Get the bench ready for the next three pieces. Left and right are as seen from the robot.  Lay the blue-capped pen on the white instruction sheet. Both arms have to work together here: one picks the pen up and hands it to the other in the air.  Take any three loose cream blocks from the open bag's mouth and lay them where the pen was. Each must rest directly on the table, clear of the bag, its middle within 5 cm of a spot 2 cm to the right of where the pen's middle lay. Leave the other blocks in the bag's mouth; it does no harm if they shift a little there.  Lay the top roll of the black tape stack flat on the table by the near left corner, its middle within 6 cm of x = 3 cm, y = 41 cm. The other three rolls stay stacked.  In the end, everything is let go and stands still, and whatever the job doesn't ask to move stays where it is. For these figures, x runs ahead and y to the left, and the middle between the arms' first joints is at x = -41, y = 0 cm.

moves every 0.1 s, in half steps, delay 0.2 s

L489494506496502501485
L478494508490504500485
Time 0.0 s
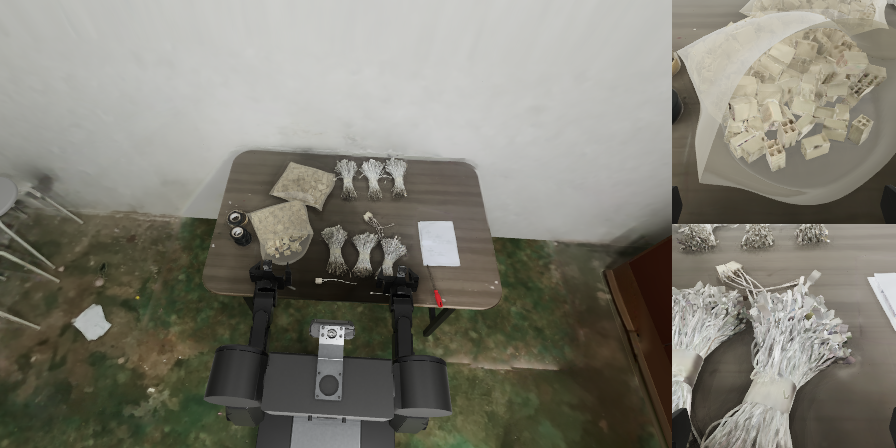C559 R561803386502536593600501497099e567800265 L447803389503535594600501496099e431800269

L452474521487508503491
L427462528484510505500
L432460527489506506500
L436462526489506506500
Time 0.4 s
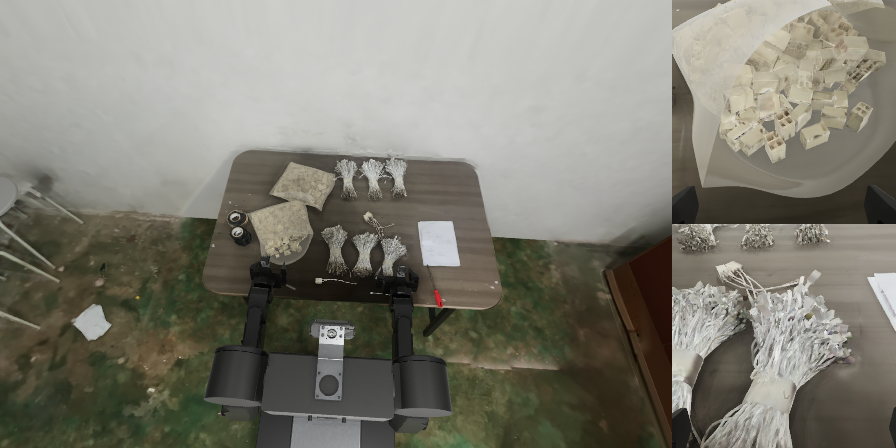C559 R561803386502536593600501497099e567800265 L444802391510545589599500489083e425798273

L445472524481512502500
L435468527484508505500
L424470531482506507500
L433480529478510505500
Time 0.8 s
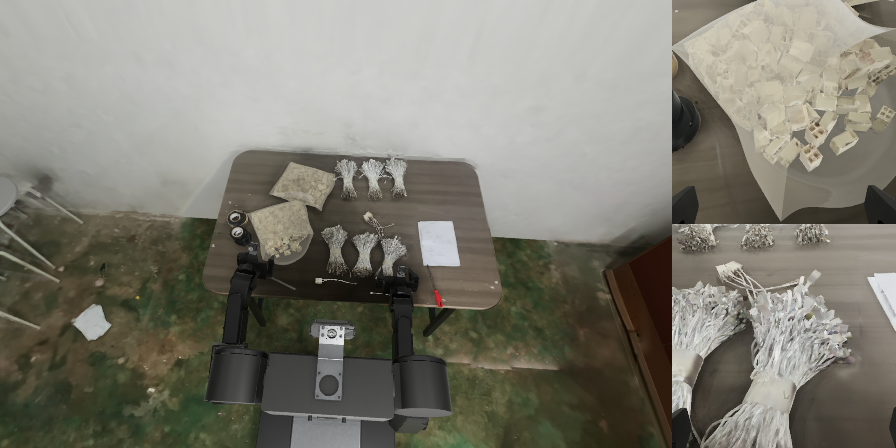C559 R561803386502536593600501497099e567800265 L435795395516554582598501480083e412794282

L433480531482506507500
L433490539481506505500
L439506542478510505500
L438508540479506506500
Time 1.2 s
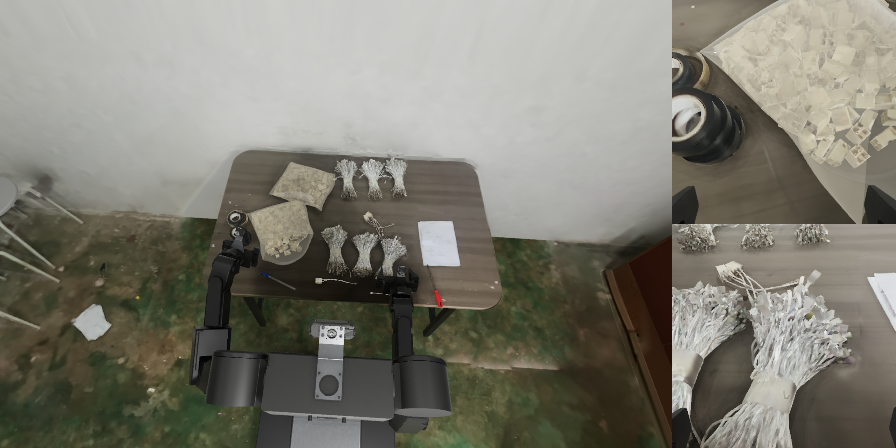C559 R561803386502536593600501497099e567800265 L424790400520565573596501472083e401786293

L449516536481504505500
L466524531484504503500
L469524528484504503500
L469518522487502503500
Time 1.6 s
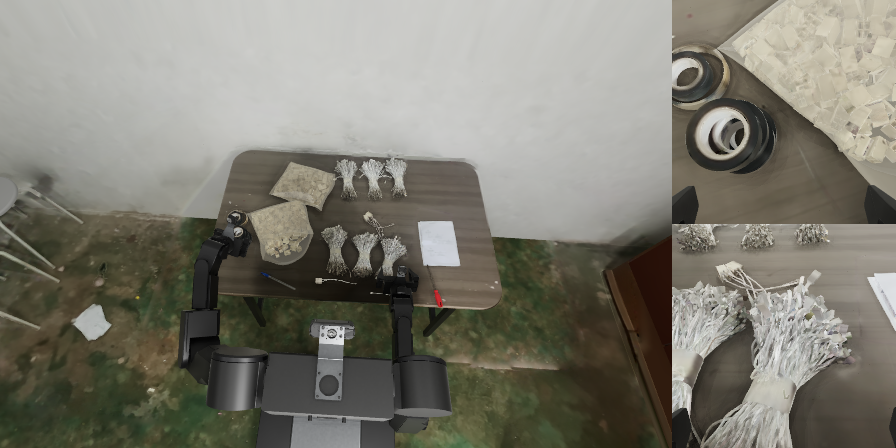C559 R561803386502536593600501497099e567800265 L415791408522574564594502466083e394778303

L474514519491500502500
L482512512493500501500
L484512508493500501500
L482506510493500501500
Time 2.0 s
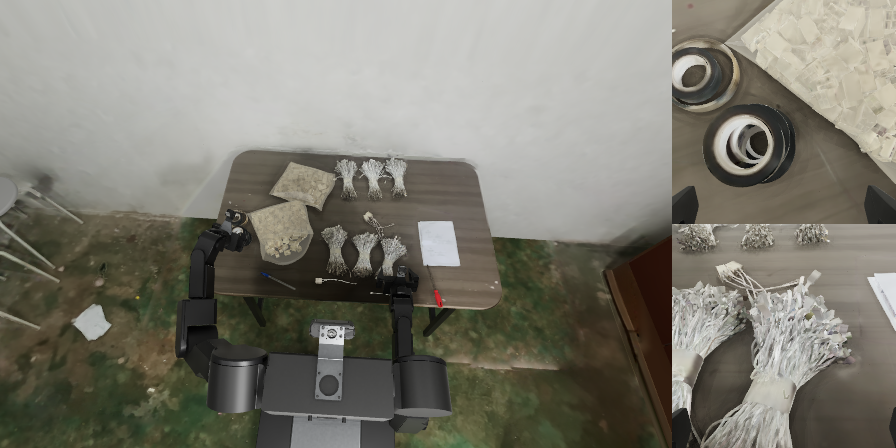C559 R561803386502536593600501497099e567800265 L411793413522578558593502463083e392774309

L480506511493500501500e484476515
L480506511493502501500e484476515
L481508508493502503500
L487506506
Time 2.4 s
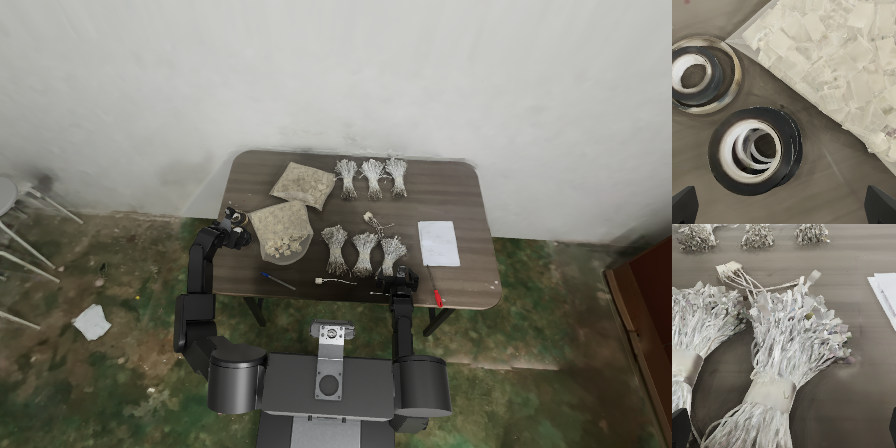C559 R561803386502536593600501497099e567800265 L410794415523580555592501461083e391771312

L493506501
L493504498
L493504498
L493502498
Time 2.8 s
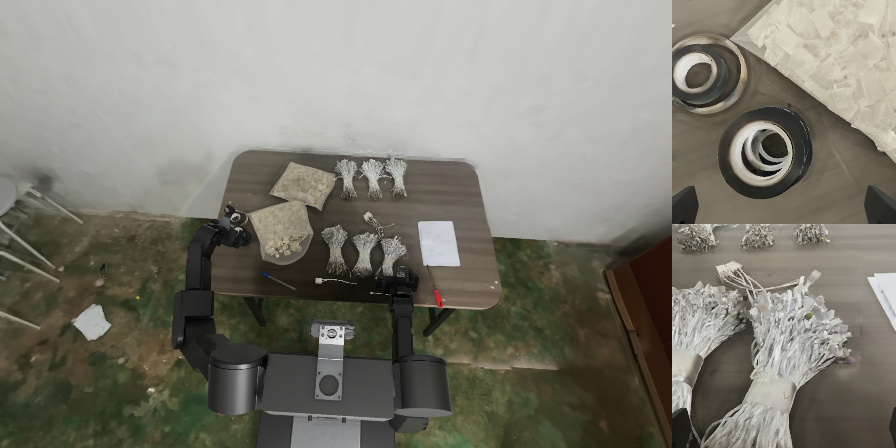C559 R561803386502536593600501497099e567800265 L409795416522581554592501460083e391769313

L493502498
L494500499
hold
hold
hold
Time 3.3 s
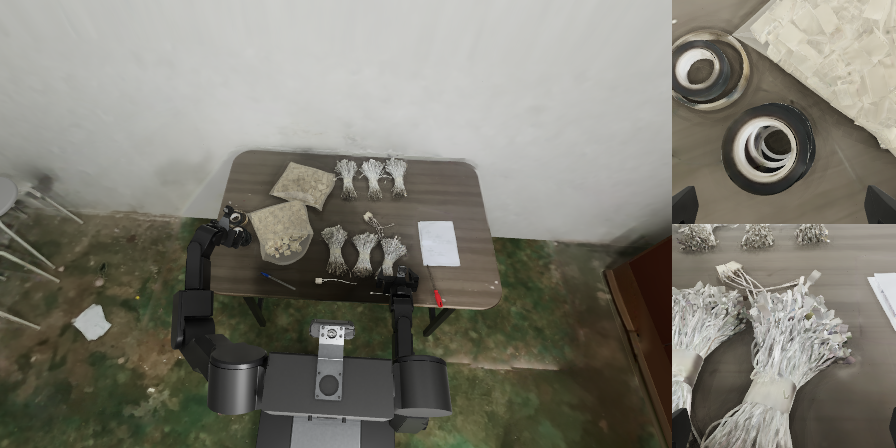C559 R561803386502536593600501497099e567800265 L408795416522582553592501461083e390769313

hold
L499508508
L500516518
L500528526
L501534527
L506534523
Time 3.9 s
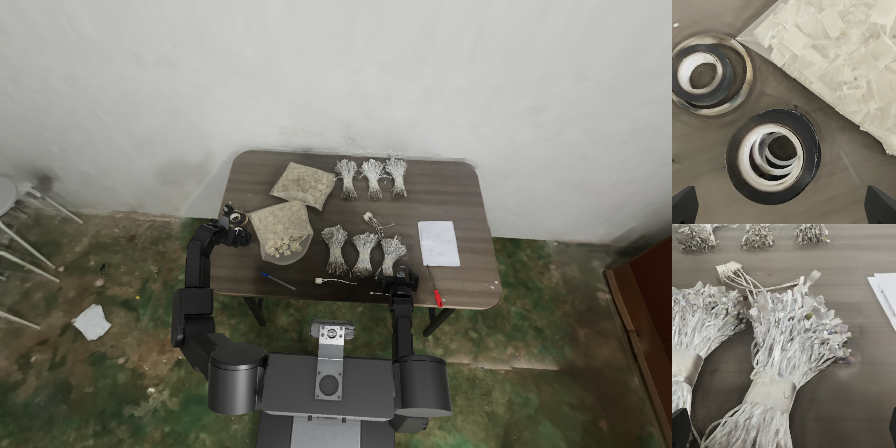C559 R561803386502536593600501497099e567800265 L407796418522581554592501461083e390768315

L513526513
L519526508
L519526508
L519526508
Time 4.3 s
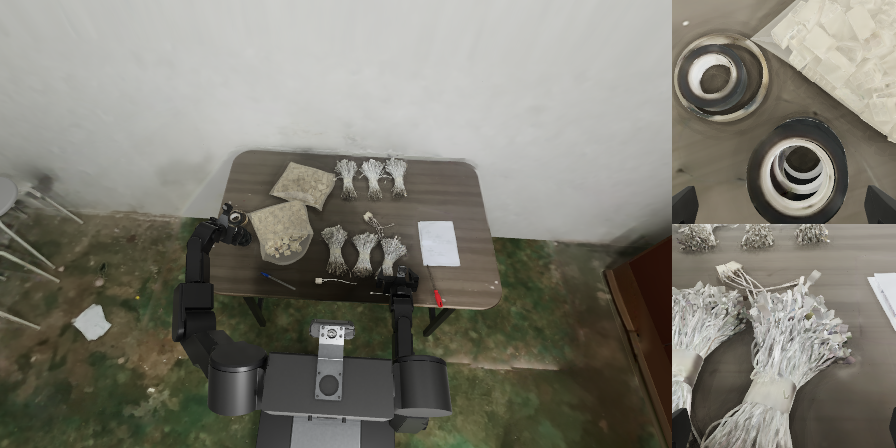C559 R561803386502536593600501497099e567800265 L405800421521582554592501462083e391767318

L522524508
L521520506
L519520505
L519522505
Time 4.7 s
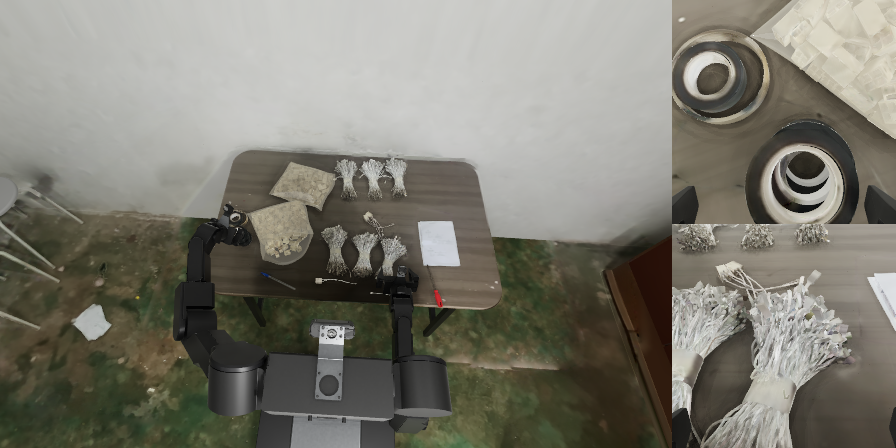C559 R561803386502536593600501497099e567800265 L405803422521582554592501462083e392767319

L521520504
L523514502
L521508504
L520508502
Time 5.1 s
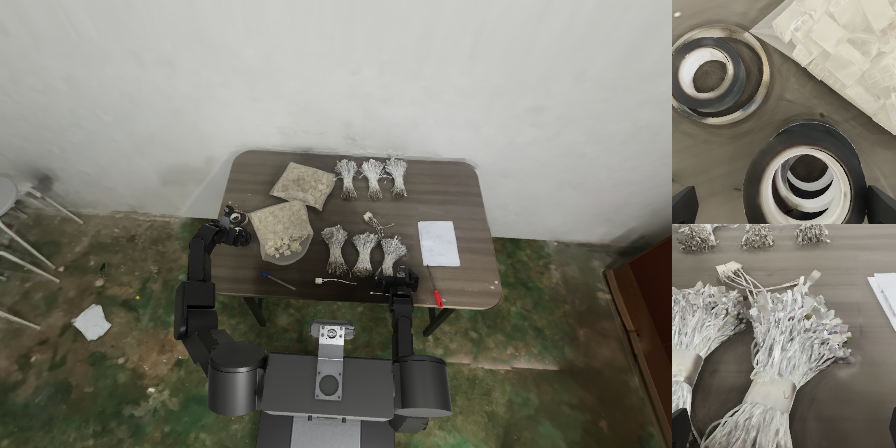C559 R561803386502536593600501497099e567800265 L405805423521582553592501462083e392767319

L520508502
L520508502
L517506502
L508504501
hold
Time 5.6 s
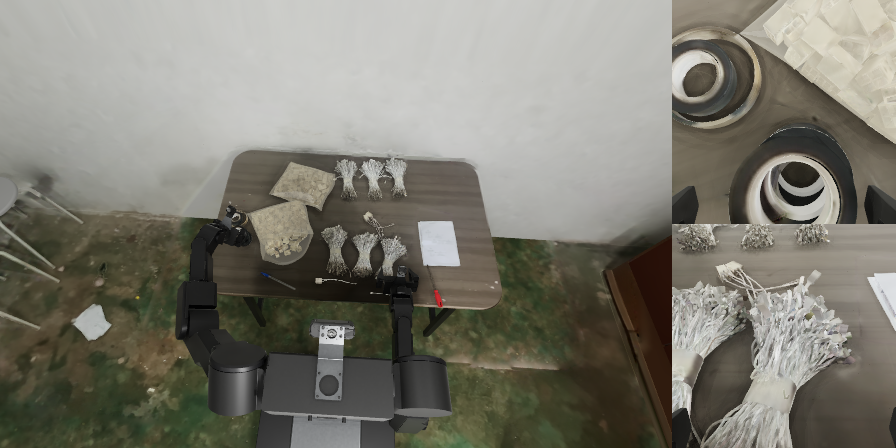C559 R561803386502536593600501497099e567800265 L407806423522582553592501461083e393767320

hold
hold
L502502499500500500460
L500500500500500500460
L500500500500500500460
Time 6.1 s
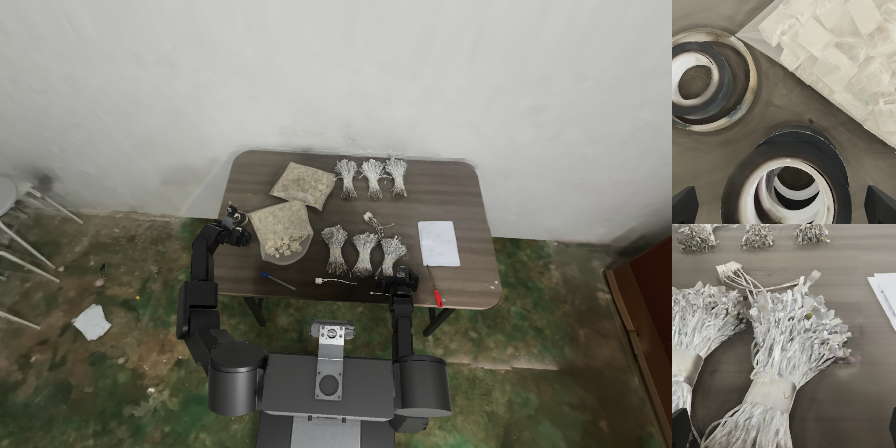C559 R561803386502536593600501497099e567800265 L407806423522582553592501461077e393768320

L500500500500500500460
L500500500500500500460
L500502500500500500460
L500488500
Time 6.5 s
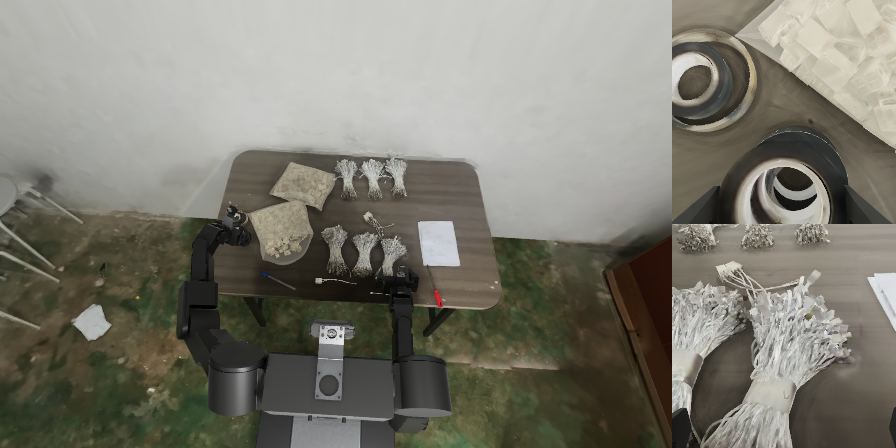C559 R561803386502536593600501497099e567800265 L407806423522582553592501461058e393768320

L499478498
L496470473502508499490
L491464448503516497490
L472482427504520502490
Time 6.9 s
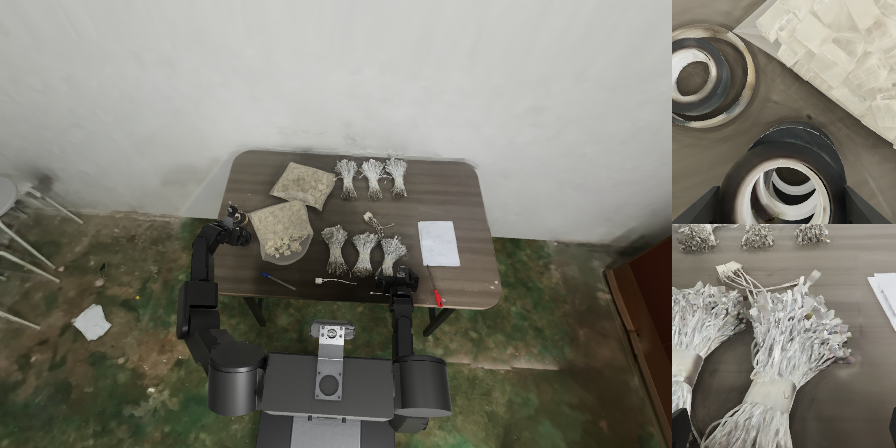C559 R561803386502536593600501497099e567800265 L409805422523583552591500459058e393768319

L454496424504520505490
L462502425503520503490
L473496455501510502490
L476508461501512502490
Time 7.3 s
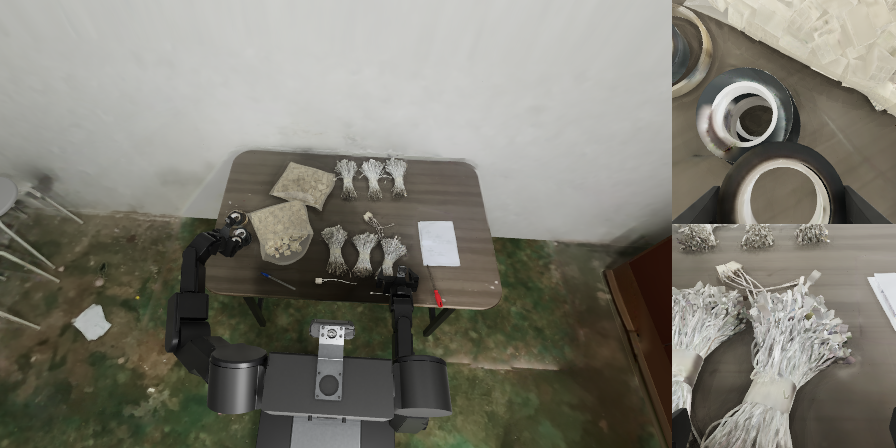C559 R561803386502536593600501497099e567800265 L408805409532582548584499445058e387768310

L481520454503522500490
L466538440498522504490
L463532458495510504490
L471528467497506503490
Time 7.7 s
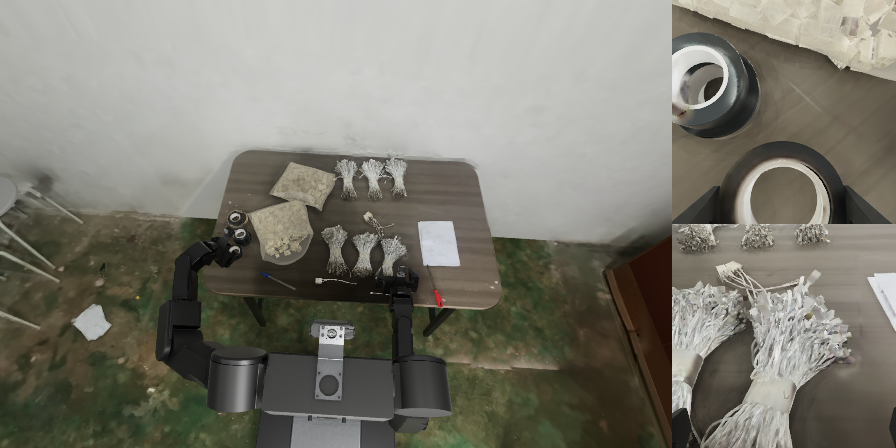C559 R561803386502536593600501497099e567800265 L408807400540580545574500433058e383766304

L477524472500508503490
L472530466497506505490
L472528471498504504490
L475518476498504504490
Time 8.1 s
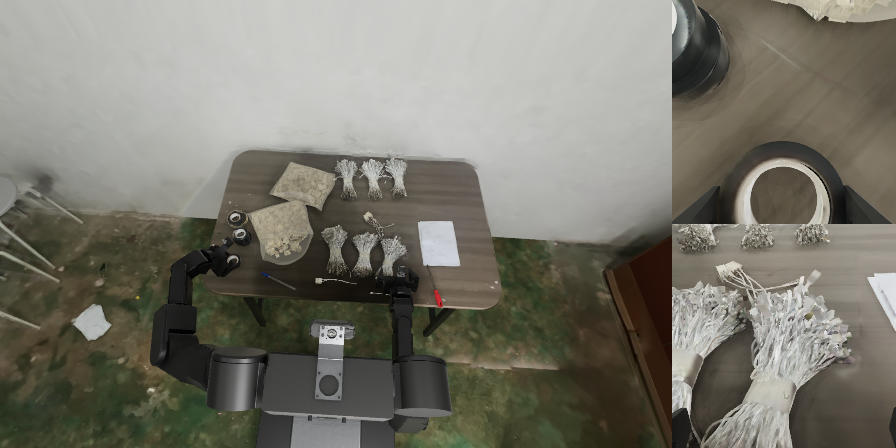C559 R561803386502536593600501497099e567800265 L406814394543580541569500428058e381766301

L475512482
L476508486
L477510488
L479512486
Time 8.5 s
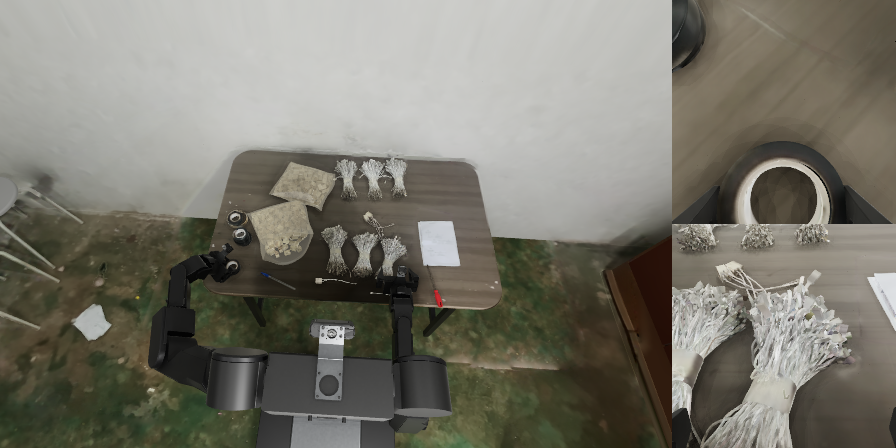C559 R561803386502536593600501497099e567800265 L405818391544581539567500426058e381766299

L478512489
L480512488
L481506490
L481506490
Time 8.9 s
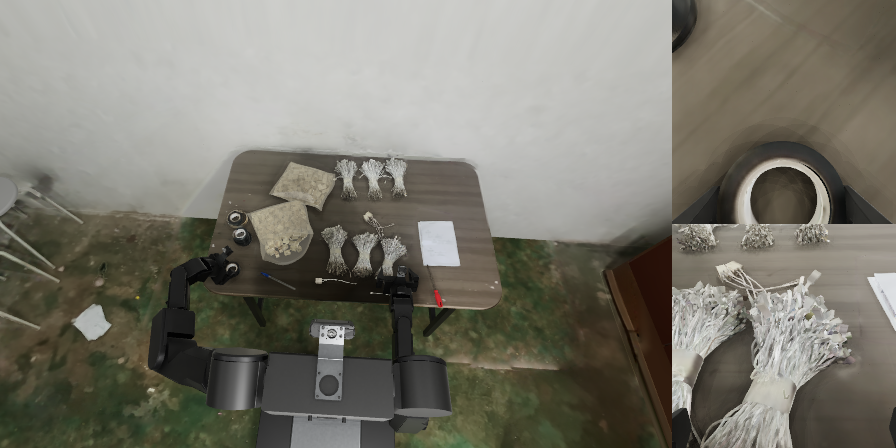C559 R561803386502536593600501497099e567800265 L405820390543581539567500425058e381766299

L481506490
L481506490
L481506490
L481506490
L482506491
L487506493
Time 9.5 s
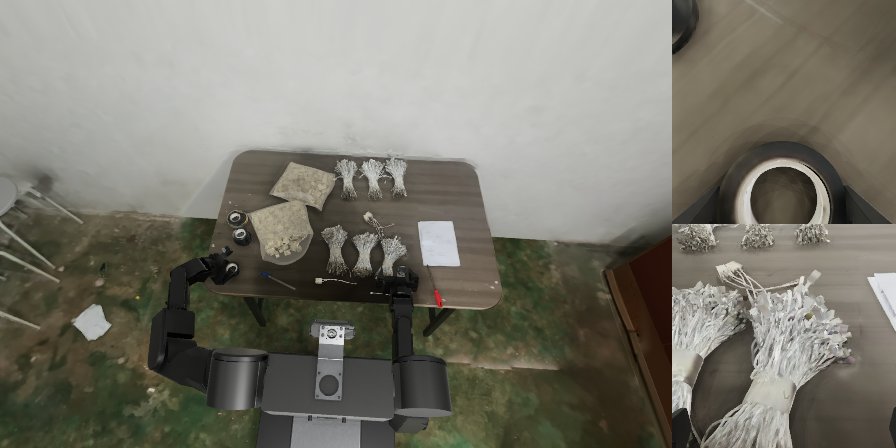C559 R561803386502536593600501497099e567800265 L404820390544581540567501426058e381766298

L493506495
L495506497
L496504495
L496506495
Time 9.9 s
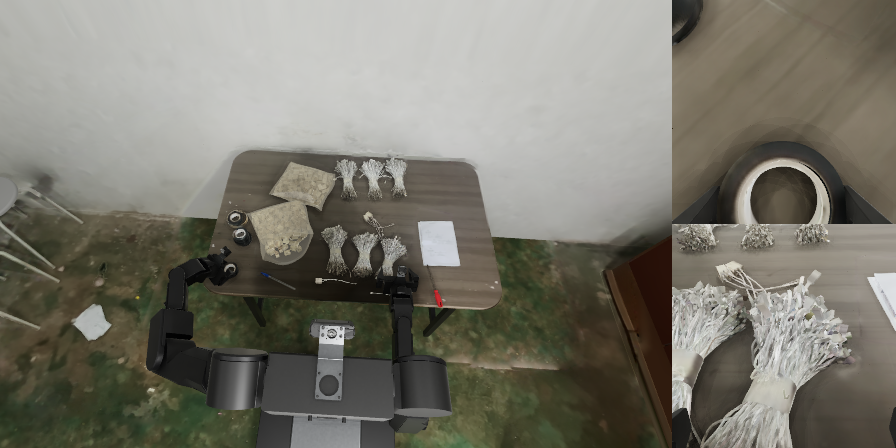C559 R561803386502536593600501497099e567800265 L403820389543581540567501426058e380765298

L497504497
L500504497
L500504497
L500504497
L500504497
L500504497
L500504497
L500504497
L500504497
L500504497
L500504497499502498517
L500504497499500498517
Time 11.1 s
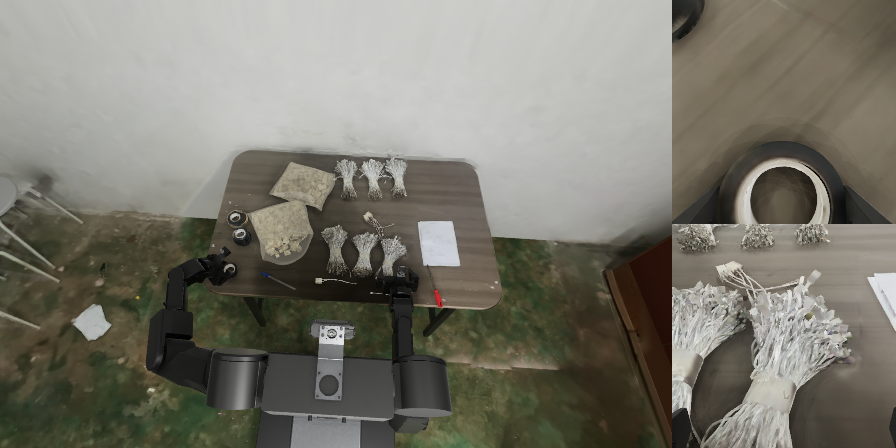C559 R561803386502536593600501497099e567800265 L403820389543581540567501426058e380765298

L500504500500500500515
L500500500500500500500
L500500500
hold
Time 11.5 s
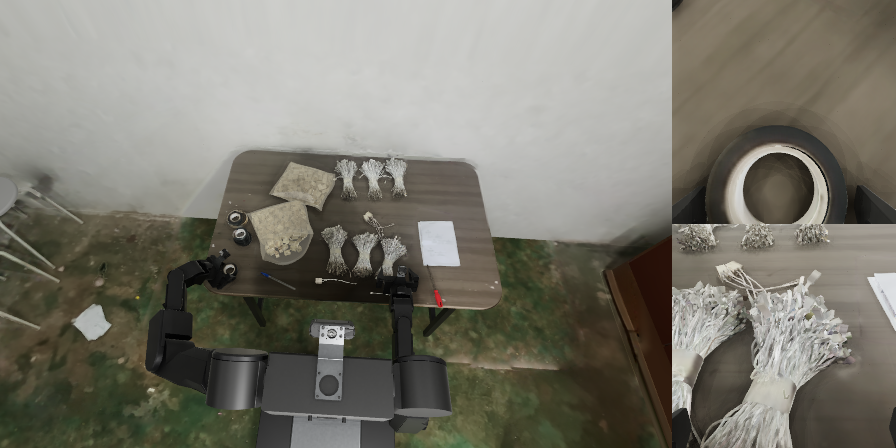C559 R561803386502536593600501497099e567800265 L402822387543582538567499426072e380765297

hold
L501488502
L501478502
L501458502
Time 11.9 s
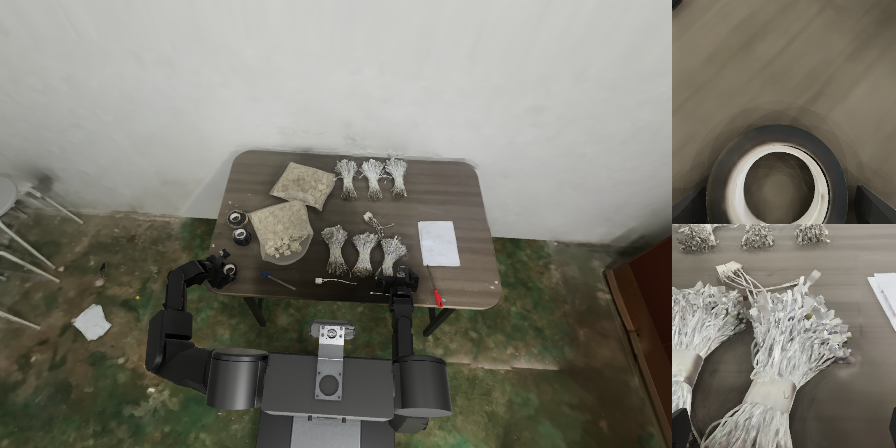C559 R561803386502536593600501497099e567800265 L401822387542583537567499426072e379765297

L504438505506502498500
L515430516510512497500
L527426524513518494500
L537440529512528493500
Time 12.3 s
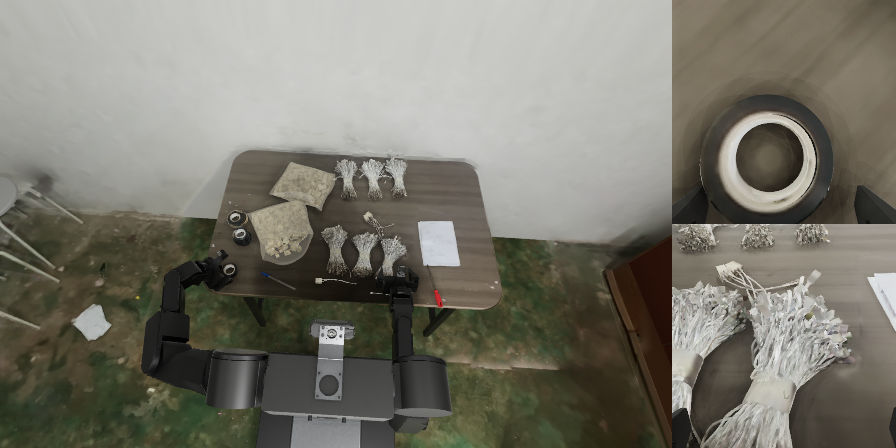C559 R561803386502536593600501497099e567800265 L400820383541585533567496426073e378763296

L544450529512538493500
L542462530511536491500
L546468527510536490500
L553470527508538488500
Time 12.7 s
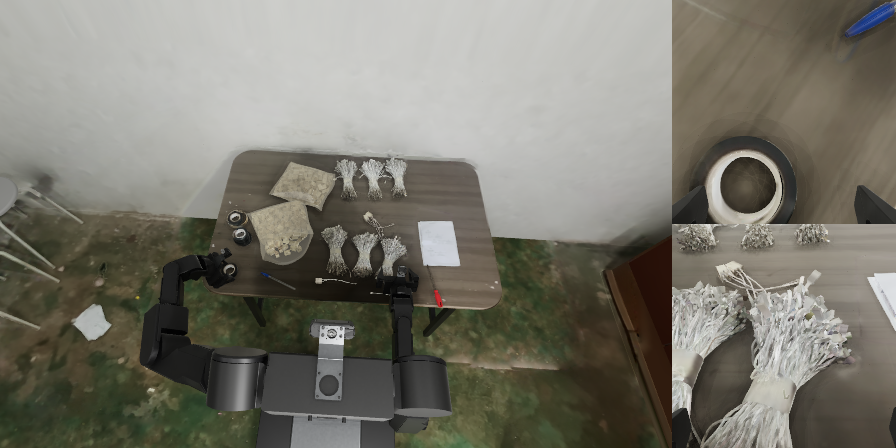C559 R561803386502536593600501497099e567800265 L405814384550583525550496414073e378760301

L565468532509538485500e520484569
L565468532509536485500e510464569
L556466524508540491500
L552462522510540490500
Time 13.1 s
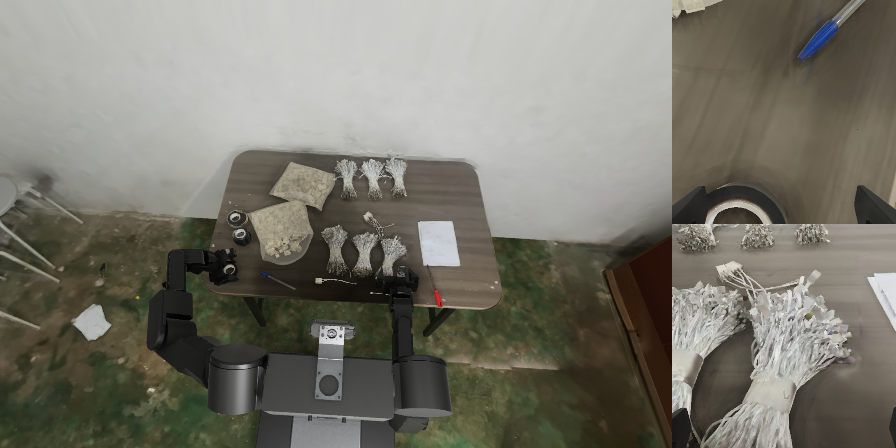C559 R561803386502536593600501497099e567800265 L412814384559580511526495404073e380757312

L553456524510542490500
L550458521509544492500e505406576
L547462516509544495500e514412574
L539472507506544498500
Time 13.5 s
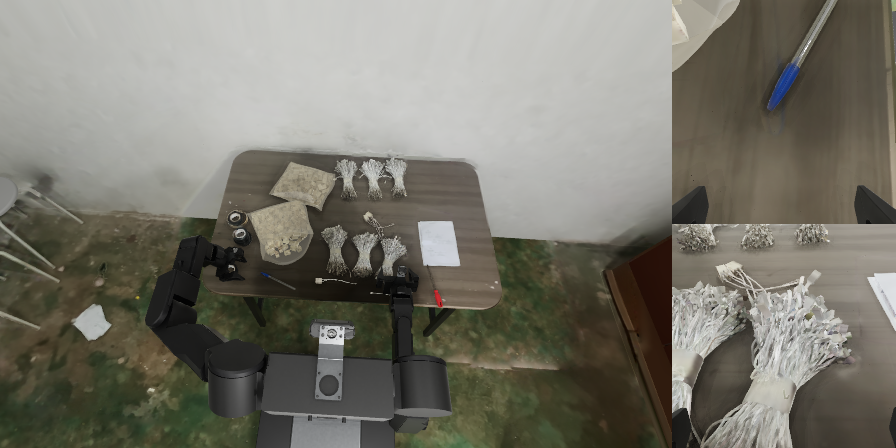C559 R561803386502536593600501497099e567800265 L420812385566575496501495400073e381747324

L546472506505544493500
L556474511505540493500
L565476514504534492500
L564480512505530491500
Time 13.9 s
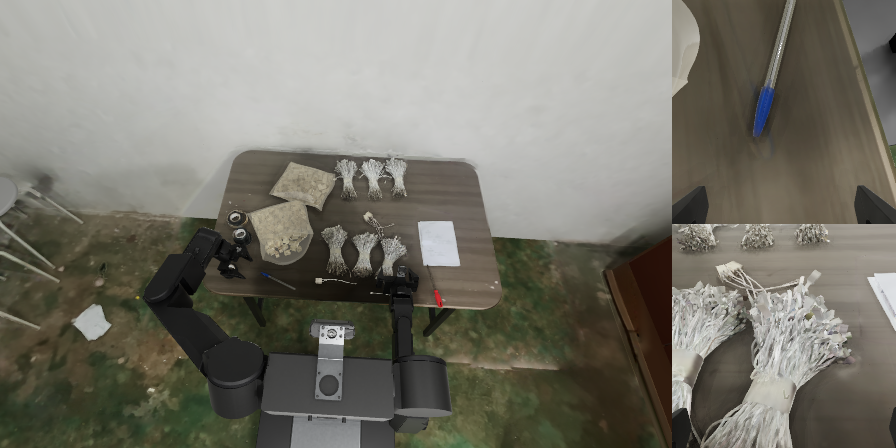C559 R561803386502536593600501497099e567800265 L423811385563575480475496403073e384735335

L549482509505520493500
L542484510503510495500
L543484509505508493500
L548486508504508492500
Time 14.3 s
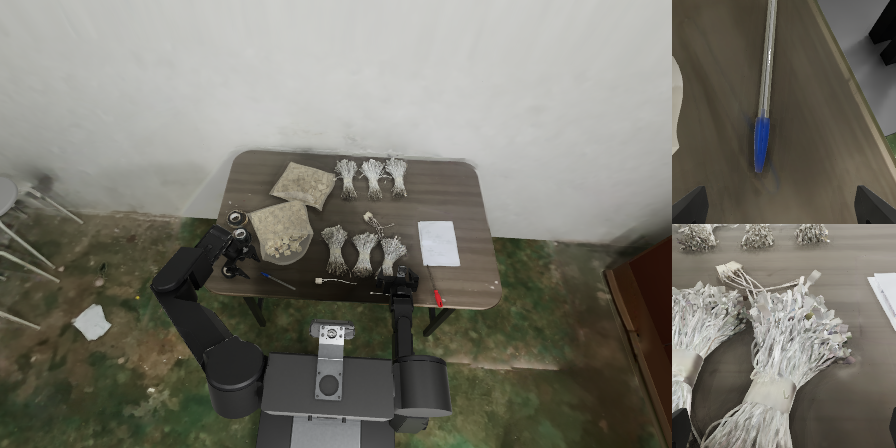C559 R561803386502536593600501497099e567800265 L428812385561574472462497408073e389733340

L548488505502508490500e514494514
L548488505502508490500e515492516
L536484507503508495500
L534472516505506493500
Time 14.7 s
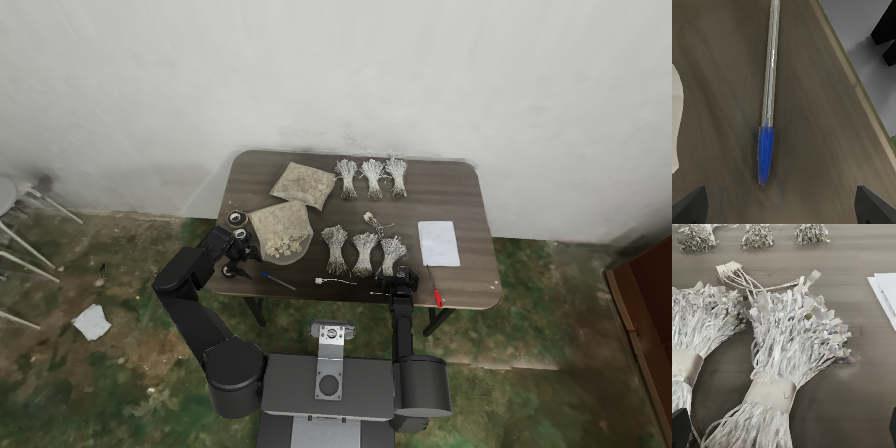C559 R561803386502536593600501497099e567800265 L430814384561574471461497408073e389733341

L535468518505506491500
L534470516505506491500
L534474513504506492500
L529480510502504493500
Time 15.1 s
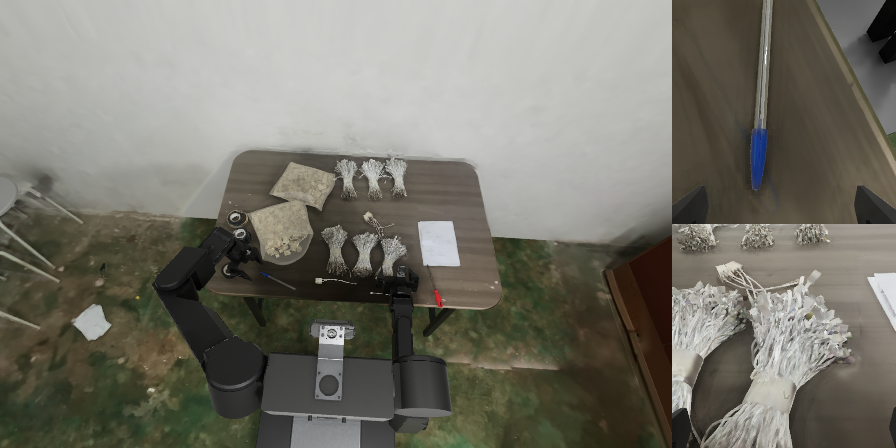C559 R561803386502536593600501497099e567800265 L431814384560574471460497408073e390733341

L519488505
L510492502
L504494502
L501496502
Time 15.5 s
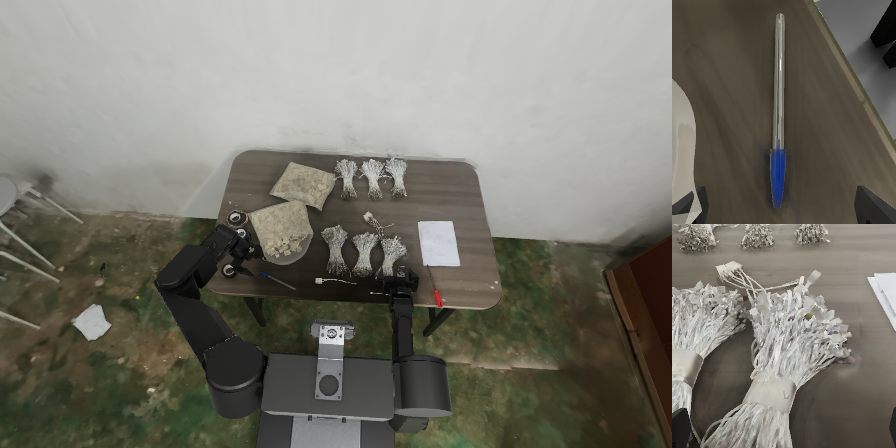C559 R561803386502536593600501497099e567800265 L434812385562573471458499409073e391733343

hold
hold
hold
L504504499501500502460
L509510495501500502460
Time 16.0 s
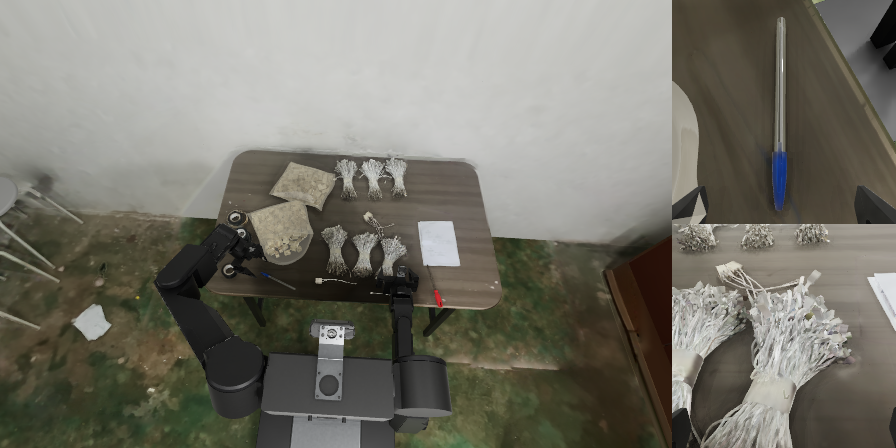C559 R561803386502536593600501497099e567800265 L434811385562573471458499409073e391732343

L521516491500502500468
L529526484499502498489
L535536479
L532536479
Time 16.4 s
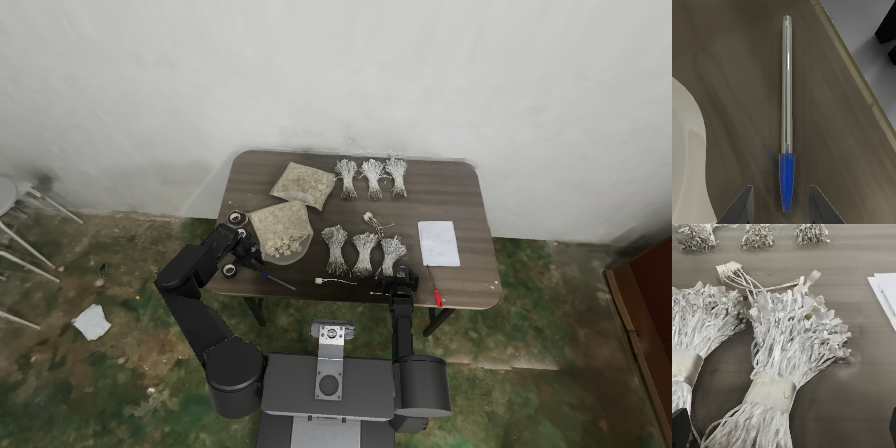C559 R561803386502536593600501497099e567800265 L436812386561574472458501409027e391733342

L525528483
L519524485
L516522487
L516522487
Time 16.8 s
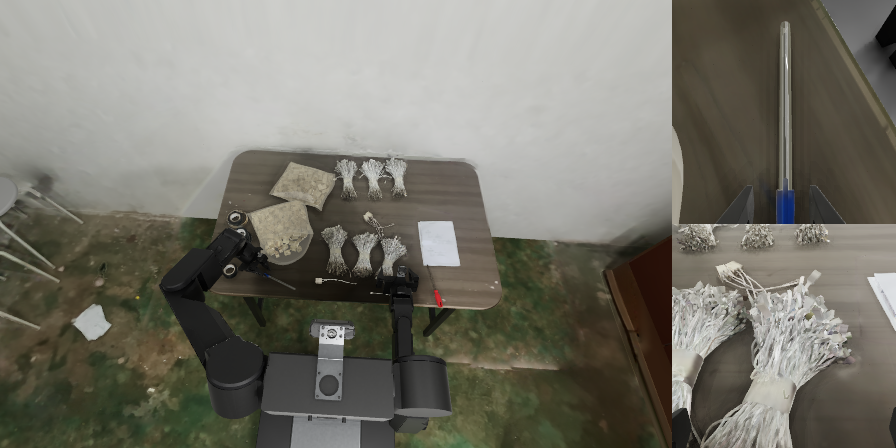C559 R561803386502536593600501497099e567800265 L441817383561574471457500410027e393737342

L514520489
L512518490
L511518491
L511520491e508506504
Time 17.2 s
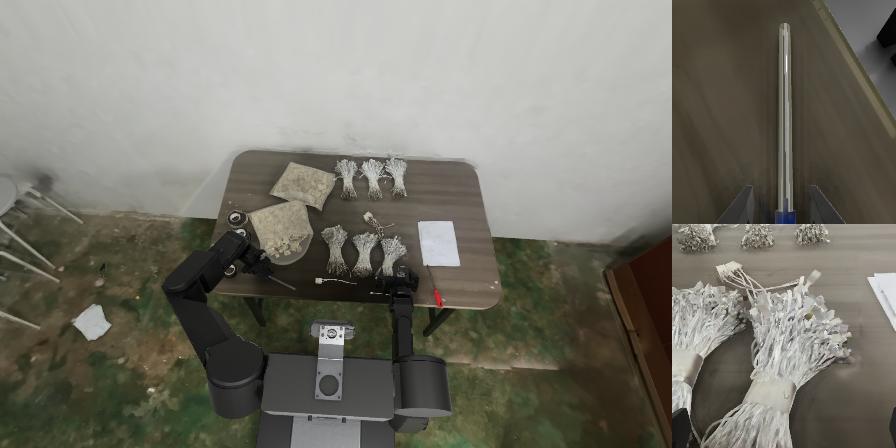C559 R561803386502536593600501497099e567800265 L443819382561574471457500410027e393739342

L508518491
L498516491497502505500
L495508497
L496508498
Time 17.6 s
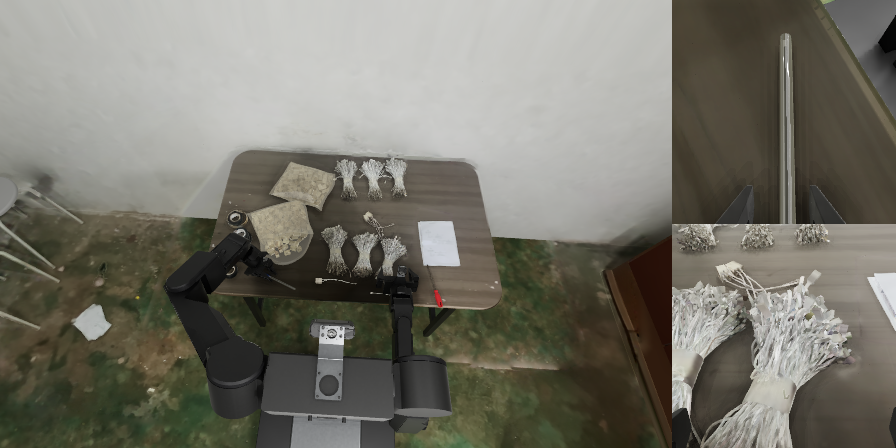C559 R561803386502536593600501497099e567800265 L445821381563572471457501410027e394740342

L496506501
L497506500
L496506501
L497504500
hold
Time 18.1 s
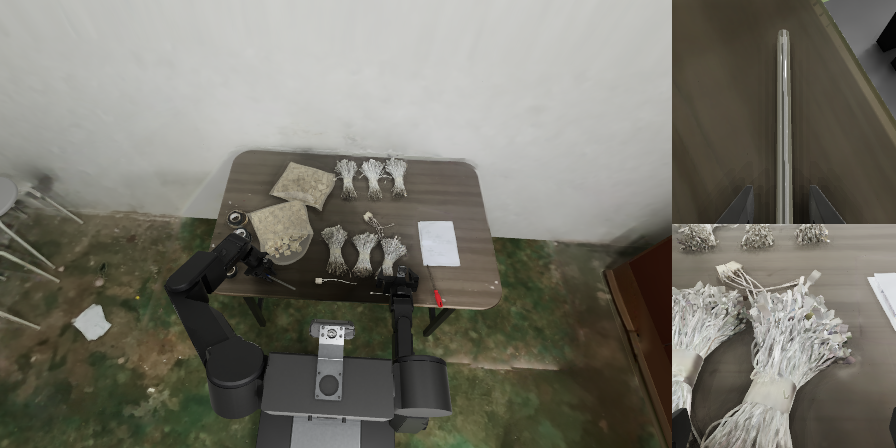C559 R561803386502536593600501497099e567800265 L445822381562573470457500410027e395740343

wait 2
L500504500
L500508500
L499508498
L499506498
L500506500
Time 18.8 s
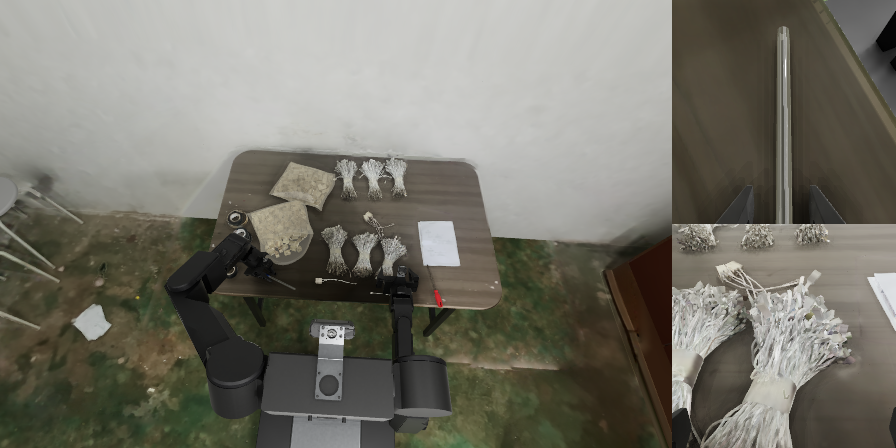C559 R561803386502536593600501497099e567800265 L445822381562573470457500410027e395740343

L500506500
L500506500
L500506500
L500506500
L500506500
L500504500
L500506500
L500506500
L500504500
L500504500
R500500500500500500460 L500504500501500502473
R500500500500500500460 L500504500501500502473
R500500500500500500460 L500504497500500500485
R500500500500500500475 L501506494499500498493
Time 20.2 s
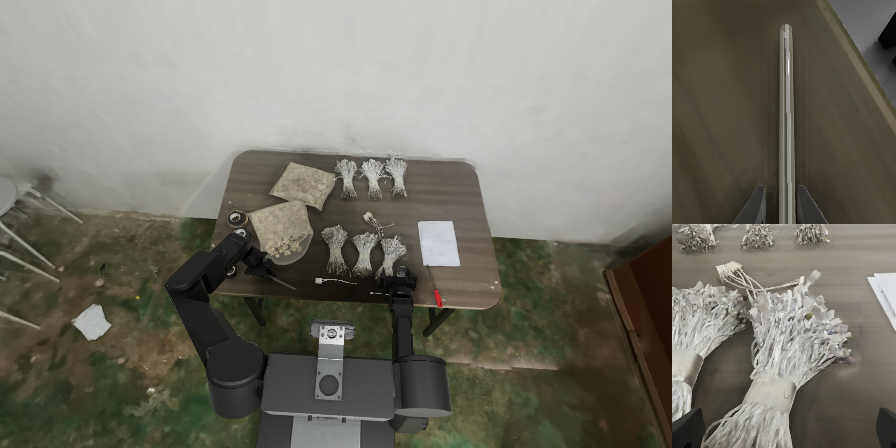C559 R561803386502536593600501497076e567800265 L445822382561573471457500410012e395740343

R500500500500500500491 L501506494499500498493
L499506496498500501493
L499506496
L499504496
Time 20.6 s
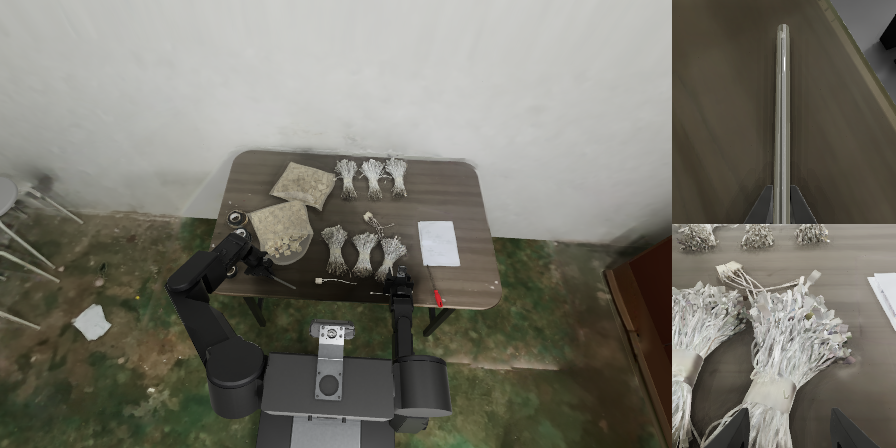C559 R561803386502536593600501497040e568800265 L445822382562573471457501410008e395740343

L499504496
R496498498500496497500 L499500496
R490496498499490496500 L499496496
R482492497500480490500 L501484494
R478484495500470484500 L503470495
R474478493502466483500 L516450495500492497493
R472476494502466483500 L524434498503484495493
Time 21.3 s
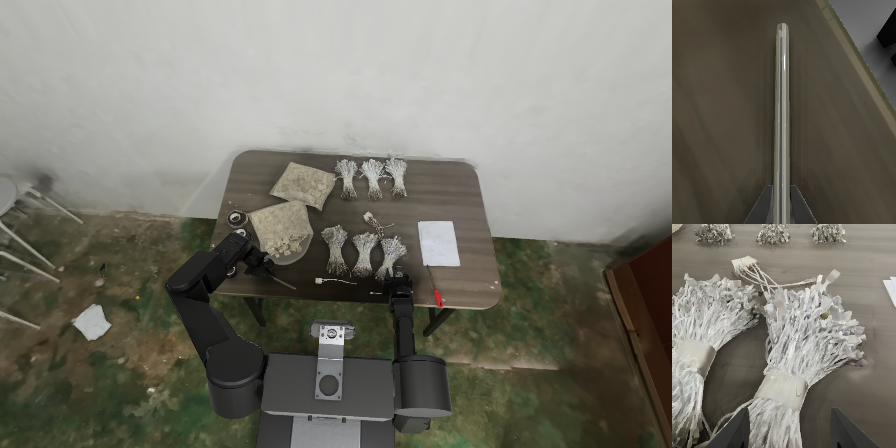C559 R558803385495537593600497507040e571799265 L445822381560574470456499410008e394741342

R468474495502466483500 L530424502506480492493
R469470500503466482500 L534426498505478493493
R468466502505464483500 L544430503506478495493e473504470
R470468501505464483500 L546436509506478495493e476476489
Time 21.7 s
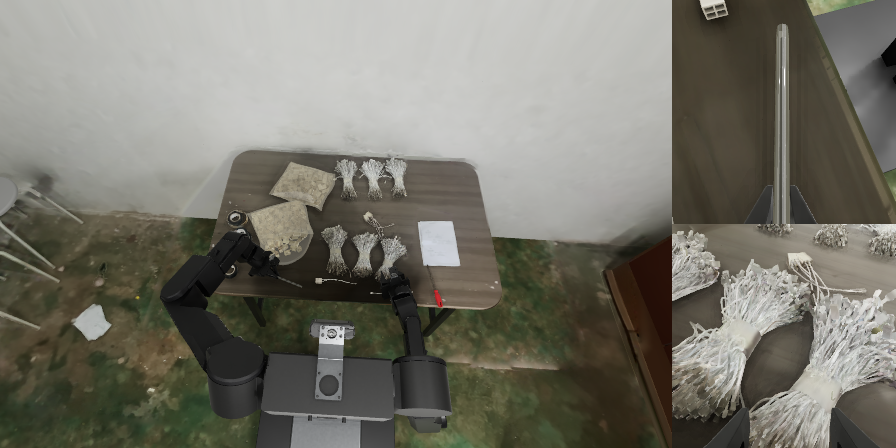C559 R552802383477540589594486531040e583796266 L452813379562574476467497406008e390743337

R472470500503466482500 L535454508505484506493
R470470498502466483500 L544452510504482502493
R467468498505464483500 L556454509506486501493
R470470501505464483500 L559452509506486498493
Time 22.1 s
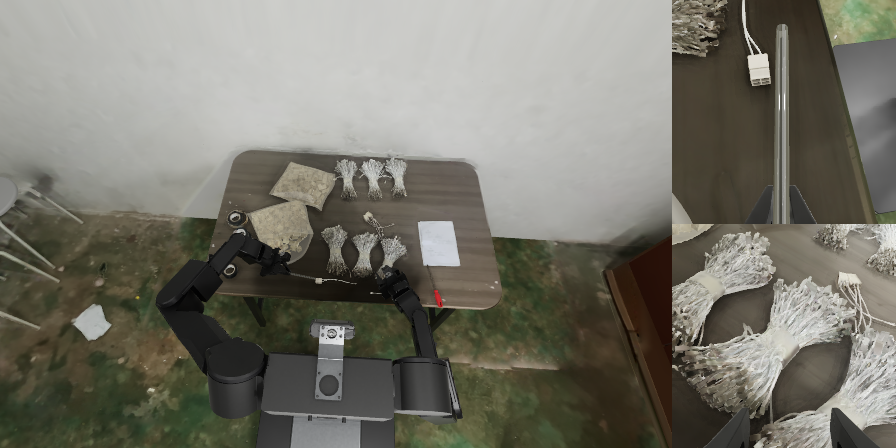C559 R545798382460544581581476553040e593791273 L464804379567573487483498401008e388745334

R470472498502466483500 L560456508505486496493
R472476500503466482500 L561462505503488497493
R472478500503466482500 L560472500503492495493
R472482500500466482500 L554484497503496495493
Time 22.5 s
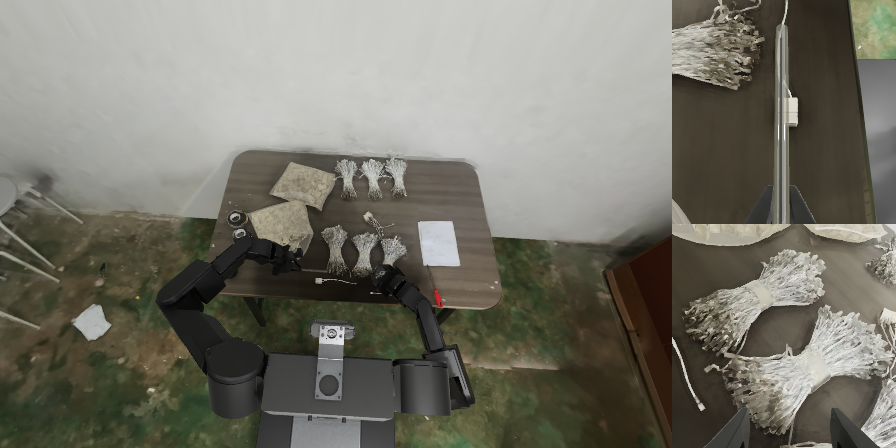C559 R538794380446548569562467571040e601786282 L474800382566575497497499400008e389744335

R465490505499468483500 L542494497503496497493
R459498507499468483500 L537500495500496497493
R449506508500466484500 L530496496502498496493
R442510511500466484500 L523494497
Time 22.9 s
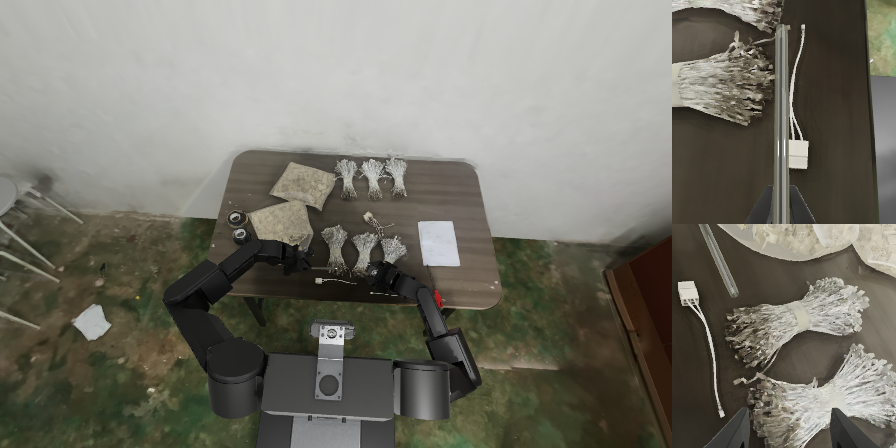C559 R530790379437555555538461584040e605780293 L483800382567574502503500400008e392747337

R438514512499468483500 L510492500
R430512513500468484500 L507488502
R458506511500482490500 L505486503
R467510514499488493500 L505486503
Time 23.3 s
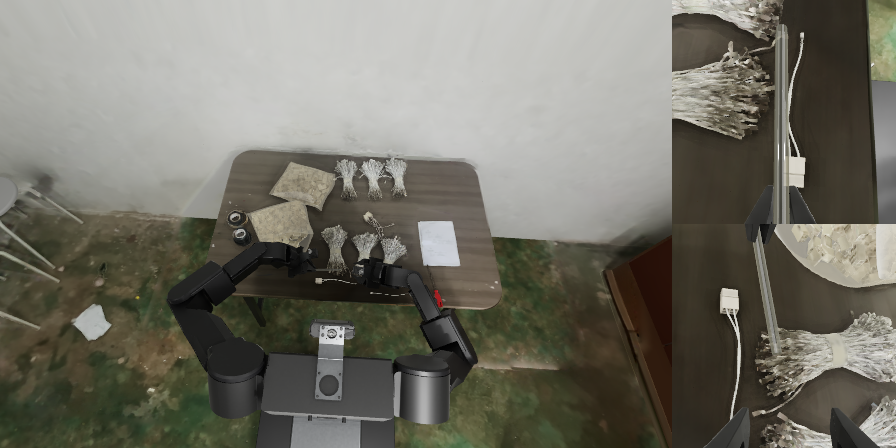C559 R519793379432563538512458590040e602777307 L485801381567574502504500400008e393749337

R466518509499486493500 L505486503
R460514512499486496500 L504486502
R466510512499492498500 L503486503
R480514514 L503490503
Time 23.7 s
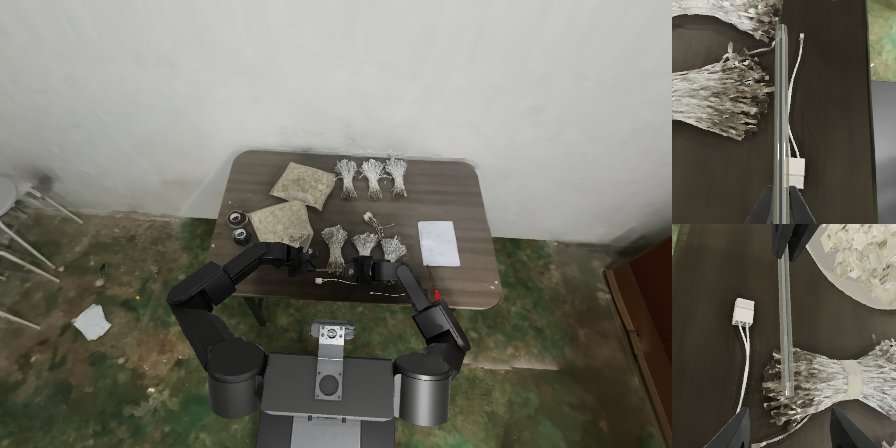C559 R512795380432567530499458591040e598776315 L486801381567574502504500400008e393749337

R482514510 L500494503
R482510510 L500494503
R485508510 L500496503
R488506507 L498496504
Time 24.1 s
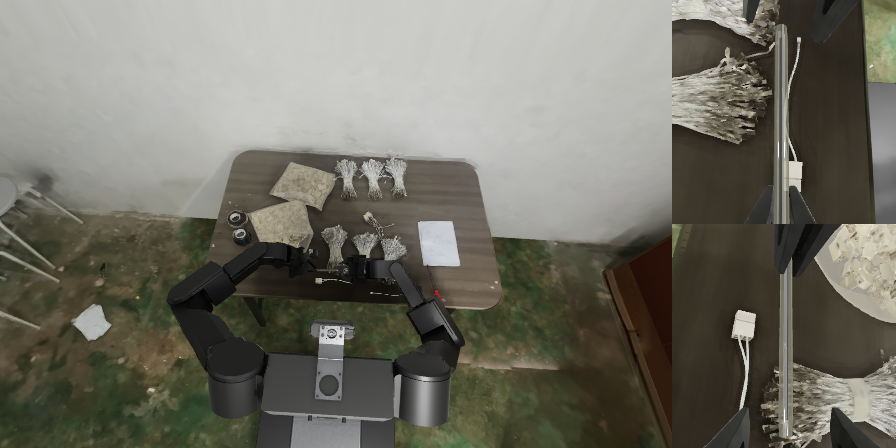C559 R508798381432567528497459591040e595776317 L486800381568573502503500400008e393749337

R489504509
R488506510
R485506510
R489502509
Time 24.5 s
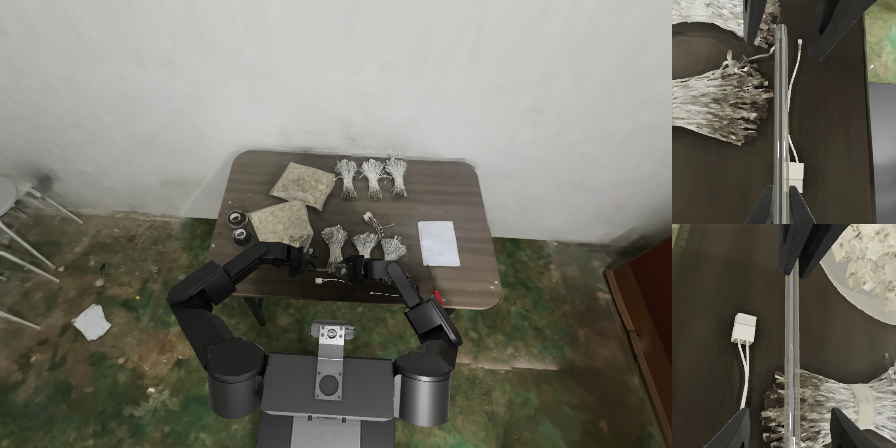C559 R507800382432568528496459591040e593777318 L486800381568573502503500400008e393748337

R495498507
R498496507
R496496508
R496496508
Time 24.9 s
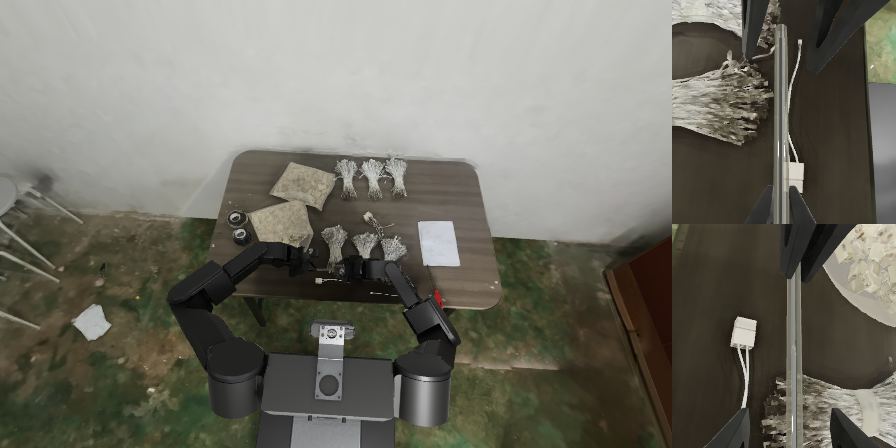C559 R506801382432568528496459591040e592777319 L486800381568573502503500400008e393748337

R497498505
hold
hold
hold
R500500500502500499460
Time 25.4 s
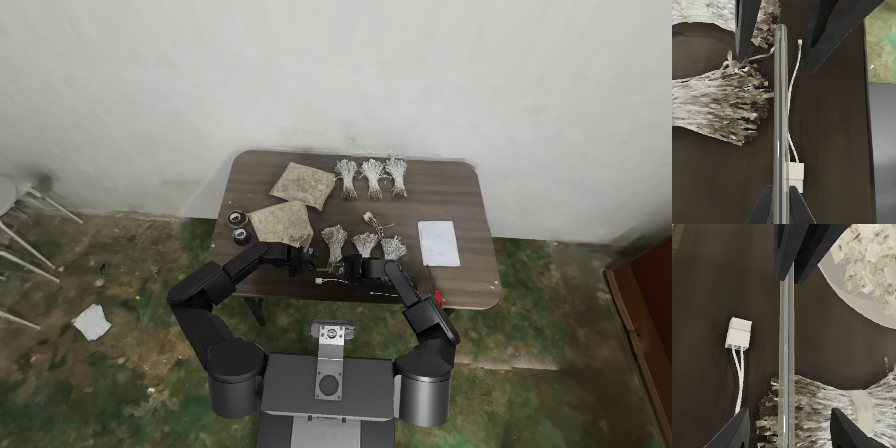C559 R505800383432568528496459591040e592777319 L486800381568573502503500400007e393748337

R500500500502500499460
R499498498500500500475
R499498498500500500495
R499498498500498500495
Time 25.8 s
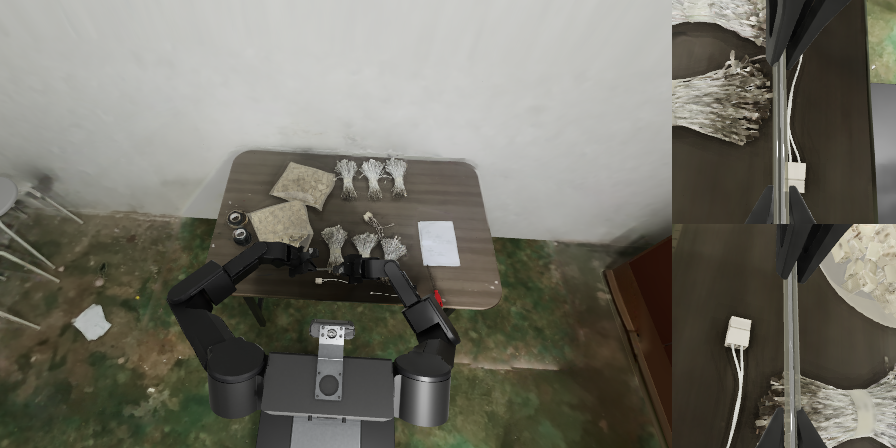C559 R505800383432568528496458591006e592777319 L486800381568573503503500400007e393748337

R499498498500498500495
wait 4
L500502500500498500527
L500502500500498500527
L500502497500500500522
hold
hold
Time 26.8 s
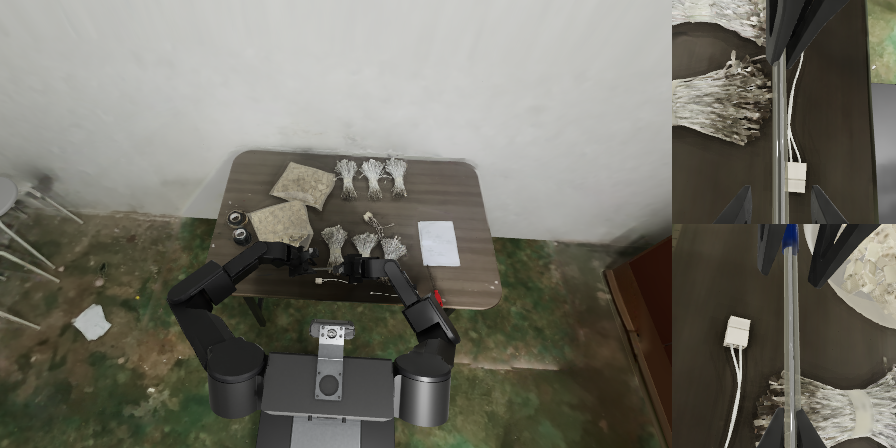C559 R505800383432568528496458591006e592776320 L486800382568573503504501400031e393748337

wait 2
R513502500 L492490499
R527500501 L482480500
R558502507500506500495 L470474504500490500500
R585504513497510500495 L462474513501482502500
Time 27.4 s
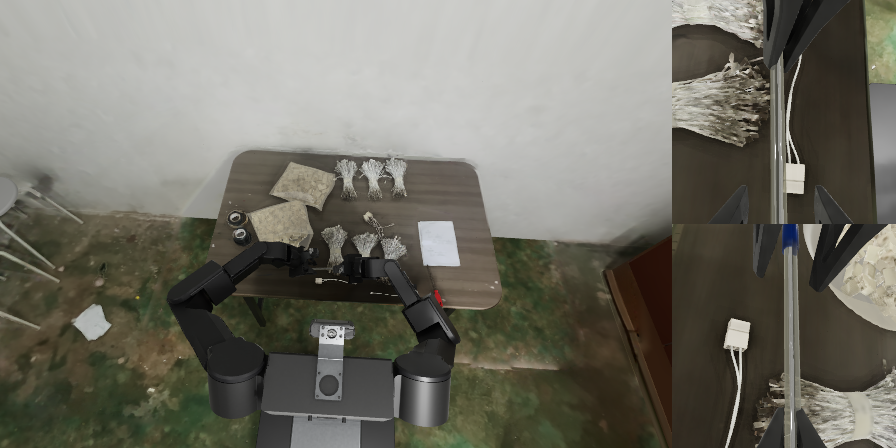C559 R505800383431567528495458591006e593776319 L486799381568573502503500400033e393748337

R570506510499510498495 L475482505500490500500
R563512511494516499495 L488496502497486500500
R567514513490520503495 L494504508497476500500
R585520516490526503495 L493508503497476500500
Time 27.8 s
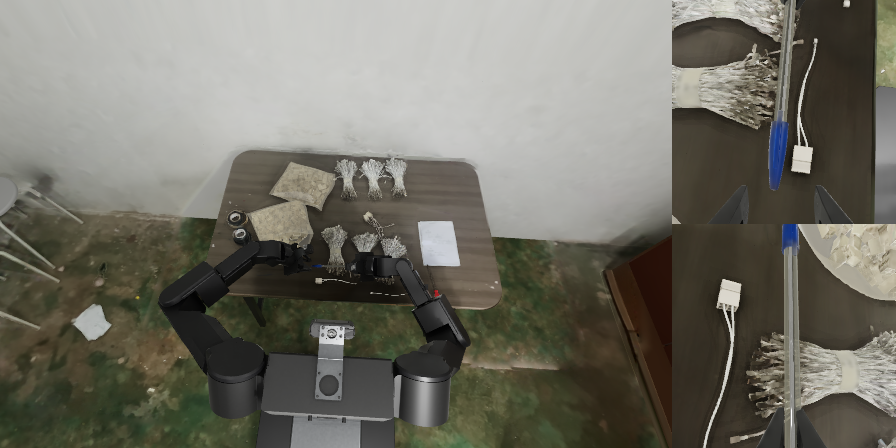C559 R515799385432567530499458591006e599774317 L482795383567573509512501401033e389746334

R600526522487530500495 L490508500497476500500
R592522515487526503495 L491508505498476501500
R589520518488526502495 L490508503498476501500
R564520509492518499495 L493506501498486501500
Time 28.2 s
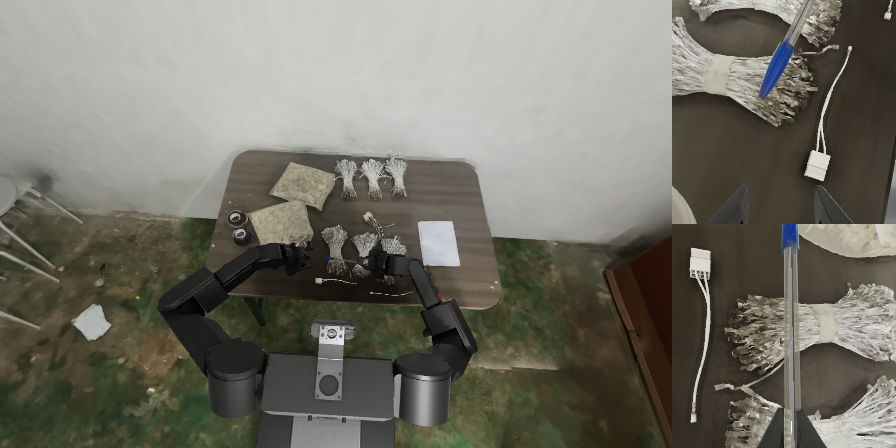C559 R528799389434566536514463592006e603773312 L481795386565573521530500405033e388749332

R564522509492518499495 L493506501498486501500
R571520512490524503495 L489506509498478501500
R594520517487528503495 L493510503500476500500
R572522506490518500495 L499508498500488500500
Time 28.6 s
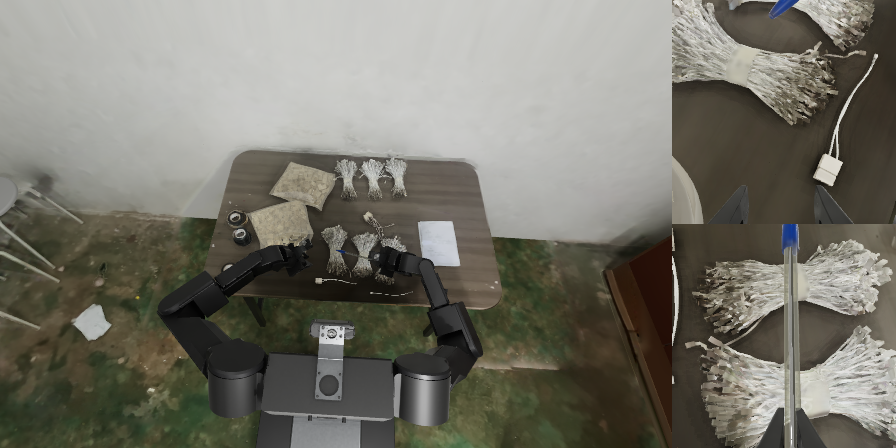C559 R538799393437566542527468591006e606772310 L480796388561574529544499410033e388751330

R566520508492520499495 L503506497497488500500
R573520510490524503495 L496504508498478501500
R591520514488526504495 L504506505500476500500
R572522506490520500495 L515506496499490498500e514528491
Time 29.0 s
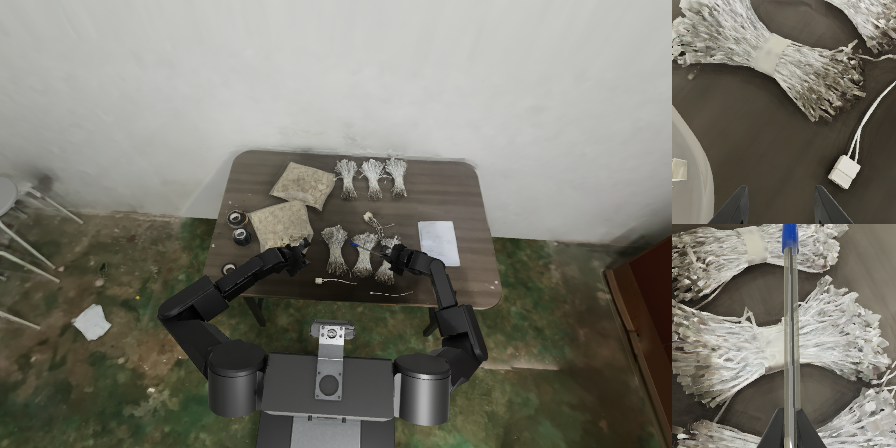C559 R549800397441566547539473588006e609770307 L478797390555575538557500418033e388754328

R568520507492520499495 L517504496499490496500
R572518509490522503495 L506504508500478497500
R593520512487526503495 L505508503499478498500
R572518506490518500495 L515504496497490497500
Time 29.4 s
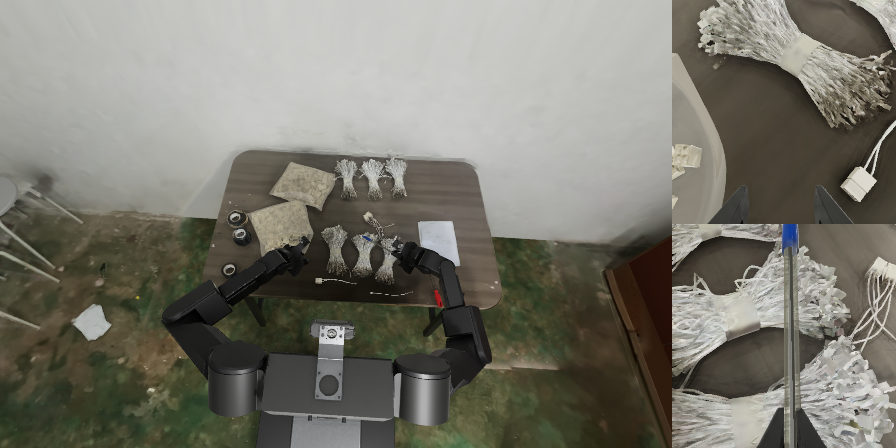C559 R560800401445566551551478583006e611769305 L477798392549575546568501427033e389758326

R570512510492520499495 L513504500499488498500
R574508515491524502495 L506506508499478498500
R592506521491528502495 L511508504497478497500
R569502516494518499495 L515506496499490498500
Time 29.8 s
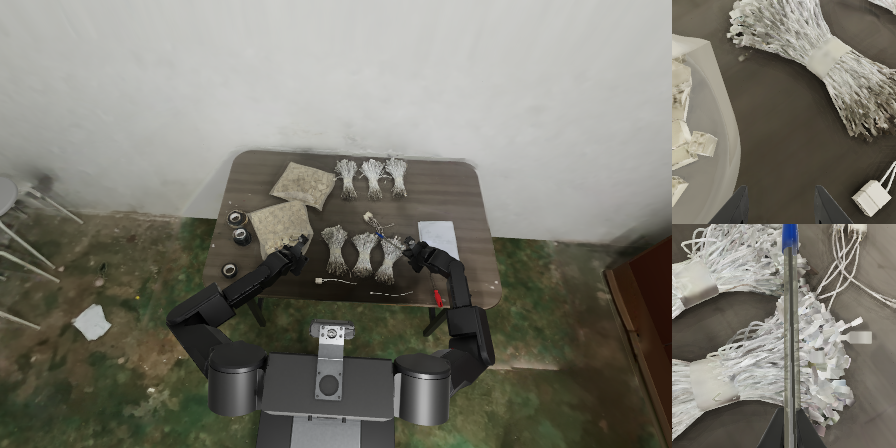C559 R571803403451569553562485577006e613768304 L476799394541575552578501437033e391761325

R569496519496518501495 L511504501499488498500
R576496521494522505495 L505506506499478498500
R595500525493528503495 L511510504499478498500
R572500516494520499495 L516508497497488497500
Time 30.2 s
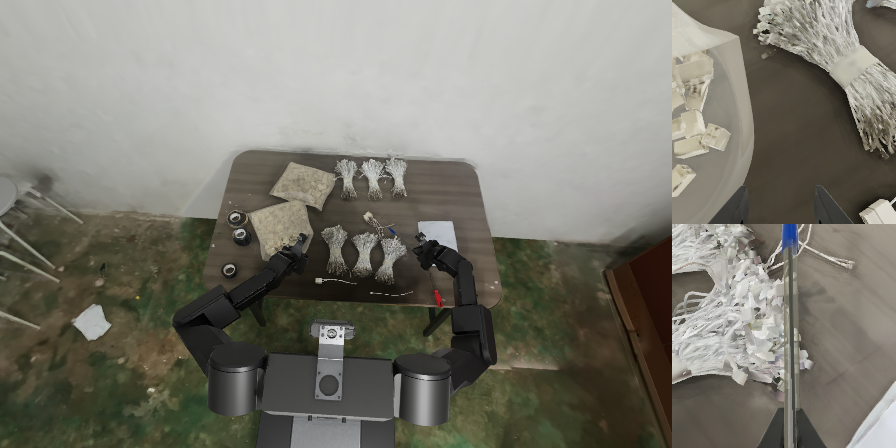C559 R581804406456570556571490569006e614767305 L475799396533575557586501449033e395764326

R570502513494518499495 L511506501499488498500
R575506516494520502495 L504508505499480498500
R593508522493526503495 L509512505497476497500
R594518521493524503495 L511516504496476498500
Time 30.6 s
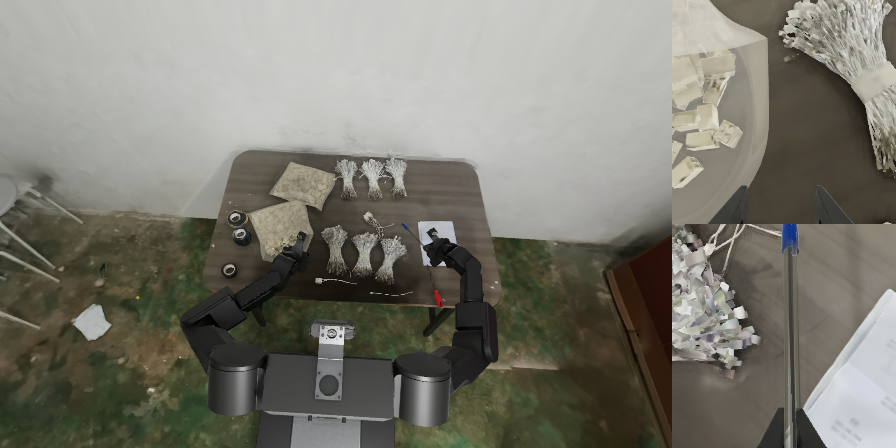C559 R593805410461572558579494560006e615764307 L474800397525575562592501461033e399768326

R592528518494520502495 L508514506497478500500
R593540512492518499495 L505516509496476501500
R564532502492512499495 L505516503496486501500e530520502
R557528500492510499495 L511516507497482500500e539522504
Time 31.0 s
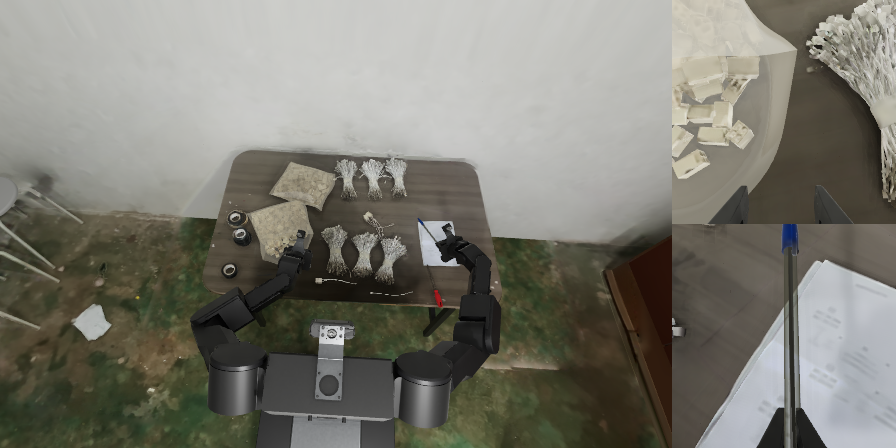C559 R607808415467572561587498549006e615760312 L474800399515574565598499479033e405772328

R555530504494510499495 L499518511497466500500
R547520503494510499495 L503520516496462501500
R525512495496506501495 L505518516496464501500
R506512492 L503522523498464501500
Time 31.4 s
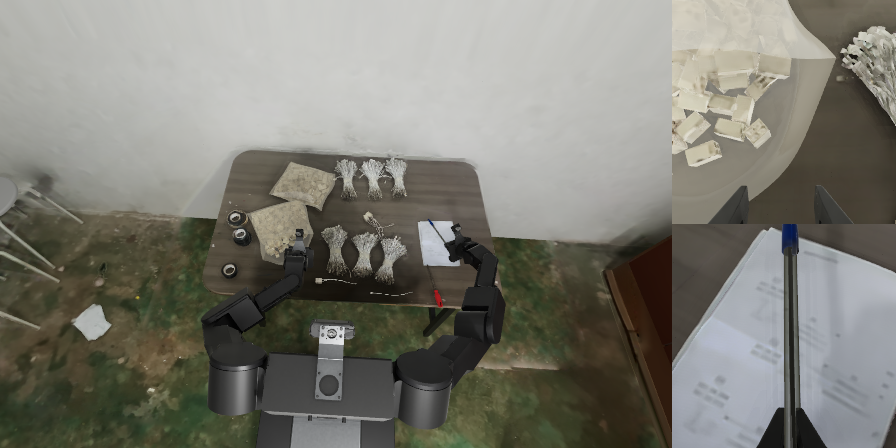C559 R617813417471574561590500544006e615755317 L472802401501575566600499499033e412775329

R505508493 L498528530498462501500
R503506495 L497536525496468501500
R503506495 L495530522497476503500
R505504496 L491522520500482503500
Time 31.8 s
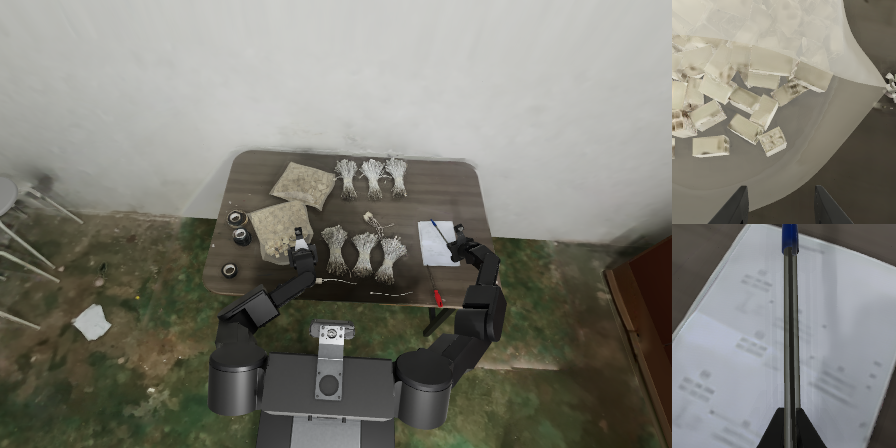C559 R618813417471574561591501542006e615754318 L471806405485576563597499525033e423777333

R503506495 L494516518500484503500e534512498
R503504497 L500512513497488500500e535514495
R503502497 L505518506496488498500
L500524503496488501500
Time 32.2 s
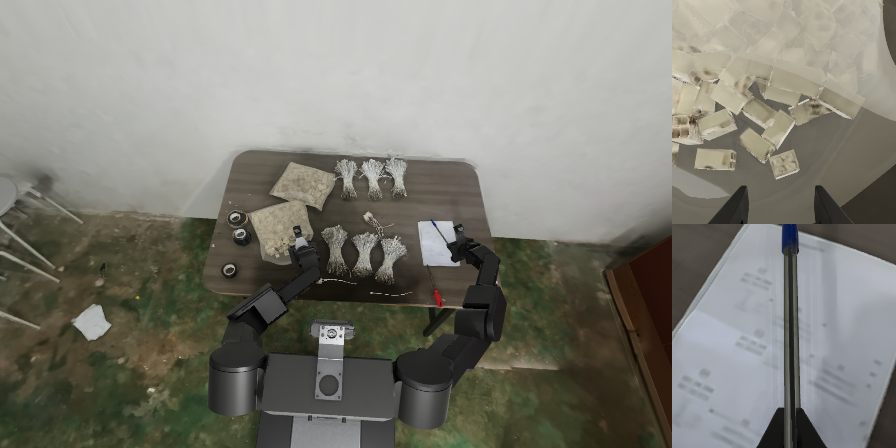C559 R618814417471574561591501542006e615754318 L469808409475575562593500537033e429779333

L498524504496488501500
L501520504497490500500
L504512502e522512492
L507508499e516510492
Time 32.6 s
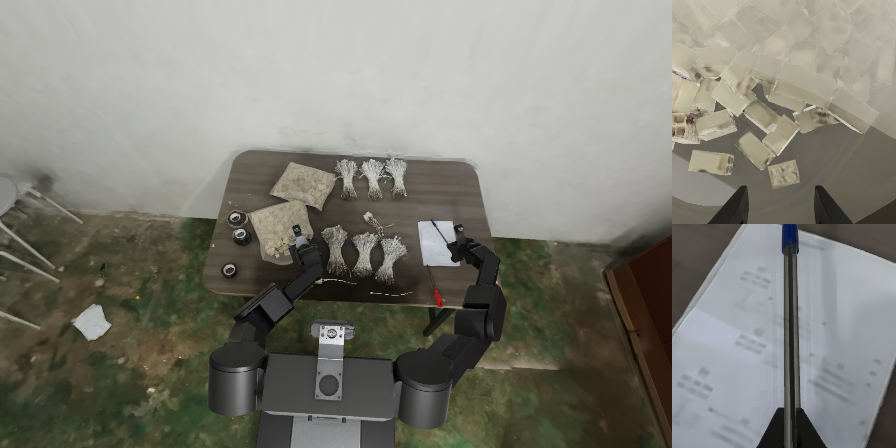C559 R618814417471574561591501542006e615754318 L468811410471575559590500544033e433780333

L506510495
L508514494
L506512495
L506512495
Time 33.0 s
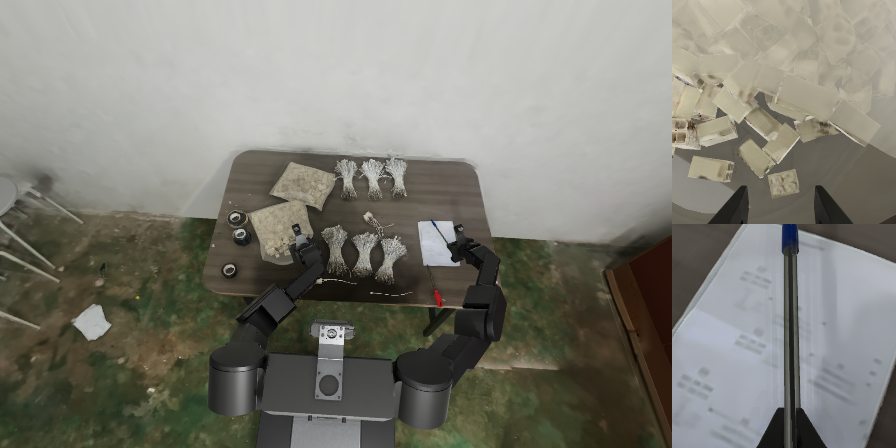C559 R618814417471574561591501542006e615754318 L468811411470575559589500546033e435781333

L506508495
L503504497
hold
hold
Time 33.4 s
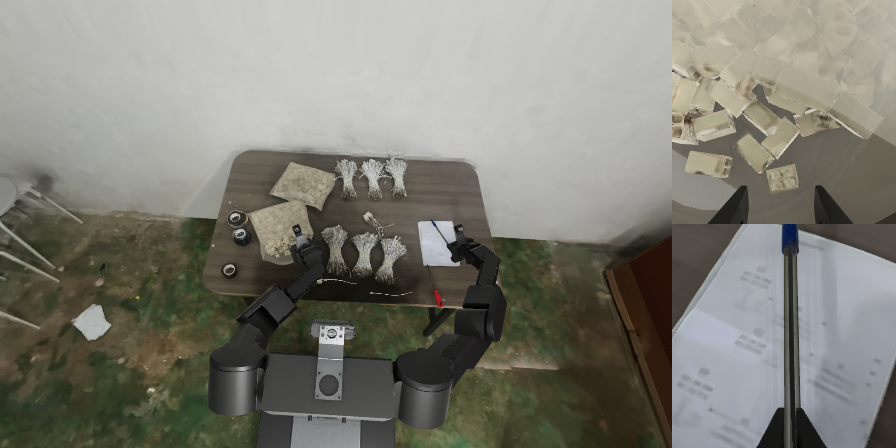C559 R618814417471574561591501542006e615754318 L469812410470576558589501546033e436781333

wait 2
R496510498 L501506502500494500500
R493518495 L498512504500490500500
R492526491 L499516506500490500500
R491530489 L494514505500490500500
R489528493 L493514503498490501500e524512488
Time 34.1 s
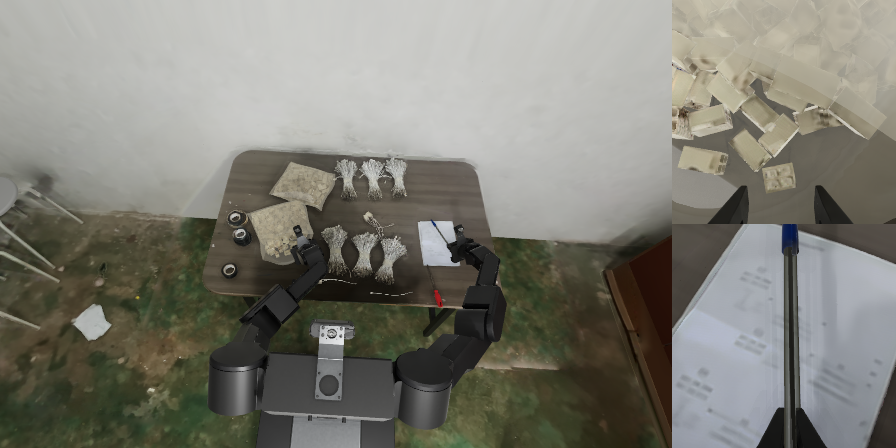C559 R618815416471574561591500542005e615754318 L469813411468576557587500549033e438782332

R487524497 L495514504498492501500e526512487
R487520497 L498512501499494498500
R487518497 L496512501
R492518499 L491512505
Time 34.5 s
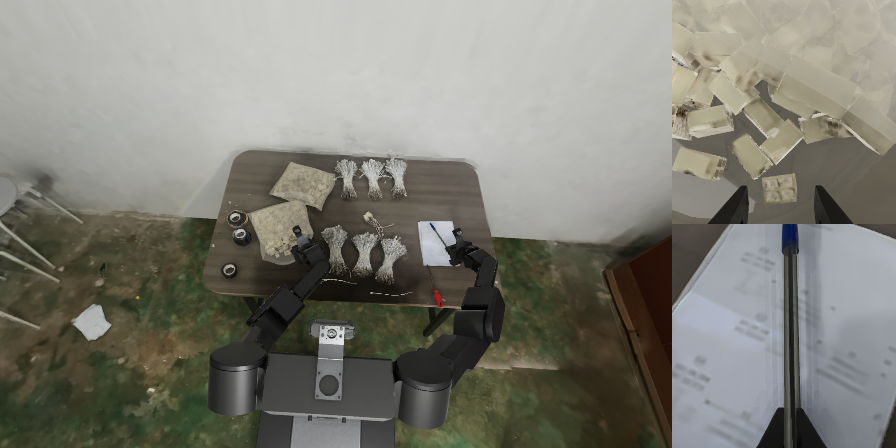C559 R618818415471574561591500543005e615755318 L469816412465576555584500554033e443784331

R490518498 L494512502
R492512499 L497506500
R490502503
R490502503
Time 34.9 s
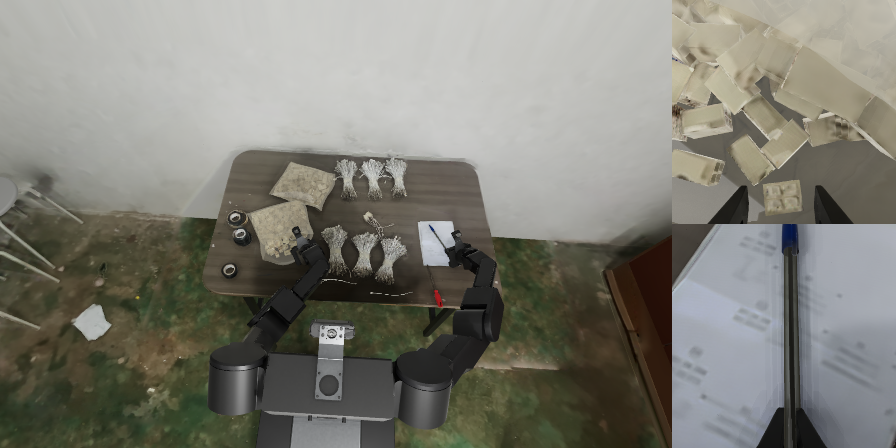C559 R618821415471574561591500542005e614756319 L468818412464576554584500554033e444784330

R490502503
R490500503
R490502503
R491500505
R493500503
R493500503
R496500501
R496500501
hold
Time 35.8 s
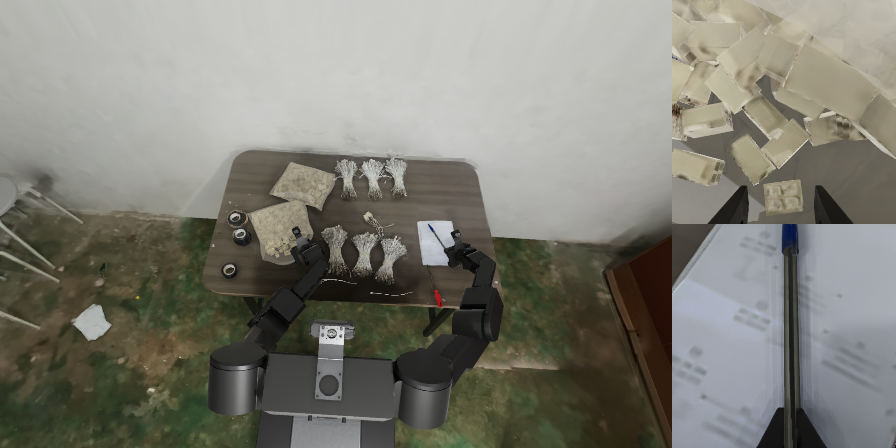C559 R617821415471574561591501542005e614756319 L468818412464576554584500554033e444784330

hold
R497502500499498498521 L500498500500500500468
R498500501499498498521 L500498500500500500468
R498500501500500500517 L498498501501500502481
R504500499 L498498501501500502485
R506500498 L500500500500500500485
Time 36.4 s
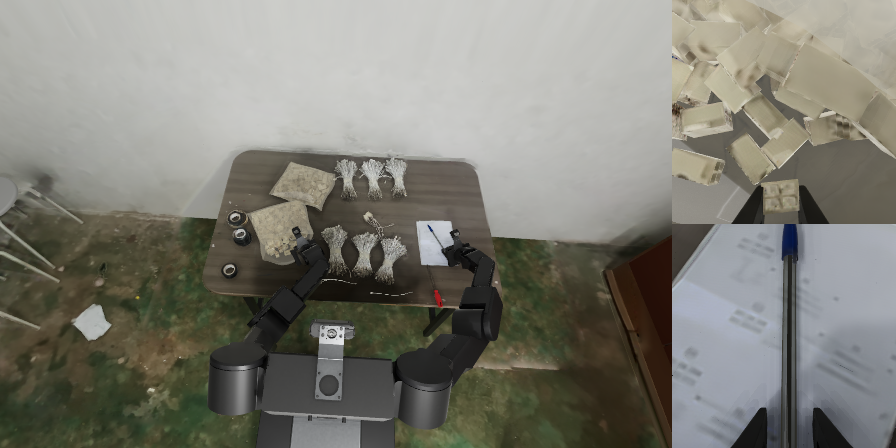C559 R616821416471574561590500543023e614756319 L468818412464576554584500554016e444784330

R506500498 L500500500500500500485
R506500498
R506492498 L500488500
R506484498 L502476499
R506470495 L502458496
R508456494 L495442497504504502490
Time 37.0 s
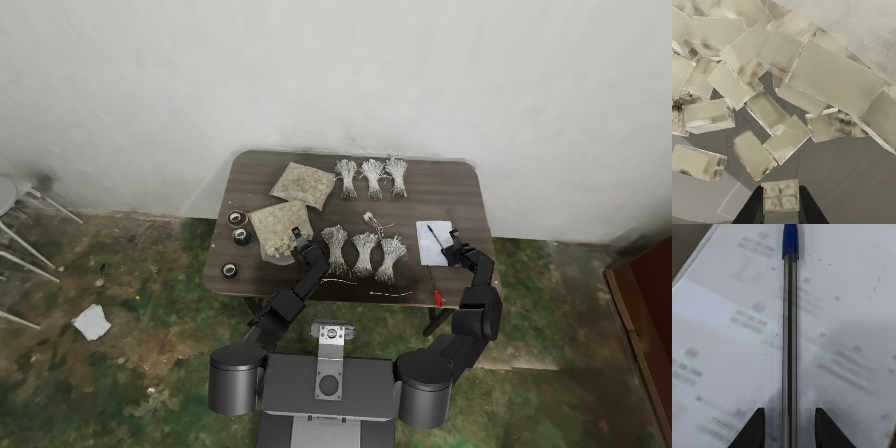C559 R616821415471575560590501543025e614756319 L468818411465577553584501555016e443784330

R519440485506500498500 L478452476507514502490e447508479
R531430475507500497500 L468470451507524502490e430526446
R531444478507500497500 L476500442500516497490
R528448477 L470504442501516502490
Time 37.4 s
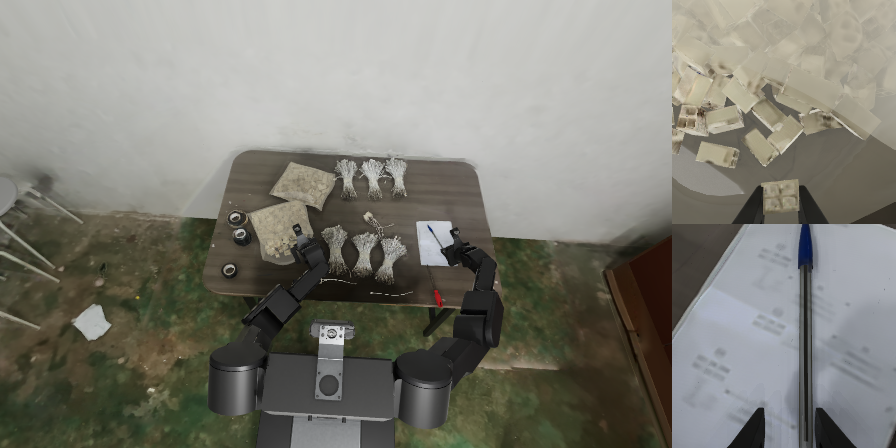C559 R615815413470576558590503543025e615758314 L468809408468576556587501549016e438783331

R523442474 L477490444504522502490
R527444470 L475492438503522500490
R528452474 L473506432500522500490
R519458482 L481502438500522500490
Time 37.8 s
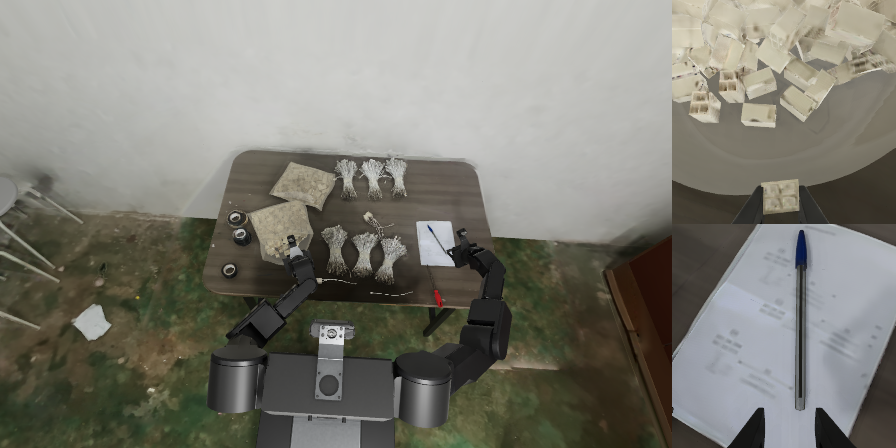C559 R618807407469575559590503544025e619759306 L464809396475576560593500537016e426787320

R514464486 L479500442501520502490
R515474490 L487500464500512500490e467502462
R515480496 L491512479500506500490
R513484497 L494522489
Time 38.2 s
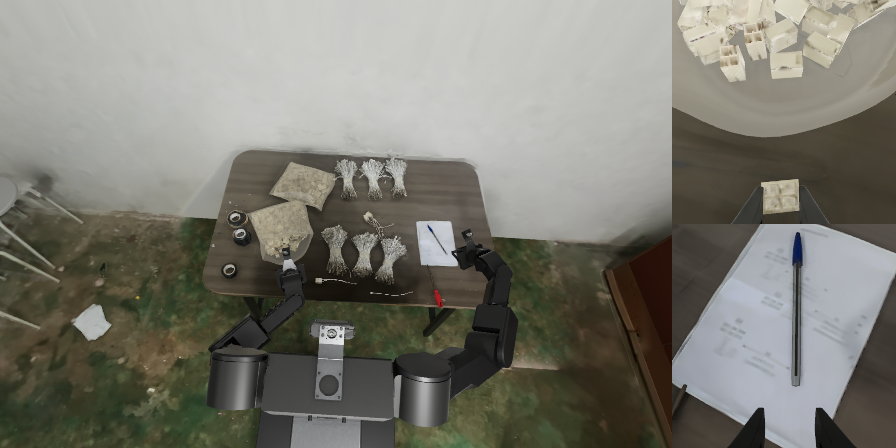C559 R620803404470575559590502544025e621759302 L461811386484576562597501524016e416788311

R513486497 L493528488499502498490
R513486497 L493526488
R513486497 L490518490
R509488498 L492518494
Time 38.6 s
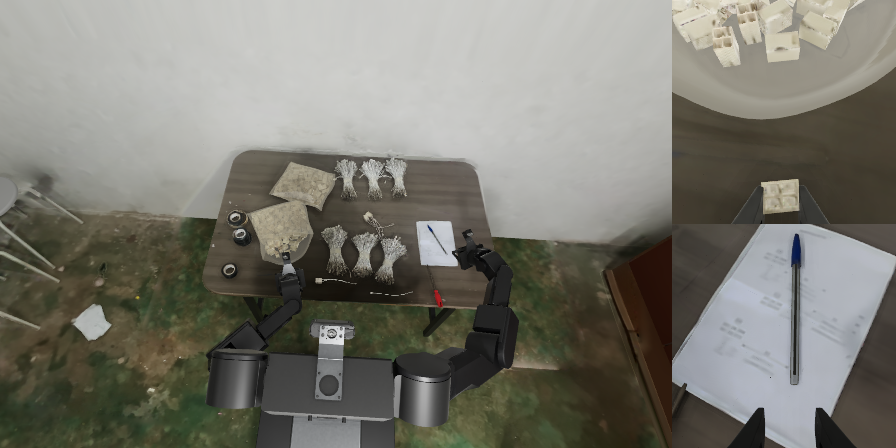C559 R620802404470575560590501544025e622759301 L461814384487575564598500521016e415789306

R504494499 L492520499
L492524496
L493526495
L495520494
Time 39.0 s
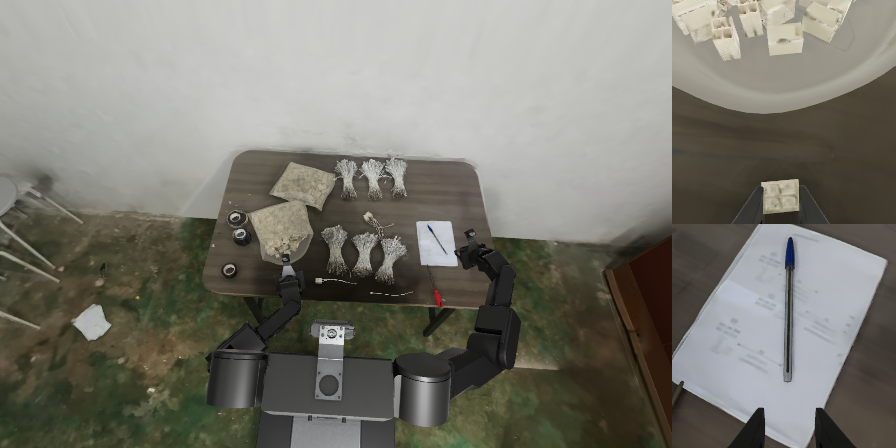C559 R622800404471574560590500543025e622758301 L460816383487575565598500521016e415790305

L496514495
L499508496
L497508497
L500508497
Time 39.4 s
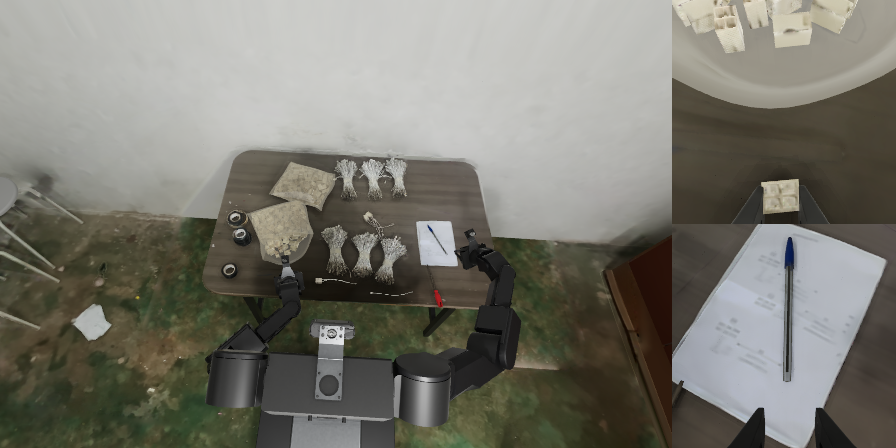C559 R622800404471574560590500543025e622758301 L460818383486575564598500521016e414790304

L499508496
L500506497
L502504499
hold
hold
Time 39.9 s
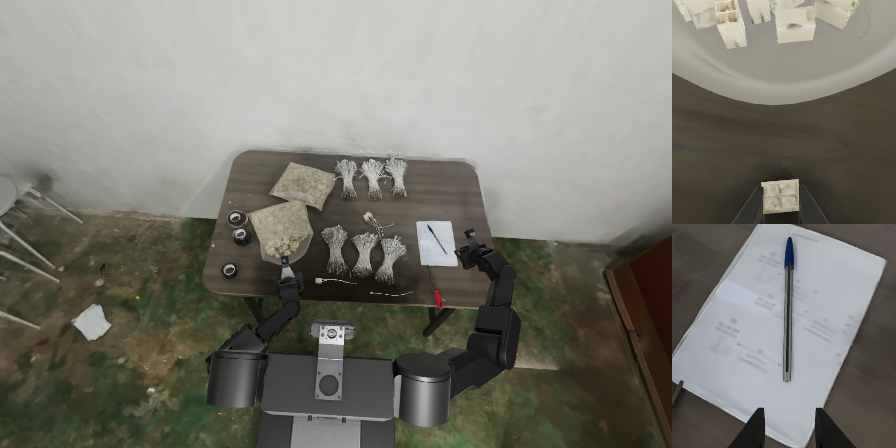C559 R622800404471574560590500543025e622758301 L459818383486576564598501521016e414790303

hold
L502502499498502501515
L502500499500502500515
L500500500500502500514
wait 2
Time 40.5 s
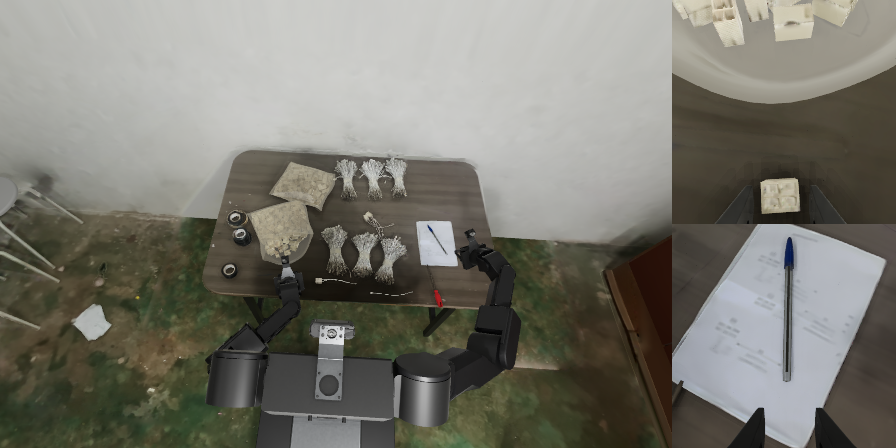C559 R622800404471574560590500543025e622758301 L460819383486576563598500521028e415790303

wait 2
L497490500
L497480500
L498464504
L495454507
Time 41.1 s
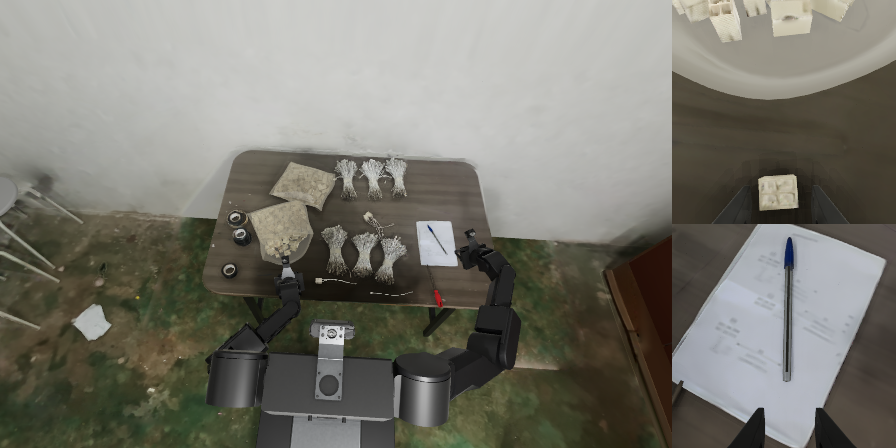C559 R622800404471574560590500543025e622758301 L460819382487577562598500521030e414790304

L476450525507498502500
L458450540507494502500
L444454551505492503500
L440452559504490502500
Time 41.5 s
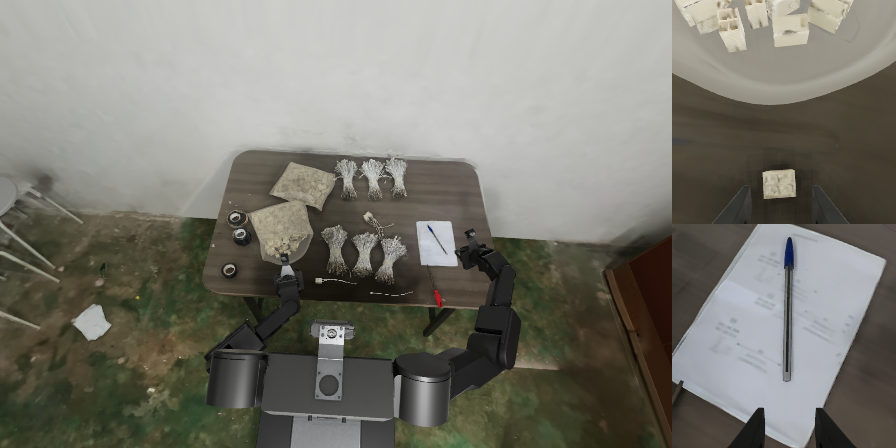C559 R622800404471574560590500543025e622758301 L459814382487578561598500521030e413789306

L449462549504490502500
L457478555503488503500
L465492555500490503500
L469490556503488503500
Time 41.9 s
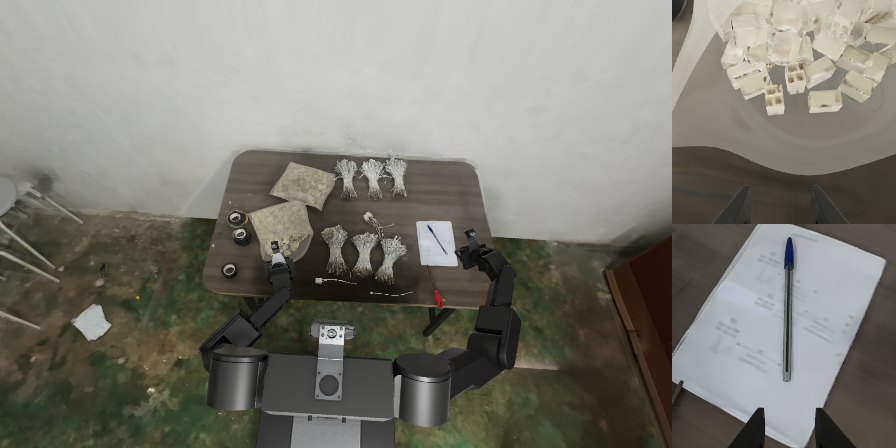C559 R622800404471574560590500543025e622758301 L451807391483577562596499526030e410785312

L477490542501490502500
L496506527
L505514519
L507518512
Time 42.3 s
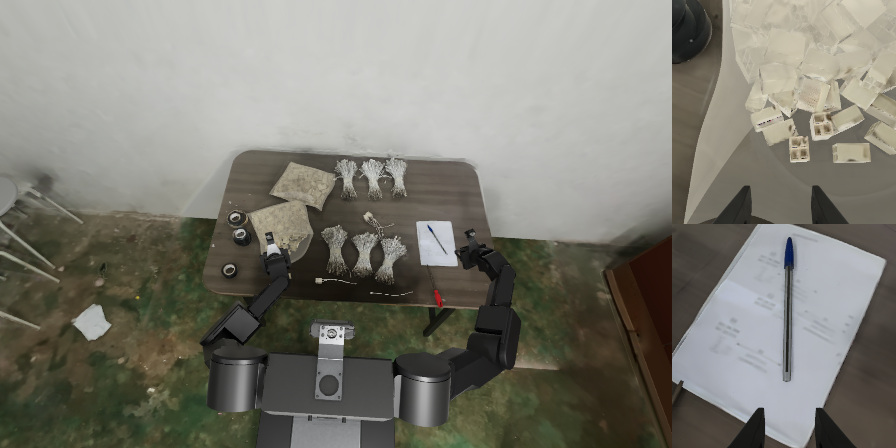C559 R622800404471574560590500543025e622758301 L445806399478576561595502532030e410783316

L506516511
L505514509
L505514506
L505514506
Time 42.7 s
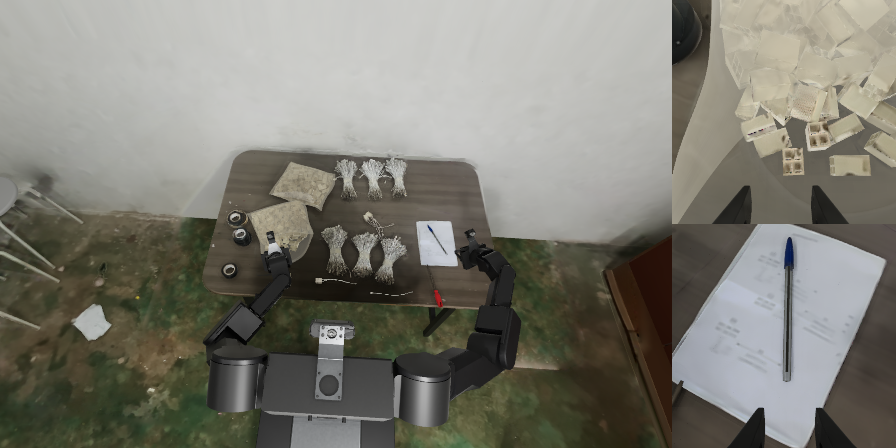C559 R622800404471574560590500543025e622758301 L446809401478576561595501532030e412783316

L507518505
L505516503
L504510499
L503504500
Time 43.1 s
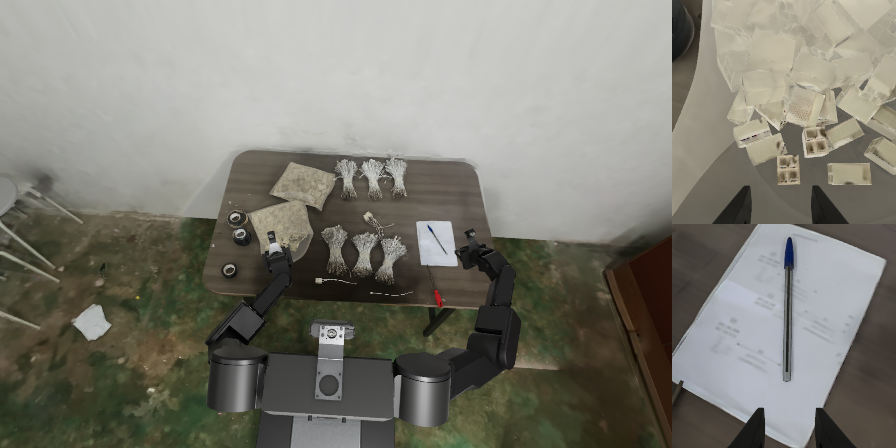C559 R622800404471574560590500543025e622758301 L446811403478576561595501532030e413784316

L503502500
L503502500
L503502500
L504502499
L504502499
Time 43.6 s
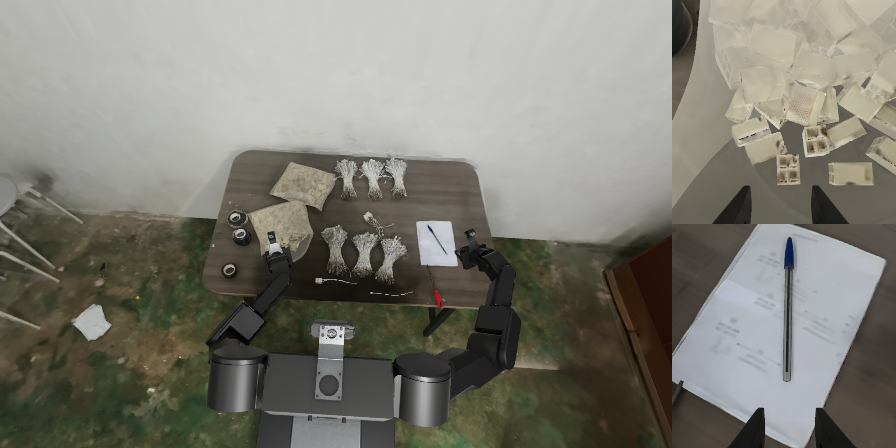C559 R622800404471574560590500543025e622758301 L446812403478576561595501533030e413784316

hold
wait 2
L498506504
L496512508
L496518508
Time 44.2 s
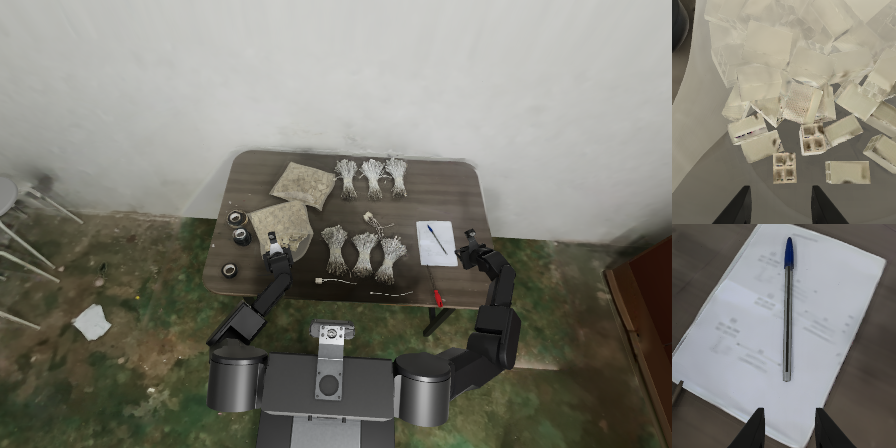C559 R622800404471574560590500543025e622758301 L447812403479576561595501532030e414785316

L496518508
L498516507
L497514505
L498510504
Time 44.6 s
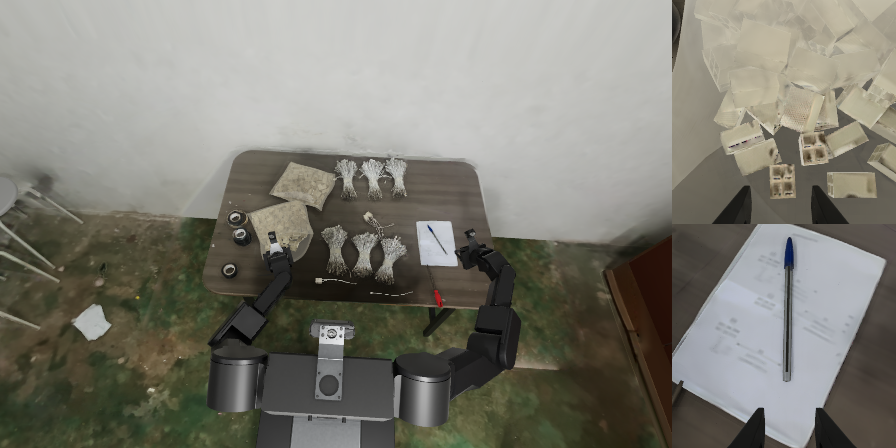C559 R622800404471574560590500543025e622758301 L446815405479576561595501532030e415785316

L497510503
L498512504
L498510501
L500506500
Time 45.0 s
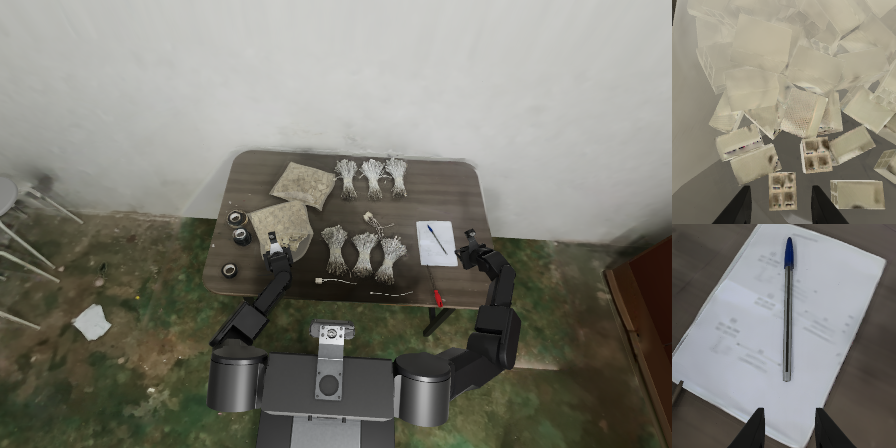C559 R622800404471574560590500543025e622758301 L446817406479576561595501532030e416785316

hold
hold
hold
L501498502502500499471
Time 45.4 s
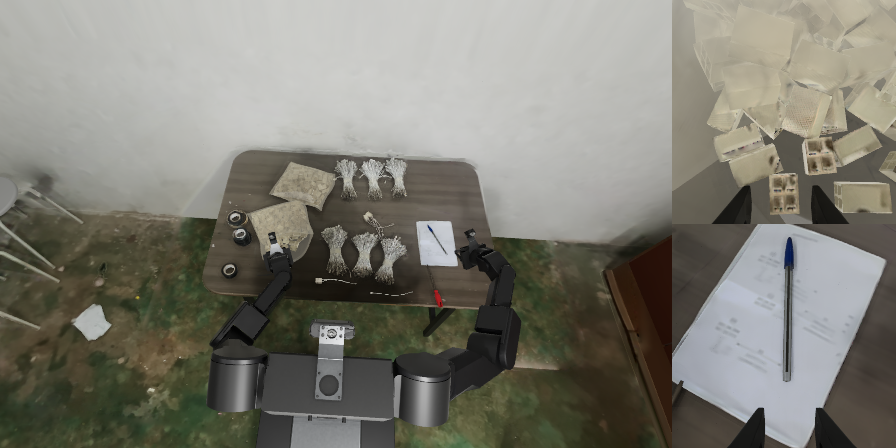C559 R622800404471574560590500543025e622758301 L446818405478576561595501533030e416786316

L500500500502500499471
L500500500500500500484
L502500499500500500489
L500500500501500502489
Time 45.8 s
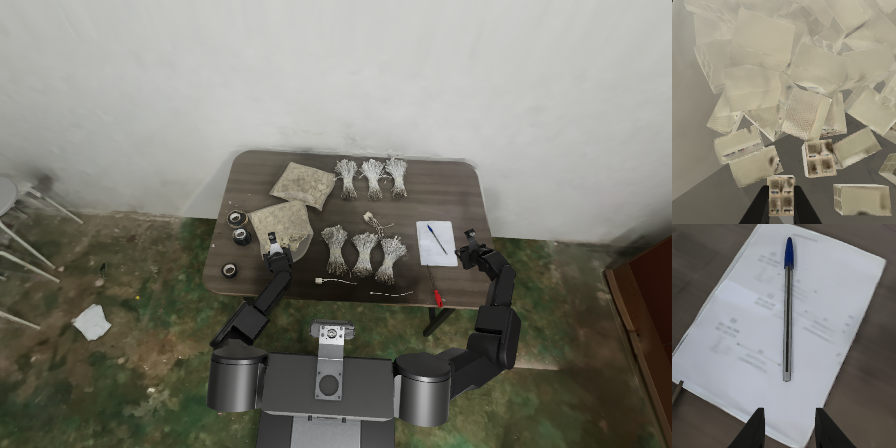C559 R622800404471574560590500543025e622758301 L446818406478576561594500533012e416786316

L500500500501502502489
L502488499
L500474497
L500456490
L499438486
L495448465507508502490
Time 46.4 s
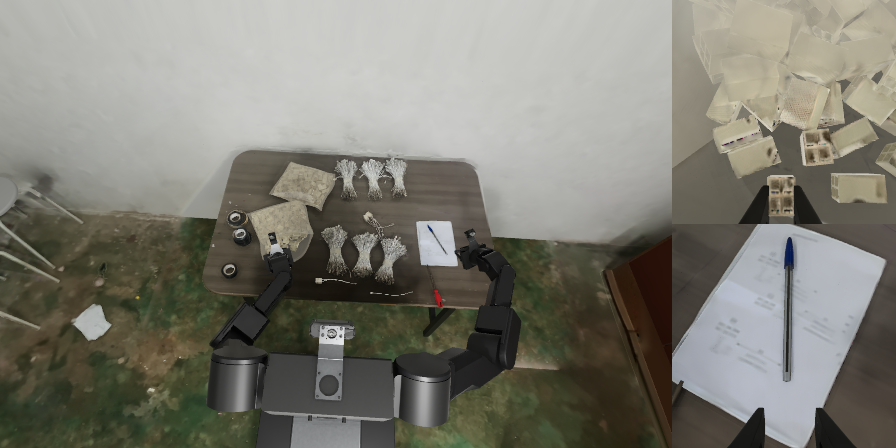C559 R622800404471574560590500543025e622758301 L447817404479578559594500533012e416786316

L494466448507512502490
L495486437504510505490
L499496432501510504490
L501490438504512502490
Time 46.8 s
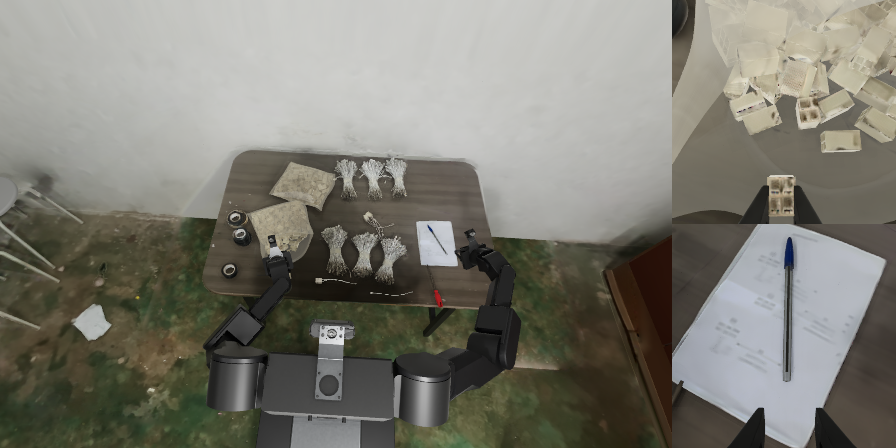C559 R622800404471574560590500543025e622758301 L448811396482577561596499529012e411785312

L495490443505510503490
L493494459503506503490
L495504478503504503490
L491512489504504505490
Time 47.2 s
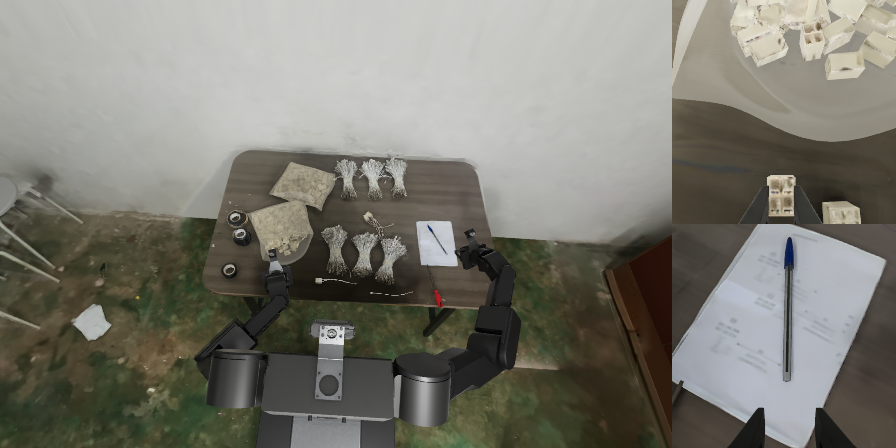C559 R622800404471574560590500543025e622758301 L450812384486577562597499523012e407787304

L490522485
L490522485
L491512492
L490512498
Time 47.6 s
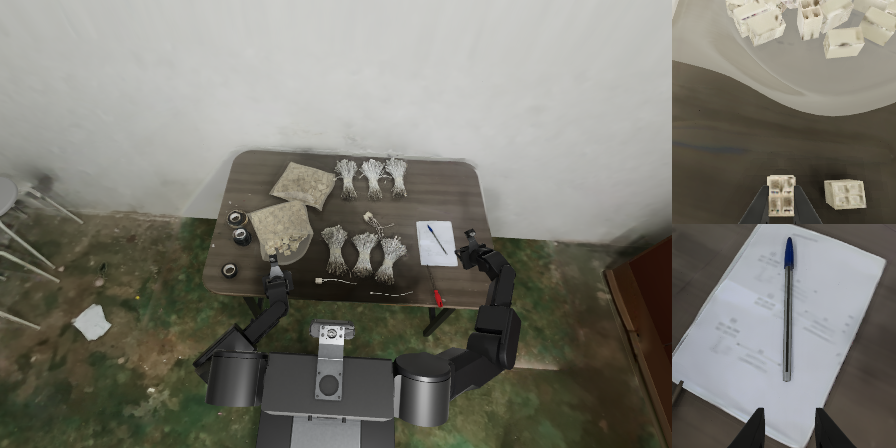C559 R622800404471574560590500543025e622758301 L450814381486576563598499522012e407787300

L490514500
L489518499
L492518499
L492516499
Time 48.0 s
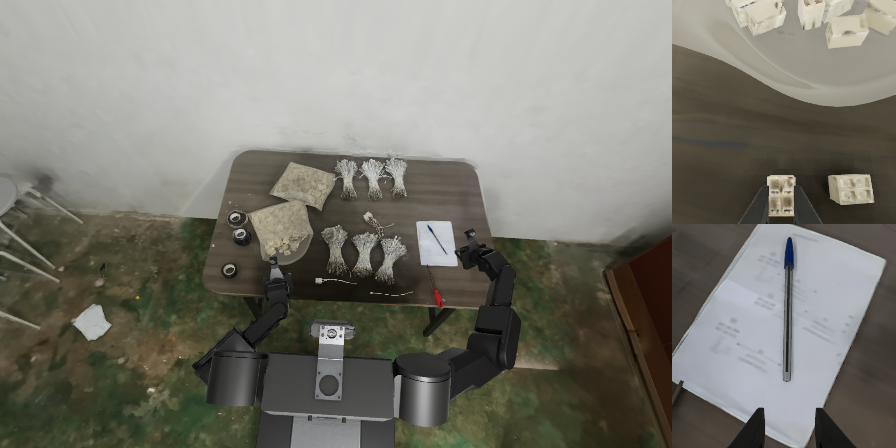C559 R622800404471574560590500543025e622758301 L450816380487576563598500521012e406788299

L493510501
L494506499
L494506499
L494506499
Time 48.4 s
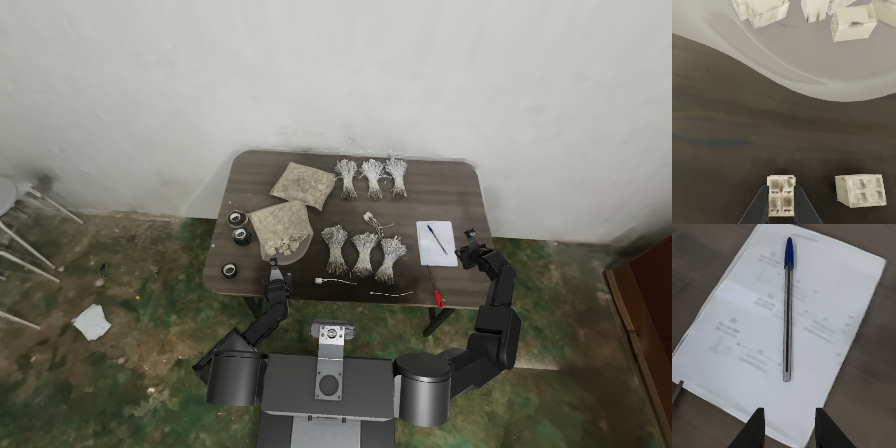C559 R622800404471574560590500543025e622758301 L450818380486576564598501521012e406788298

L494506499
L496506498
L496504498
L496504498
L496504498
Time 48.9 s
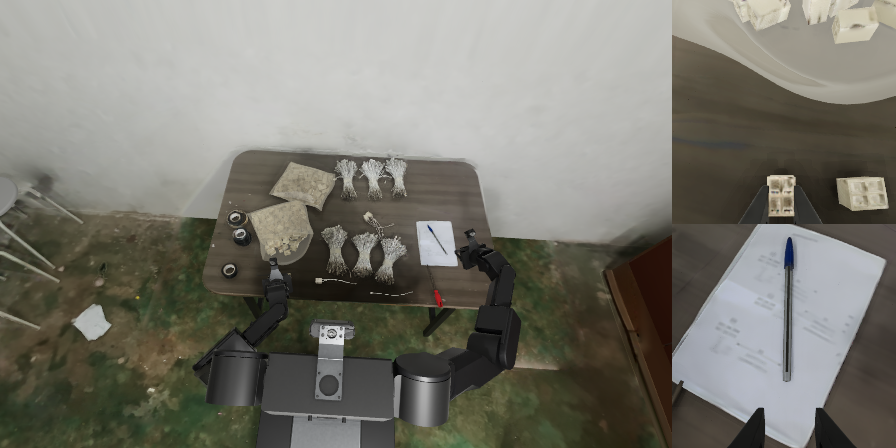C559 R622800404471574560590500543025e622758301 L450818380486576564598501521012e406788298

L496504498e502504490
L496504498
L499506496
L500504497
L503504497
L503504497
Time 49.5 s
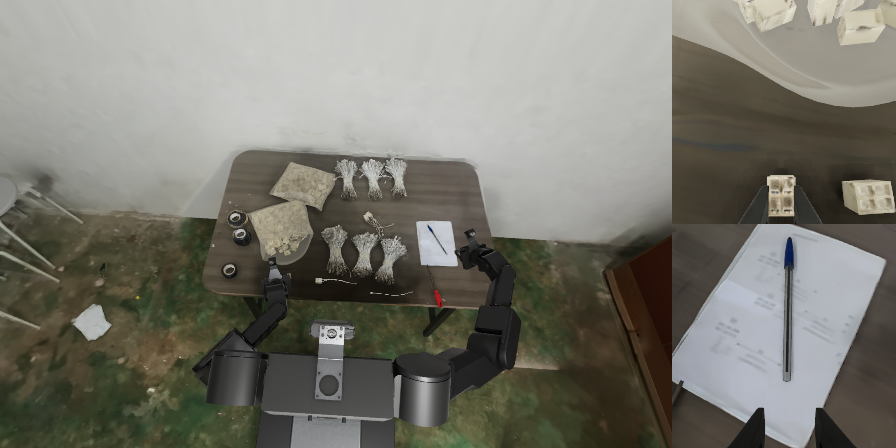C559 R622800404471574560590500543025e622758301 L449818381486576564598500521012e407788297

L503504497
L503504497
L503504497499502498528
L502504499499502498528
L502500499500500500524
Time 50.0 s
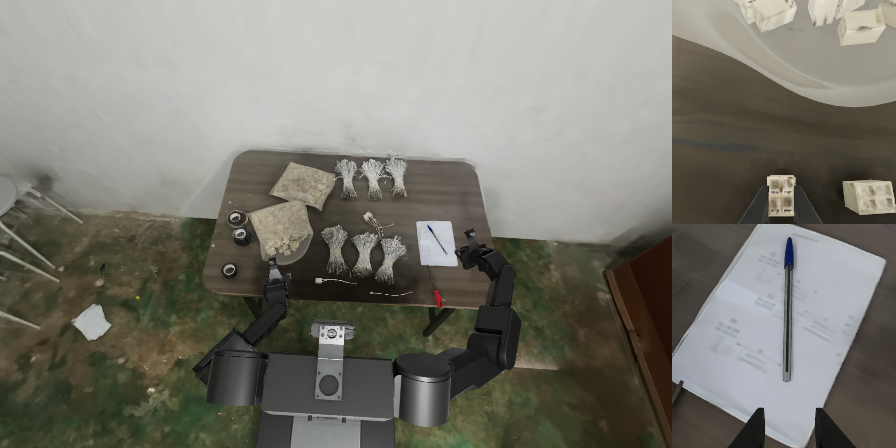C559 R622800404471574560590500543025e622758301 L449818381485576564598501521014e407789297

L504480512506500498505
L507478512507502497500
L506480513506502498500
L505484509
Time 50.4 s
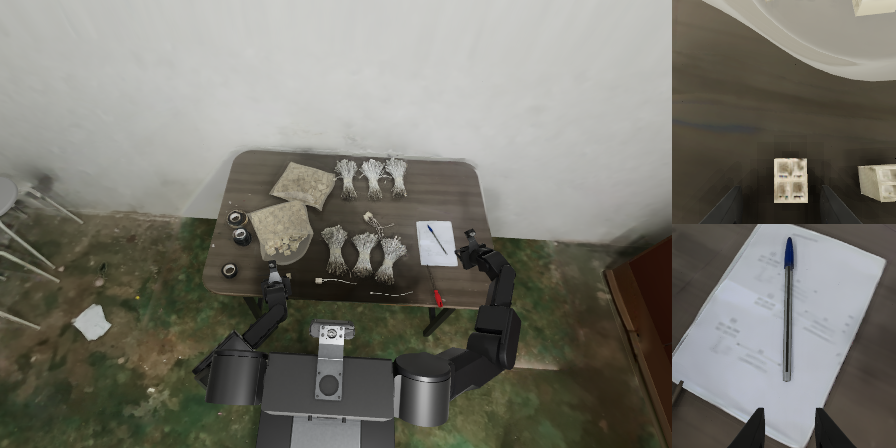C559 R622800404471574560590500543025e622758301 L448821379485578561598502521038e407789296

L502480506
L501478502
L498466504
L495460504
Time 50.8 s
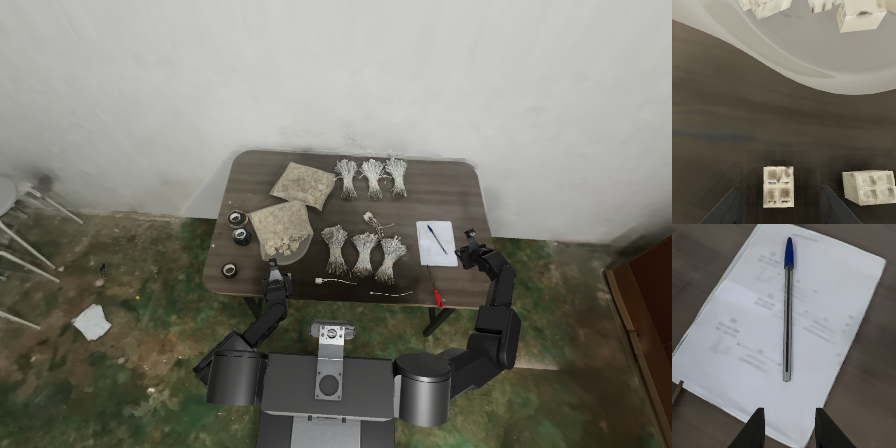C559 R622800404471574560590500543025e622758301 L449819379486577562598501521038e407789297

L503456523501500502500
L506458542498500501500
L507458566500498503500
L507470569495498504500
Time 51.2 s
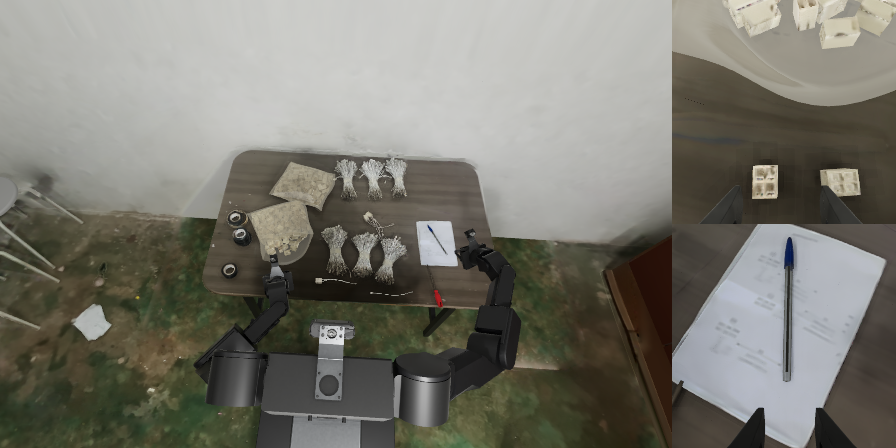C559 R622800404471574560590500543025e622758301 L451812381488578561598499521038e407787302

L514486555494498502500
L509496555494498499500
L507506553493498501500
L502506553493496501500
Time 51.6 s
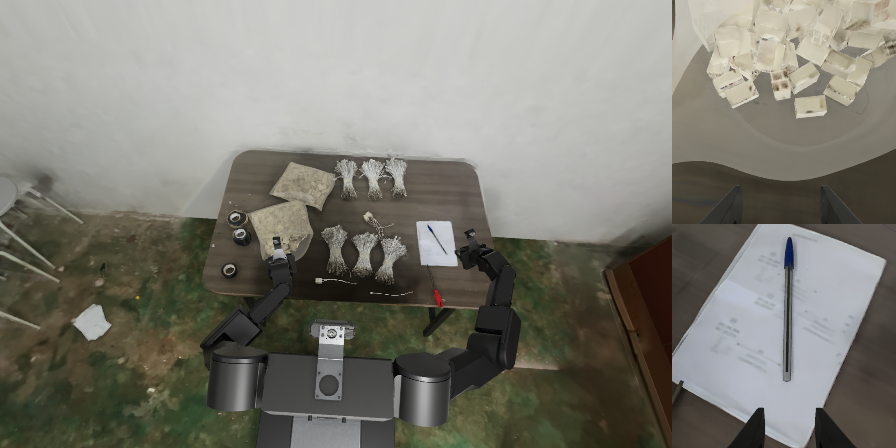C559 R622800404471574560590500543025e622758301 L454805393487579560598499521038e411784314

L499504540
L496518521
L496530511e502496509
L499532508e503496507
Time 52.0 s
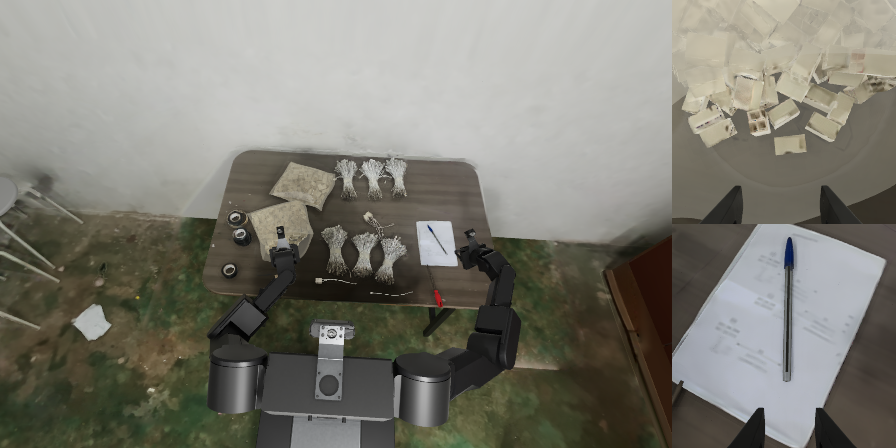C559 R622800404471574560590500543025e622758301 L456805402487581558598500521038e414782321

L496524508
L495520507
L500522503
L503522503
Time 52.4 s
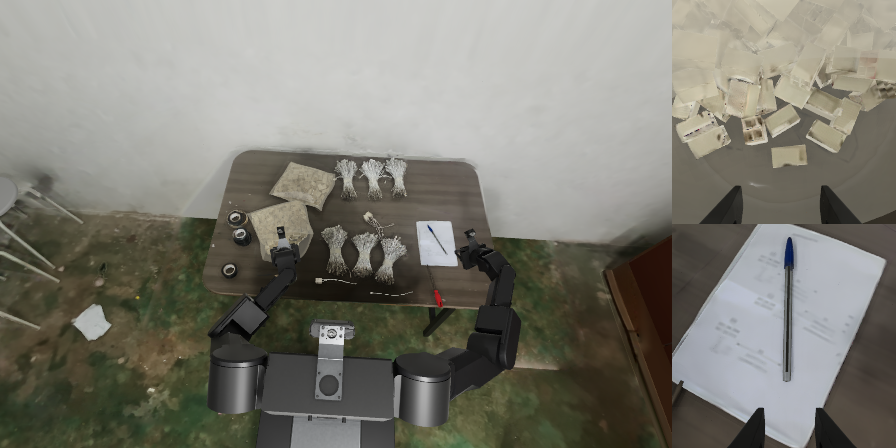C559 R622800404471574560590500543025e622758301 L456809404487581558597500522038e415782322

L500524503
L497522500
L496516498
L496510498
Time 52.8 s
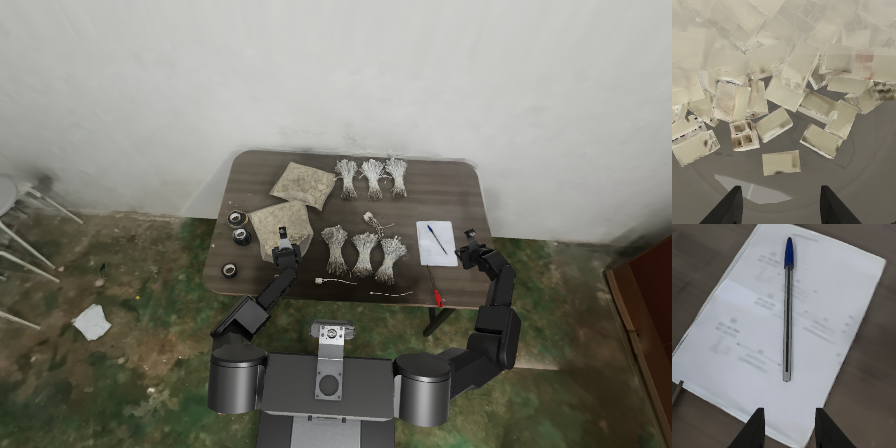C559 R622800404471574560590500543025e622758301 L457811405487581558598500522038e416782322

L496510498
L496510495
L496510495
L497508497
L497508497
L499506496
L499502498
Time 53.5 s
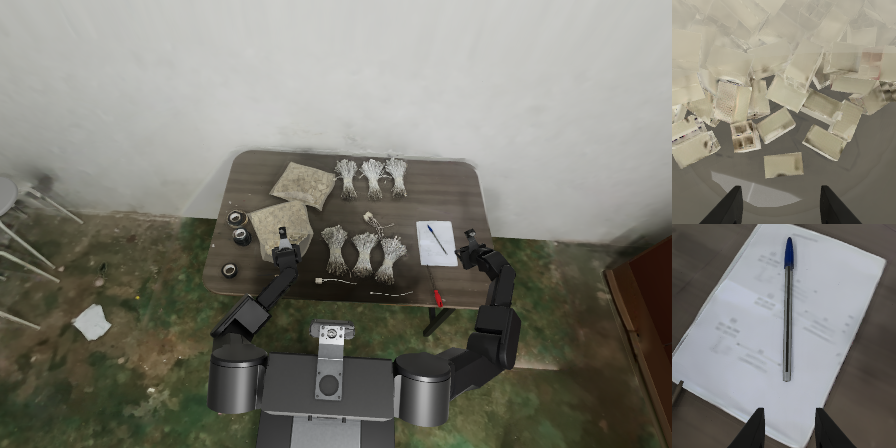C559 R622800404471574560590500543025e622758301 L456812405487581557597500522038e417782322

hold
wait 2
L499508506
L499514514
L497522513
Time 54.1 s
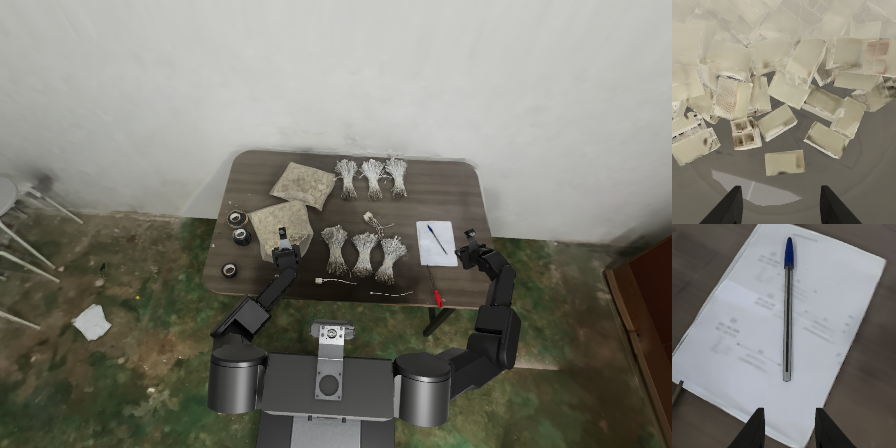C559 R622800404471574560590500543025e622758301 L456812405487581557598500522038e417783322

L499522511
L498518510
L499516506
L498512504
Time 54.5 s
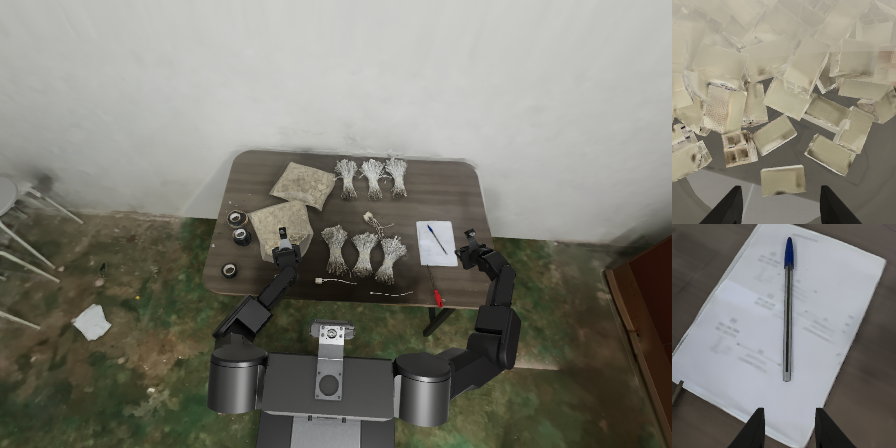C559 R622800404471574560590500543025e622758301 L456816407487581557598500522038e418783322

L500512503
L500514503
L500516500
L500512497
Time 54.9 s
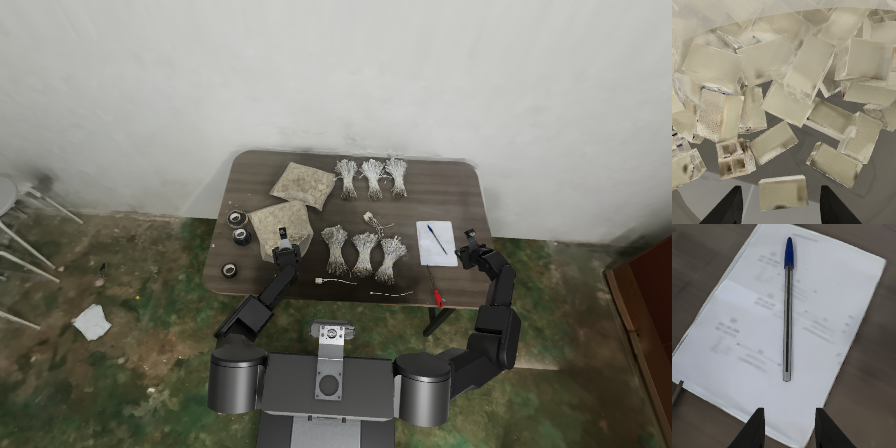C559 R622800404471574560590500543025e622758301 L456818409487581557597500522038e419784322

L500508497
hold
hold
hold
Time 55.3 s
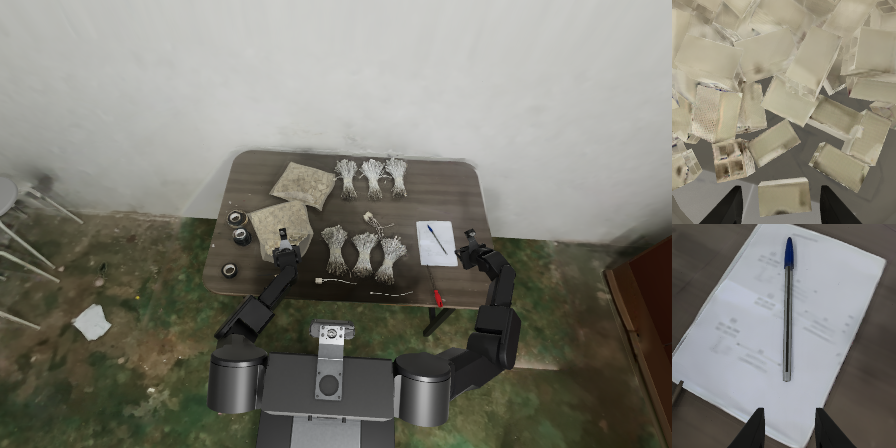C559 R622800404471574560590500543025e622758301 L456820409486581557597501522038e419784321

L503500500497500500462
L502502499497500500462
L500498503500500500476
L500498503500500500479
L500498503500500500479
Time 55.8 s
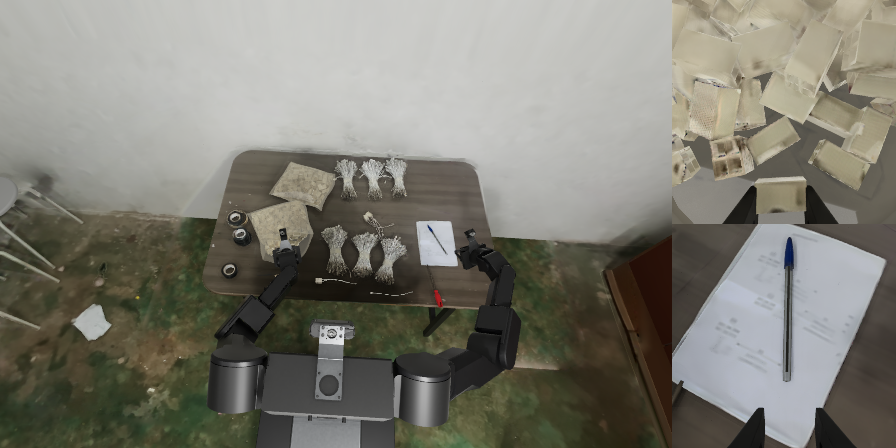C559 R622800404471574560590500543025e622758301 L456820408487582556597501522022e419784322

L500500500500500500479
L500490500
L500478497
L502456496
L499438496
L498442476508504504490
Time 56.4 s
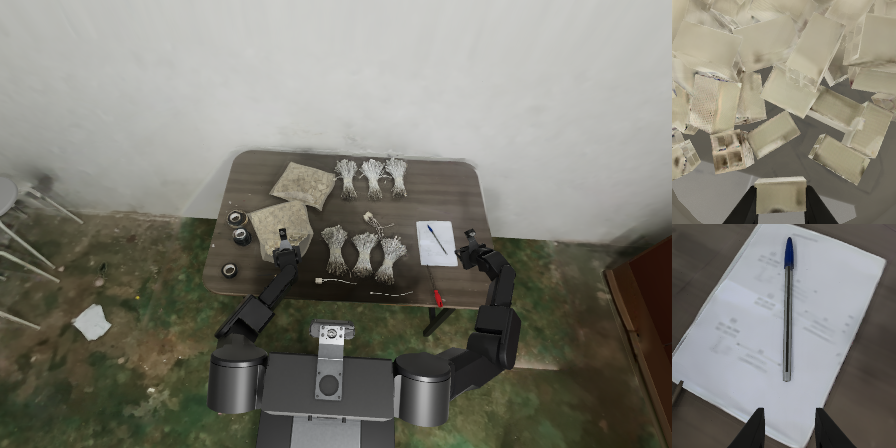C559 R622800404471574560590500543025e622758301 L456820407487583554597500523022e419784322

L487456452508502504490
L487480430505502503490
L493496418
L495494434
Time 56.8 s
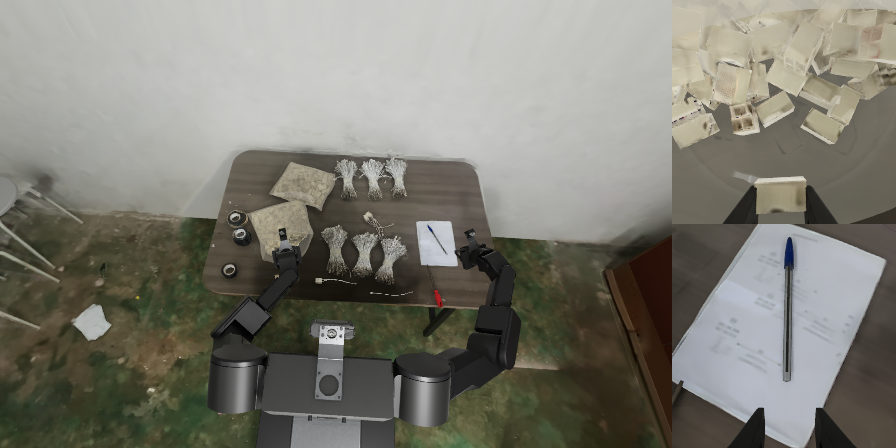C559 R622800404471574560590500543025e622758301 L457812401487582555597499524022e416783321

L492490437504506502490
L491488432504504502490
L491494432
L495498437
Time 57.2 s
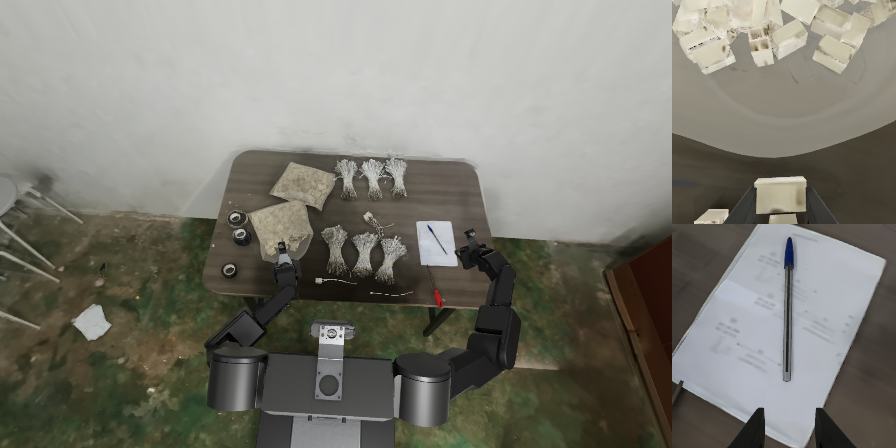C559 R622800404471574560590500543025e622758301 L457812388488582556597500523022e412786313

L491496445
L491502445e472496471
L492512465e479496481
L490516485504504505490
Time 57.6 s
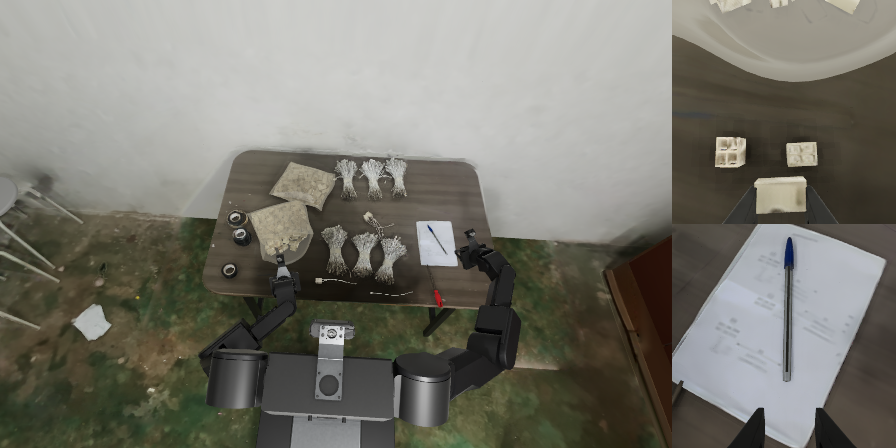C559 R622800404471574560590500543025e622758301 L458813376488582555597499522022e409787306

L488522489
L487522490
L489518493
L489514496
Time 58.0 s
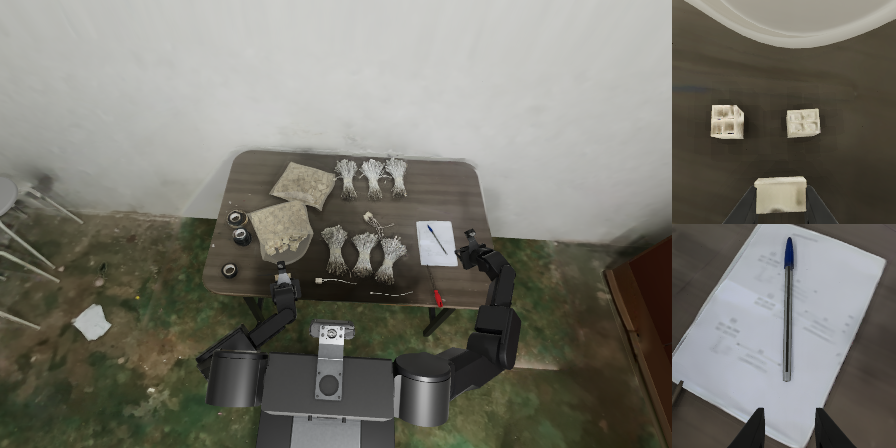C559 R622800404471574560590500543025e622758301 L458816373489581557598499520022e408788303

L490514498
L489516496
L491518495
L495512497
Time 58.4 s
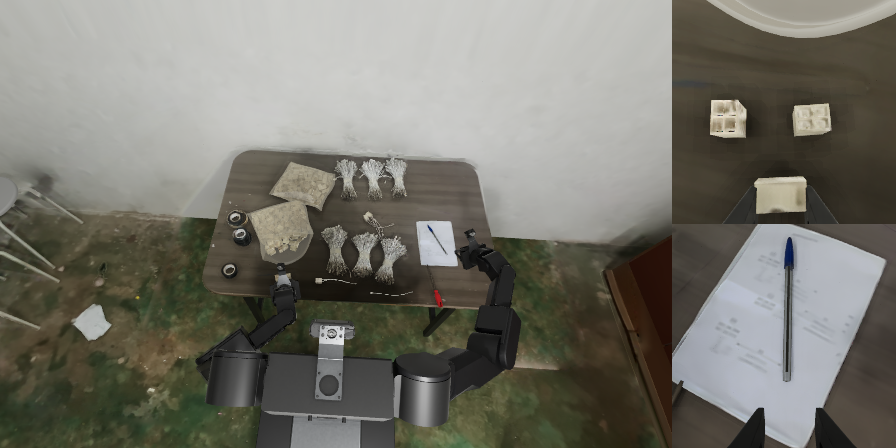C559 R622800404471574560590500543025e622758301 L457819373488581557598500520022e408788301

L496504498
hold
hold
hold
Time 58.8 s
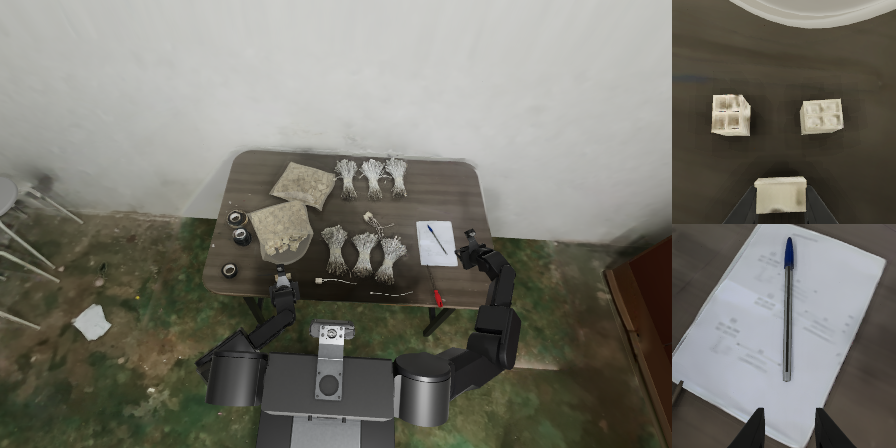C559 R622800404471574560590500543025e622758301 L457820372488581557598500521022e408788300

L499500498500500500515
L499500498500500500515
L499500498500500500514
L499500498
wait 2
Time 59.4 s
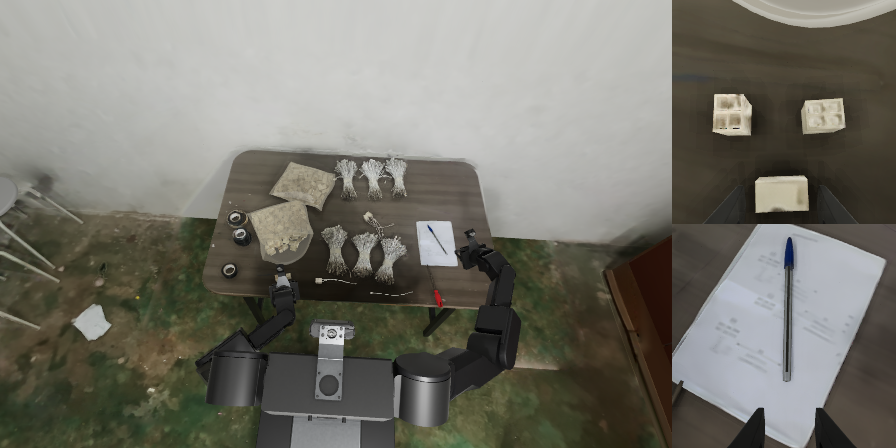C559 R622800404471574560590500543025e622758301 L456820372488581557598500521036e408788300

hold
L500486500
L500476500
L499456506
L499444508
L495442504507502502500
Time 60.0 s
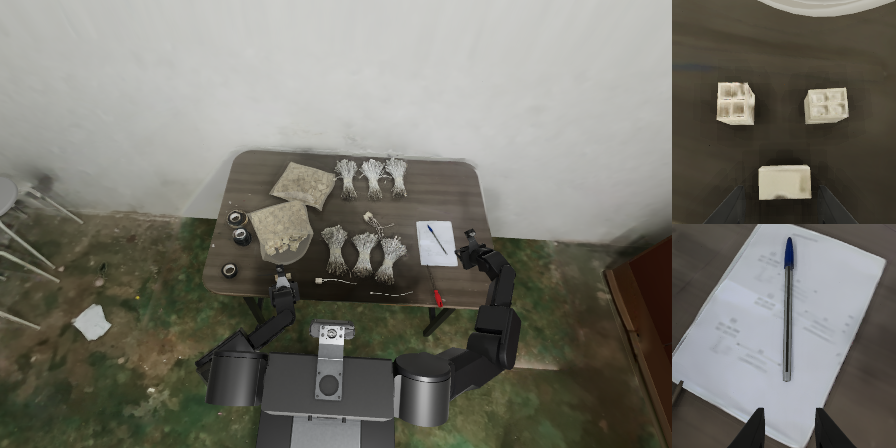C559 R622800404471574560590500543025e622758301 L457820371488583554598500522036e408788300

L491448495505502503500
L495448481
L495438478506502501500
L495440481506502501500
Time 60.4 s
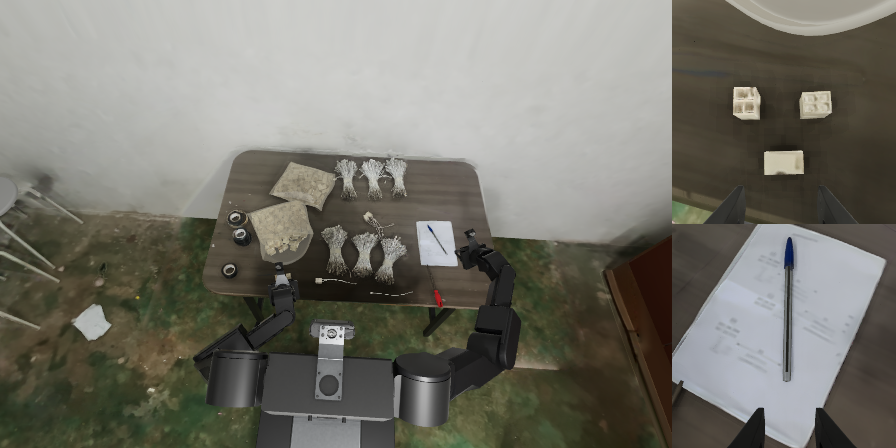C559 R622800404471574560590500543025e622758301 L457811369487583554598501522036e408788301

L495450481e657600329
L505486468496490485500e636574372
L500494484500490487500
L483486511505500503500
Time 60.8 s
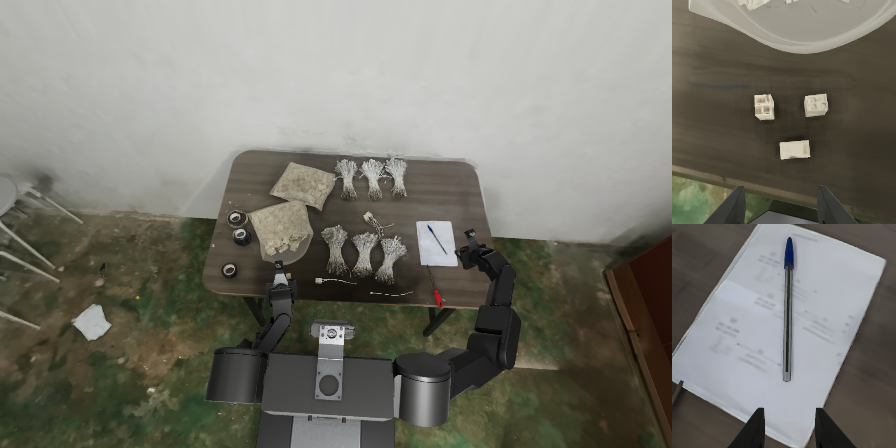C559 R622800404471574560590500543025e622758301 L457802365487582556598503519036e420796287

L488486510504500505500
L491488508
L492488509
L492490506
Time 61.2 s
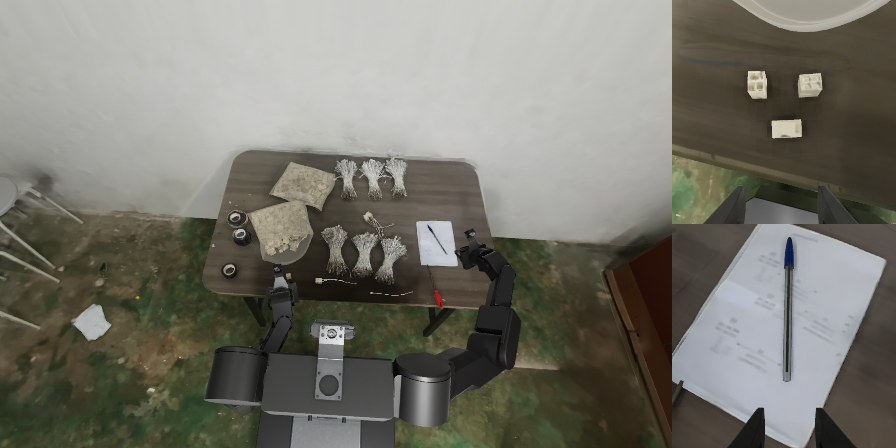C559 R622800404471574560590500543025e622758301 L457802363489583555598500520036e426799281

L495494504
L497496503
hold
hold
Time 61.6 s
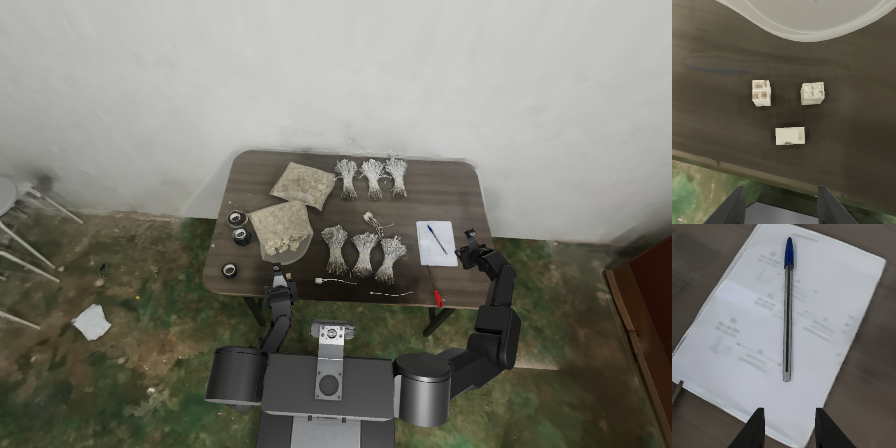C559 R622800404471574560590500543025e622758301 L457801364488582556598501520036e426799282

hold
hold
hold
hold
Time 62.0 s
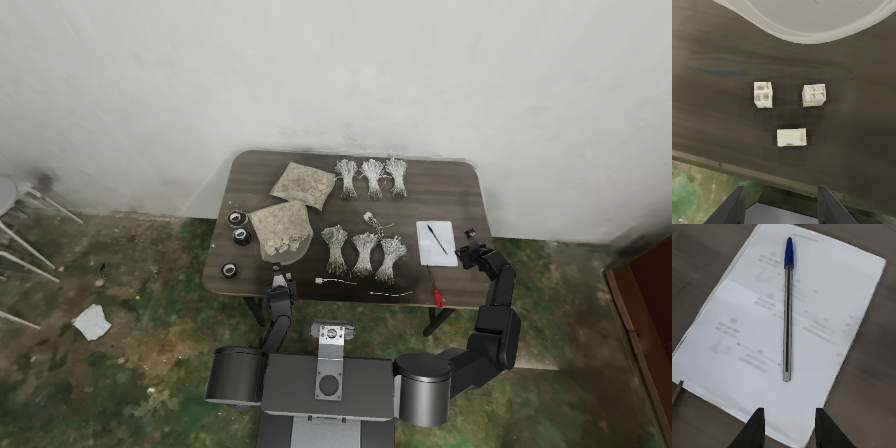C559 R622800404471574560590500543025e622758301 L456801365488582556598501520036e426799282

hold
hold
hold
hold
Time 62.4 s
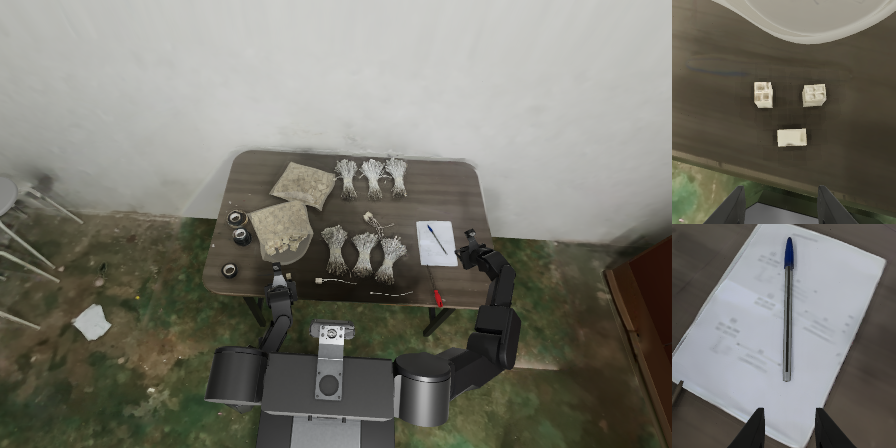C559 R622800404471574560590500543025e622758301 L456801365488582556598501520036e426799282

hold
hold
hold
hold
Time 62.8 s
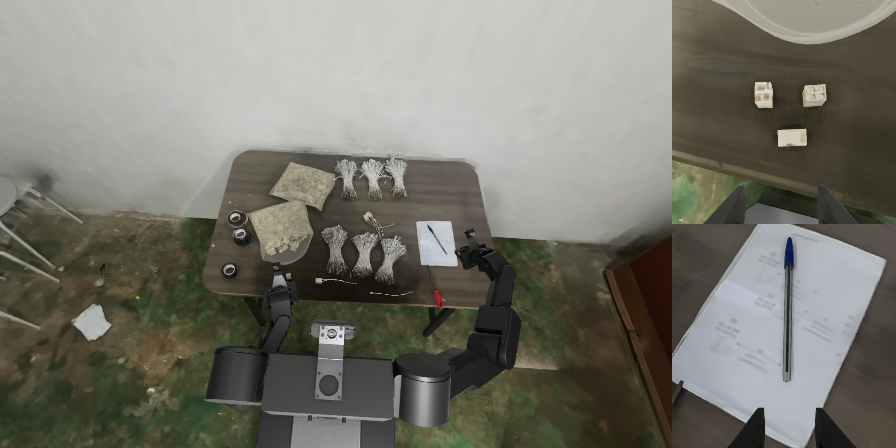C559 R622800404471574560590500543025e622758301 L456801365488582556598501520036e426799282

done
